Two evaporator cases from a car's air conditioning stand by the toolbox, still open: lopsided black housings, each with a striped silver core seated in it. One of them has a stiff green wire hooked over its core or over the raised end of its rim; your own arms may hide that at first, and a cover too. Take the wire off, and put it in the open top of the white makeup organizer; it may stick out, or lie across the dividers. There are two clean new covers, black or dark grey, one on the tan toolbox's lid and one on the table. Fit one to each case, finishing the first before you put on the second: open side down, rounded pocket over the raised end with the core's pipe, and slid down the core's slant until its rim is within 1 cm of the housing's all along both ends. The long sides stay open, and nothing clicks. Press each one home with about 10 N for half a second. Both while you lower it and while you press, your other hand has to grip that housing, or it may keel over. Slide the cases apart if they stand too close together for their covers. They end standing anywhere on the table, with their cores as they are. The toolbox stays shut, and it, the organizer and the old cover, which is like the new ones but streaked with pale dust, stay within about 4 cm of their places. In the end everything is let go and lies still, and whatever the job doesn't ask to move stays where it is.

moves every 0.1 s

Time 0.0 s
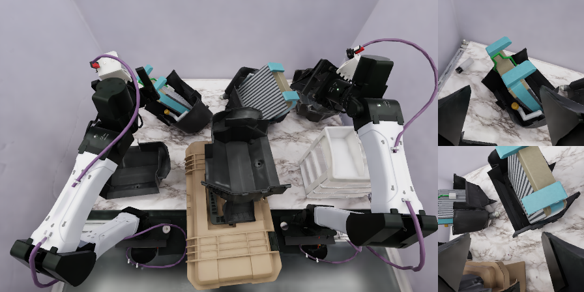C560 R567624375466543584583556505087 L437616371480512597596481522087

L506507507495511505460
L512514513489521510460
L508520522484531513460
L504518528483537515477
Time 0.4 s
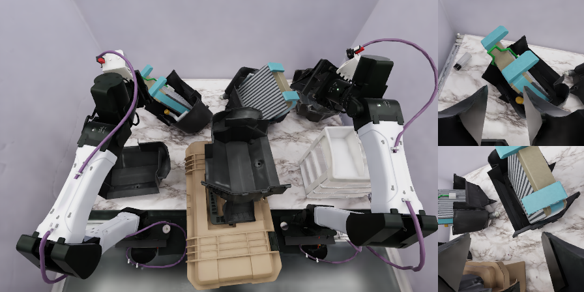C560 R567624375466543584583556505087 L437621375489520597598488513045

L500513529485541513482
L501511527488545511492
L503512524491548508500
L501514523493550505500
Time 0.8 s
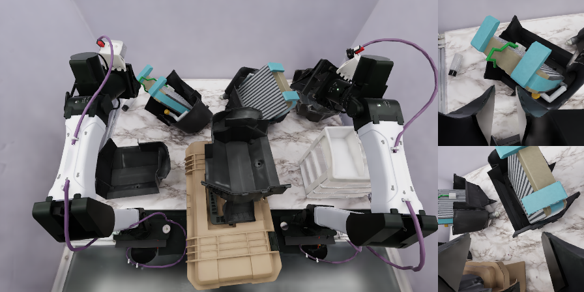C560 R567624375466543584583556505087 L430629387521539589598497478027

L499513522498550501500
L497511521502550497500
L496510518507545495500
L496506516510541493500
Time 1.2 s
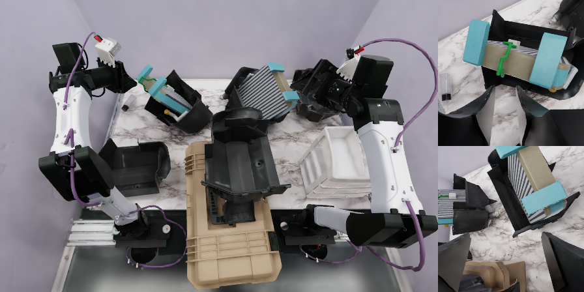C560 R567624375466543584583556505087 L424636397551542575584494447027

L498503510511532493500
L499498508511525493500
L503494500509517494500
L505488496507511496500
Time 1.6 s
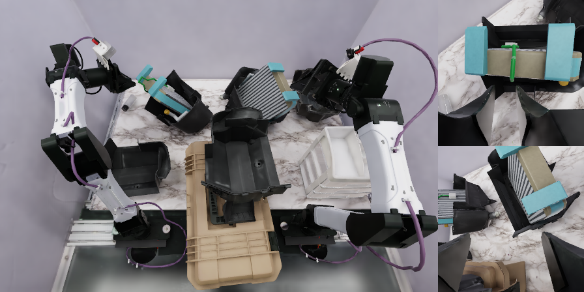C560 R567624375466543584583556505087 L422641402570535563569493428027

L506486494505507497500
L505486495504505497500
L504487496504504498500
L503488496503504498500
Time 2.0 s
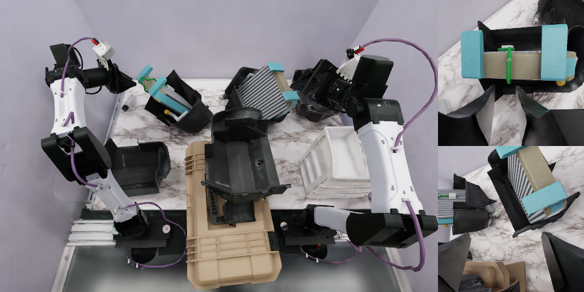C560 R567624375466543584583556505087 L423640401572532561566494425027

L502489497503503498500
L501492497
L500499498
L500502499
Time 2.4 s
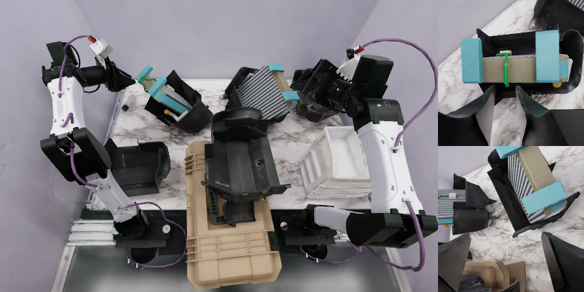C560 R567624375466543584583556505087 L423637401574529560564496423026

L500503500
L500503500
L500503500
L500503500
L500503500
L500503500
L500503500
L500503500
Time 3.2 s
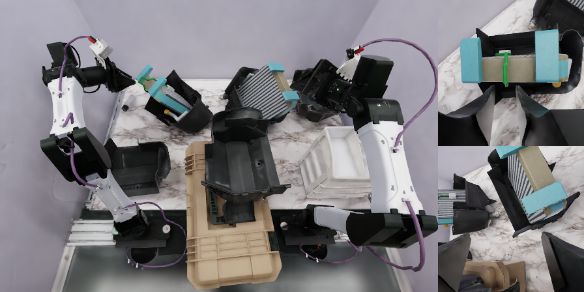C560 R567624375466543584583556505087 L423637400574529560564495423026

hold
hold
hold
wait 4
L506505507500501502500
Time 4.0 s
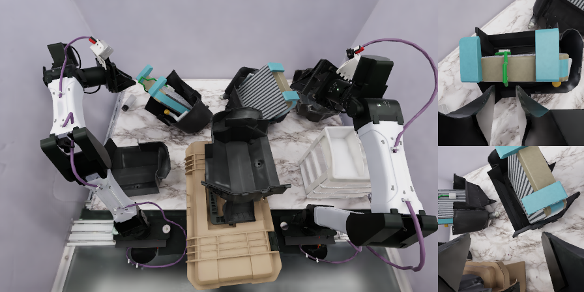C560 R567624375466543584583556505087 L423638400574530560564495423026

L512511511500501503500
L512512512500502503500
L515516513
L513516513
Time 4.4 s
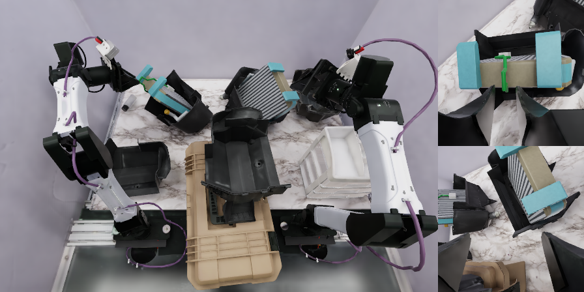C560 R567624375466543584583556505087 L426639402574531559563498422026

L510518513
L507514511
L506512510
L506512509
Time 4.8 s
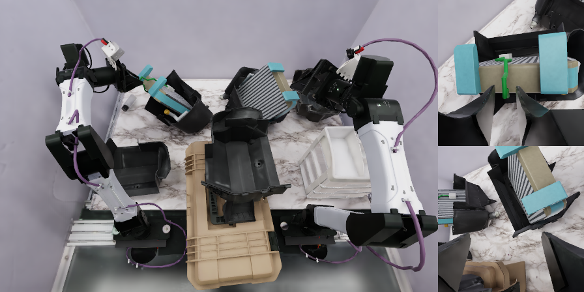C560 R567624375466543584583556505087 L428642404574531559563499422026

L508514509
L509514509
L509513509
L507511509
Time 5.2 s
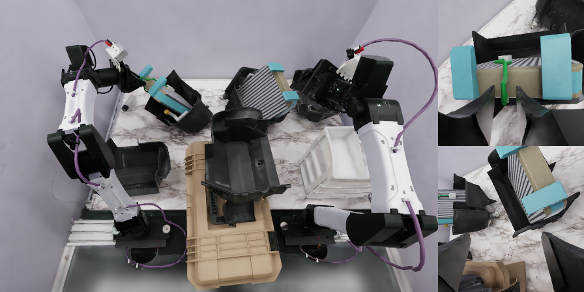C560 R567624375466543584583556505087 L430644406574531559563498422026

L505510507
L503509506
L503509505
L503509504
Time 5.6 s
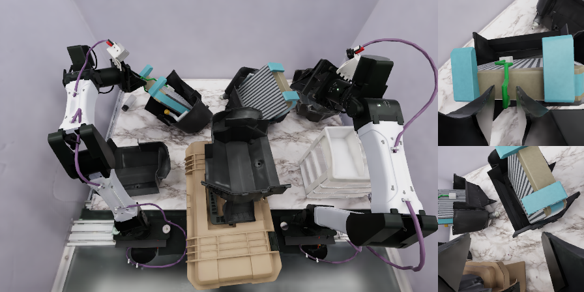C560 R567624375466543584583556505087 L430644407574531560563499422026

L503509504497499499474
L503508503497500499474
L502506502498500500484
L501504501
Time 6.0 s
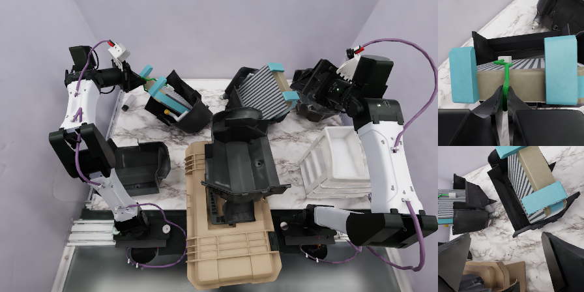C560 R567624375466543584583556505087 L431645407574531560563498423006

L501504501
L501504501
L501504501
L501504501
L501504501
L501504501
L501504501
L501504501
L501504501
L501504501
R499499499502497495461 L498500496497501499496
R499499498504494491461 L494495491494501499496
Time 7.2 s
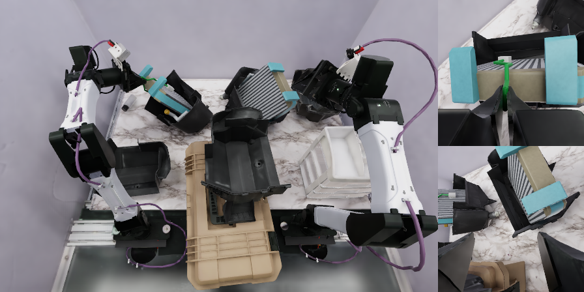C560 R567624375466543584583555505063 L431645407574531559563497423005

R498497497506491485471 L487483489495501499496
R496494495509489482500 L479472487497501499496
R493490494510487480500 L478461487502501501496
R493485494512486478500 L476453488507501503496
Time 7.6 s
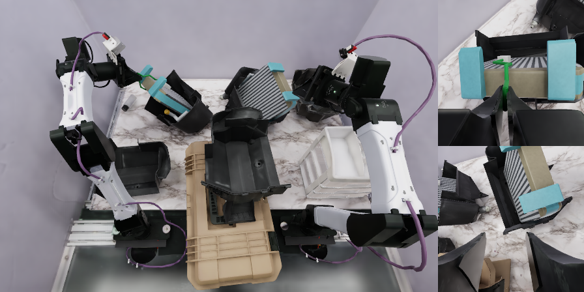C560 R566625374464545582589543516048 L427640408574534558563495423005

R494481493513486478500 L491448488514504506496
R496479494515486477500 L506444488520507508496
R496481493514487477500 L524441485524511510496
R496482493514487477500 L534432483530513512496
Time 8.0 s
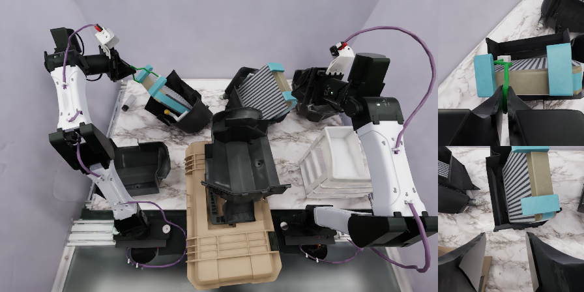C560 R564623373461544581592523531048 L426632408574533559561506421005

R496480492514487477500 L550421478533517513496
R497478491515487478500 L559415473535519512496
R498478491515487478500 L565419469534520510496
R497478491515487478500 L567431464529520508496
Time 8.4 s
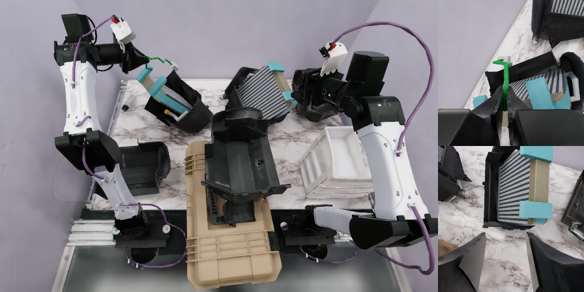C560 R563621371460544580590502544048 L444619405580528552545529415005

R496478492515486477500 L568442460524520505496
R496479492515486477500 L568451458521520503496
R496479492514486478500 L565455454519520502496
R497479493514486478500 L562456450519519502496
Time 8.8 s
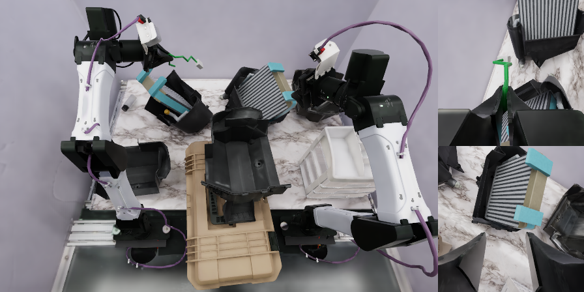C560 R562618370457544579581480555048 L467611397589526538527540412005

R496478492514486479500 L559456448520520501496
R496479493514486479500 L558457446521520501496
R495481493513486479500 L557461449523521500496
R495481493513486479500 L558465452524521499496
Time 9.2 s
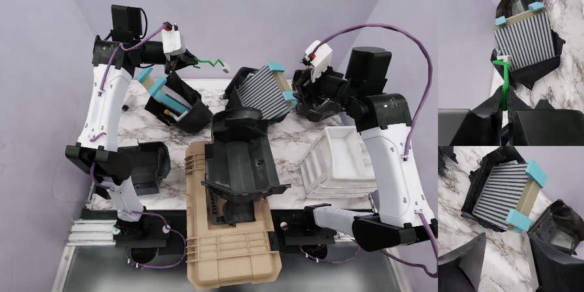C560 R560615369455543578568460562048 L488606384595524522507550414005

R495481493513486480500 L558470456525521498496
R495483494513486480500 L558472459526521497496
R496485494512487480500 L558471461527521495496
R496485494512487479500 L557470463527520494496
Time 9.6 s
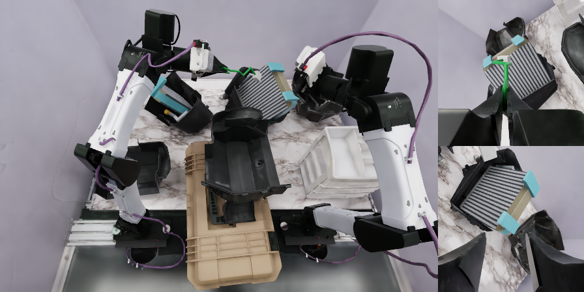C560 R559612367453544576551443564048 L510604373598521502489563423005

R496485494512487479500 L550475467523517494496
R496486494512487479500 L543481471518515494496
R496489495510488481500 L524483484514508495496
R496491496509489483500 L508481493512504495496
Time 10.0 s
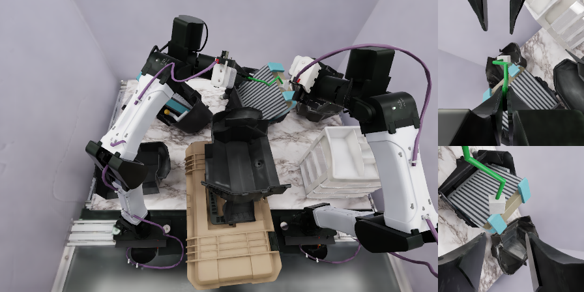C560 R558609365451545575532429563048 L525603364598519489479570432005

R497492497508491486500 L497479498510500496496
R497492498506493489500 L494480499509500496496
R498493499504495493500 L493480499508499496496
R498493499503497496500 L493480499508500496496
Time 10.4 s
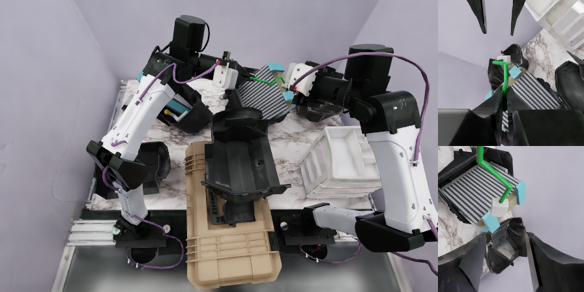C560 R557608365451547574521424562048 L525603364598518489479572434005

R498494499503498498500 L494481499508500496496
R498494499502498499500 L493483498506500497496
R498494499 L494487498504500498496
R498494499 L495491496
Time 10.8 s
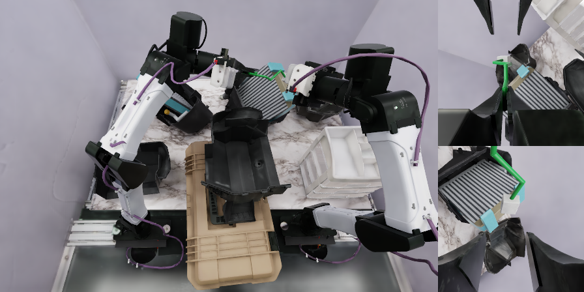C560 R557608365451547574519423561048 L524600365598517490481576438005

R498495499 L497494495
R498498500 L498497495
L498498495
L498498495
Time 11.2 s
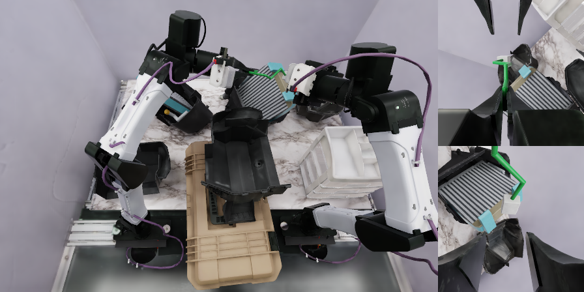C560 R557607365451546574518423561048 L524599365598516490481577439005

L498498496
L499500497
L500502499
L500503501
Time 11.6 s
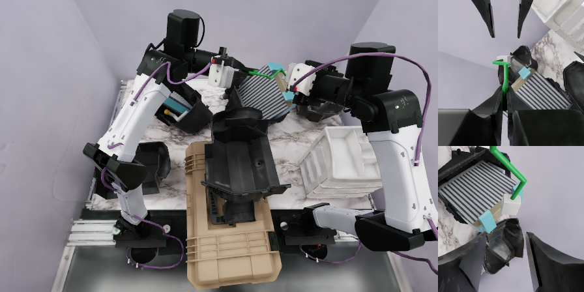C560 R557607365451546574518423561048 L524598363598516489481577439005

L500503501
L501502501
L501502501
L501502501
L501502501
L501502501
L501502501
L501502501
L501502501
L501502501
L501502501
R497503507501499500500 L501502501
R494507514502498500500 L501502501
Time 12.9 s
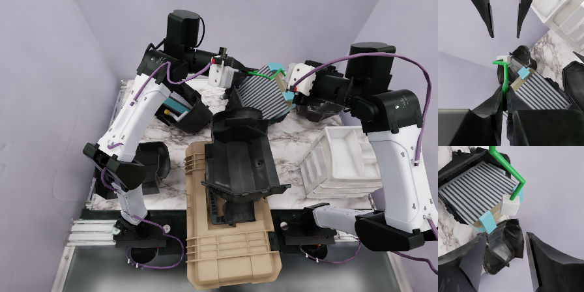C560 R557607365450546573518423561048 L523598363598516489481577439005

R491510521503497500500
R488514527503497501500
R491512523503497500500
R491509521503498500500
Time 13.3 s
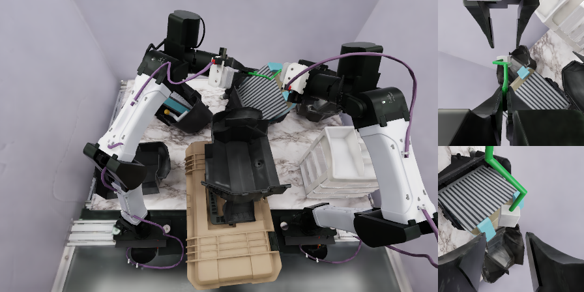C560 R554610369448546572517423561048 L524598363598516489481576438005

R490506518503499500500
R492504514503499500500
R492508515
R495510515
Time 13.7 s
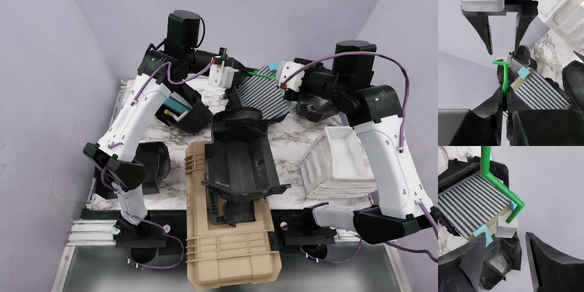C560 R552610372446544572516422560048 L524598364598516489481577439005

R495510515
R497509513
R498509513
R498509513
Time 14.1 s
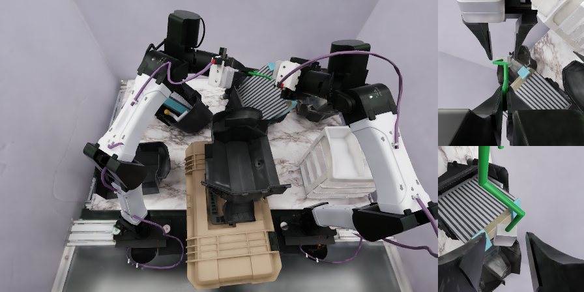C560 R550611374446544572516421560048 L524598364598516489481577439005

R497510514
R497511514
R499510512500503499500
R501509510500503500500
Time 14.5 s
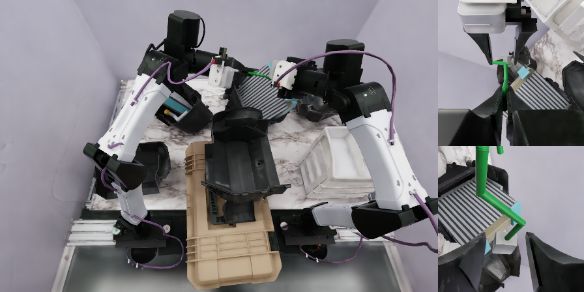C560 R548612376445544572515421560048 L524598364598516489481576438005

R502507508500503500500
R503507507500503500500
R503507507500503500460
R503507507500503500460
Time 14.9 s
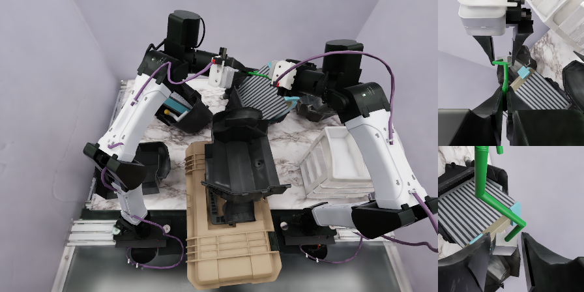C560 R548613377446543572515421559033 L524598364598516490481576438005

R503506506500503500463
R503504504500502500472
R503502503500502499472 L500498498
R503502502500502499472 L500498498
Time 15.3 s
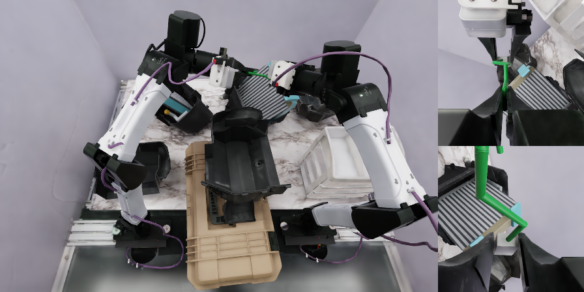C560 R548614378446543572516421559028 L524599364598517491481576438005

R503502501 L500498498
R503502501 L500498498
R503502501 L500498498
R503502501 L500498497
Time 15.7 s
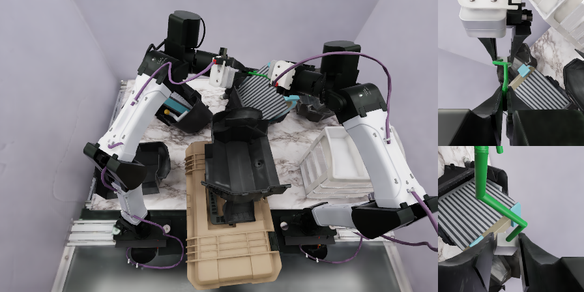C560 R548614378446543572517421559028 L524599364598517491481576438005

R503501501 L500498497
R503501501 L500498497
R503501501 L500498497
R503501501 L500498497
R502501500 L500498497
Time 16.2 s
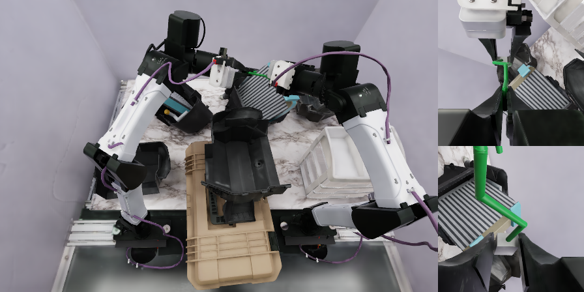C560 R548614378446543573517421559028 L524599364598517491481576438005

R502501500 L500498497
L500498497
L500498497
L500498497
L500498498
L500498498
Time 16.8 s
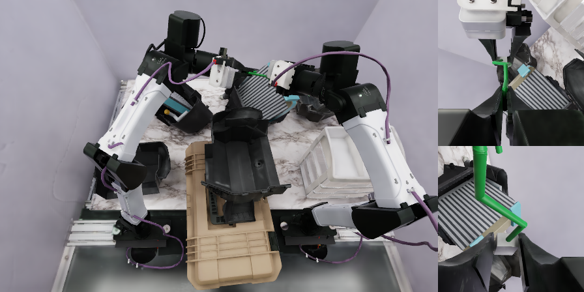C560 R548614378446543573517421559028 L524599364598517491481576438005

L500498498
L500498498
L500498498
L500498498
L500498498
L500498498
L500498498
L500498498501501499536
L500498498501500499536
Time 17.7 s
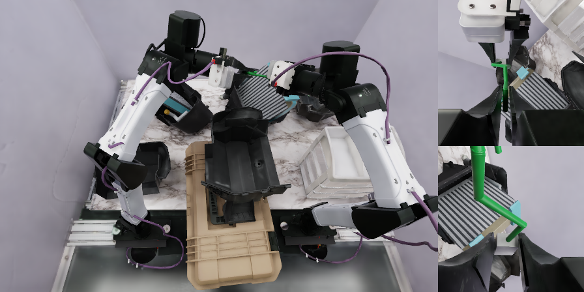C560 R549614378449544574516421559028 L524598362598515487480576439024

L500499501501499500530
R492497498500496503490 L499504509501494502500
R489494497501495505490 L499506512501492503500
R489493497501495505490 L499507512500492503500
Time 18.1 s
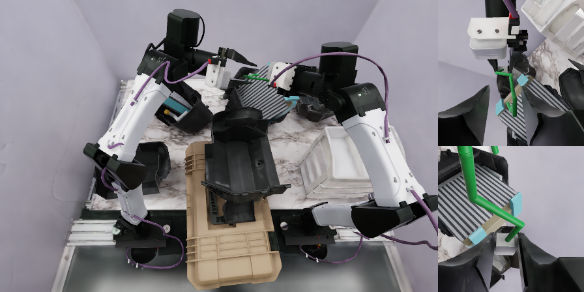C560 R551616379451546574515421559027 L524597361598514484479577440040

R490493497501495505490 L499507512500492503500
R492494498501497504490 L499506511500493502500
R495494499502498503490 L499506509500494502500
R497494500502499502490 L493506505499497502500
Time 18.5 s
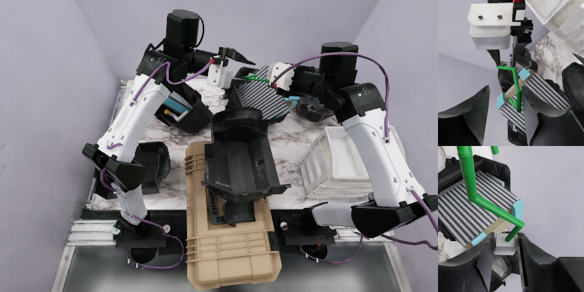C560 R549615378448545572515421560027 L523597363598515489481577439040

R499494501 L488505502499500502500
R500496500 L480503501
R501497500 L471500501
R501498500 L469496500498501500500
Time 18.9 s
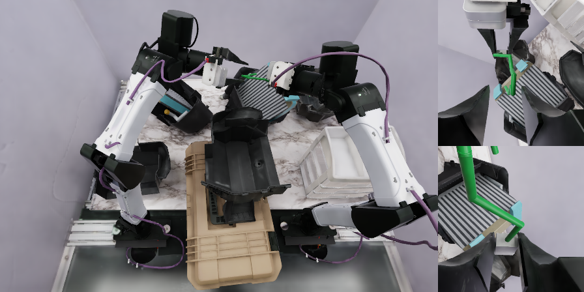C560 R548614378447544572516421559027 L518600366598518492481575437040

R502498499 L470492496498501500500
R507504494495505504490 L477492489494498502500
R512509489490509507490 L482493484491495504500
R526512478484517513490 L488496475486492507492
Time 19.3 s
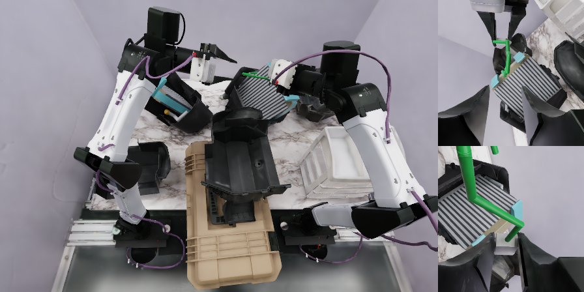C560 R549614377447543573521423561027 L511598365598520496483572432039

R540516468479524516490 L491498470482488509492
R548520460475530520490 L495501462479487510494
R549521456473533522490 L500505455477488511500
R546524456473535524490 L502509452477489511500
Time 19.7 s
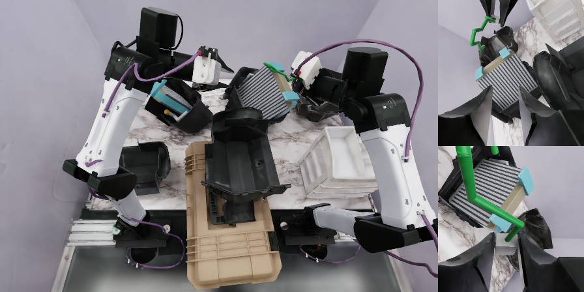C560 R562614368458545579552440562027 L510596354596528503485559421033

R544528457473537526490 L503515454477489512500
R542529458474539527490 L504520455478489513500
R541529458475541528490 L504524456479490514500
R539528459476542528490 L503528456479490515500
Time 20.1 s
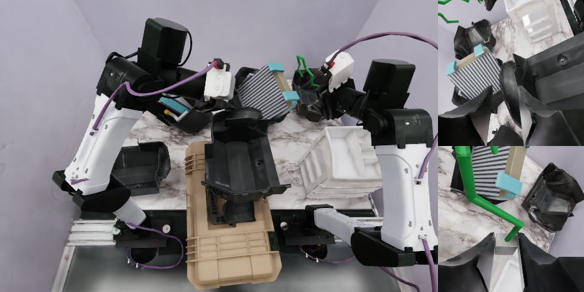C560 R575617357474551582584469545027 L512598338592538504486544411033

R538528460477544528490 L502528457480489515500
R535529460479545529490 L500528457480488515500
R534530460480547529490 L499525456480487514500
R531529461483549529490 L497523456480486513500
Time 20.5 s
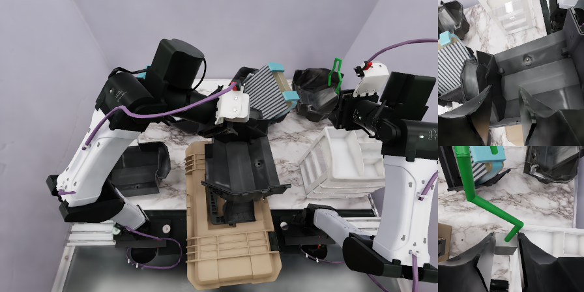C560 R585621347494558581600500507027 L513603322587550504489527405033

R530528462484550530490 L496522457480485512500
R528528465486552530490 L496523458481483512500
R528528466487553531490 L496523460481482512500
R526529470488553530490 L497525462484482513500
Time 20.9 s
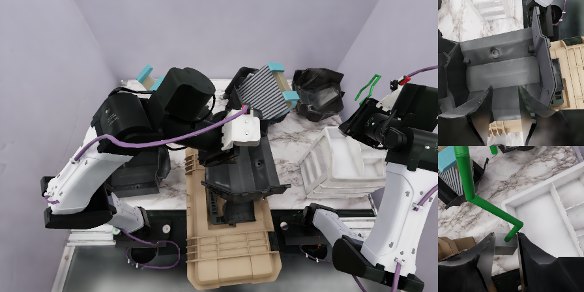C560 R594625338515565574588527460027 L511608306581559505498511401033

R526530473488554530490 L498527464486482513500
R525530477488550527490 L499530468490483514500
R524531480488546524490 L500530471494485514500
R520528484489537518490 L500525478497488511500
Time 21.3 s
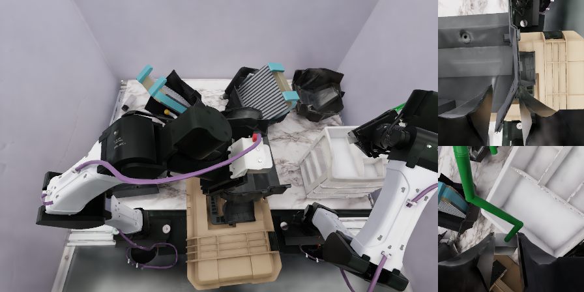C560 R601630333528574561551543425027 L511615293572569507507502400033

R516526486489529514490 L501521484499490509500
R510520488490518509490 L501516493500492506500
R507515489491511505490 L501509499501495504500
R504513490492506503490 L502506502501497502500
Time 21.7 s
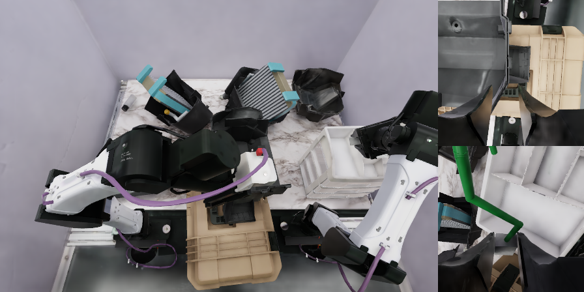C560 R603632333531578555533545417027 L510618290568572511513503401033

R503513490492504502490 L502504502
R503513490492503501490 L503504500
R503513490491503501490 L503504500
R502511491492502501490 L504504499
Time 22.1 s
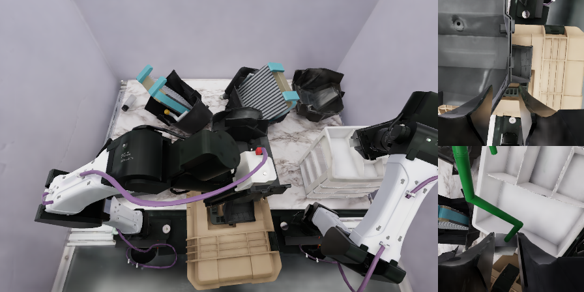C560 R604634332531580551531543415027 L510618291568573512515503401033

R502508494494501500490 L504503499
R501504496497500500490 L504502499
R500501498 L503501500
L503501500
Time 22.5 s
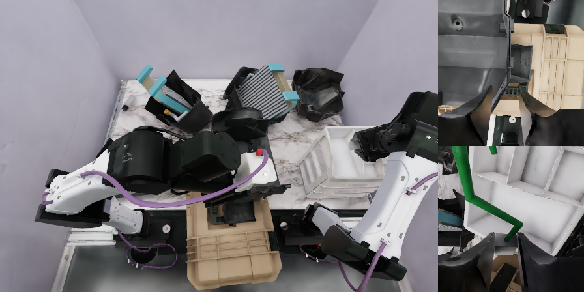C560 R604636330531582547529539413027 L510619290567573512514503401033

L503501500
L503501500
L503501500
L503501500
L502500500
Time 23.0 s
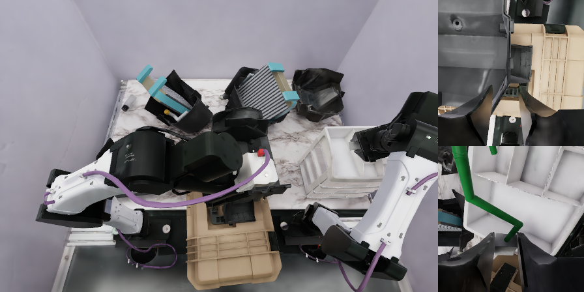C560 R604636330531582547529539413027 L511619290567573512514503401033

hold
hold
hold
R499506496496505502490 L512509500
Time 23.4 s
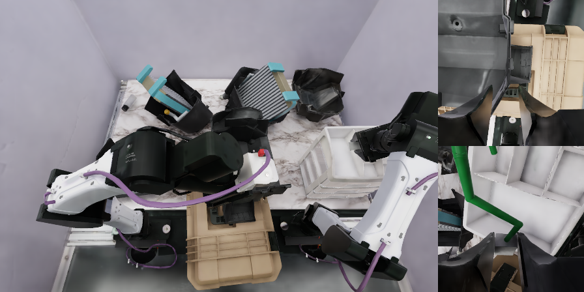C560 R604636330532582547530539413026 L511619290567573512514503401033

R498514490492510505490 L523519501
R499513490493510505490 L521519501
R498522490492510506490 L523520502
R499526492493509505490 L523515502
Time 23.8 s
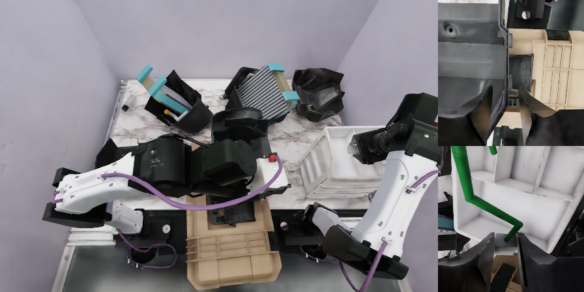C560 R604640328532586540523534409026 L517626291566574512514504401033

R499524493494507504490 L518512502
R499519496497506502490 L517512503
R500514500501504500490 L516511503
R501513501502503500490 L515512503
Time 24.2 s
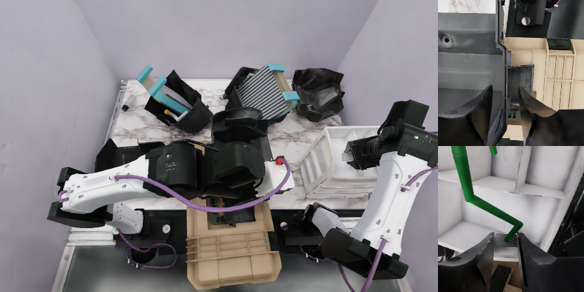C560 R603647325530589534519529406026 L521630291567573512514503401033

R502512503502503499490 L513512503
R503506505503503499490 L510509503
R503506506503503499490 L506505503
R503505506503503499490 L503503502
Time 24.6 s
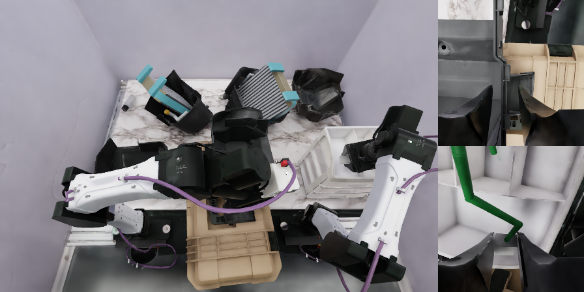C560 R603650325530589534519529406026 L524632291567573512514503401033

R503507505503502499490 L501502502
R503507505502502499490 L500503501
R503506505502502499490 L499503502
R503503505502502499490 L499503501
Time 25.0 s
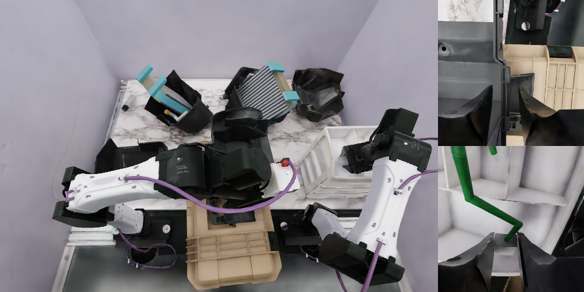C560 R603653325530589534519529406026 L525632291568573512514503401033

R502501504503502499490 L499503501
R502499504503502499517 L499502501500500501468
R502499503502502499517 L499500501500500500468
R502499503502502500516 L499500501500500500480
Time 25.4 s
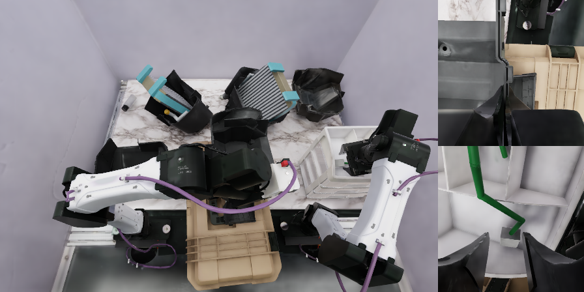C560 R603653326531589535519530406041 L524633292567573513514504401003

R502499503
R502499503
R501500502
hold
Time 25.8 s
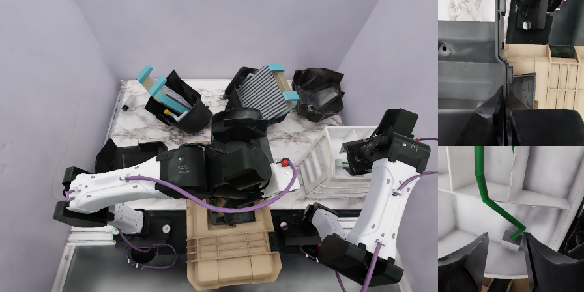C560 R604653326531588535518531407042 L524633292567573513514504401003

hold
hold
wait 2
R497496496498500500500 L502492503503500497498
R495492491497501501500 L504485506505499494498
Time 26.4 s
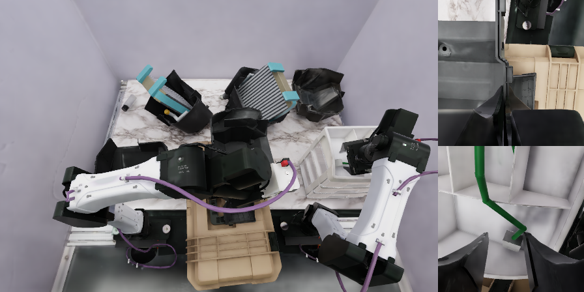C560 R604653327531588535517531406042 L524633292567573512514504401003

R493481489497501501500 L504487505504499495498
R490470487 L503489503503500496498
R490463487 L502491502503500496498
R489464486499499500500 L502492502502500497498
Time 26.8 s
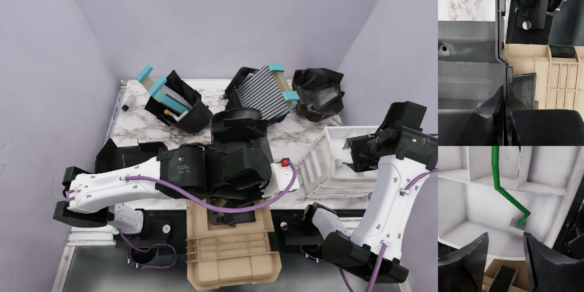C560 R602644326532588536517532407042 L524633292567573512514504401003

R490467491501497499500 L497486501502500500498
R490468497504494497500 L492480500501500503498
R489467506508489495490 L495465500501500501498
R489466513512486494490 L500453501502500497498
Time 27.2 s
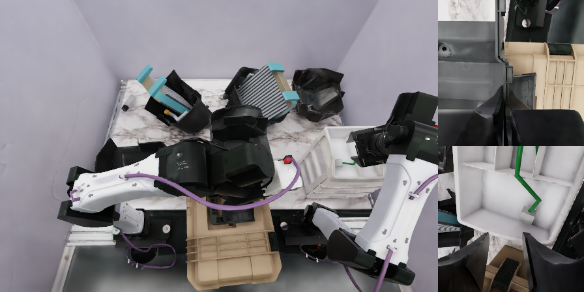C560 R600635327532584543522538410037 L524628292566574512514504401003

R487463518516483492492 L505443504503501487498
R486460523519480491500 L506439506504501478498
R482454527522478490500 L501441511506502471498
R480449527524477490500 L498436517507502464498
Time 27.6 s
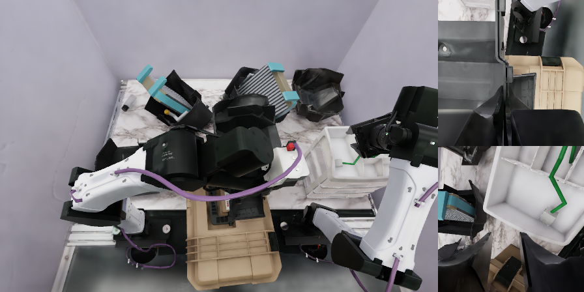C560 R597627333530575559538547420033 L526617293575565512514502401003

R478446525525476489500 L497431526510503458498
R477445523525475489500 L500425533512504453498
R475445521525475489500 L506428539517506452498
R473444520525474488500 L510435541521509453498
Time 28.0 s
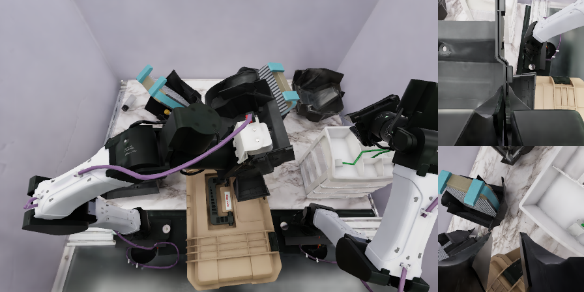C560 R591615340521560577556557440033 L522609304591539516516503401003

R471443519525473488500 L509441537525510454498
R470442518525473487500 L506441531528511453498
R470440517526474487500 L506444526526508455498
R469439517526475487500 L506445525523506457498
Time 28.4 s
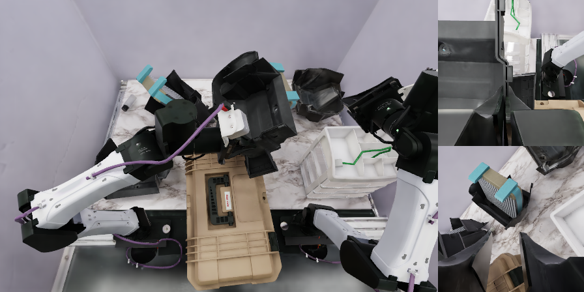C560 R586605344510546588570560461033 L524611317598514516515508401003

R470439516525476487500 L512446531519501460498
R470439515526477487500 L515451537515498463498
R470442515525478488500 L519456542515496466498
R469446513524479488500 L521465545517495469498
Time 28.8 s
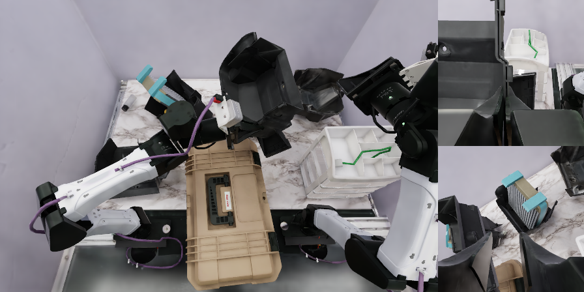C560 R577591350494526596581557490033 L530610332597487519521513403003

R467451510522479488500 L518470539523495472498
R466454508521478487500 L515469531530496472498
R465465508518478487500 L512474520529497477498
R465472506516478487500 L510480514527497482498
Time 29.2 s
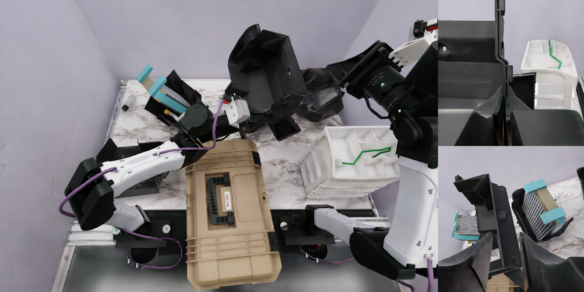C560 R569585355478517596586550511033 L538616343594472519526522406003

R466480504513478487500 L502477505521498486498
R468486504511479488500 L497473501517498488498
R474489502509482490500 L494469498514498490498
R477489500508485492500 L494470499512498490498
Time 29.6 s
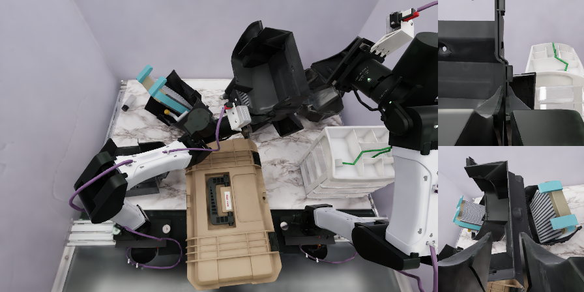C560 R561586359465518592587542525033 L540616344593467517527528408003

R484487496508489494500 L494474499510498492498
R488485495508492496500 L495476500509498493498
R492483494508494497500 L495478500508498493498
R494483494508495498500 L496478500508498494498
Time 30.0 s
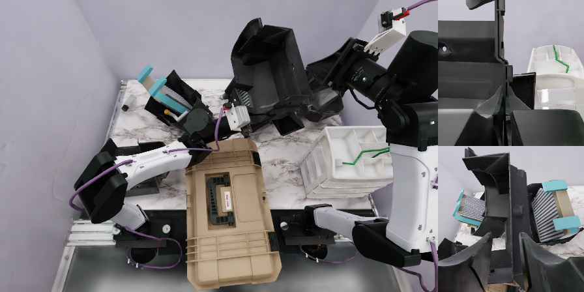C560 R559587359461518590587540529033 L539615344592465516527530408003

R494483494508495498500 L496479500507498494498
R494483494508495498500 L497483500506498495498
R495484494507496499500 L498486501504499496498
R496487495506497499500 L498489501502499497498
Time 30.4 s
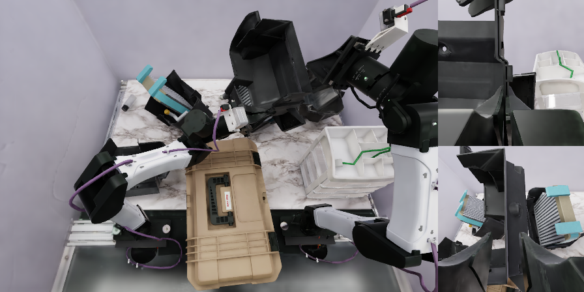C560 R558584358458515590586537534033 L538612344591460515529534411003

R498492497503498500500 L499492502
R499497498 L500495501
R500499498 L501498501
hold
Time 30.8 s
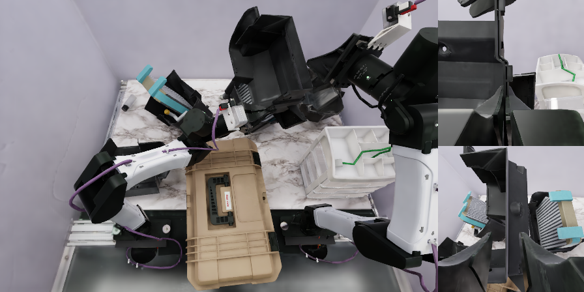C560 R557582358457512589586536537033 L538610344590459514530534411003

R502503500 L501502501
R501503500 L501502501
R501502500 L501502500
R501502500 L501502500
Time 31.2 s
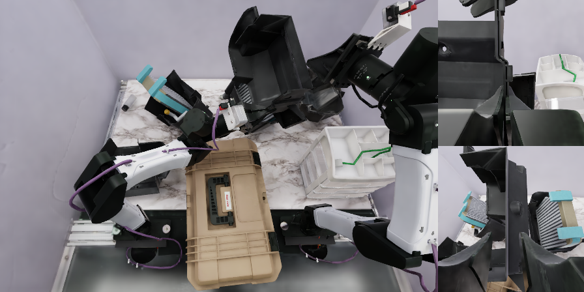C560 R557582358457512589586536537033 L538610344590459515531534411003

R501502500 L501502500
R502502500 L501502500
R501502500 L501502500
R501502500 L501502500
R500502499 L501502500
R501502500 L501502500
R501502500
R500502500
R500502499
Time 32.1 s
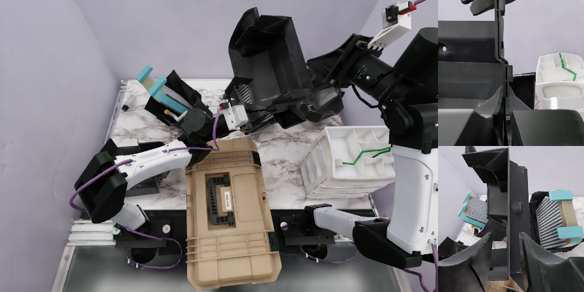C560 R557582358457512589586536537033 L538610345590459515531534411003

hold
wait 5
R497501508
R495502516499501501500
R492503524
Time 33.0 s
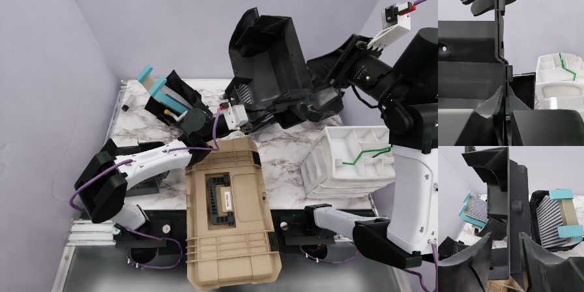C560 R557583358457514589586537536033 L538610345590459515530533411003

R491502530498501501500
R490500532
R490495530503501501500
R492491519505501501500
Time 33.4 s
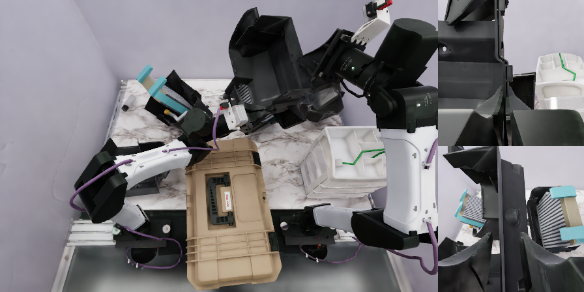C560 R554587366457519588586539534033 L538610345590459515530533411003

R492488517506501501500
R493489517506501501500
R493491520505501501500
R494492517504501501500
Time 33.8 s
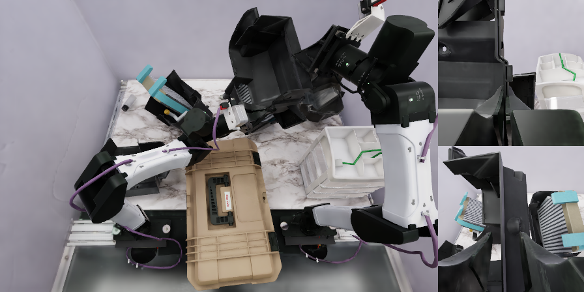C560 R552587369457517588585539534033 L538610345590459515530533411003

R495491515504501501500
R494489513505500501500
R494487513505500501500
R493488514505500501500
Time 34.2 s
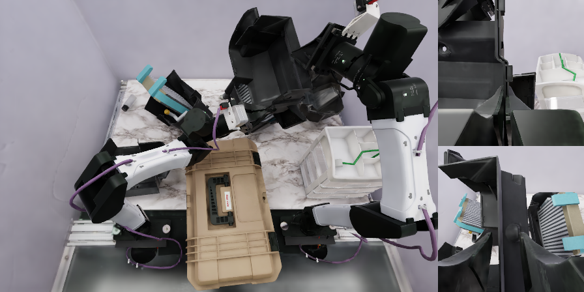C560 R552587372457518588585539534033 L538610345590459515530533411003

R493490515505500501500
R494491512505501500500
R496491509505501500500
R497491507504501500500
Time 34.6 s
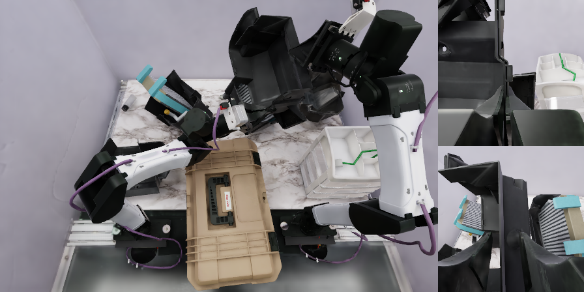C560 R551587374457517589585539534033 L538610345590459515530533411003

R498491507504500500500
R498491507504500500500
R497492506504500500467
R498493505504500500467
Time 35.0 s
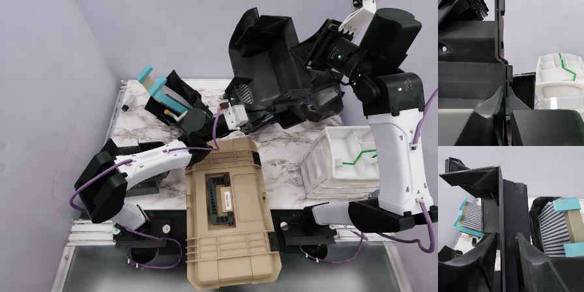C560 R550586375457516589586538535012 L539610345590459516530533411003

R498494503503500500479
R501494503
R500494502
R500494502
R500494502
R500494501
R500494501
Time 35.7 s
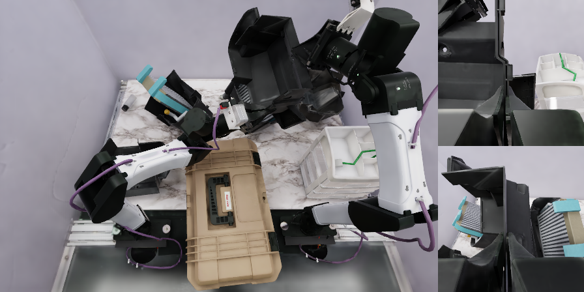C560 R550586375457516589586538535003 L538610345590459516531533411003

R500494501
R501494501
R501494500
R501495500
R501495500
R501495500
R501496500
R501496500
R501496500
R501497500
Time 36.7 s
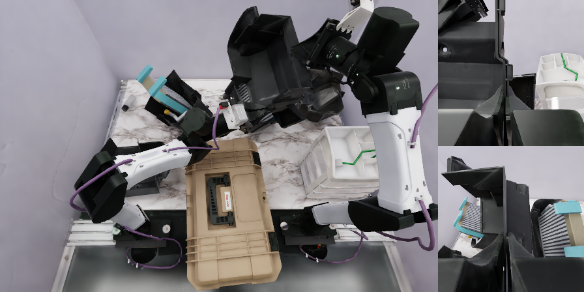C560 R549586375456515589585537536003 L538610345590459516531534411003

R501497499
R500497499
R501497499
R501497499
R501498500
R501498500
R501498500
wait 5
R500489498504500502498 L505522502493501506538
R500480497507500503498 L509542506486501511538
R500485497506500502498 L509538505488501510531
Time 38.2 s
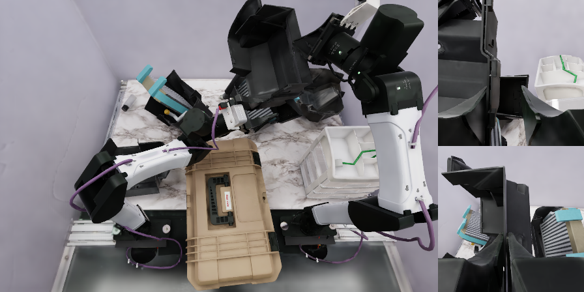C560 R550582376457510590585539536003 L538609345589458515531534411038

R499498495501498499498 L507533507489500509500
R499501495 L500531504491501508500
R498503495499498498498 L493529501492501506500
R498504495499498498498 L481532499493501506500
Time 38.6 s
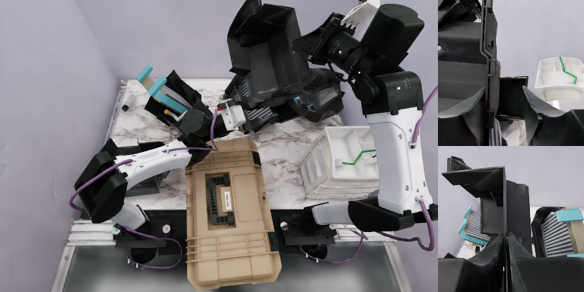C560 R549582376457510590584540536003 L537608344589456514531535412040

R499506496499499497498 L471535498493501506500
R500506497499499496498 L465539499493501507500
R501508497499499495498 L465540499493501507500
R507495496506502492498 L467539498493501507500
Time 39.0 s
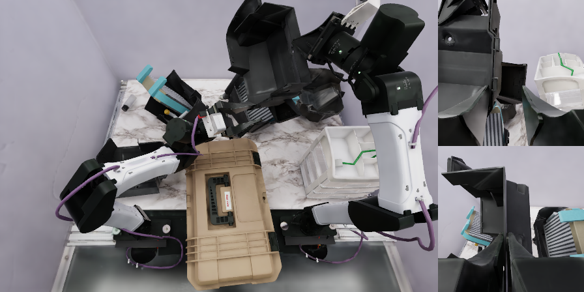C560 R549581376456509590583541537003 L526612342588455514532535412041

R512483495514504488498 L468537497493501506500
R521467491523507482498 L472537500493501507500
R528456486530510477498 L475537502493501508500
R530460484529511470498 L483533516492498510500
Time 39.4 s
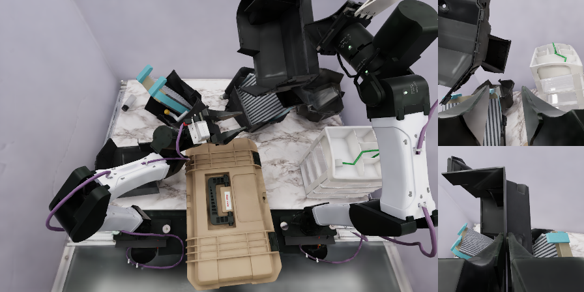C560 R555569375464491593589527537003 L517619341590458513530536412041

R529467489527512465498 L489534526490496512500
R527481502522515461498 L497536539488494515492
R525492514517517459498 L502539550485493518492
R524505525511520458498 L506541561483492520494
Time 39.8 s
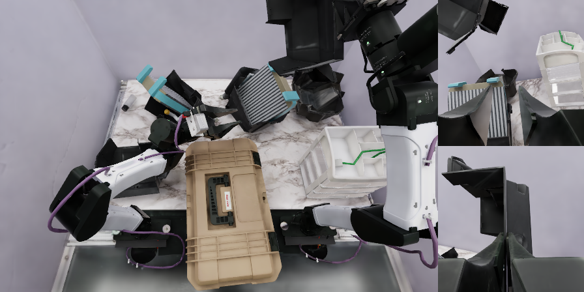C560 R563555373474471592596495526003 L515621349592465518530535411033

R523513534508523459498 L506546567481491522500
R521527542502525460498 L503551568480490523500
R519538546497527462498 L501554567479490523500
R514557547490526463498 L498556566480489523500
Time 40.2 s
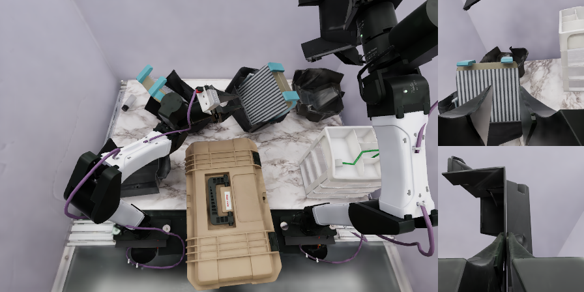C560 R571554381489465593595469500003 L517627367594481528532530410033

R509572547484526463498 L497557565480489523500
R502585543479523462498 L495557564480489523500
R500590539477521462498 L494555564481488523500
R494591534476517462498 L492554564482488522500
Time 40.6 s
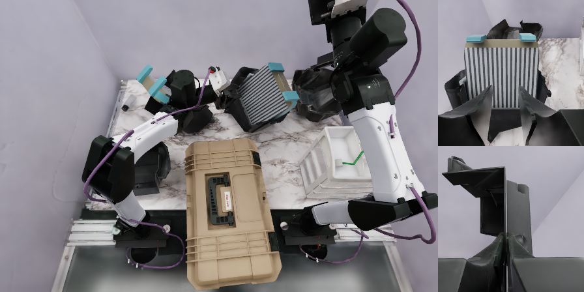C560 R574571392504476597584448484003 L519634385593499536535525410033

R489590530476514463498 L490555564482488521500
R479590527477510465498 L488556563483488520500
R470592525478506466498 L487556562483488520500
R464589521479503470498 L486553557485490519500
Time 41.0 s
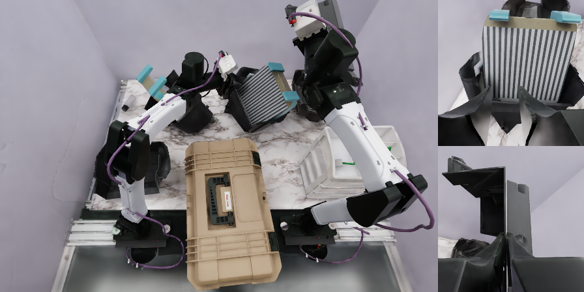C560 R569591399513488598570431482003 L520641404589514543540523411033

R461584517481501472498 L484549552487491518500
R465571511483499476498 L483544541490493515500
R470560506485498478498 L482540532491494513500
R480544503487497481498 L484535518492495511500
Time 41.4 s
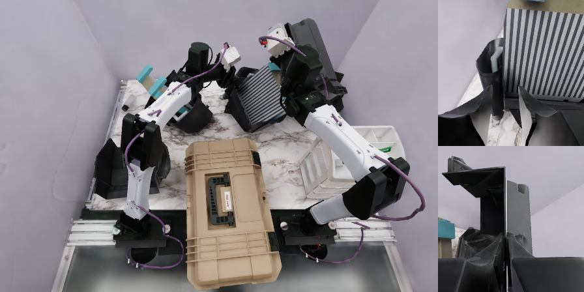C560 R561605402513493599564424486003 L519646417585523547542524412033

R487535501488497482498 L486529510492496509500
R490532501488497483498 L487526504493497507500
R491533501487496483498 L488523504494497506500
R489536502486496482498 L488523504494497505500
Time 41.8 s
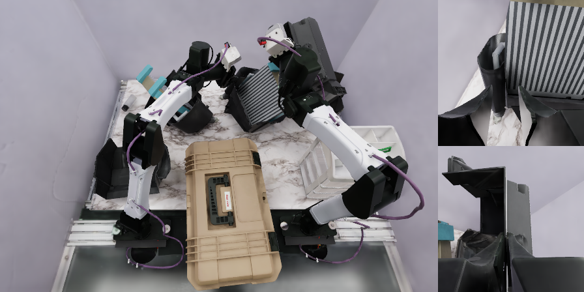C560 R561604402515491599564425484003 L519647417584526548542523412033

R489537502485495482498 L488523504494497505500
R490535501486496483498 L489522504494498505500
R491527501488496486498 L491519503495498504500
R494520501490497489498 L495512501497499502500
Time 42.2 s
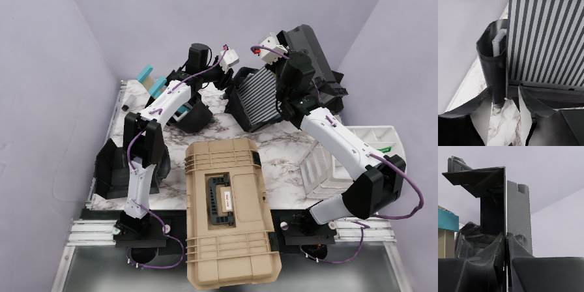C560 R559610402512497599557418490003 L516653419582532548544521412033

R496514501492498492498 L499503499
R499510501495499495498 L502496498
R500506500497500497498 L502496498
L502496498
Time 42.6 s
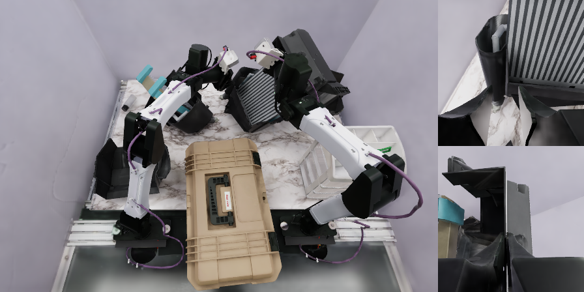C560 R558614402510502600551414497003 L515654419581533548544520412033

L502496498
R501498500 L502496498
R501498500 L502496498
R501498500 L502496498
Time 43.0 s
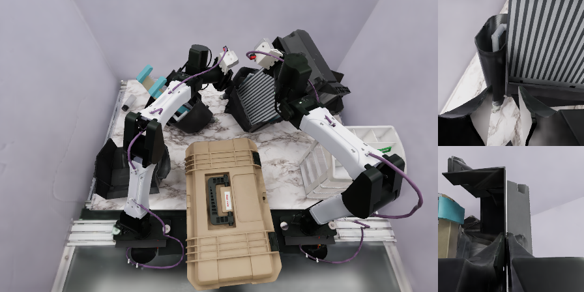C560 R558614402510502600551414497003 L515655419581533548544520412033

R501498500 L501495499
R501498500 L501494499
R500498500 L501494499
R500498500 L501494498
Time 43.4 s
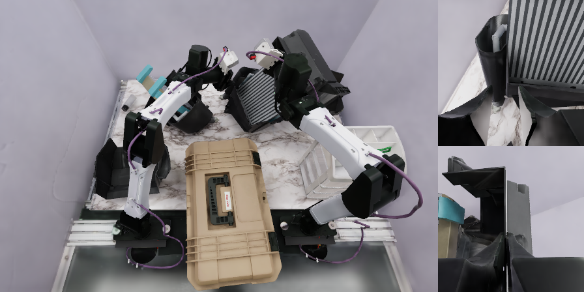C560 R558614402510502600551414497003 L515655419581532548544521413033

R500498500 L500495498
R500498500 L500495499
R500498500 L499495499
R500498500 L500495499
L506502504
R500498500 L511508508500502500500
R500498500 L512509510
R501498500 L514515513
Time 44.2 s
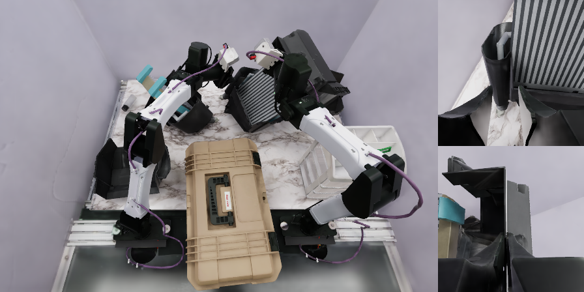C560 R558614402510502600551414497003 L516651420582530549544523413033

R501498500 L515530511497501501500
L516538510496501502500
L513536508496501502500
L512529509497500501500
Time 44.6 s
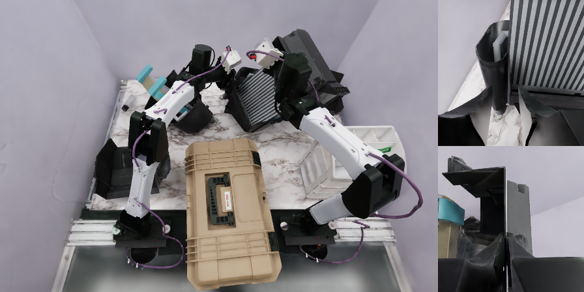C560 R558614402510502600551414496003 L519656421582531548543522412033

L511522510
L511520511
L512522511
L512525511
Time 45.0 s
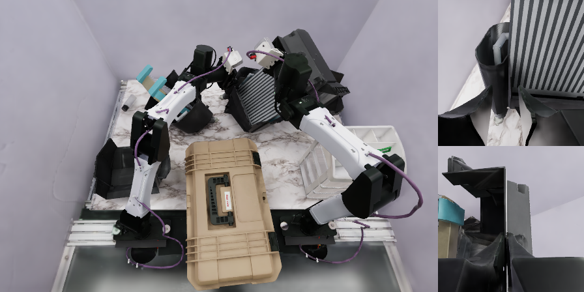C560 R558613402510502600551414496003 L520656422583530548542523412033

L510525510
L508524509497499501500
L506521508497499501500
L505519508
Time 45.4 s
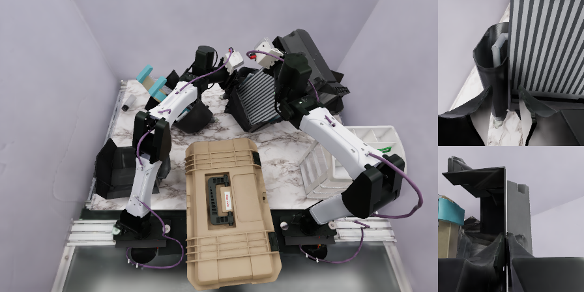C560 R558613402510502600551414496003 L521657423583530547542523412033

L505519507
L505521506497499501468
L504522505497499501468
L503517503497499501480
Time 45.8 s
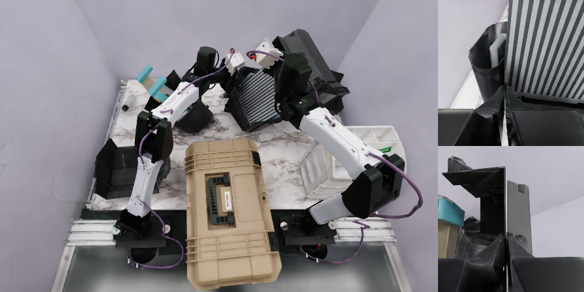C560 R558613402510502600551414496003 L523659424584529547541522412003

L499513504498498502500
L499512502497498501500
L498513501497499502500
L498512500497499502498
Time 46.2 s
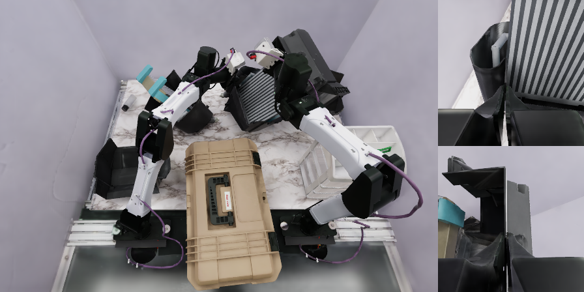C560 R558613402510502600551414496003 L523659425583529547542523412003

L498512500497499502498
L498512500497499502498
L498512500497499502498
L498512500497499502498
L498512500497499502498
L498512500497499502498
L498512500497499502498
R497501499500503500498 L498512500497499502498
R495502497501506500498 L498512500497499502498
R492503496501508500498 L498512500497499502498
R488504496502509500498 L498512499497499502498
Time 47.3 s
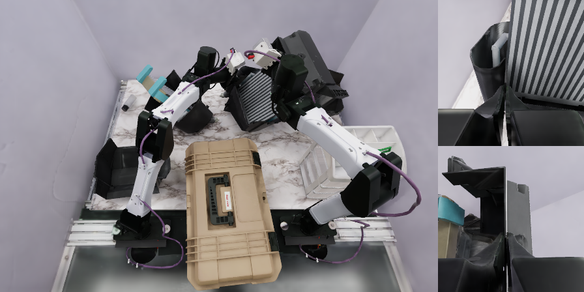C560 R557614401515501599551415493003 L523659425583529547542523412003

R485511499501506499498 L498512500497499502498
R484518501501505499498 L498512500497499502498
R483524502501503499498 L498512500497499502498
R480531502 L498512499497499502498
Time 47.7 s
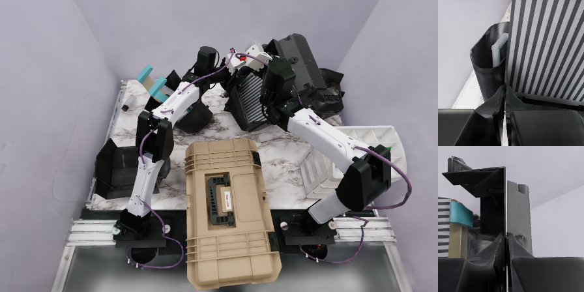C560 R552618402519499598553416489003 L523659425583529547542523412003

R478537503499501497498 L498512499497499502498
R477537503499500497498 L498512500497499502498
R478534503499500497498 L498512499497499502498
R479532502 L498512499497499502498
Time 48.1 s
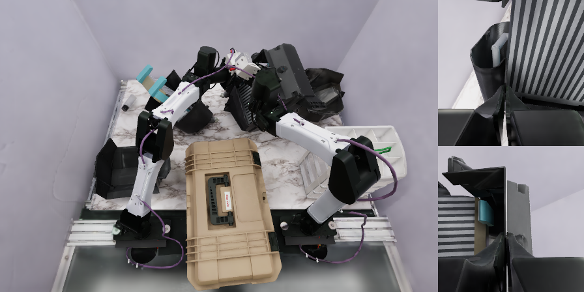C560 R546628403520499598552415489003 L523659425583529547542523412003

R481528501 L498512499497499502498
R483526500 L498512500497499502498
R488521500499499497498 L499512499497499502498
R490519500498499497498 L499512499497499502498
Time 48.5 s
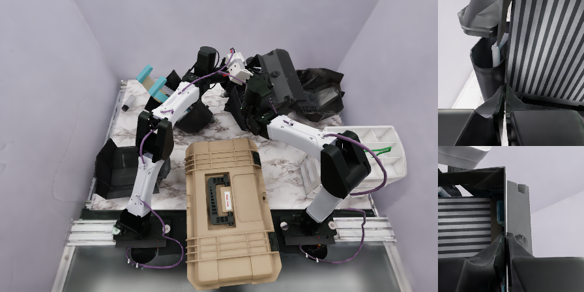C560 R542633403520498598552416488003 L523659425583529547542523412003

R490518500498499497498 L498512500497499502498
R489518500498499497498 L498512500497499502498
R487520500498498497498 L498512499497499502498
R487520499497498497498 L498512499497499502498
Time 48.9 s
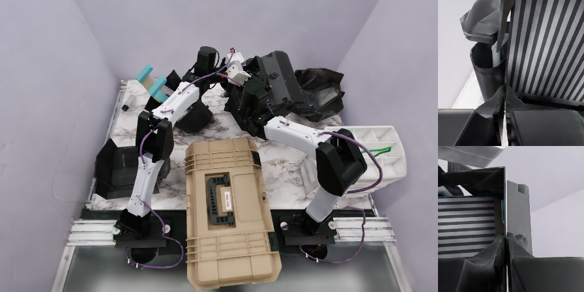C560 R541636404522498597552416486003 L523659425583529547542523412003

R489518499497498497498 L498512499497499502498
R489518499497498497498 L498512499497499502498
R489518500498497497498 L498512499497499502498
R489517500498497497498 L498512499497499502498
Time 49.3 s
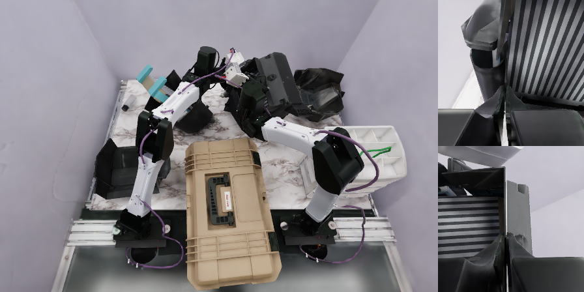C560 R540637404523498597552416486003 L523659425583529547542523412003

R490516499497497497498 L499512499497499502498
R491513499497497497498 L498512499497499502498
R492512499497497497498 L498512499497499502498
R493512499497497497498 L498512499497499502498
R493512499497497497498 L498512499497499502498
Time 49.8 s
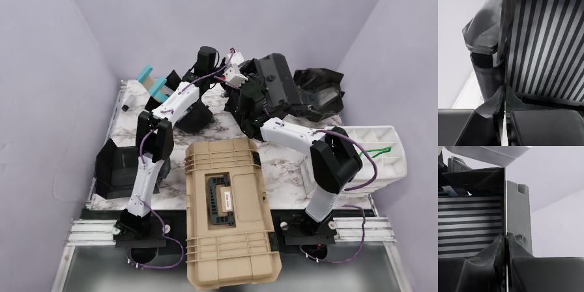C560 R539638404522498597551415486003 L523659425583529547542523412003

R493511499497497497498 L498512500497499502498
R494509500497498498498 L498512499497499502498
R496505500 L498512499497499502498
R497503500 L498512499497499502498
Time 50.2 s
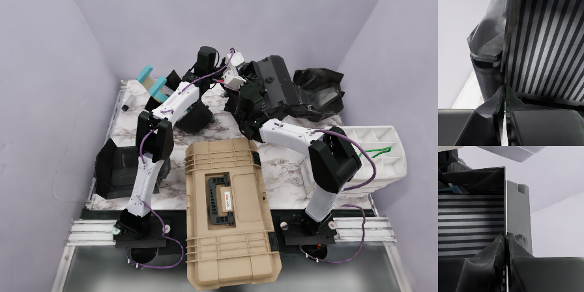C560 R538640404522499598550414488003 L523659425583529547542523412003

R497503500 L499512499497499502498
R497502500 L499512499497499502498
R497502500 L498512499497499502498
R498501500 L498512499497499501498
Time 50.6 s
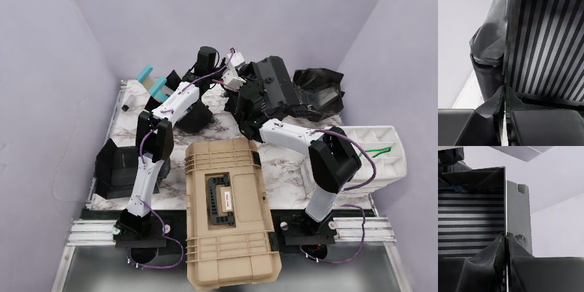C560 R538641404521500598549414489003 L523659425583529547542523412003

L498512499497499501498
L498512499497499502498
R499500500500500500520 L498512499497499502498
R499500500500500500520 L498512499497499502498
R497500488500500500518 L498512499497499502498
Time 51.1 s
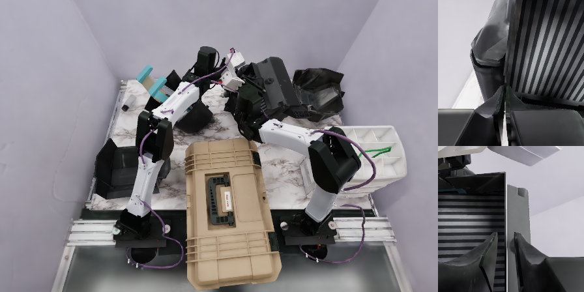C560 R536641403519500598550414490021 L523659425583529547542523412003

R499500476 L499512499497499501498
R501501466500503500500 L498512499497499502498
R504497458501504501500 L498512499497499502498
R506492455502505502500 L498512499497499502498
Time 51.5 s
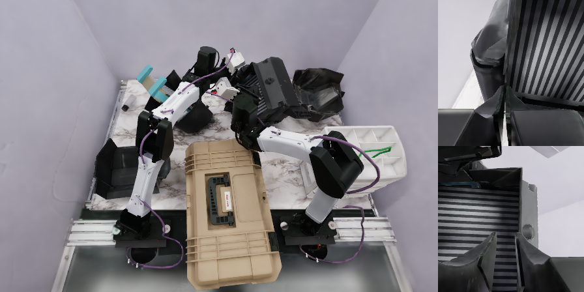C560 R531644395514502599548412495022 L523659425583529547542523412003

R508491456503506503500 L498512499497499502498
R516485470501507506500 L498512499497499501498
R521482482498506508500 L498512499497499501498
R527476491492504513500 L498511499497499501498
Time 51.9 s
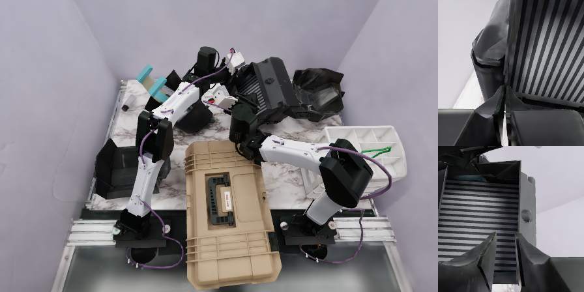C560 R529643386512502599550413496022 L523659425583528548542523412003

R528474494486500517500 L498511498496499502498
R527470495482497520500 L498511498496499502498
R528473495479495521500 L498511498496499502498
R527482493476494520500 L498511498496500502498
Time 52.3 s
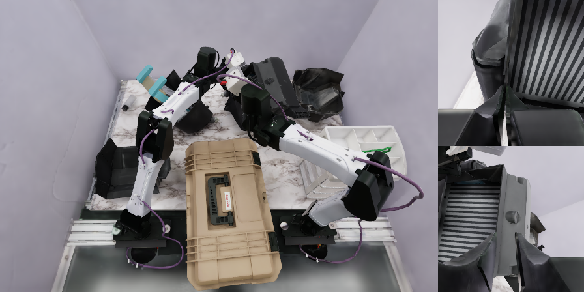C560 R534630385505517598568427510022 L523659425583528548542524412003

R524492491473492518500 L498511498496500502498
R528507495471490519478 L498511498496500502498
R534517499470489522478 L498511498496499502498
R539523502469488524486 L498511498496499502498
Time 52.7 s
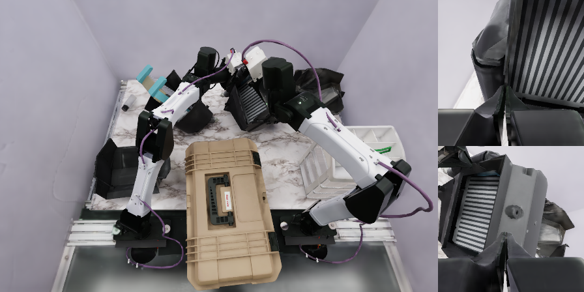C560 R542630387490541591579447532000 L523659425583528548542524413003

R537521502469487526500 L498511498496500502498
R530516502471485528500 L498511498496500502498
R524517503471483529500 L498511498496500502498
R522523503470482529500 L498511498496499502498
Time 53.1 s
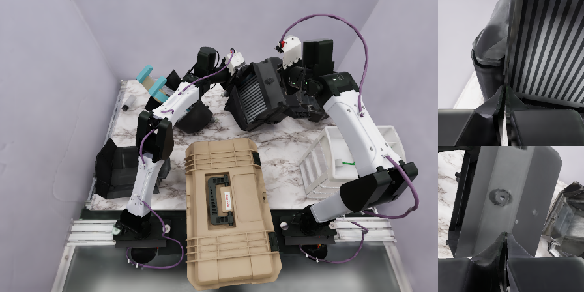C560 R554632391473555579585475547000 L523659425583528548542524413003

R521524502470481529500 L498511498496500502498
R521520500471481529500 L498511498496500502498
R521515498472481530500 L498511498496499502498
R512508492480485522500 L498511498496500502498
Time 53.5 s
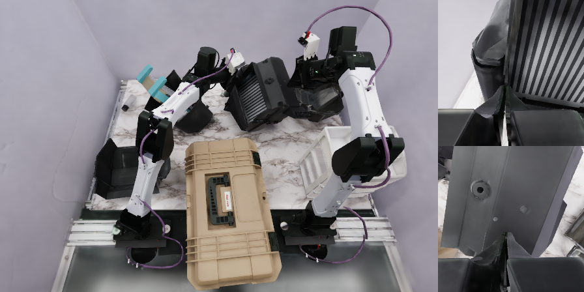C560 R565639398445563555579518559000 L523659425583528548542524413003

R503504486488488514500 L498511498496500502498
R496500480494492507500 L498511498496500502498
R494493484499493504500 L498511498496500502498
R498493490501496501500 L498511498496500502498
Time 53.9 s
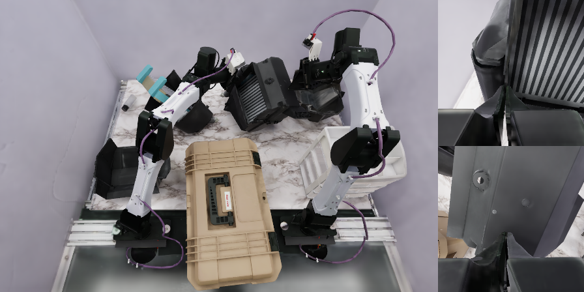C560 R565642395436562545573531561000 L523659425583528548542524413003

R500493492501497500500 L498511498496500502498
R502493495 L498512498496500502498
R503493497 L498511498496500502498
R503495499 L498511498496500502498
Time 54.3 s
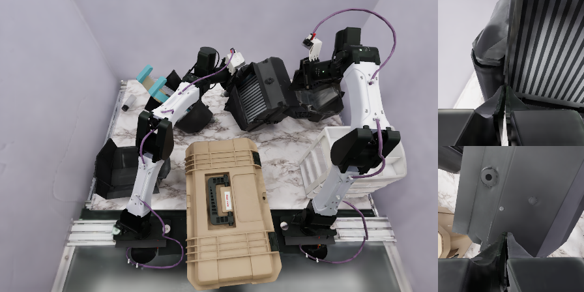C560 R564640394434562544571531563000 L523659425583528548542524413003

R503498500 L498511498496500502498
R502499500 L498511498496499502498
R502498500 L498511498496500502498
L498511498496500502498
L498511498496500502498
L498511498496500502498
L498511498496500502498
L498511498496499502498
L498511498496500502498
R501503502 L498511498496500502498
R502507505501500499500 L498511498496500502498
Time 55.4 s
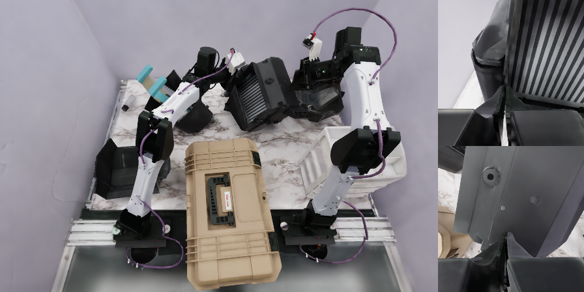C560 R564640393434562544571531563000 L523659425583528548542524413003

R500512506 L498511498496500502498
R497517507 L498511498496500502498
R497522506 L498511498496500502498
R497523506 L498511498496500502498
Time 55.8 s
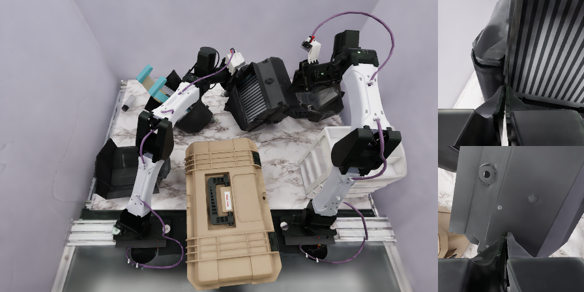C560 R564643393434562543571531563000 L523659425583528548542524413003

R499522507 L498511498496500502498
R499521507 L498511498496500502498
R499516507 L498511498496500502498
R499520507 L498511498496500502498
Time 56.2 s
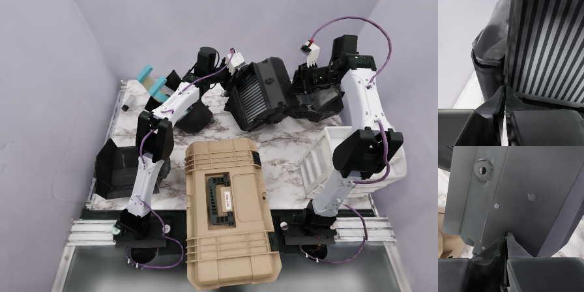C560 R564645393434561545571529564000 L523659425583528548542524413003

R499524507 L498511498496500502498
R499526507 L498511498496500502498
R499528507497501499500 L498511498496500502498
R499531507496501499500 L498511498496500502498
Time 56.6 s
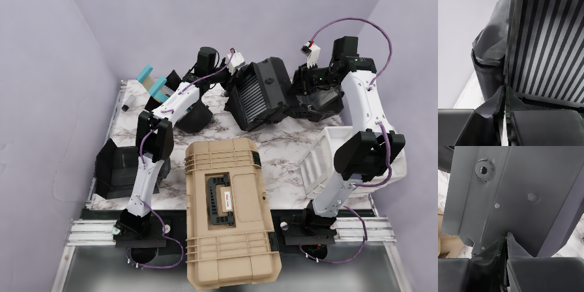C560 R564645393435560547571527565000 L523659425583528548542524413003

R499532507495501499500 L498511498496500502498
R498533507495501499500 L498511498496500502498
R498534507494501499500 L498511498496500502498
R498535507494501499500 L498511498496500502498
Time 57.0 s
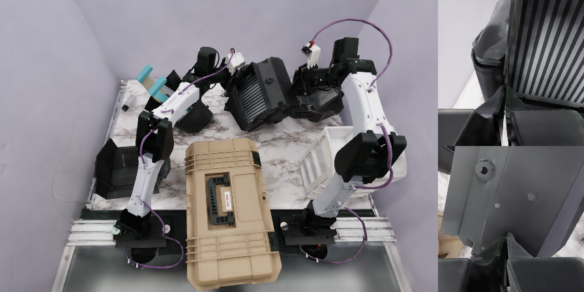C560 R564645393435558548571526565000 L523659425583528548542524413003

R499536507493501499500 L498511498496500502498
R498536507493501499500 L498511498496500502498
R498536507493500499500 L498511498496500502498
R498536507492500499500 L498511498496500502498
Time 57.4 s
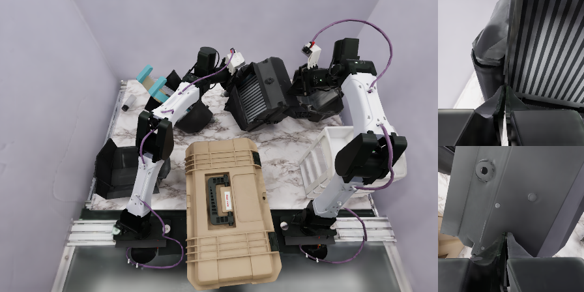C560 R564645393434558549571526565000 L523659425583528548542524413003

R498536507492500499500 L498511498496500502498
R498536507492500499500 L498511498496500502498
R498536507492500499500 L498511498496500502498
R498536507492500499500 L498511498496500502498
R498536507492500499500 L498511498496500502498
R498536507492500499500 L498511498496500502498
R498536507492500499500 L498511498496500502498
R498536507492500499500 L498511498496500502498
R498536507492500499500 L498511498496500502498
R498538509492500498500 L498511498496500502498
R497540511493500498500 L498511498496500502498
R497542512493500498500 L498511498496500502498
R497543513493500498500 L498511498496500502498
R497543513493500498500 L498511498496500502498
R497543513493500498500 L498511498496500502498
R497543513493500498500 L498511498496500502498
R497543513493500498500 L498511498496500502498
R497543513493500498500 L498511498496500502498
R497543513493500498500 L498511498496500502498
R497543513493500498500 L498511498496500502498
R497543513493500498500 L498511498496500502498
R497543513493500498500 L498511498496500502498
R497543513493500498500 L498511498496500502498
R497543513493500498500 L498511498496500502498
R497543513493500498500 L498511498496500502498
R497537508491500498500 L498511498496500502498
R497531504489500498500 L498511498496500502498
R498518502489500499500 L498512498496500502498
R499506501489500499500 L498511498496500502498
R504496499491500499500 L498511498496500502498
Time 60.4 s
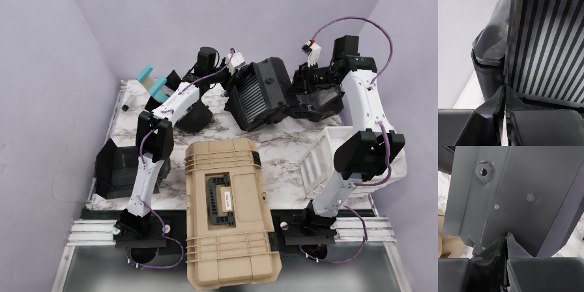C560 R564643394434559547571528564000 L523659425583528548542524413003

R508488496493500498500 L498511498496500502498
R514487497497504496500 L498511498496500502498
R518490500499509494500 L498511498496500502498
R517492494502516491532 L498511498496500502498
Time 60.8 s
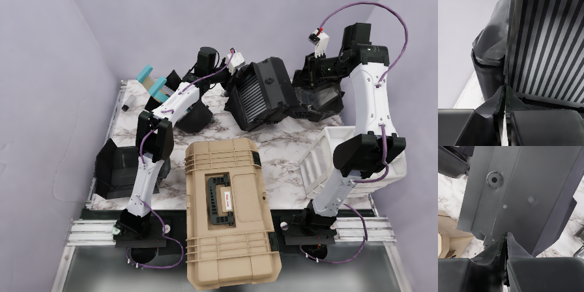C560 R567635393437560550574525563002 L523659425583528548542524413003

R513484486507521488532 L498511498496500502498
R506475476513522488527 L498511498496500502498
R501468475518521489500 L498511498496500502498
R498477484517517493500 L498511498496500502498
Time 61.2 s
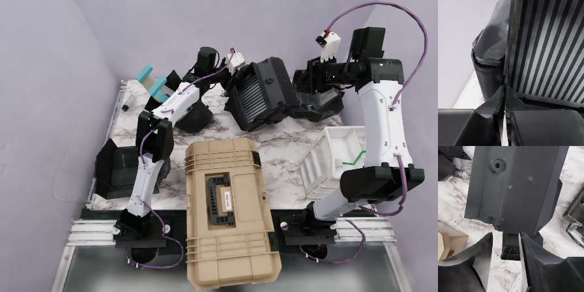C560 R568625380453558566585509552032 L523659425583528548542524413003

R500490494512515496500 L498511498496500502498
R504505508505512498500 L498511498496500502498
R504513516501509499500 L498511498496500502498
R503514519499506499500 L498511498496500502498
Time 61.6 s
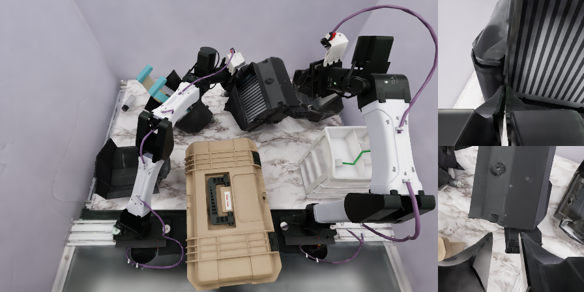C560 R568622377460554574589503545032 L523659425583528548542524413003

R502513517499505499500 L498511498496500502498
R500512516499503499500 L498511498496500502498
R500512515499503500500 L498511498496500502498
R499512514 L498511498496500502498
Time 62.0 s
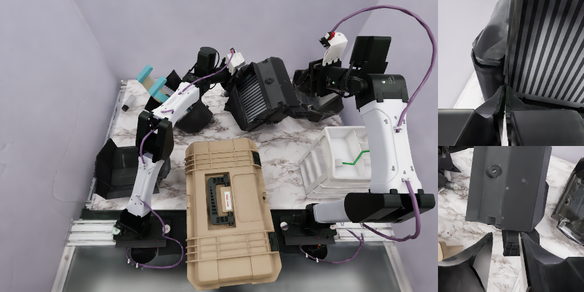C560 R568622378462553576590502543032 L523659425583528548542524413003

R500511511 L498511498496500502498
R500506507 L498511498496500502498
R500501502 L498511498496500502498
R500498499 L498511498496500502498
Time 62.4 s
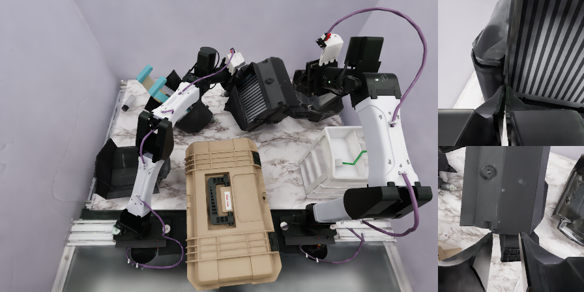C560 R568625381463555575591503542032 L523659425583528548542524413003

R500498498 L498511498496500502498
R500498498 L498511498496500502498
R500499498 L498511498496500502498
R500498498 L498511498496500502498
R500499498 L498511498496500502498
R499499498 L498511498496500502498
R499499498 L498511498496500502498
R500498498 L498511498496500502498
R500499498 L498511498496500502498
R500499498 L498511498496500502498
R500499498 L498511498496500502498
R499499498 L498511498496500502498
R499499498 L498511498496500502498
R499499498 L498511498496500502498
R500499498 L498511498496500502498
L498511498496500502498
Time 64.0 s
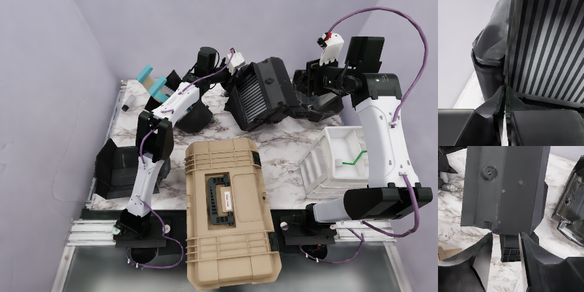C560 R568625381463554576591503542032 L523659425583528548542524413003

L498511498496500502498
L498511498496500502498
L498511498496500502498
L498504498498500501498
L499496499500500500498
L499496499500500500530
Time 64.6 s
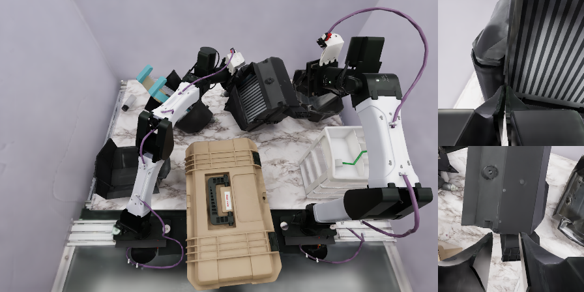C560 R568625381463554575591503542032 L523659425583528548543524413005

L499496499500500500530
L499496498500500500526
L501485496502502498500
L502474497505503497500
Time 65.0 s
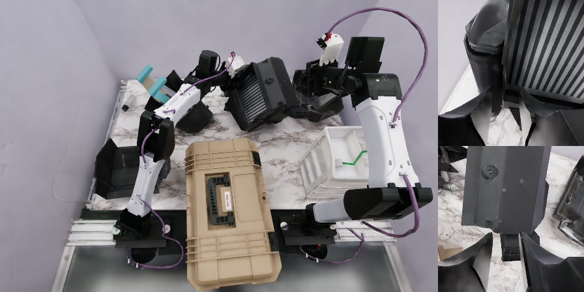C560 R568625380463555575591503542032 L522665426581533549544521413032

L502474497505503497500
L502475497505503497500
L501475497504502497500
L501476498504502497500
L500474498506502497500
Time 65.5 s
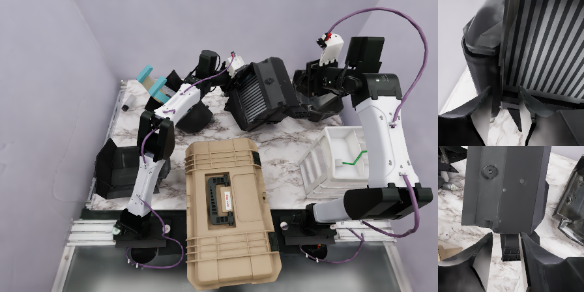C560 R568625380463555575591503542032 L522665425582532548543521412032

L500473499506502497500
L487474493505501498500
L475479487504500499500
L465488478502500503500
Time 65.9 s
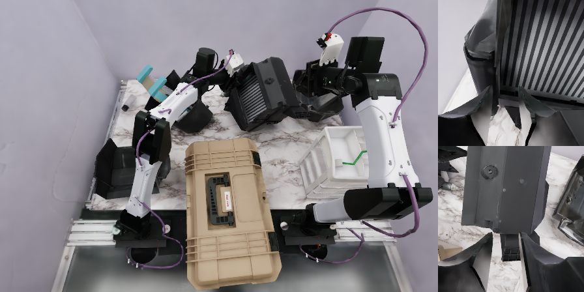C560 R568625380463555575591503542032 L520659420583531546541521411032

L458493478501499507500
L465496485502499508500
L470501480501501511500
L473509472498503514500
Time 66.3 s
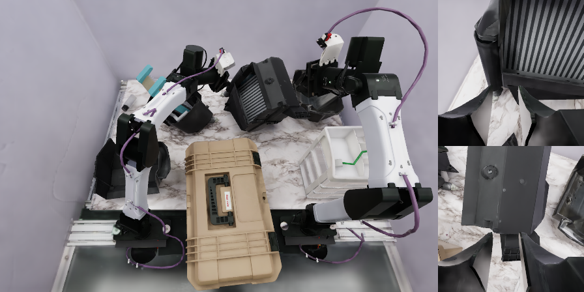C560 R568625380463555575591503542032 L511652414582533547540526412032

L471514465496503516500
L468511462496504517500
L467508461496504516500
L465508461495505516500
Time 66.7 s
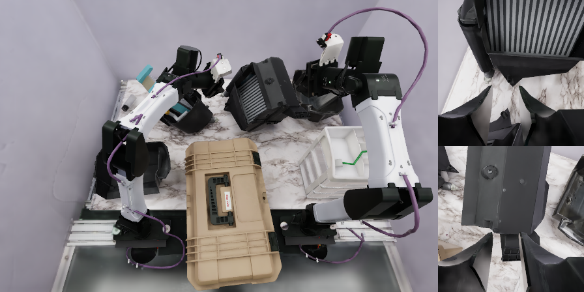C560 R568625380463555575591503542032 L505650404580542543533529410032

L472513471495503514500
L471516471493503513500
L470519469492503514500
L465519464490503515500
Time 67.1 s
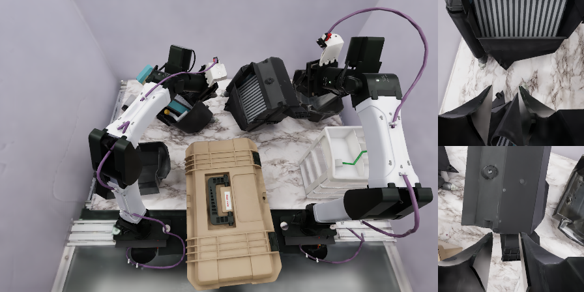C560 R568625380463555575591503542032 L498647393577551539526530408032

L470516472492502512500
L467514472492501512500
L464517472491500513500
L459520469489499514500
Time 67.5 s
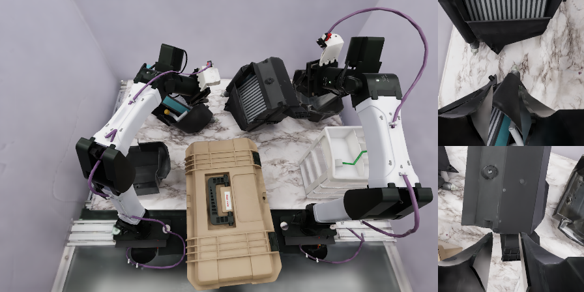C560 R568625380463555575591503542032 L490644385573558535522529407032

L454523470489497516500
L451525471489496516500
L451527473489495517500
L450531475488496517500
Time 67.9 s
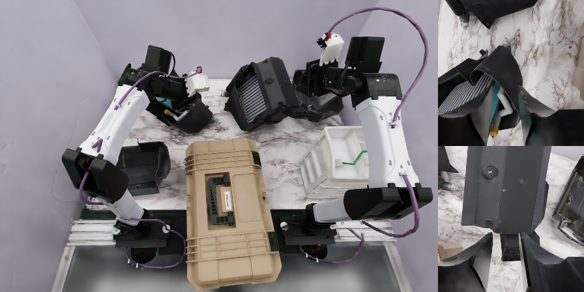C560 R568625380463554575591503542032 L478645377565567535522526406032

L449534477489497518500
L449536478489498518500
L449537477489500518500
L450536477490502518500
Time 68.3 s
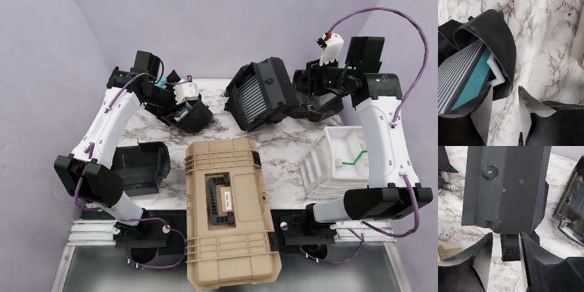C560 R568625380463554575591503542032 L465650372555577532522524405032

L451535477490503518500
L450536477490504517500
L451537478489505516500
L451537477489506516500
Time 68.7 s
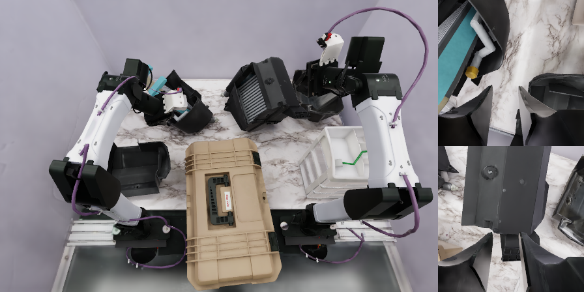C560 R568625380463554575591503542032 L452656368546584528518522404032

L452538478488506515500
L452538478487505513500
L454537479486505512500
L465531482488504509500
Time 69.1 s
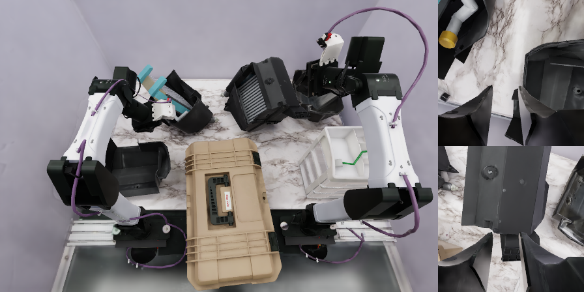C560 R568625380463554575591503542032 L439663364537590523514519403032

L471530483487504508500
L475531484486503507500
L474532484485501506500
L475533484485501505500
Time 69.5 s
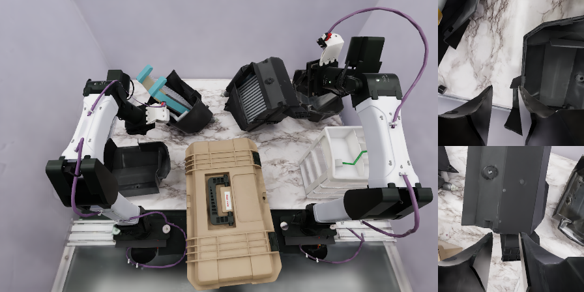C560 R568625380463554575591503542032 L433665363533592521512518402032

L478533484484501504500
L485530485485501503500
L487528485486501503500
L488527485486501503500
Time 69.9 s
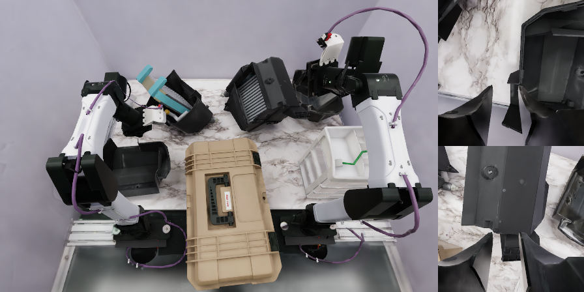C560 R568625380463554575591503542032 L430668362531593518511515402032

L487527485486500502500
L486527485486500502500
L486528484485500502500
L488527484485500502500
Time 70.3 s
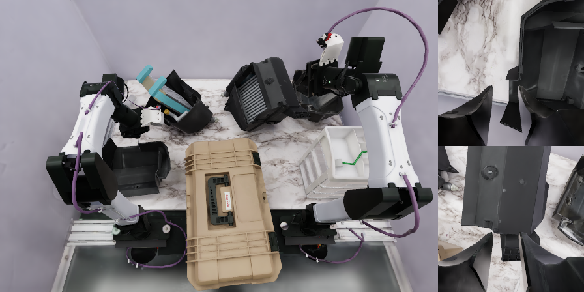C560 R568625380463554575591503542032 L427669362530594517512514402032

L491525485486501502500
L493524485487501501500
L495522485487501501500
L495522485487500501500
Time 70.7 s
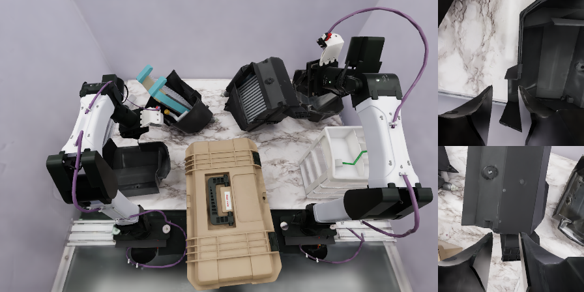C560 R568625380463554575591503542032 L426670361530594515512512401032

L495521486488500501500
L495519487489500500500
L497513490492500500500
L499504495496501500500
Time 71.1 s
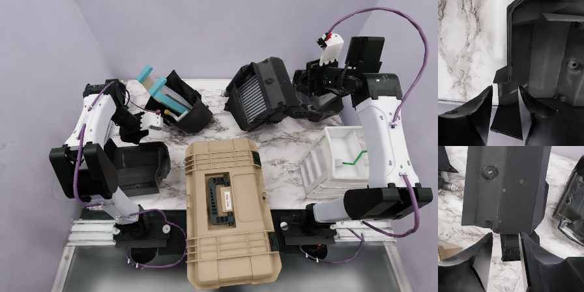C560 R568625380463554575591503542032 L425675358529595506512503401032

L500500498
hold
L501498501
L501499502
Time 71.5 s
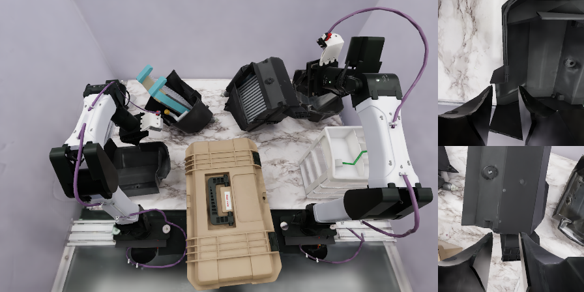C560 R568625380463554575591503542032 L425675358529596505511502401032

L501499502
L501499502
L501499502
L501499502
L501499502
L501499502
L501499502
L500499502
L500499502
L500499502
L500499502
L500499502
L500499502
L506512503
L510523504
L510525503499500500500
L511528500
L508525501
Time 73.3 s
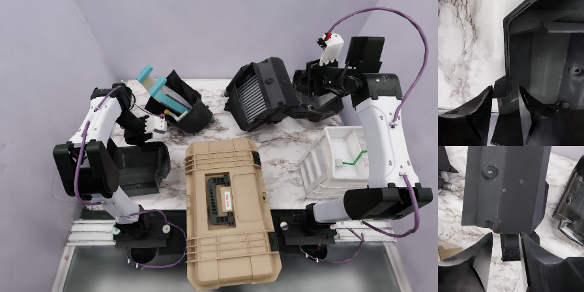C560 R568625380463554575591503542032 L427681359529595505510502400032

L508526500
L507525499
L506522499
L504517499
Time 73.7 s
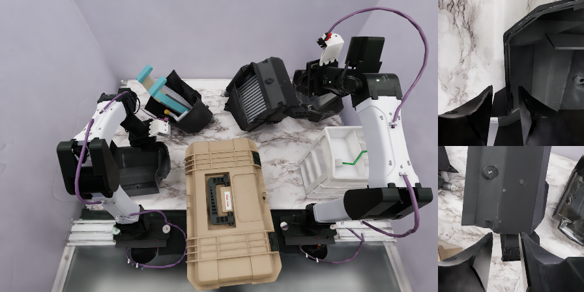C560 R568625380463554575591503542032 L429687359529595505510502400032

L504515498
L504514497
L505516496
L505516495497498500500
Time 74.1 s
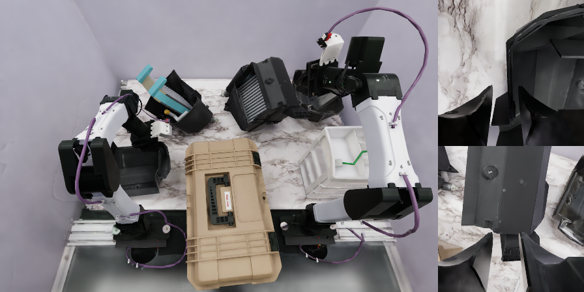C560 R568625380463554575591503542032 L430689360529595506510503401032

L504517496
L503514495
L503511495
L502508494
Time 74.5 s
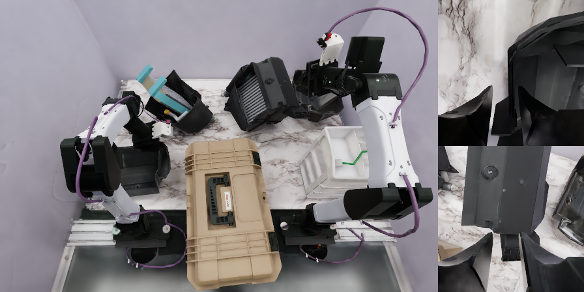C560 R568625380463554575591503542032 L430691360529595506510503401032

L502507494
L502507493
L502507493498499500468
L502506494498499500468
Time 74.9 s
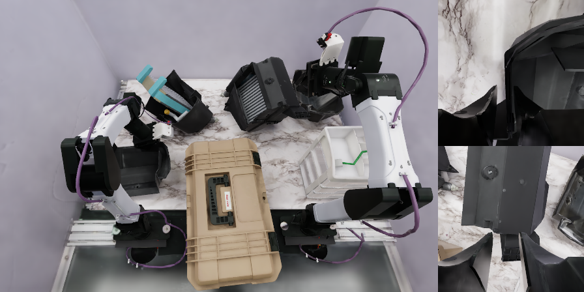C560 R568625380463554575591503542032 L431692359529595505511501401012

L501503497499500500480
L500501499
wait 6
R497499502501501501500 L499490492497499501498
R495497503501503502500 L498479485494499501498
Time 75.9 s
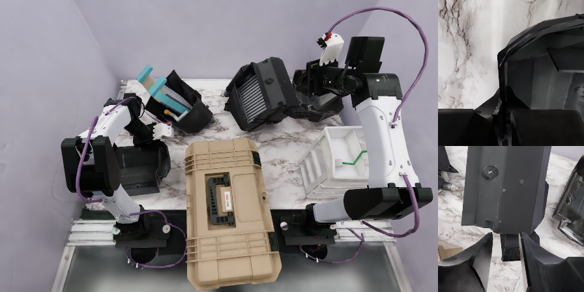C560 R568625380463554575591503542032 L431692359529595504511501401003

R490496503502504503500 L498460495499501502498
R485496503502505504500 L498441506506503502498
R482495503503505505500 L497424519515505503498
R483496501502506505500 L498415522521507504498
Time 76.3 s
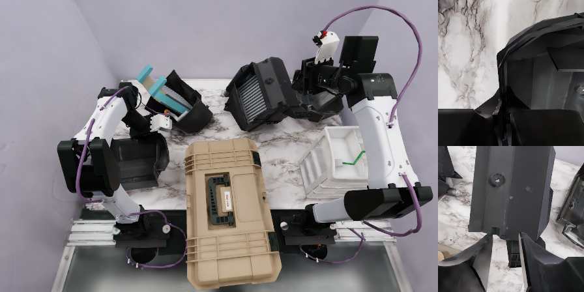C560 R563623382463552577591504541032 L431679364529595509510506401003

R484497500502507506500 L499408515524508504498
R485496499503507506500 L501403510526509505498
R485495498503507506500 L503402501527509505498
R485494499504507507500 L505403496527509505498
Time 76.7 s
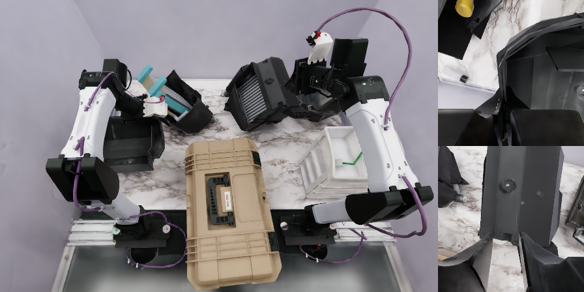C560 R558623382463550578592507539032 L432654369528591530504530405003

R484494500504507507500 L507404488528508505498
R484495500504507507500 L509404484529507504498
R484495500504507507500 L511405477530505503498
R485494499504508507500 L512405473532504501498
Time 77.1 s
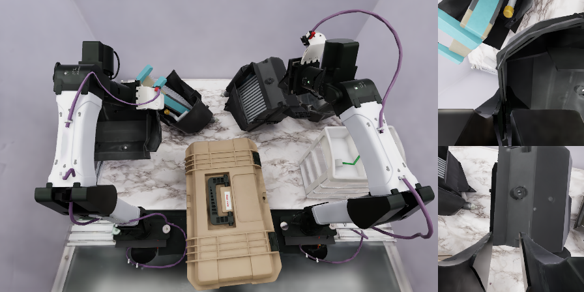C560 R552622382463546581592511537032 L435630366529582550498552415003

R486494499504508507500 L511406469533502499498
R486494499504508508500 L511406466535499496498
R486494500504507508500 L509405466536495491498
R486495500504507508500 L508404467537493487498
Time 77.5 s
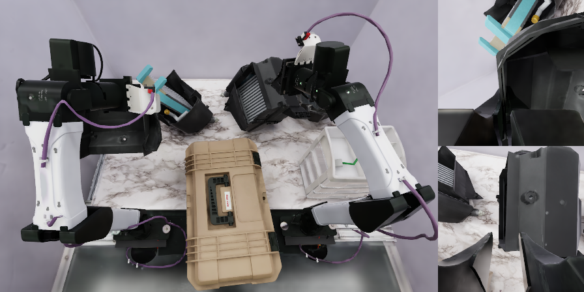C560 R547622381463542583593514534032 L440608355533565568501572431003

R486495500504507508500 L503399475539488481498
R486495499504507508500 L499396481541485476498
R486495499505507509500 L494396491540482469498
R486494499505507509500 L489395498540479464498
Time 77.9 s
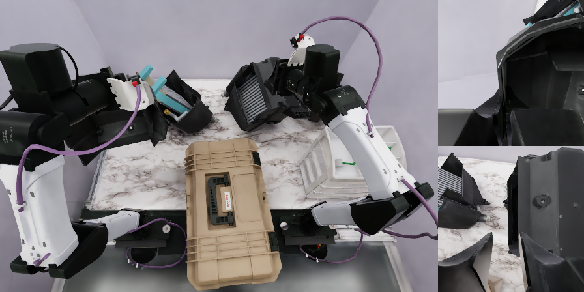C560 R541622381464539585593518532032 L441589349534538586525584452003

R486494499505507509500 L483395508540477459498
R486492500505506510500 L480394513540476456498
R487493500505506510500 L476396517541476452498
R487493499505506510500 L474400519541476449498
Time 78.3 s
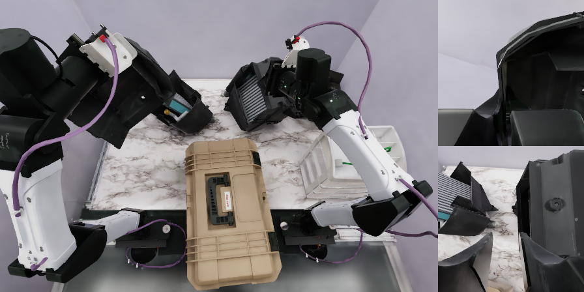C560 R536621381463535586593523530032 L439573353523511597557579477003

R486493498505506510500 L474407522541478446498
R486492498505506510500 L474415522542480443498
R487492498505505510500 L477427520541483441498
R488492498505505510500 L480435516542485439498
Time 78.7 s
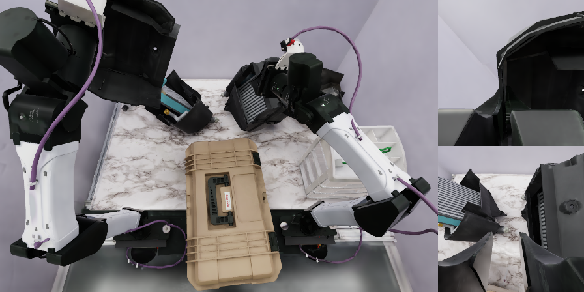C560 R530620381463529588591528529032 L434560367498481598590542510003

R488492498504505510500 L487448512541489439498
R487492497504505510500 L492459510540492438498
R487492498504505511500 L501477510536496441498
R487494498504506511500 L507489512533498443498
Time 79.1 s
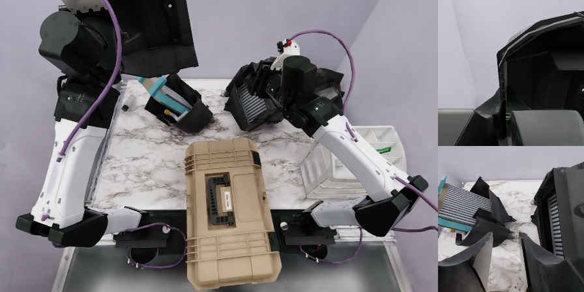C560 R525619380462524589590533529032 L438562378477469592597493522003

R488496499504506511500 L514504512529500448498
R488495499504506511500 L518512513526501451498
R489496500504506511500 L520520511523502455498
R489496500504506511500 L521522510521502457498
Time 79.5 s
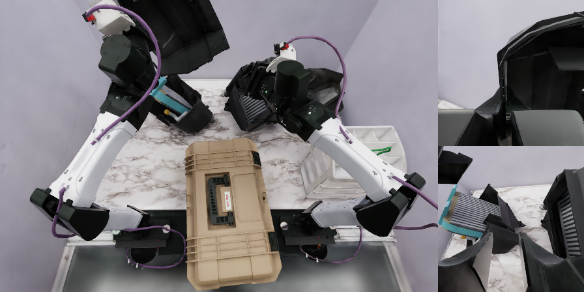C560 R521617379462518591587539529032 L448578387467473590589458520003

R489497501503506511500 L520526507520502459498
R489499502503507511500 L521528505519501460498
R489500503503507512500 L521533503516501466498
R488504504502507512500 L522535502513501470498
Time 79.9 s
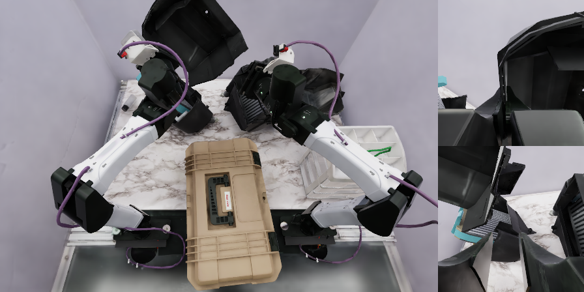C560 R517615379464511593584546528032 L459600393462481591576438518003

R488507504501507511500 L511514498513500477498
R489507504501507511500 L500491494513499482498
R490508503501507511500 L492471492515498485498
R491509503500507510500 L489464490515498486498
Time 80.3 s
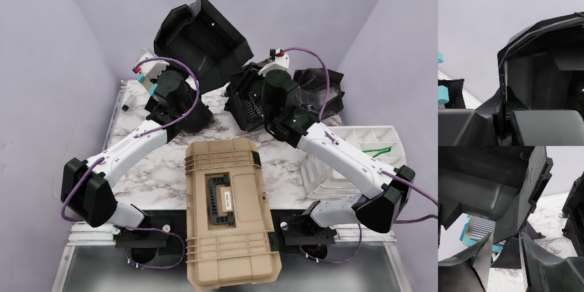C560 R513615379467506594581552526032 L463609394461484591572433519003

R493509502500506508500 L490465490514498488498
R494510502499505507500 L491468491513498490498
R498510501499504505500 L491468491512499490498
R499510501499503503500 L491469491512499490498
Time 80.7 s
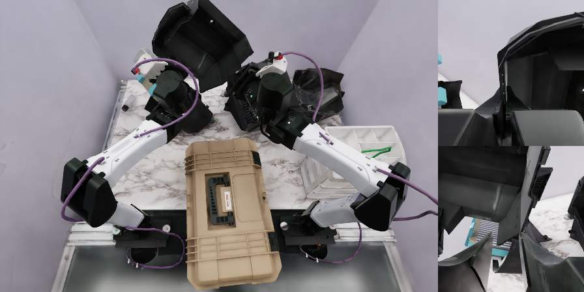C560 R512615380469503595579556524032 L462608394460483590570431518003

R499511501498502502500 L492471492511499491498
R499511501498502501500 L492473492510499492498
R499511500498502501500 L493476493509499494498
R499512500 L495479494507500496498
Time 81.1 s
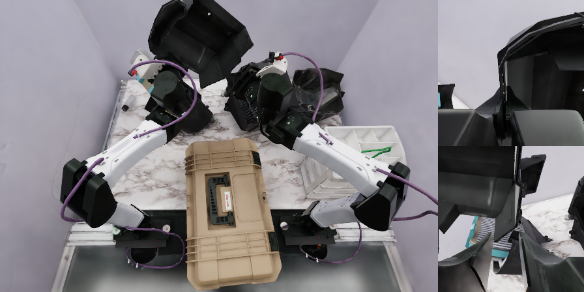C560 R512615380470503595579557523032 L461604393458480589566426514003

R499511500 L497485495504500497498
R499508500 L499491498
R500503501 L501498500
L501504502
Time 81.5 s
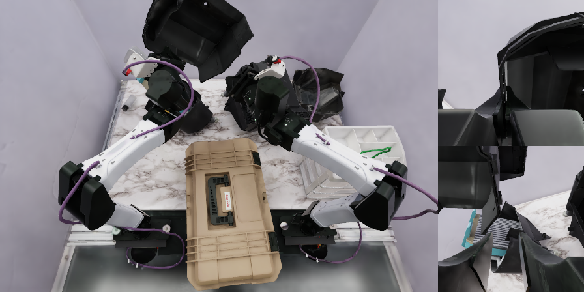C560 R511618380471505596579557521032 L460599391457477587563423510003

L502507503497500502498
L502508503497500503498
L502507503497500502498
L502507502498500502498
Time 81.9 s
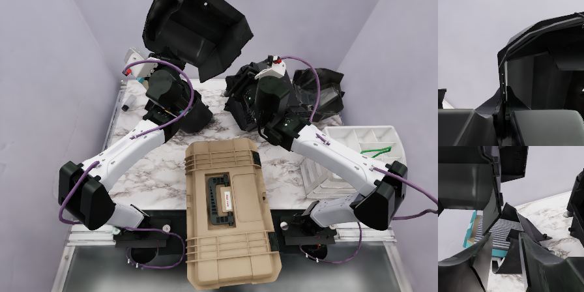C560 R511617380471504596579558521032 L460599391457477588563423511003

L502506502498500502498
L502505502
L501505502
L501505502
L501505502
L501505502
L501505502
L501505502
L502505502
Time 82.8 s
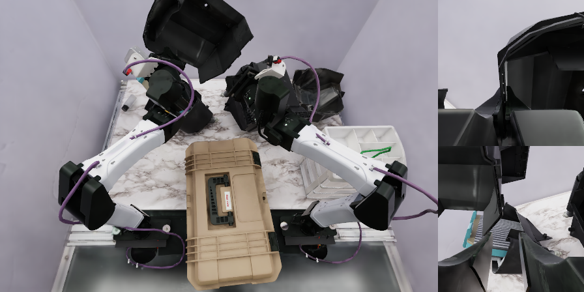C560 R511618380471504596579558521032 L460600391457477588564424511003

L501504502
L501504502
L501503501
L501502500
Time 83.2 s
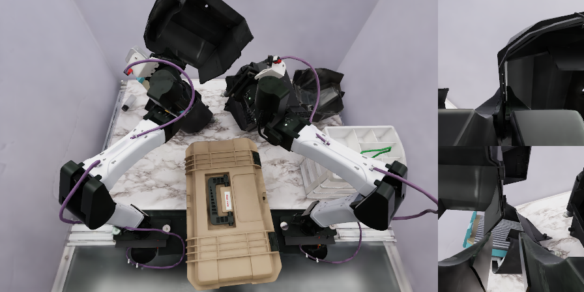C560 R511618380471504596579558521032 L461600392457478588564424512003

L501502500
hold
hold
hold
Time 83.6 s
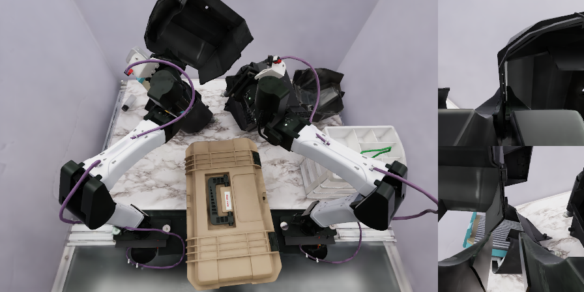C560 R511618380471504596579558521032 L461601392458478588564424512003

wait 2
R496500509
R493500519500499500500
R489500529
R487494534501498502500
R489487532502498503500
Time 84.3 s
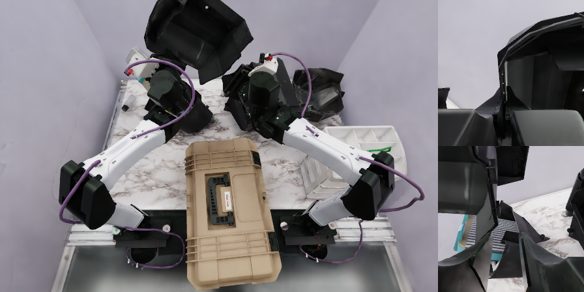C560 R508623388471508595580556520032 L461601392458478588564424512003

R490482527503498504500
R492480523503499504500
R493482520503499504500
R495484519503500504500 L503500500
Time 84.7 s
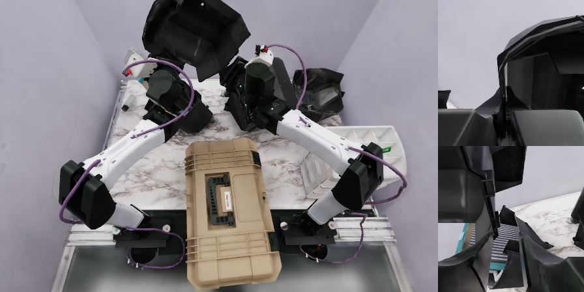C560 R506622394470508595580557521032 L459600392455478587563424513003

R497486514503500504500 L505501500
R496486512503500503500 L505501500499503501498
R496485511503499504500 L505501500
R495484513503499504500 L505501500
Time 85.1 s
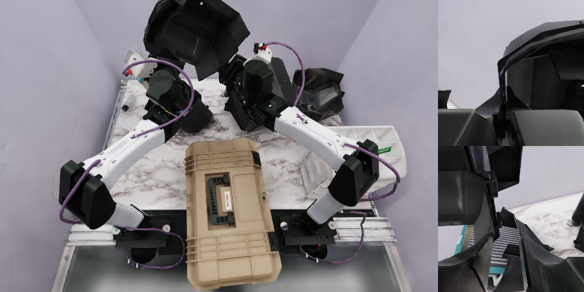C560 R505622396469508595580557521032 L460601392457478587564424512003

R495484514503499504500 L505501500
R497485514503500503500
R498485510503500503500 L494498499
R499486507503500503500 L493497499501497498498
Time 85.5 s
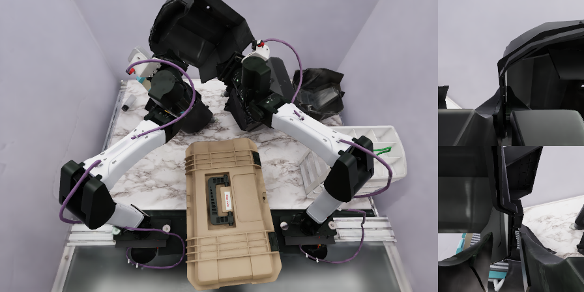C560 R504622399469508595579557522032 L462602392460478589566426511003

R500486505503500503500 L493497499501497498498
R500486505503501503500 L494497498501497498498
R501486505503501503500 L495497498501498498498
R501485505503501503468 L495497498
R501487504502500503468 L496496498
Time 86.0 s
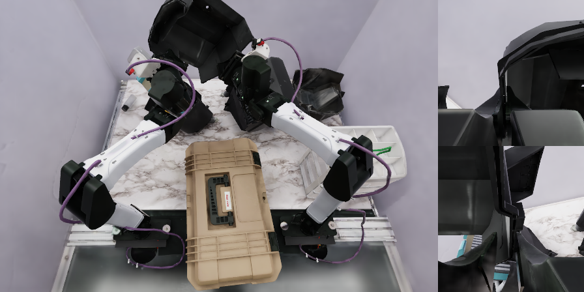C560 R504621399469507595579557522021 L462602392459478589565425512003

R501490503502500503479 L497496499
R500496501501501500495 L499498499
R499497500500501500495
R500497500500501500495
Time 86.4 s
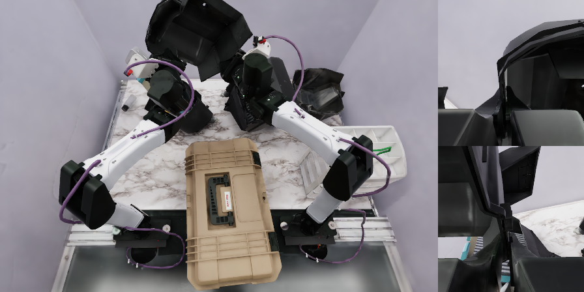C560 R504619400468505594578558524006 L460601392458478588563423511003

R501498501
R503498501
R503498500
R503498500
R503499501
R503499501
R503499501
R502499500
hold
R502500501 L502501501
R503500501 L502501501
R503500501 L502501501
R502501501 L502501501
hold
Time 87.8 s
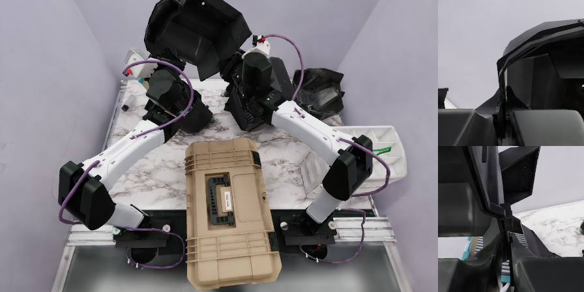C560 R503618400467505594578558524006 L460601392457478588563423511003

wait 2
L501501501
L501501501
L501502501
L501502501
L501502500
L501501500
hold
L501502501
hold
L502518504493499506538
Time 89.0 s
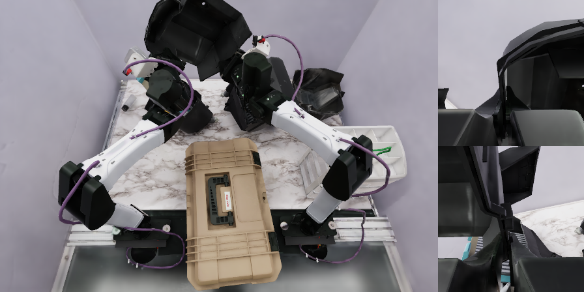C560 R503618400468505595578559523006 L460600392458478588564424512003

L504535508486498512538
L503530507489498509531
R491496496502494502500 L501521505493498504500
R487494494502492503500 L500513495499496499500
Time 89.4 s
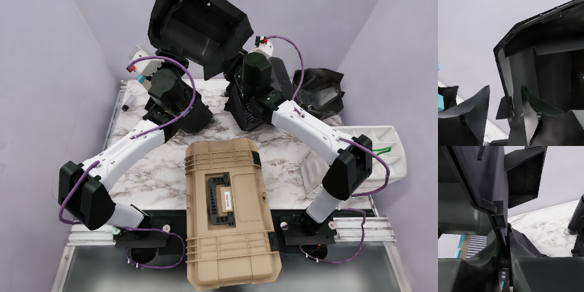C560 R507620402476507597581557516004 L461603392460480590570431516040

R486494493502492503500 L500509486501495497500
R488494494502493502497 L505509473503495495500
R490495495502494502497 L504507462504494493500
R494495497502496502497 L503504454505493492500
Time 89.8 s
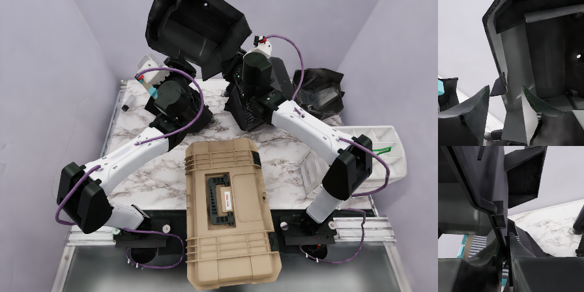C560 R505619401471506596579558520004 L468606385463479591572432514040

R496496498501497502497 L501502453506493491500
R499498499 L500507457504493491500
L500512463502494492500
L500526476497497496500
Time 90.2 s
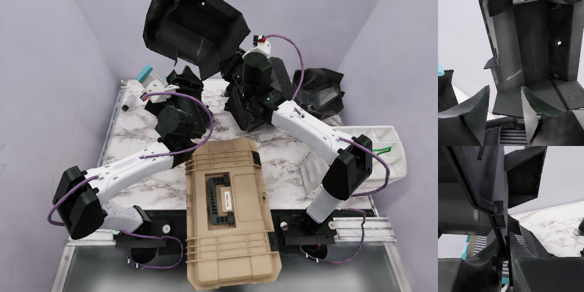C560 R504618401468505595578558523004 L473605374464476590570430510040

L499537487493500499500
L489555499485501503484
L483569507478503506484
L479578512471504504489
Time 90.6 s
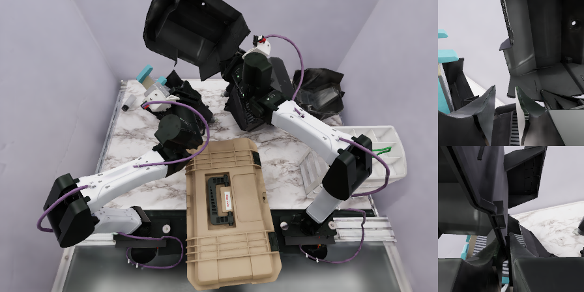C560 R504619401468505595578558523004 L473614370468482593574434512025

L476583516466504502500
L476587514463503497500
L476584510461502492500
L475579502461499488500
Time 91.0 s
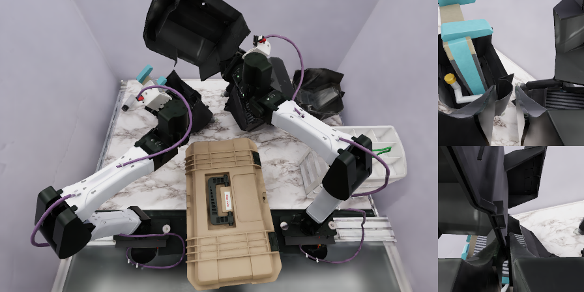C560 R504619401468505595578558523004 L465635375474514596577443529024

L474575495460497486500
L474573491460496486500
L474571489459495486500
L474562490463493485500
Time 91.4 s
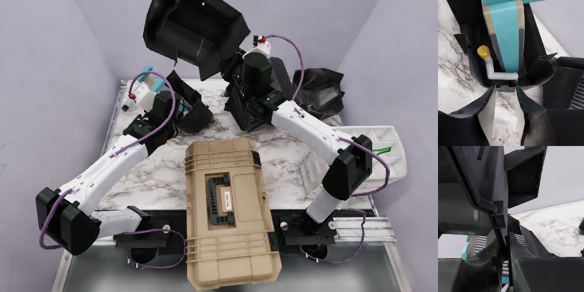C560 R504619401468505595578558523004 L457653373479551583572450549024

L476552492467491485500
L480540495475490487500
L482531498481489490500
L487520500489490493500
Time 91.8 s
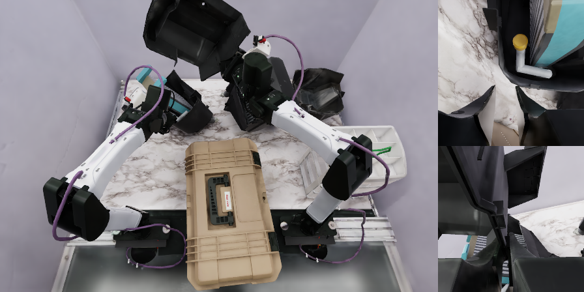C560 R504619401468505595578558523004 L453664370484574566565458563024

L489511503495490496500
L490505505499491498500
L490503507501491500500
L489502509501491501500
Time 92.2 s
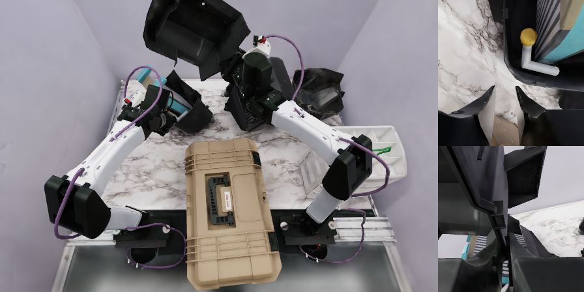C560 R504619401468505595578558523004 L453665369486577562564458565024

L488502509502490501500
L488501509502491501500
L490501506501493502500
L493500504502495502500
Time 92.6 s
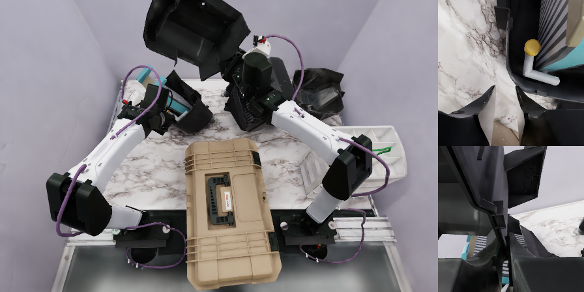C560 R504619401468505595578558523004 L451666371482577562559458569024

L497499503501498501500
L499499502
hold
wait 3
L499503505500495498500
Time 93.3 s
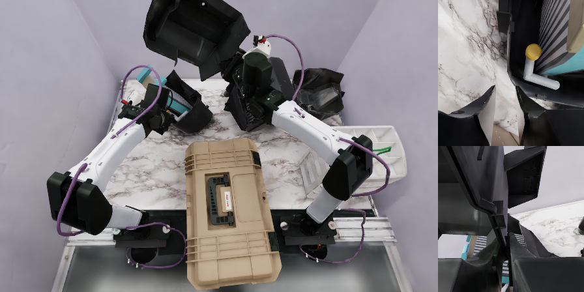C560 R504619401468505595578558523004 L450666371480576562558458570024

L497506508499490496500
L495510511499484494500
L494512511498481493500
L496514508499485494500
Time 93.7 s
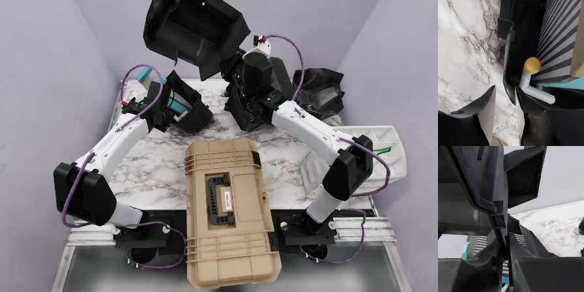C560 R504619401468505595578558523004 L449668375477578558547456577024

L499513505499490496500
L500513501499495498500
L500510500
L501512500
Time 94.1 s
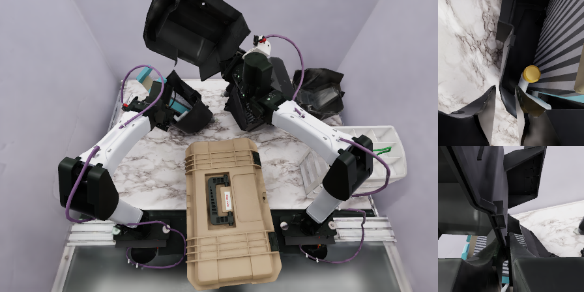C560 R504619401468505595578558523004 L450670377476578558541455579024

L501514499
L501517499
L501519498
L502519496497500501500
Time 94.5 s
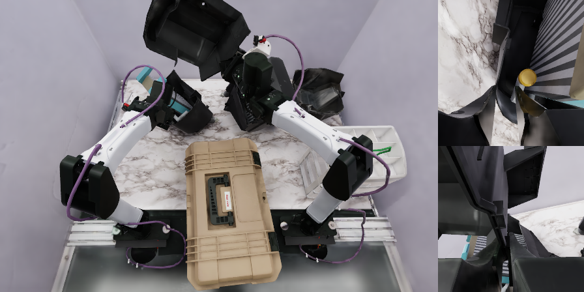C560 R504619401468505595578558523004 L450670379475577559540453579024

L502519495496500501500
L503519493496500500500
L503519492495501500500
L503519492495501500500
L503519492495501500500
L503519492495501500500
L502519492495500500500
L502519492495500500500
L501503495498500500500
L500486498500500500500
L497489495499500500500
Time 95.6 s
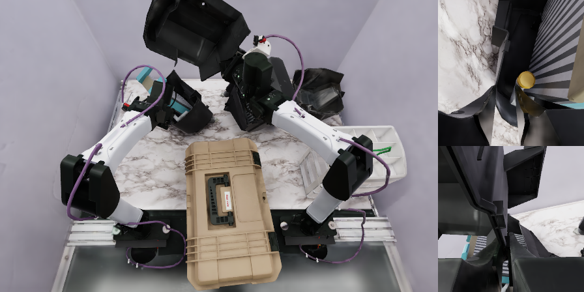C560 R504619401468505595578558523004 L449670380474576559540453578024

L496491493498501500500
L495497491497501500500
L493499489496501500500
L492500488496501500500
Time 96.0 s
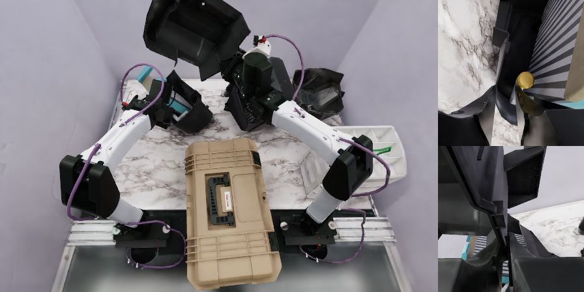C560 R504619401468505595578558523004 L449669379474577558540453579024

L495502488496502500500
L499504489497503500500
L501503489497503500500
L501503489497503500500
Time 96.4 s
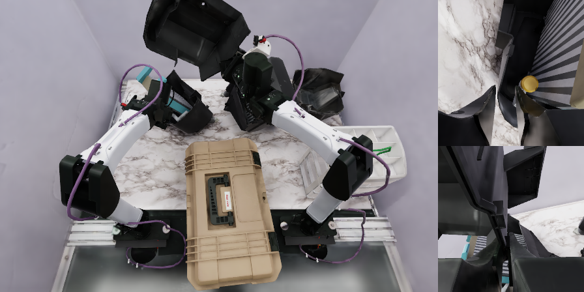C560 R504619401468505595578558523004 L447670379473577557539454580024

L501501490498503500500
L501501490498503500500
L501501490498503500500
L501501490498503500500
L501499491498503500500
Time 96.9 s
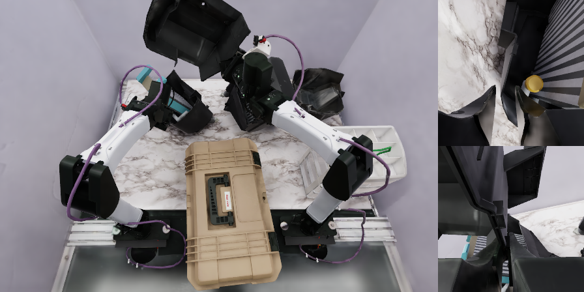C560 R504619401468505595578558523004 L447671378474578556540455580024

L501497493
L500498495
L500500497
L500502498
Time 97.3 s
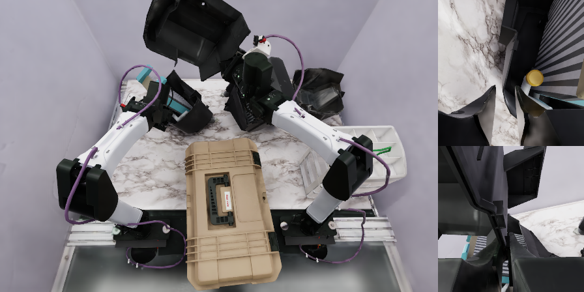C560 R504619401468505595578558523004 L448670376475578557541456580024

L500502499
hold
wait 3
L501504501
L503507501
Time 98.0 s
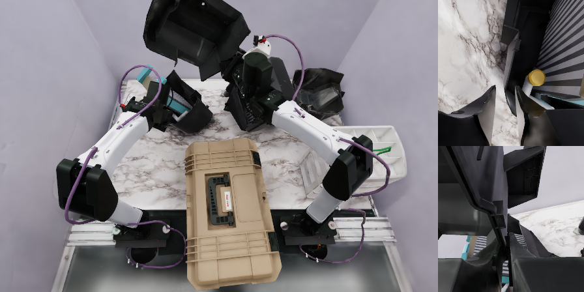C560 R504619401468505595578558523004 L447670376475579556541456580024

L504510502
L504510504
L505507506
L506507508
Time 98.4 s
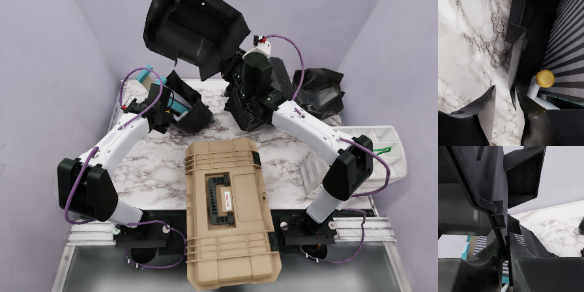C560 R504619401468505595578558523004 L448673375475580555542458580024

L507508508
L507509509
L507509509
L505508508
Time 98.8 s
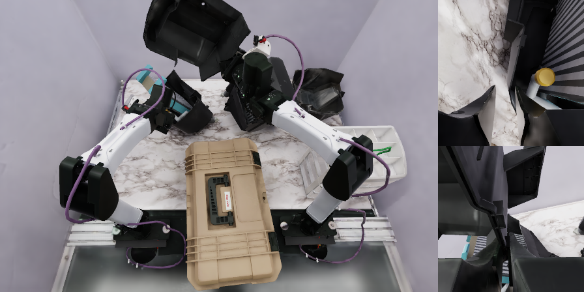C560 R504619401468505595578558523004 L449674376475579555543458580024

L503506507502498499500
L502505507502497499500
L502504507502497499500
L502503507502497499500
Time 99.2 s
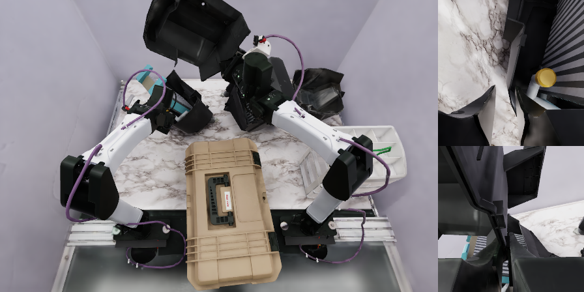C560 R504619401468505595578558523004 L449674376475579556542457580024

L502503506
L501502504
L499500503
hold
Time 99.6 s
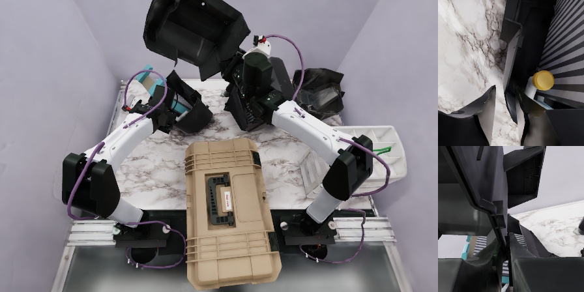C560 R504619401468505595578558523004 L450675377475579556540456580024

hold
hold
hold
L499500499500500501476
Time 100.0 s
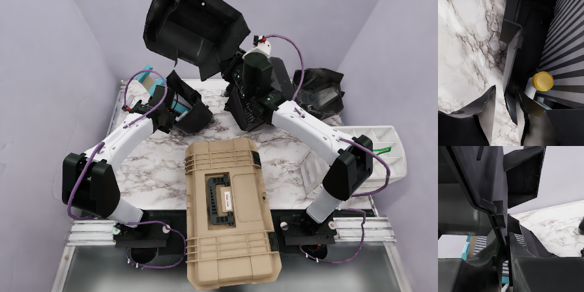C560 R504619401468505595578558523004 L450675377475579556540456580020

L500500499500501501476
L500500499500501501485
L500500500500500500494
L500500500500500500494
L500500500500500500494
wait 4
L497497499500502500494
L494495498500504500494
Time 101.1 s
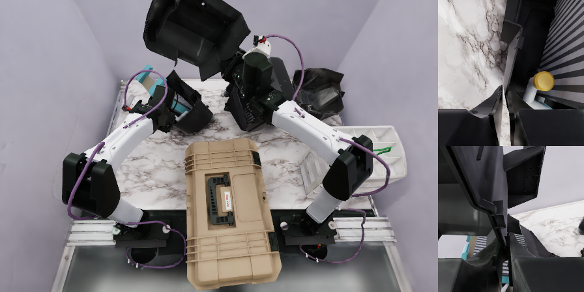C560 R504619401468505595578558523004 L450675377474579556541456580007

L491494498500507500494
L488493496500510500494
L482493495500513500494
L479493494500515500494
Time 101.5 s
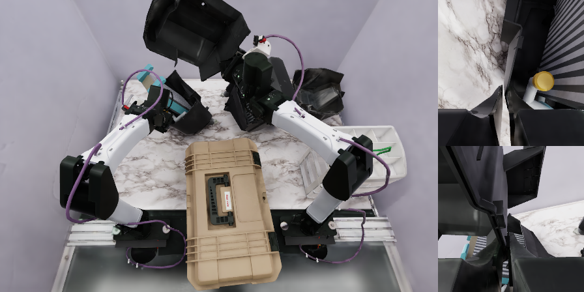C560 R504619401468505595578558523004 L448675377478579557546456578007

L475493494500517500494
L474493494501519500494
L472493495501520500494
L472493496501520499494
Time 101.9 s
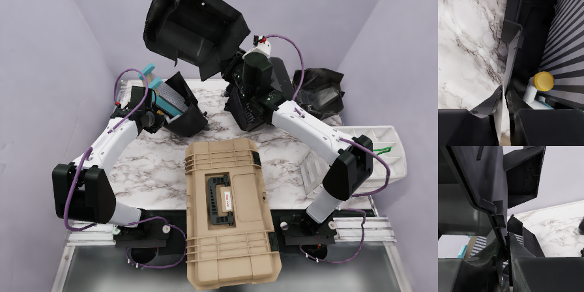C560 R504619401468505595578558523004 L440675377489579560559457568007

L472493497501520500494
L473493498501520499494
L473493499501520499494
L474493501501520499494
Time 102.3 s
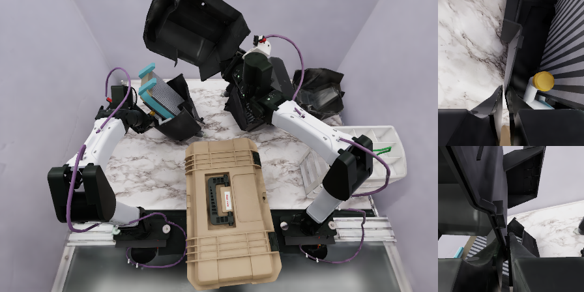C560 R504619401468505595578558523004 L432675376501580561570456557007

L475493504501520499494
L475492505501520500494
L475492506501520500494
L474492507501520500494
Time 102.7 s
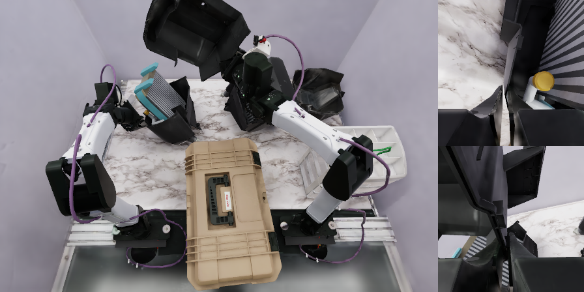C560 R504619401468505595578558523004 L425675378512580559579456543007

L473492508501520500494
L473492508502520500494
L473492508502520499494
L474492508502520499494
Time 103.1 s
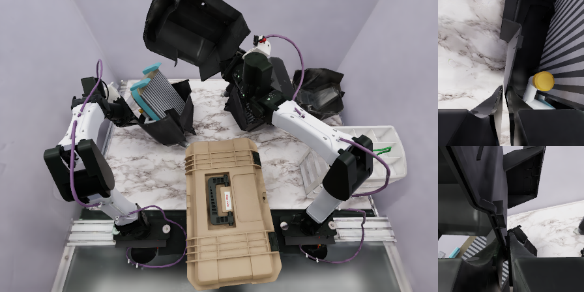C560 R504619401468505595578558523004 L418675381524580556585455527007

L473492507502520500494
L474492506502519500494
L473492504502518500494
L472491501502518500494
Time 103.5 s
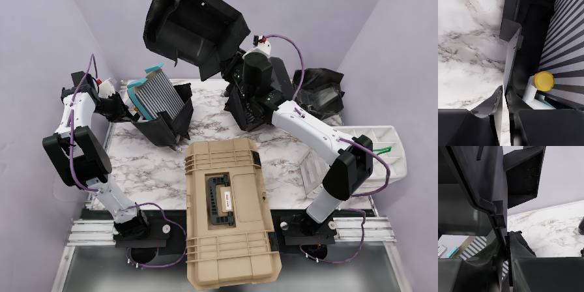C560 R504619401468505595578558523004 L412675385534579550588454512007

L471491494502516500494
L471491487502514500494
L473492480502510501494
L476493477502508501494
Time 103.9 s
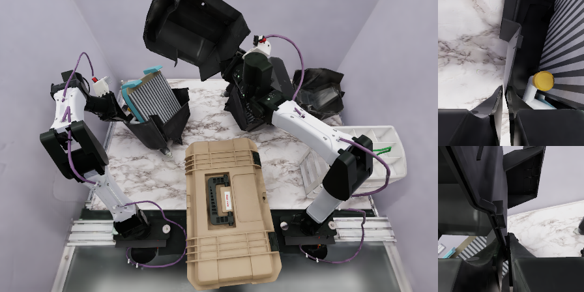C560 R504619401468505595578558523004 L406675384540579547589455502007

L482494479501505500494
L487494480501504499494
L489495480500503499494
L490495480
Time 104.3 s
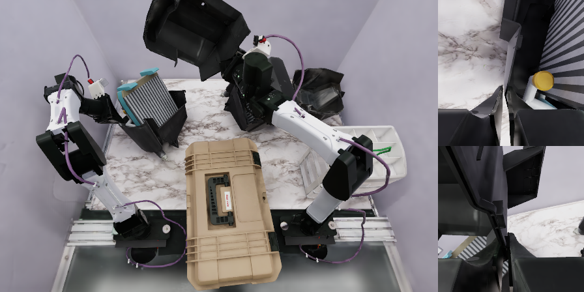C560 R504619401468505595578558523004 L402676381540579547589455499007

L491496479
L492497478
L492498478
L494497479
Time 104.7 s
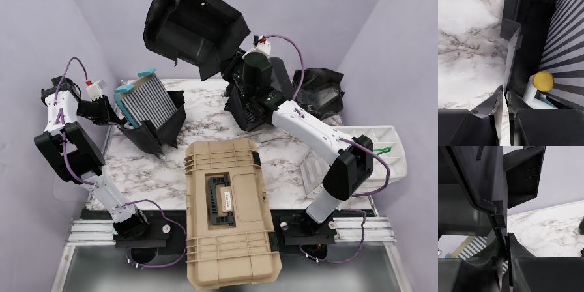C560 R504619401468505595578558523004 L401676380542578547589454497007

L495495481
L496495482
L496495483
L496494483
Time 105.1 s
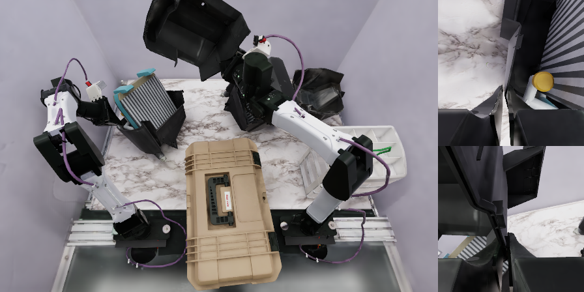C560 R504619401468505595578558523004 L401676380542577547589454496007

L496494483
L497494484
L498494487
L500493491
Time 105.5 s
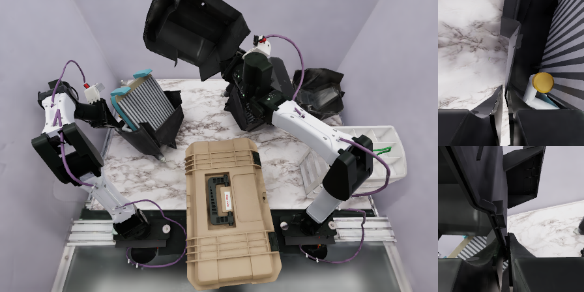C560 R504619401468505595578558523004 L399677377541578546589455497006

L501493494
L502494497
L504494500
L504494501
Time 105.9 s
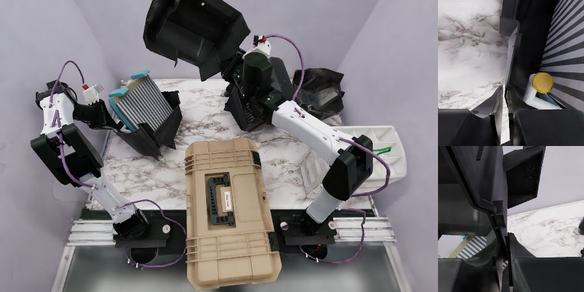C560 R504619401468505595578558523004 L398677375540580545590455499006

L504494502
L504494502
L505495505502503499495
L505495507502506499495
L506495510502509499495
L506495514502512498495
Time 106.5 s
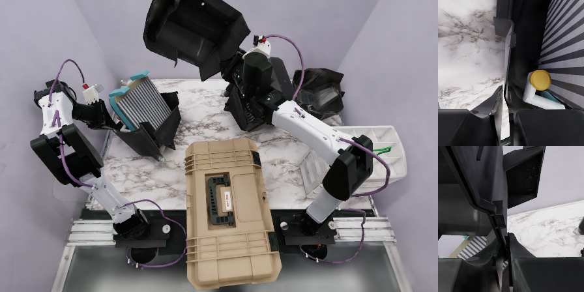C560 R504619401468505595578558523004 L399675374541581543590456496007

L507499520503514498495
L510501522503514497495
L511501519503511496495
L513500519503510496495
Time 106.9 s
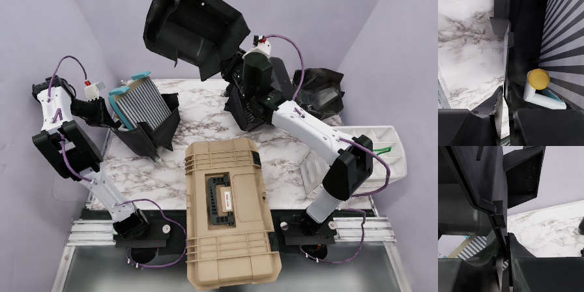C560 R504619401468505595578558523004 L397675375543582538590457489006

L514501520502509497495
L514502521501507497495
L514503521499505498495
L515504520497503498495
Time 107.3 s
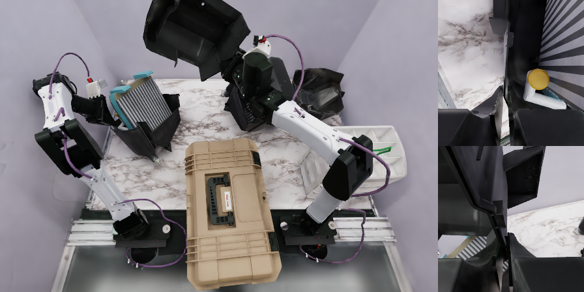C560 R504619401468505595578558523004 L397674377543583535590459484006

L515506520496502499495
L515507519497501498495
L514508517498500497495
L513509517499500496495
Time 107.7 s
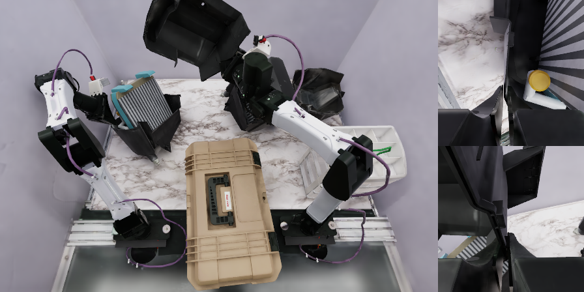C560 R504619401468505595578558523004 L398673378542585532591462484006

L513509517500499495495
L513509517500499495495
L513509517500499495495
L513508516500499495495
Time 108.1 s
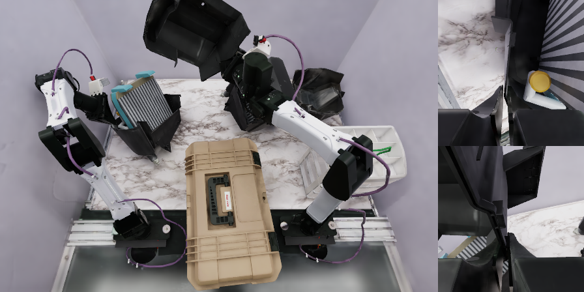C560 R504619401468505595578558523004 L397674379541585531591461485006

L514507514500500495495
L513505510501501495496
L511501506501501496496
L507500504502501496496
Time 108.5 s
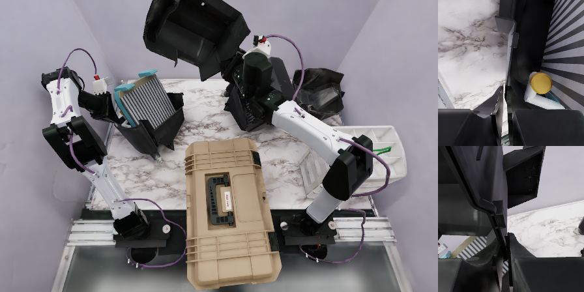C560 R504619401468505595578558523004 L399676381542585530591460486005

L505500502501500496496
L505500502501500496496
L505500502501500497496
L504500502501500497496
L503500501
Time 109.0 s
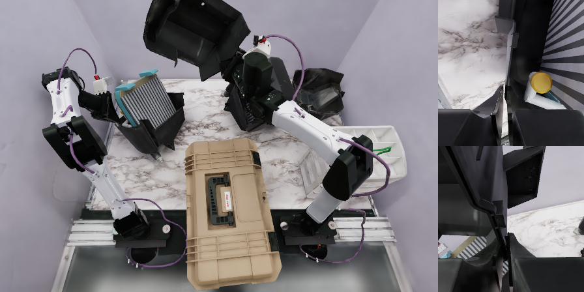C560 R504619401468505595578558523004 L400676382543585531590459486005

L503500501
hold
hold
hold
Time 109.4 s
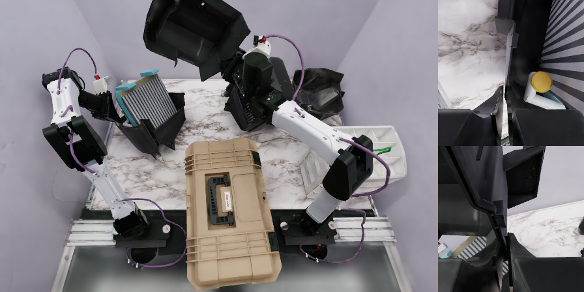C560 R504619401468505595578558523004 L401675382545584532589458485005

hold
L500500498
R500484498504500504497 L496500496499500502496
R501468497508500509497 L493500495498500504496
R501472498507500507497 L493500495498500504518
R502478499506501506497 L493500495498500504518
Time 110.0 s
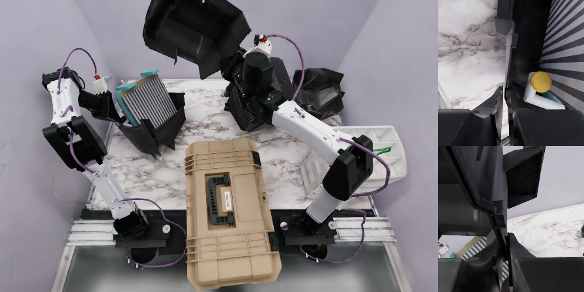C560 R504617401468503595577559524004 L402675382546583532589456485013

R502486498503501504497 L493500495498500504516
R502491498502501502497 L486503492497499507500
R500492499504498499497 L484496488495500506500
R499493500506496497497 L483489484493500505500
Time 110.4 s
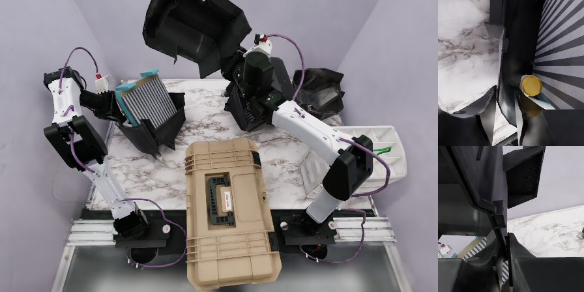C560 R504616401468502595577559525004 L403674383548582532588455484022

R499496502508493494497 L478477486496500506500
R498499503509491491497 L474468487499500507500
R500504505510491489497 L477456483505499509510
R500508505510491487497 L483450480508498511510
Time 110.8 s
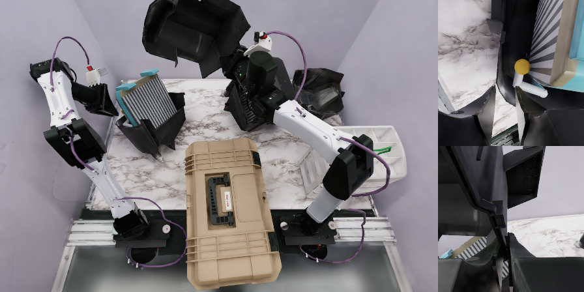C560 R504615402463497593579552533004 L400665382546582534589456484028

R498509504511491487497 L496445476511498511507
R497508503511490486497 L504430477516497514500
R496507503511490486497 L513420480521498515500
R497507503511490486497 L520420485523497515500
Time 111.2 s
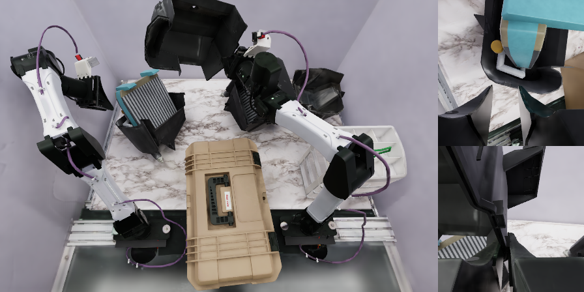C560 R505616403455494589581539543004 L403646377541579546591465479032

R497508503512491487497 L526428492523499514500
R496511503511491487497 L530436498523500512500
R496512504512492487497 L529438500526502512500
R496511504512492487497 L526437498528503512500
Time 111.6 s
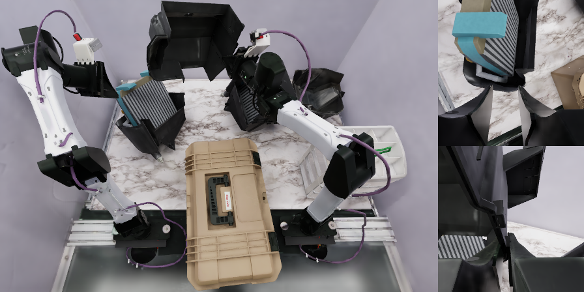C560 R505616404448490585581525553004 L417627374539570560592476468032

R497511504513493487497 L524435493530505513500
R496514505512494487497 L523432491532506513500
R495516505512495487497 L523434487532507512500
R494517504513495487497 L523436486532508512500
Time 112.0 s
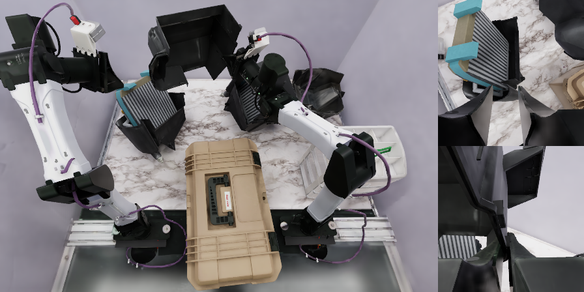C560 R505614404443484581580510559004 L428609369543555572588492454032

R493518504513496487497 L524438485532509512500
R493519504513496488497 L525438485532510512500
R492519504513496489497 L526442487530510511500
R491517503513496490497 L525445490529509511500
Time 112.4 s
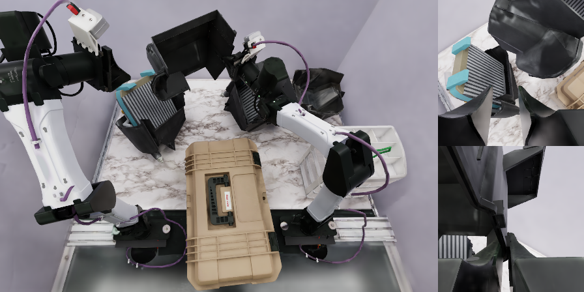C560 R504615403438479575578494563004 L441595363552539576580506441032

R491517503513496490497 L525450497527509510500
R490515502513495491497 L524453501526508510500
R491517502510496492497 L523463511523507509500
R492520503506497494497 L522472521520506509500
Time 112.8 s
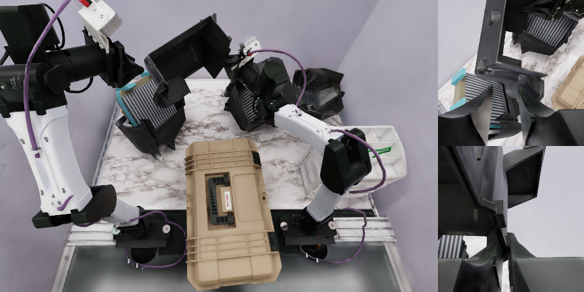C560 R502615402433474570574481564004 L453586360564529571569518430032

R495521505502498495497 L518488533515504508500
R496521505500499496497 L515498542511502508500
R497521506499499497497 L508504541509498508500
R497520506498500497497 L503505538508496508500
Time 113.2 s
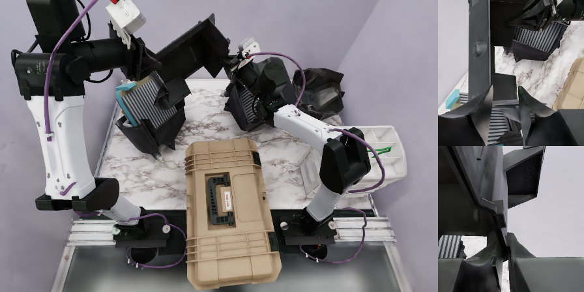C560 R502615402432473568573478564004 L463588366572530563559521422032

R497521506497500498497 L495499529509493507500
R496518504498499498497 L489496523509492506500
R496517504 L485493520509491506500
R497514503 L485492519509491505500
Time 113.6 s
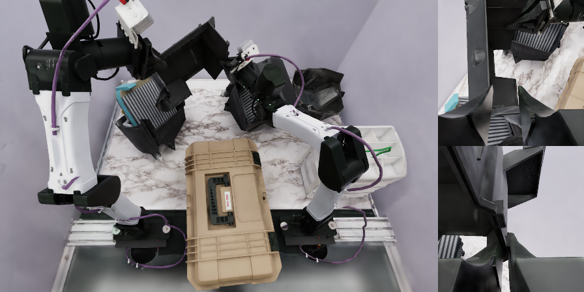C560 R501619404431474568573477565004 L465590369573531561557522421032

R498509501 L485492518509490505500
L485491517509490505500
R501498500 L486491515508491505500
R501496500 L488493512506493504500
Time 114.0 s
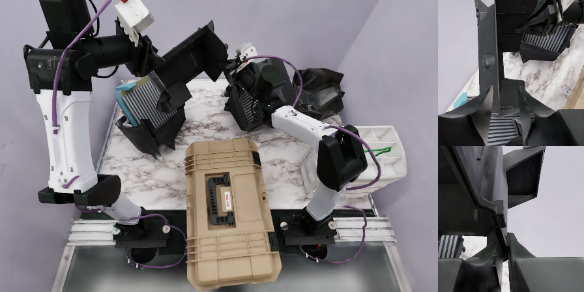C560 R501621404431476568572478565004 L463589371569530566560527424032

R501497500 L491495508504494503500
R501497499 L494496505503496501500
R501497499 L497498502
R501497499
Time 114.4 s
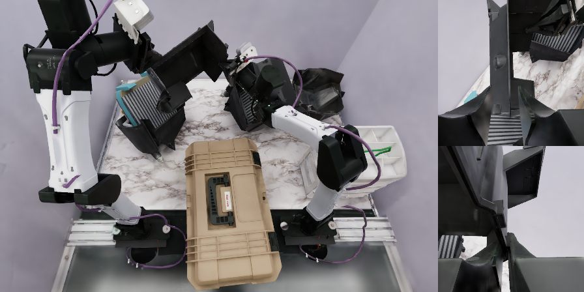C560 R501621404431476568573477565004 L461587374566528570562531428032

R501497499 L500501498
R501497500 L500501496
R501497499 L501500495
R500497499 L501500495
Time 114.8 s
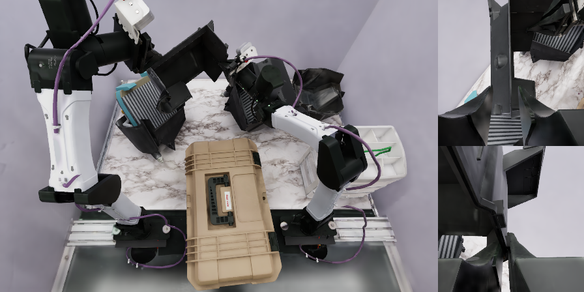C560 R501621404431476568573477565004 L461588374566529570562531428032

R500497499 L501500495
R501497499 L501499496
R501497500 L501498497
R501497500
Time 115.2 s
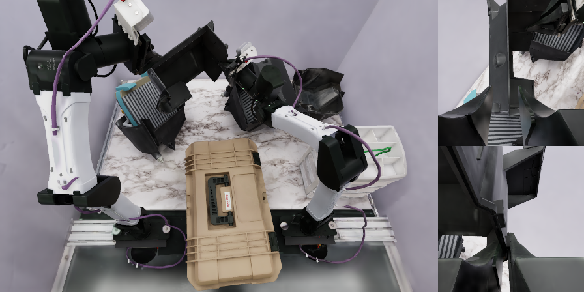C560 R501621404431476568573477565004 L461588373566529570562531428032

R500497499
R500497499
R500498499
R501498500
R501498500
R501498500 L508501506
R500498499 L515502512500498499500
R500498499 L520505519
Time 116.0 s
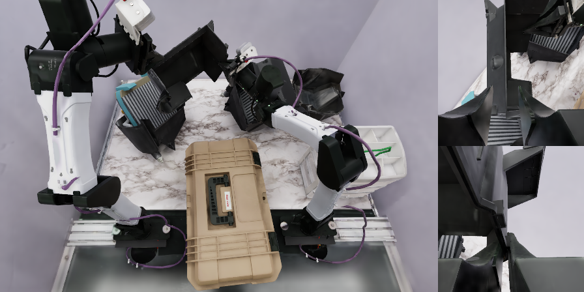C560 R501621404431476568573477565004 L464587373567528569562530428032

R501498500 L522508527
R501498500 L513511527499497500500
R501498500 L510515530498496501500
R500498499 L509515528498496501500
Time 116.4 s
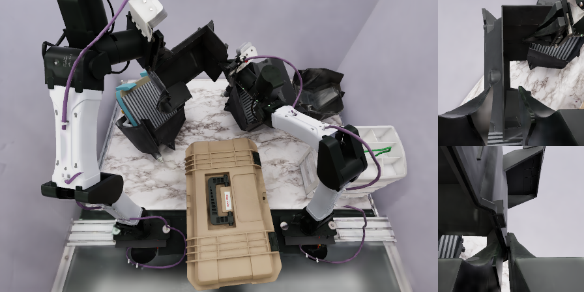C560 R501621404431476568573477565004 L468588376567527569562530428032

R500498499 L510512524499497501500
R500498500 L510510522
R501498500 L508510521
R501498500 L508510520
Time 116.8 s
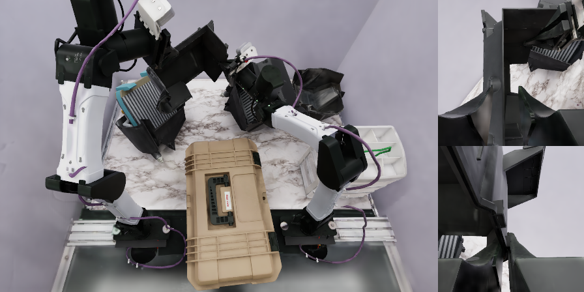C560 R501621404431476568573477565004 L471590380567527569563530428032

R500498500 L507508518
R500498499 L507507517
R500498499 L507507517
R500498500 L507507517
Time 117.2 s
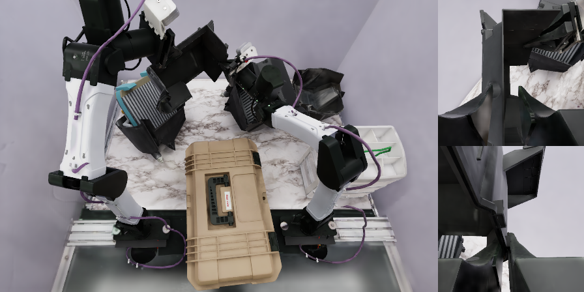C560 R501621404431476568573477565004 L473592383566528569563529428032

L506504515
L504502512
L503501511
L502501510
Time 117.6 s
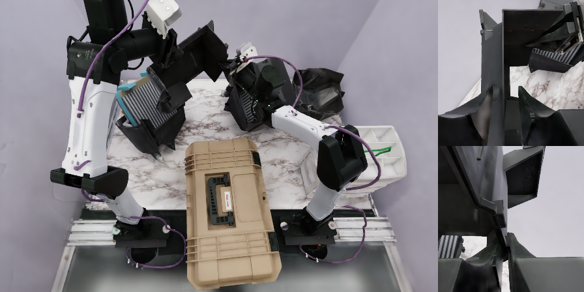C560 R501621404431476568573477565004 L474592384566529569563529428032

L502501509
L502501509
L502501508
L501501506
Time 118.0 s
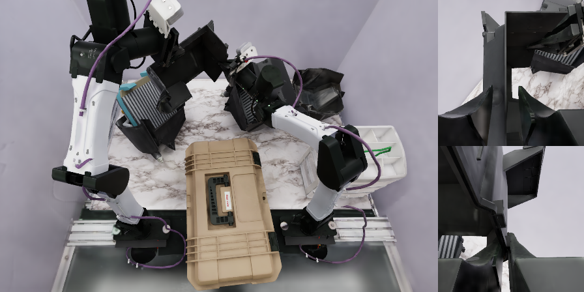C560 R501621404431476568573477565004 L474593386565529570563530429032

L500500503
hold
L500498499
L500498498
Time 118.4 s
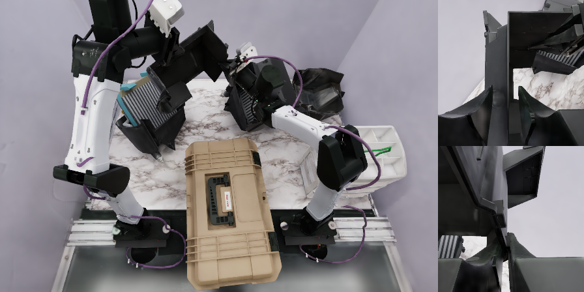C560 R501621404431476568573477565004 L474593386565529571564530429032

L500499498
L500499498
hold
hold
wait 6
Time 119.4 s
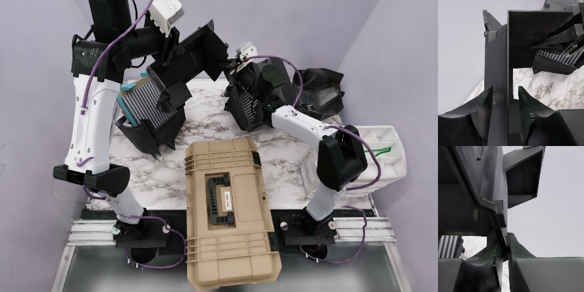C560 R501620404431475568573477565004 L474593386565528571564530429032

L500500499500500500468
L500499499500500500468
L500500499500500500480
hold
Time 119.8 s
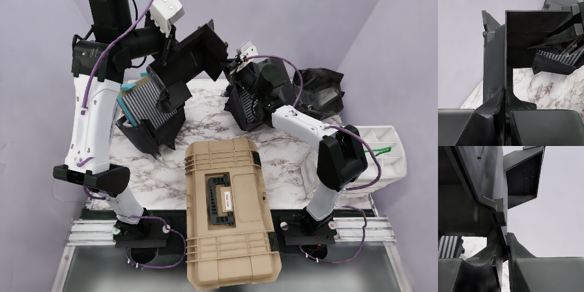C560 R501620404431475568573477565004 L474593386565528571564530429003

hold
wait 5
R499515501496500497537 L499490499504500499499
R497529503493500494537 L500481498508501499499
R498526503494500494531 L500483498507501499499
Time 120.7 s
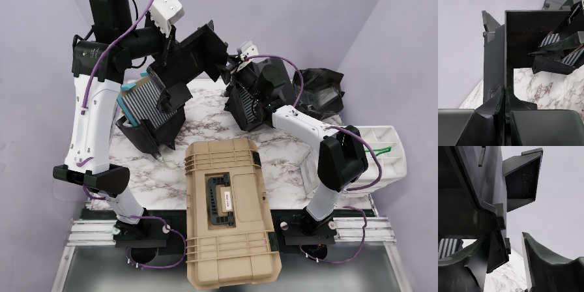C560 R501619404431475568573477565039 L474593386565529571564530429003

R497525504494500495500 L500485498506501499499
R501523499495500496500 L500487499505501499499
R505520494496499497500 L500489499504501500499
R513522487496499497500 L500490499504501500499
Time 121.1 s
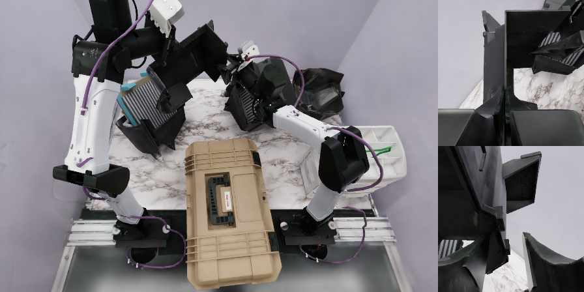C560 R502617402432473568573477564040 L474593386565529571564530429003

R518527481496499497500 L500491499504501500499
R520533478496499497500 L500491500504501500499
R520536479495498497500 L500491500504501500499
R519537480495498497500 L500493500504501501499
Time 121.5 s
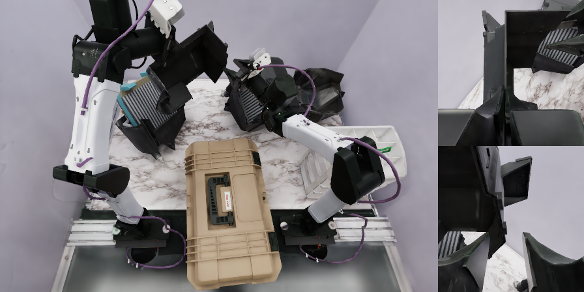C560 R510617395433471568574476563040 L474593386565529570564529429003

R518538480494498497500 L499494500504501501499
R516538481494497497500 L493476490511500504499
R515538481493497496500 L488458479519500506499
R510541486491496496500 L480440470527498510499
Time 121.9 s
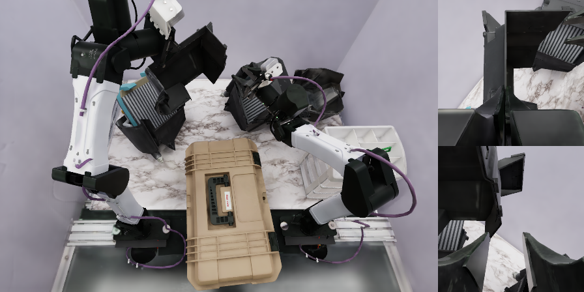C560 R517618388433469568574477563040 L473592384564529571563532430003

R506545489489496495500 L474424462535496513499
R494550498484494495492 L468421465538493517499
R484556505480493495492 L465429471538489521499
R473561513475492494494 L462448484533485525499
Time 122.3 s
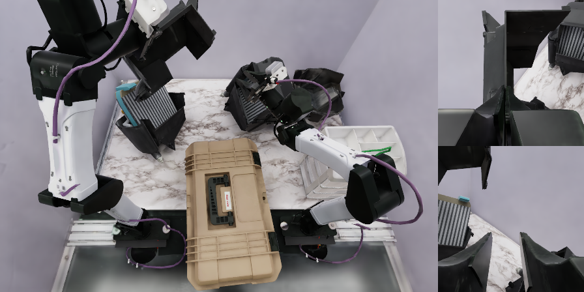C560 R518620386432471567573480565033 L465572373557513581561559447003

R465567519472491494500 L459465497527481528499
R458572524470490493500 L455483509520478530499
R453577521469489492500 L452495516514475532499
R451580518468489491500 L450511522506475533499
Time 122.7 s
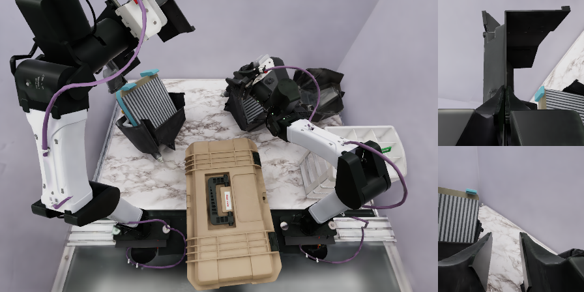C560 R510625392428480567570489571033 L456568372542511590553578466003

R452579516469490491500 L448521524501475533499
R452578513469490492500 L449528530496477531499
R452579512469490492500 L449534536493478530499
R453579510468490493500 L452532546493480528499
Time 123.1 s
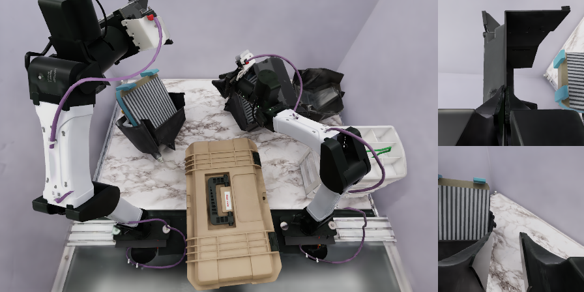C560 R496635398423494564564503577033 L442578379516525595536589471003

R453579509468490494500 L458535557492482526499
R454580508468490495500 L469542567491486522499
R455581508469490495500 L475544570492489517499
R457583508471489495500 L483543566495492510499
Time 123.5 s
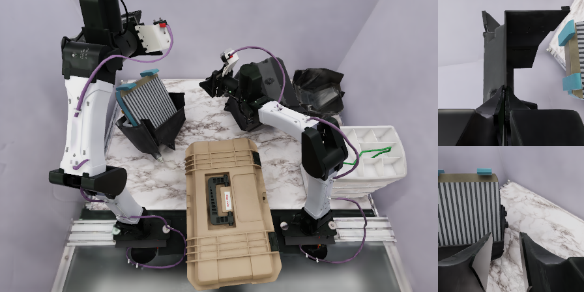C560 R484643404419504559558519579033 L435595396500541591525588461003

R458584507472489495500 L488541563497494504499
R461583504475489495500 L493540557498496499499
R464580502478489495500 L497540553499497496499
R470574498481490495500 L498534542499497495499
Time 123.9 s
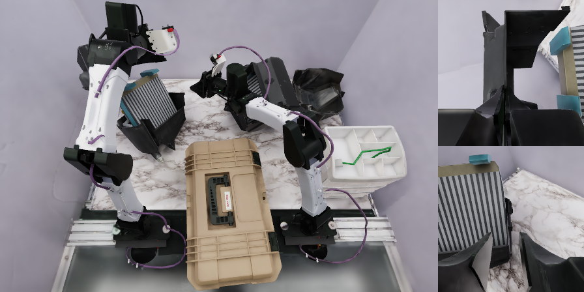C560 R474654409416510553553530579033 L434610409497549587527584454003

R475568496483491494500 L499527534500498495499
R483558492486493494500 L498512525503498496499
R488551490488494494500 L496502518504499498499
R492548488489495494500 L494497514505499500499
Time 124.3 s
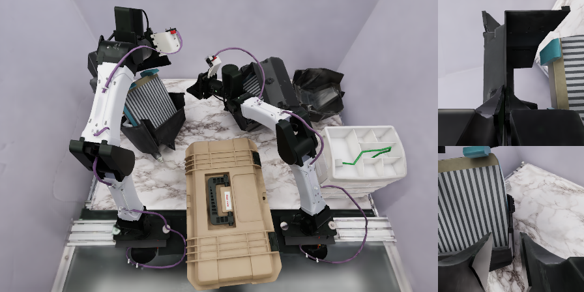C560 R471658410414511550551534579033 L436616413499551586531582452003

R492547489489495494500 L493496513505499501499
R493547489490495493500 L493496513504499501499
R493548489490495493500 L493496512504499501499
R494545491490496494500 L494496511504499501499
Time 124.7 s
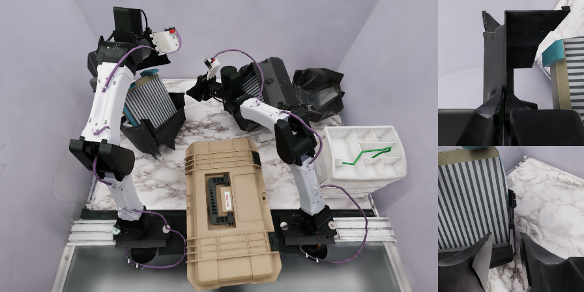C560 R470663409413515547549536579033 L434616415499550587532582453003

R496536493492497495500 L497496509503499502499
R499521495495499497500 L500495505
R501505498 L500495502
R502496500 L500494499
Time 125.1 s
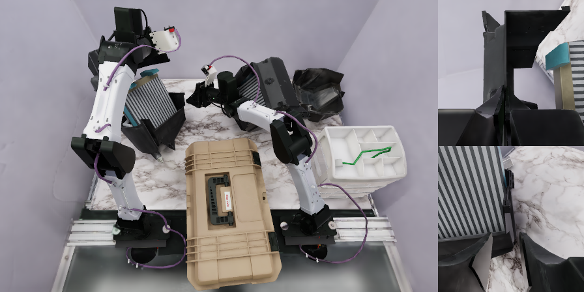C560 R469671407413521544549539578033 L434617417498549587532583454003

R502496500 L500493498
R502496500 L500495498
R502495500 L500497498
R501493501
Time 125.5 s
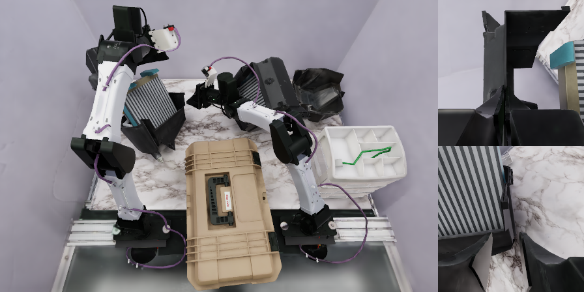C560 R469673407413522544549540577033 L433615417497547588531584456003

R501491502 L500502498
R500490502 L500502498
R500490502 L500502498
R500490502 L500502499
R500491502 L500502499
R500491501 L501502499
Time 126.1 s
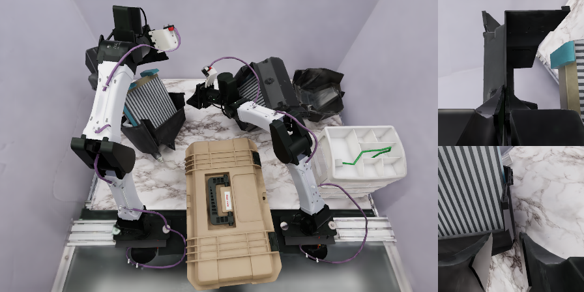C560 R469672407413522544549540577033 L433615417497547588531584456003

R500492501 L500502499
R501493501 L500502499
R501493500 L500502499
R501495500 L501502499
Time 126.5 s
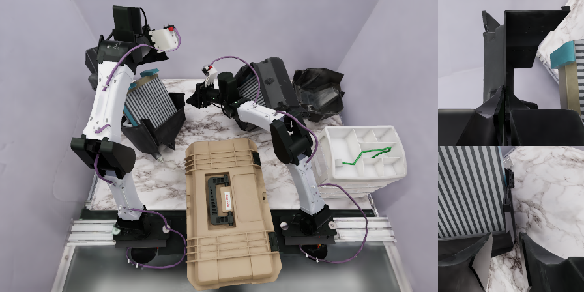C560 R469671407413521544549539578033 L433615417497547588531584456003

R500497500 L500502499
L500502499
R500503500 L500502499
R500503500 L500502499
R500503500 L500502499
R495506502
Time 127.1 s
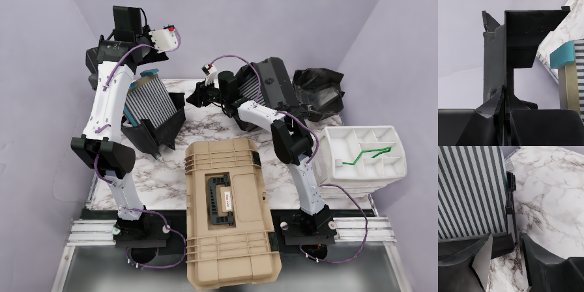C560 R469670407413520545549539578033 L433615417497547588531584456003

R491510503
R485513504
R481516506
R482521505
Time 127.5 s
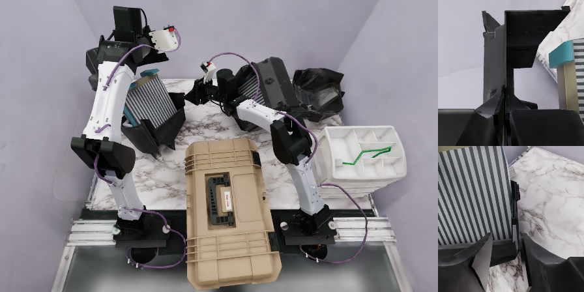C560 R466666408412516545548537580033 L433616417497548588531584455003

R484532505497500497500
R486536505496500496500 L500498499
R488533507496500497500
R489531506496500497500
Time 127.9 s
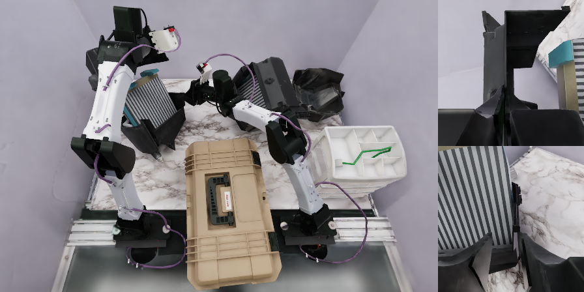C560 R463668409412516545547537580033 L433616417497548588531584455003

R489531504496500497500
R489532503496500496500 L501498499
R488533503495500496500 L500498500
R488534503495500496500 L500498500
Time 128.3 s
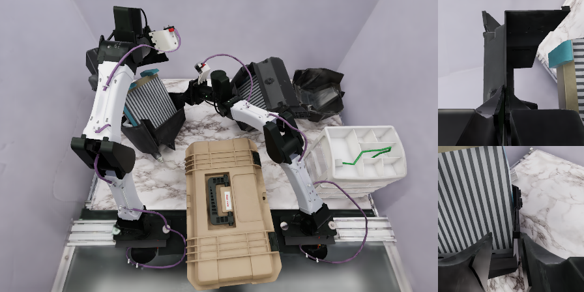C560 R461668410412515545547537580033 L433616417497548588531584455003

R490533502495501496500 L500498500
R493533502495501496500 L501498500
R495532501495501496500 L500498500
R496530501495500496500
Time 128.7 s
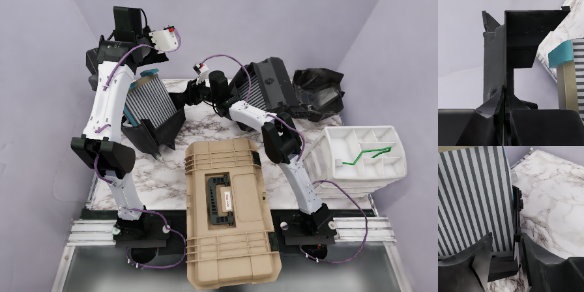C560 R460669410412515545547537580033 L433616417497548588531584455003

R497530501495500496500 L500498500
R496530501495500496500 L501498499
R497529500495500496500 L501498500
R498522499496500496500
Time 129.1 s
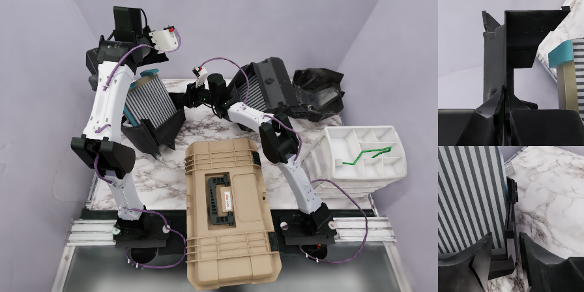C560 R459676410412519544548538579033 L433616417497548588531584455003

R499509499 L500498500
R500496500
R500491501 L500498500
R500493501
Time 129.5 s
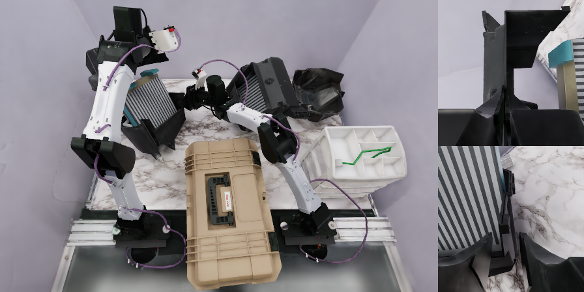C560 R459678410413522544549539578033 L433616417497548588531584455003

R500494501
R500494501
R500495500
R501497500
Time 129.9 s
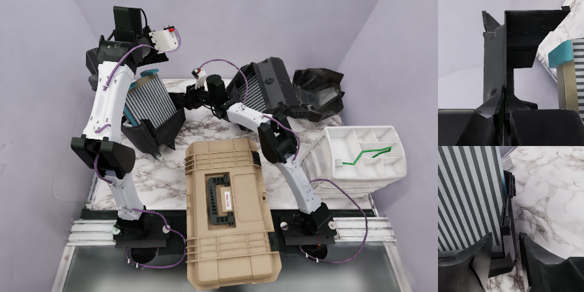C560 R459678410413521544549539578033 L433616417497548588531584455003

R501497500
R501498500
R501498500
R501498500
R501498500
R501498500
R500498500
R500498500
R501498500
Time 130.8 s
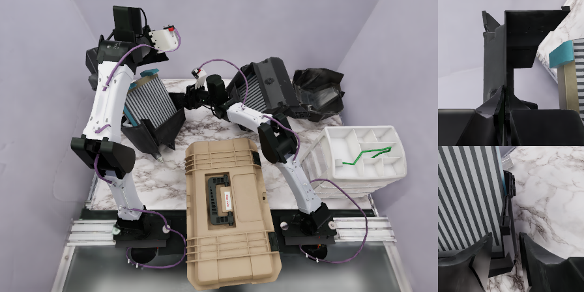C560 R459678410413521544549538578033 L433616417497548588531584455003

R500498500500500501467
R500498500500500501467
R500498500500500501479
R501498500
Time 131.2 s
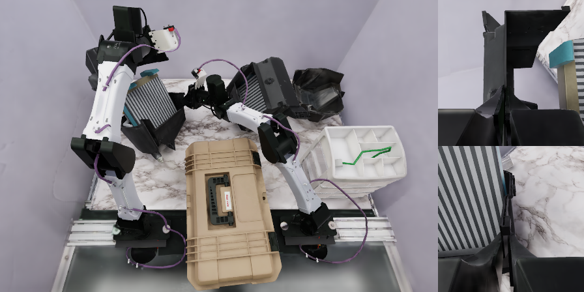C560 R459678410413521544549538579005 L433616417497548588531584455003

hold
hold
hold
hold
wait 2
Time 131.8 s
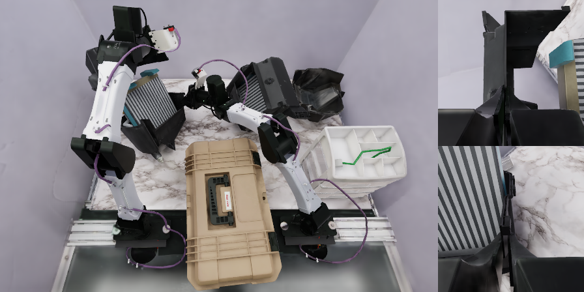C560 R459678410413521544549538579005 L433616417497548588531584455003

L501506498
L502511496501500502499
L505520492
L509524488
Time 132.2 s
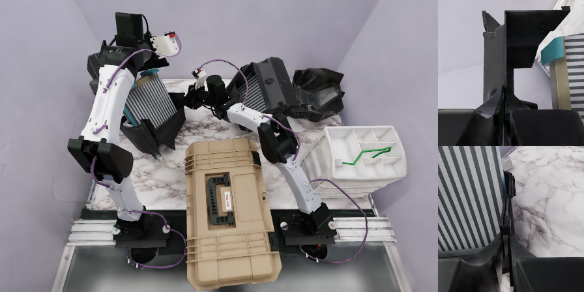C560 R459678410413521544549538579005 L433620415497550586531583453003

L513522488504500501499
L513519489505499501499
L512519489506498500499
L510520489506497500499
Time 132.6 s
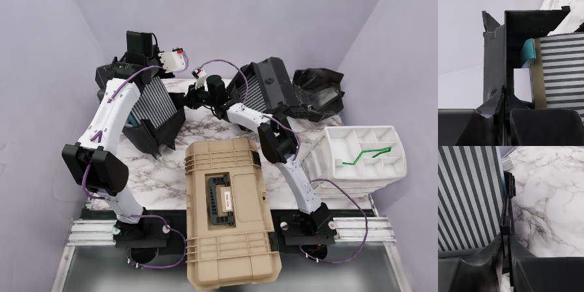C560 R459678410413521544549538579005 L438630409498551586528583451003

L509523489505497500499
L509522489505497499499
L508522490504497499499
L507521490504497499499
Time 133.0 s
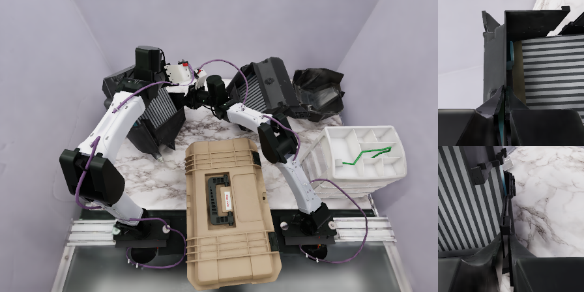C560 R459678410413521544549538579005 L442637405499550587528583452003

L504514494504496500499
L503511495504496500499
L501508496504496500499
L501509495503497500499
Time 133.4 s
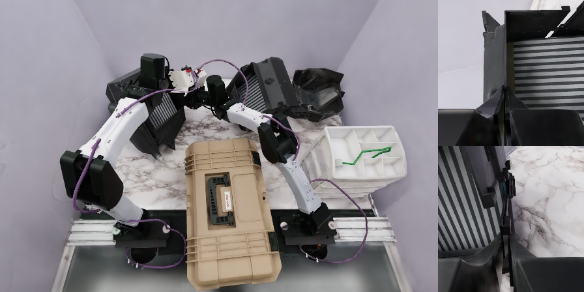C560 R459678410413521544549538579005 L444640403498549587528584454003

L501510495502497500499
L501511495502497500499
L501511496501497500499
L501512495
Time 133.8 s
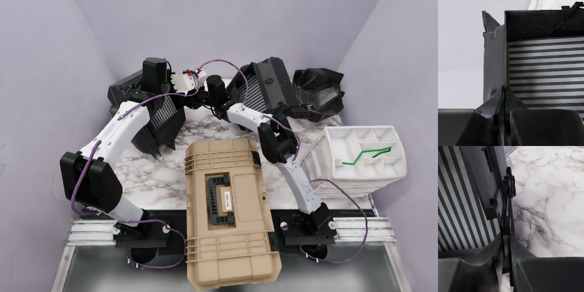C560 R459678410413521544549538579005 L445642402498548588528584454003

L501512495
L500511495
L499509496
L498507497
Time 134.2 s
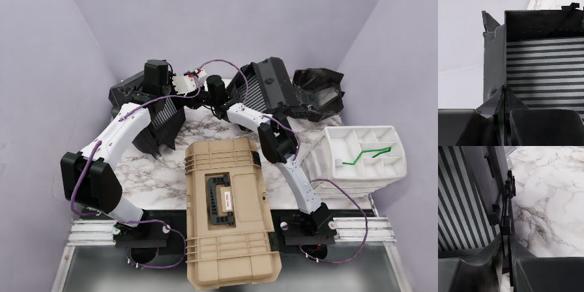C560 R459678410413521544549538579005 L445643401498548588529584455003

L498507497
L498506497
L498506497
L498506497
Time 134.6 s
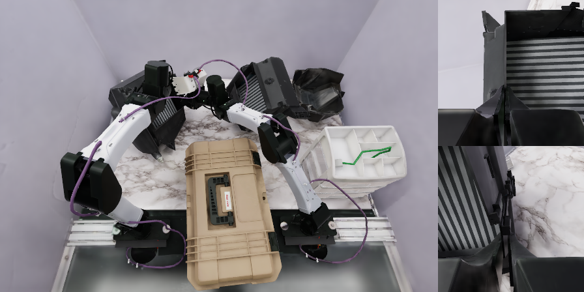C560 R459678410413521544549538579005 L445644401497547588529585456003

L499505498
L499504499
L499504499
L499503499
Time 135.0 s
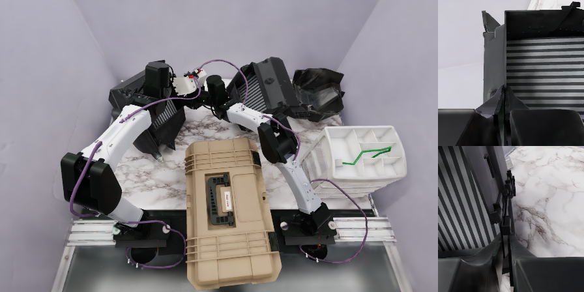C560 R459678410413521544549538579005 L445644401496546589530585457003

L499503499
L499504499
L499503499
L499503499
L499503499
L499503499
L499503499
L500503499
L500503499
L499503499
L499503499
L500503499
L500503499
L499503499
L500503499
L500501499500500500521
L500499500500500500521
L508494494501503498518
L518487488502507496500
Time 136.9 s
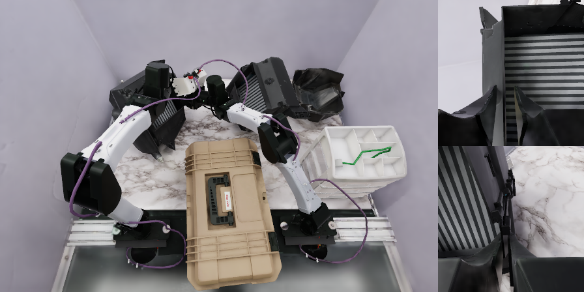C560 R459678410413521544549538578005 L444644400495547588529585456022

L526482483503510495500
L532480481504513493500
L525485489501511492500
L516491497498509491500
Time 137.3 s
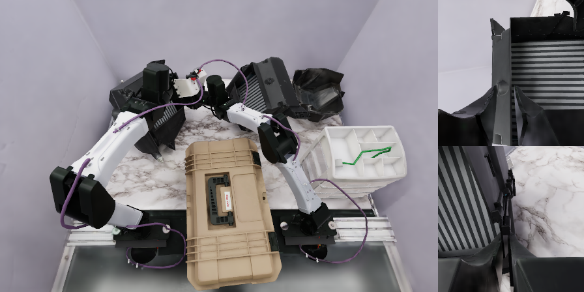C560 R459678410413521544549538578005 L450638394503543590529586458022

L508487508492508483500
L505475515489509476500
L500463522488508469500
L502469521484510466500
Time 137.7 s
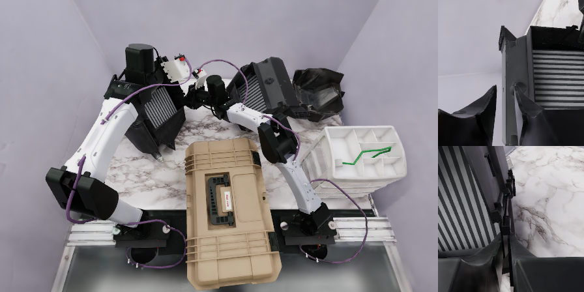C560 R459678410413521544549538578005 L447625398513545588544577454022

L494498513479513465478
L484520506477515464478
L474534500475515463487
L472531499477516461500
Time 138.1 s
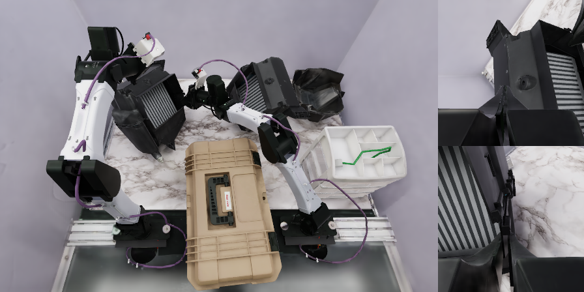C560 R459678410413521544549538578005 L434627401531553579562552441000

L476521501481517460500
L478516501483517459500
L478514499483517459500
L477513498483517458500
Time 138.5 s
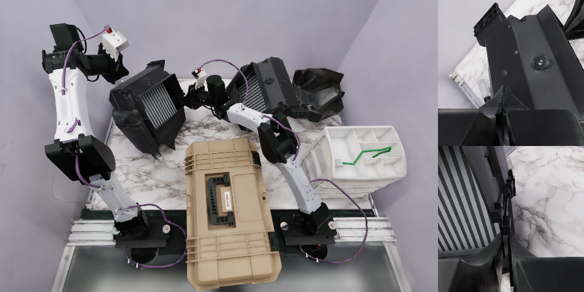C560 R459678410413521544549538578005 L419632404552550569571520432000

L491510495487515467500
L506508490491513476500
L519504486495512484500
L522493491500511489500
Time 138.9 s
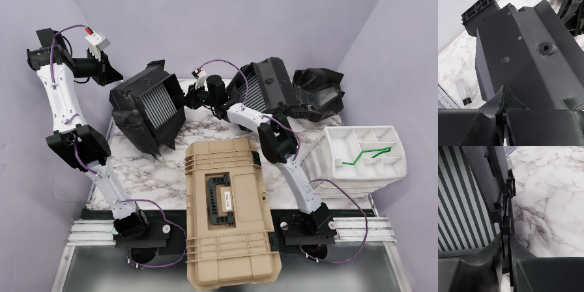C560 R459678410413521544549538578005 L414636402564547561570499429000

L517492496503509492500
L514494499503508493500
L511501501501506493500
L508503501500505494500
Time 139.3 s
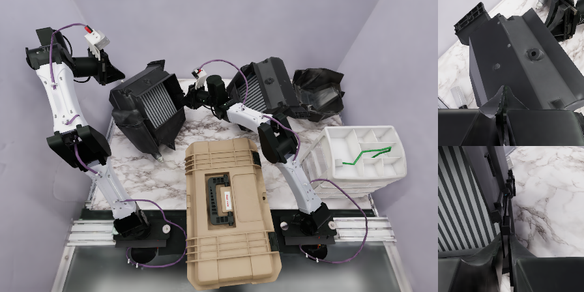C560 R459678410413521544549538578005 L417634401568543559566498425000

L505502502500503496500
L503500501
L501497500
L500495500
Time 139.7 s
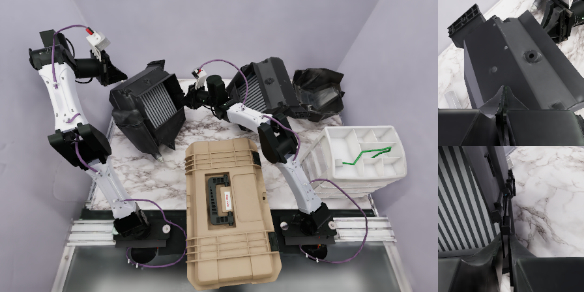C560 R459678410413521544549538578005 L418635402571541557564495424000

L500496500
L499498500
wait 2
L498505499
L498509499
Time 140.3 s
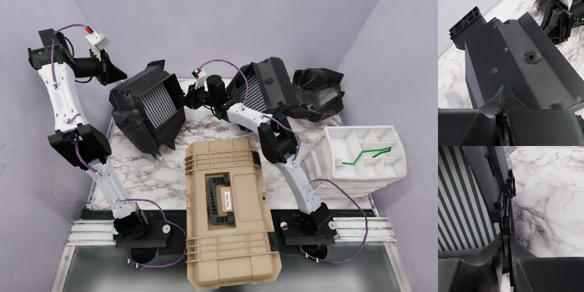C560 R459678410413521544549538578005 L418635402571541557564494424000

L499513497
L501508494
L502504492504500503500
L502510491
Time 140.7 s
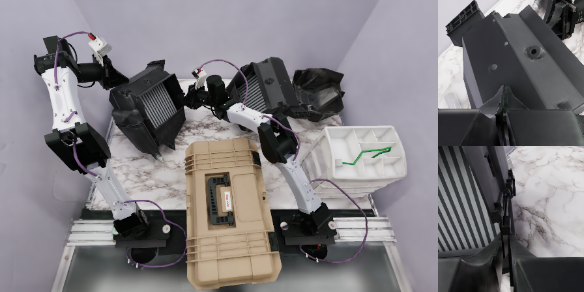C560 R459678410413521544549538578005 L418639402572539558564497423000

L503516490
L503522489497499500500
L502522490494499499500
L503527489491499498500
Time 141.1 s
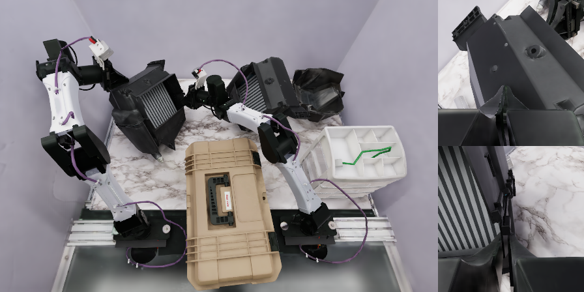C560 R459678410413521544549538578005 L418638402571536560563506422000

L503531488489498497500
L503533487489498497500
L504536487487498497500
L504538486484497496500
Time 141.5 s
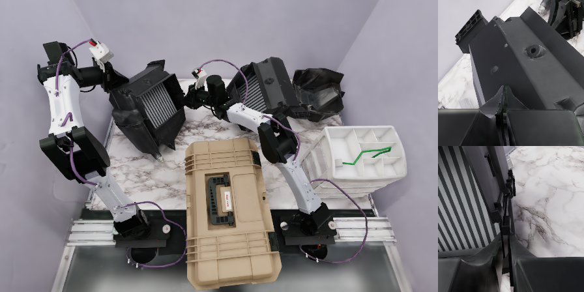C560 R459678410413521544549538578005 L418638401571534562562512422000

L504540486483497495500
L504542486482497495500
L504544485481497495500
L504545485480497494500
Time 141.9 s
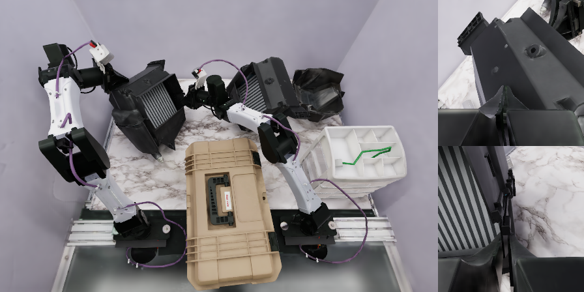C560 R459678410413521544549538578005 L418638401571532563561515423000

L504546485479497494500
L504546485478497494500
L504546485477496494500
L504546485477496494500
L504546485477496494500
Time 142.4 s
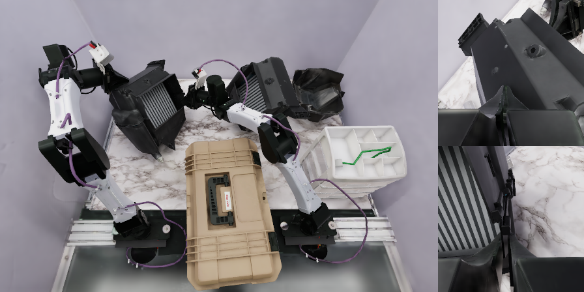C560 R459678410413521544549538578005 L418638401571532563561516423000

L504546485477496494500
L504546485477496494500
L504546485477496494500
L504546485477496494500
L504546485477496494500
L504546485477496494500
L504546485477496494500
L504546485477496494500
L505539484474496493500
L506532483471496492500
L504517486472497492500
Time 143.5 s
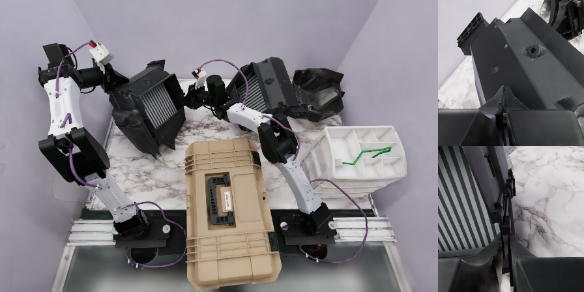C560 R459678410413521544549538578005 L418638401571533562562512422000

L502503488474497492500
L494487492484498495500
L486472496496498498500
L479464498508499501532
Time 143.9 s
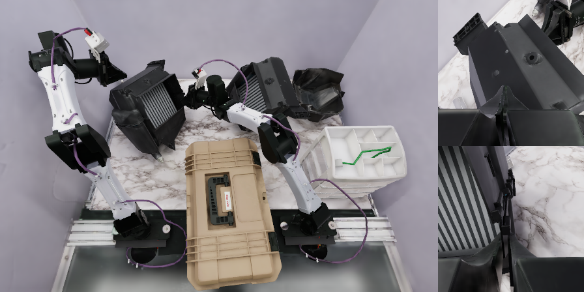C560 R459678410413521544549538578005 L418633402573537558562502422000

L475463499515500501532
L476472498515501500527
L480479499513501500500
L488490500508501500500
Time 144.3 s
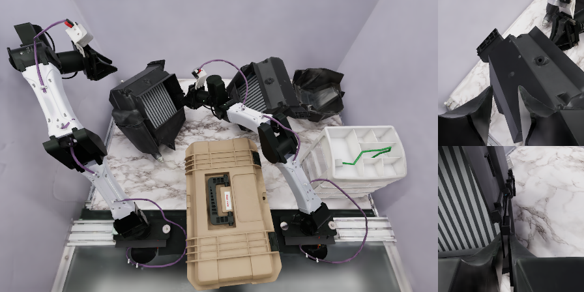C560 R459678410413521544549538578005 L412622402572528563562516423032

L492496502505501500500
L493498502504500500500
L493499502
L492500502
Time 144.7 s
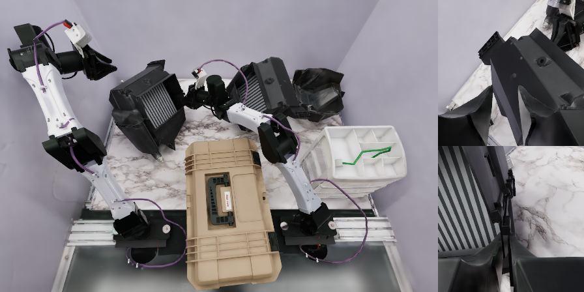C560 R459678410413521544549538578005 L412622402573527563561517422032

L493497499
L494495498
L497496498
L500496497
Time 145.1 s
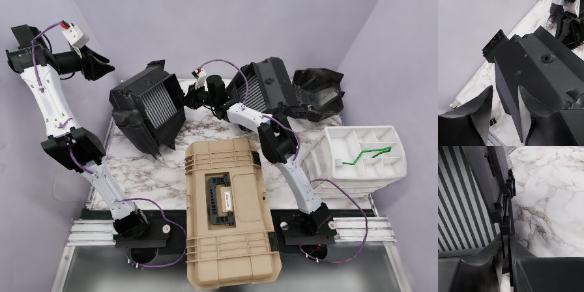C560 R459678410413521544549538578005 L409622403572526564562518423032

L502496497
L502495497
L502495498
L501497499
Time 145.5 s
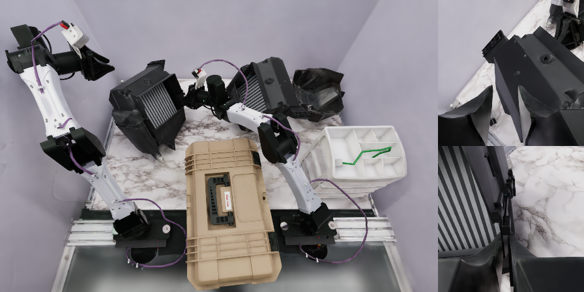C560 R459678410413521544549538578005 L409622402572526564561519423032

L501498499
L501498499
L501498499
L501498499
L501498499
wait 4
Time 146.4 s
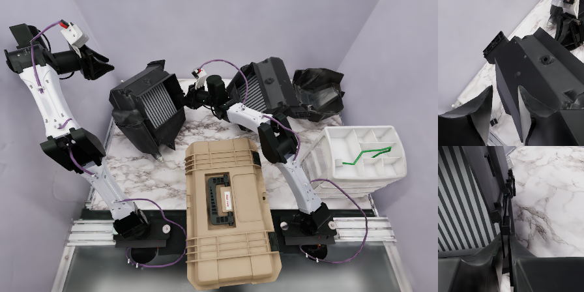C560 R459678410413521544549538578005 L410621402572525564561520423032

hold
R499500499500500500528
R499500499500500500528
R499500499501500500524
R501507503502501498500
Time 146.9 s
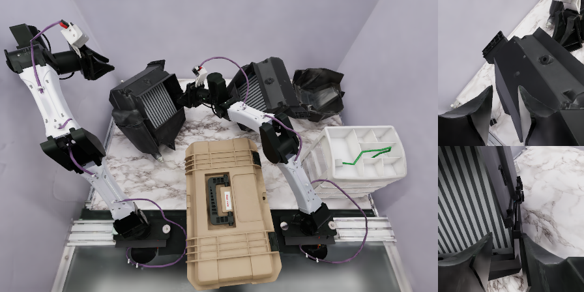C560 R459673409411518543546541578032 L410621402572526564561519423032

R504512503503501497500
R507513502504501497500
R520514496502502496500
R530515489501502495500
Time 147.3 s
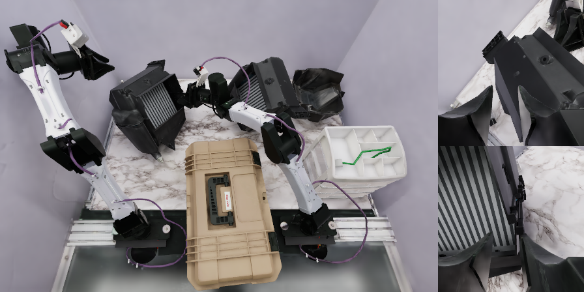C560 R461673407411519542546542578032 L410621402572526564561519423032

R533513486496506492500
R532509489493510490500
R521497489493516489500
R514494485492521487500
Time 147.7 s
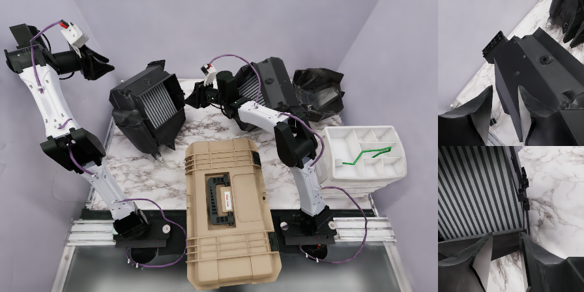C560 R469664402414523547552544573032 L410621402572526564561519423032

R508496478493523486500
R500499468495522486500
R499512468496519486500
R502523476497517486500
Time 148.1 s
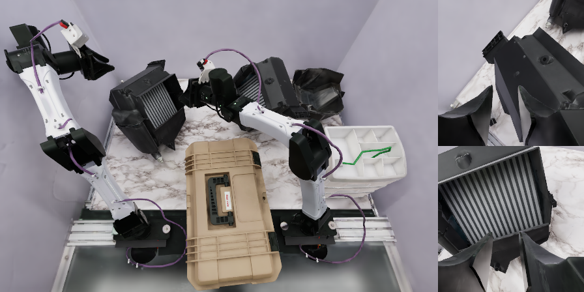C560 R467650391421525557561544566032 L410621402572526564561519423032

R508535493497514486500
R511543505497511487500
R511545510497509488500
R509543509498507488500
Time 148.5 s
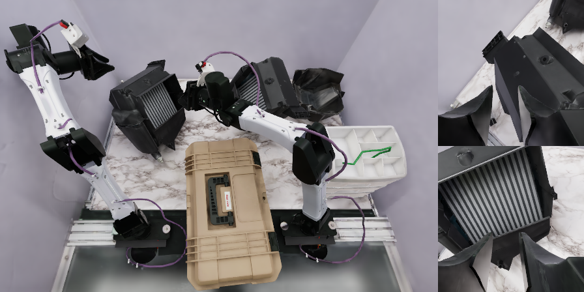C560 R467649387426527562567543561032 L410621402572526564561519423032

R508540508498506489500
R507537508498505490500
R505536506498504490500
R503531505499502492500
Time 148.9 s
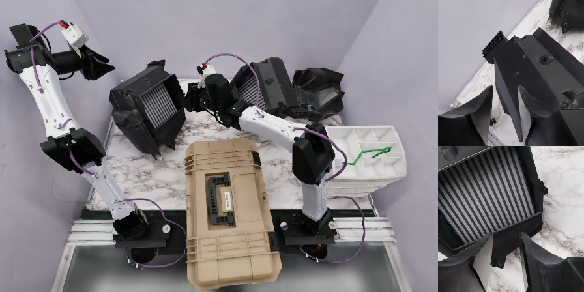C560 R469653389431531565571540557032 L410621402572526564561519423032

R500525504499501494500
R498521502499500495500
R497512501
R498502499
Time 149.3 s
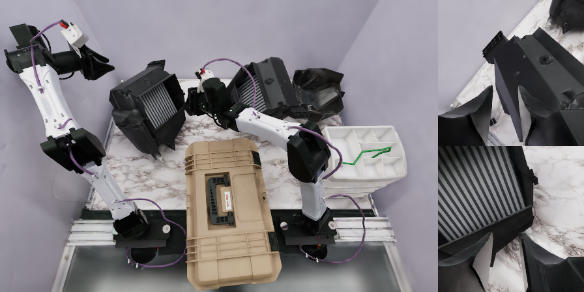C560 R470660390433536565574536556032 L410621402572526564561519423032

R498494498
R497492498
R498492499
R498492499
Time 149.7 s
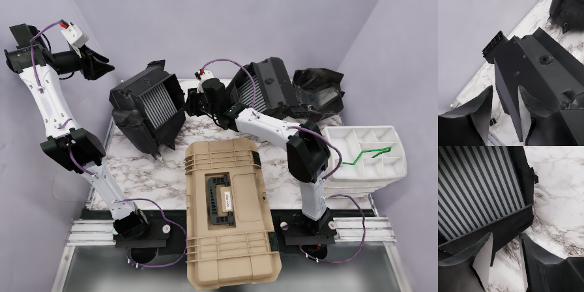C560 R469661389433537565575536556032 L410621402572526564561519423032

R498492500
R499493500
R499493500
R499493500
R499493500
R499493500
R499493500
R499493500
R499493500
R499493500
R499493500
R499494501
R499494500
R500495500
R500496500
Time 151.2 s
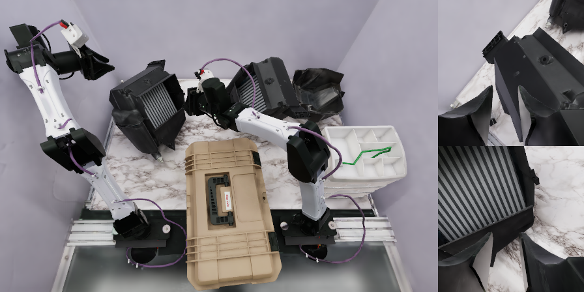C560 R469660390433536565574536556032 L410621402572526564561519423032

R500497500
R500497500
R500497500
R500497500
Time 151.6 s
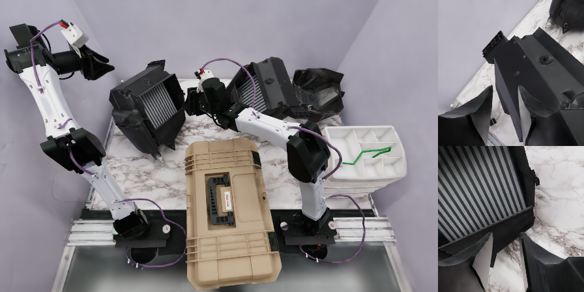C560 R469660390433536565574536556032 L410621402572526564561519423032

done
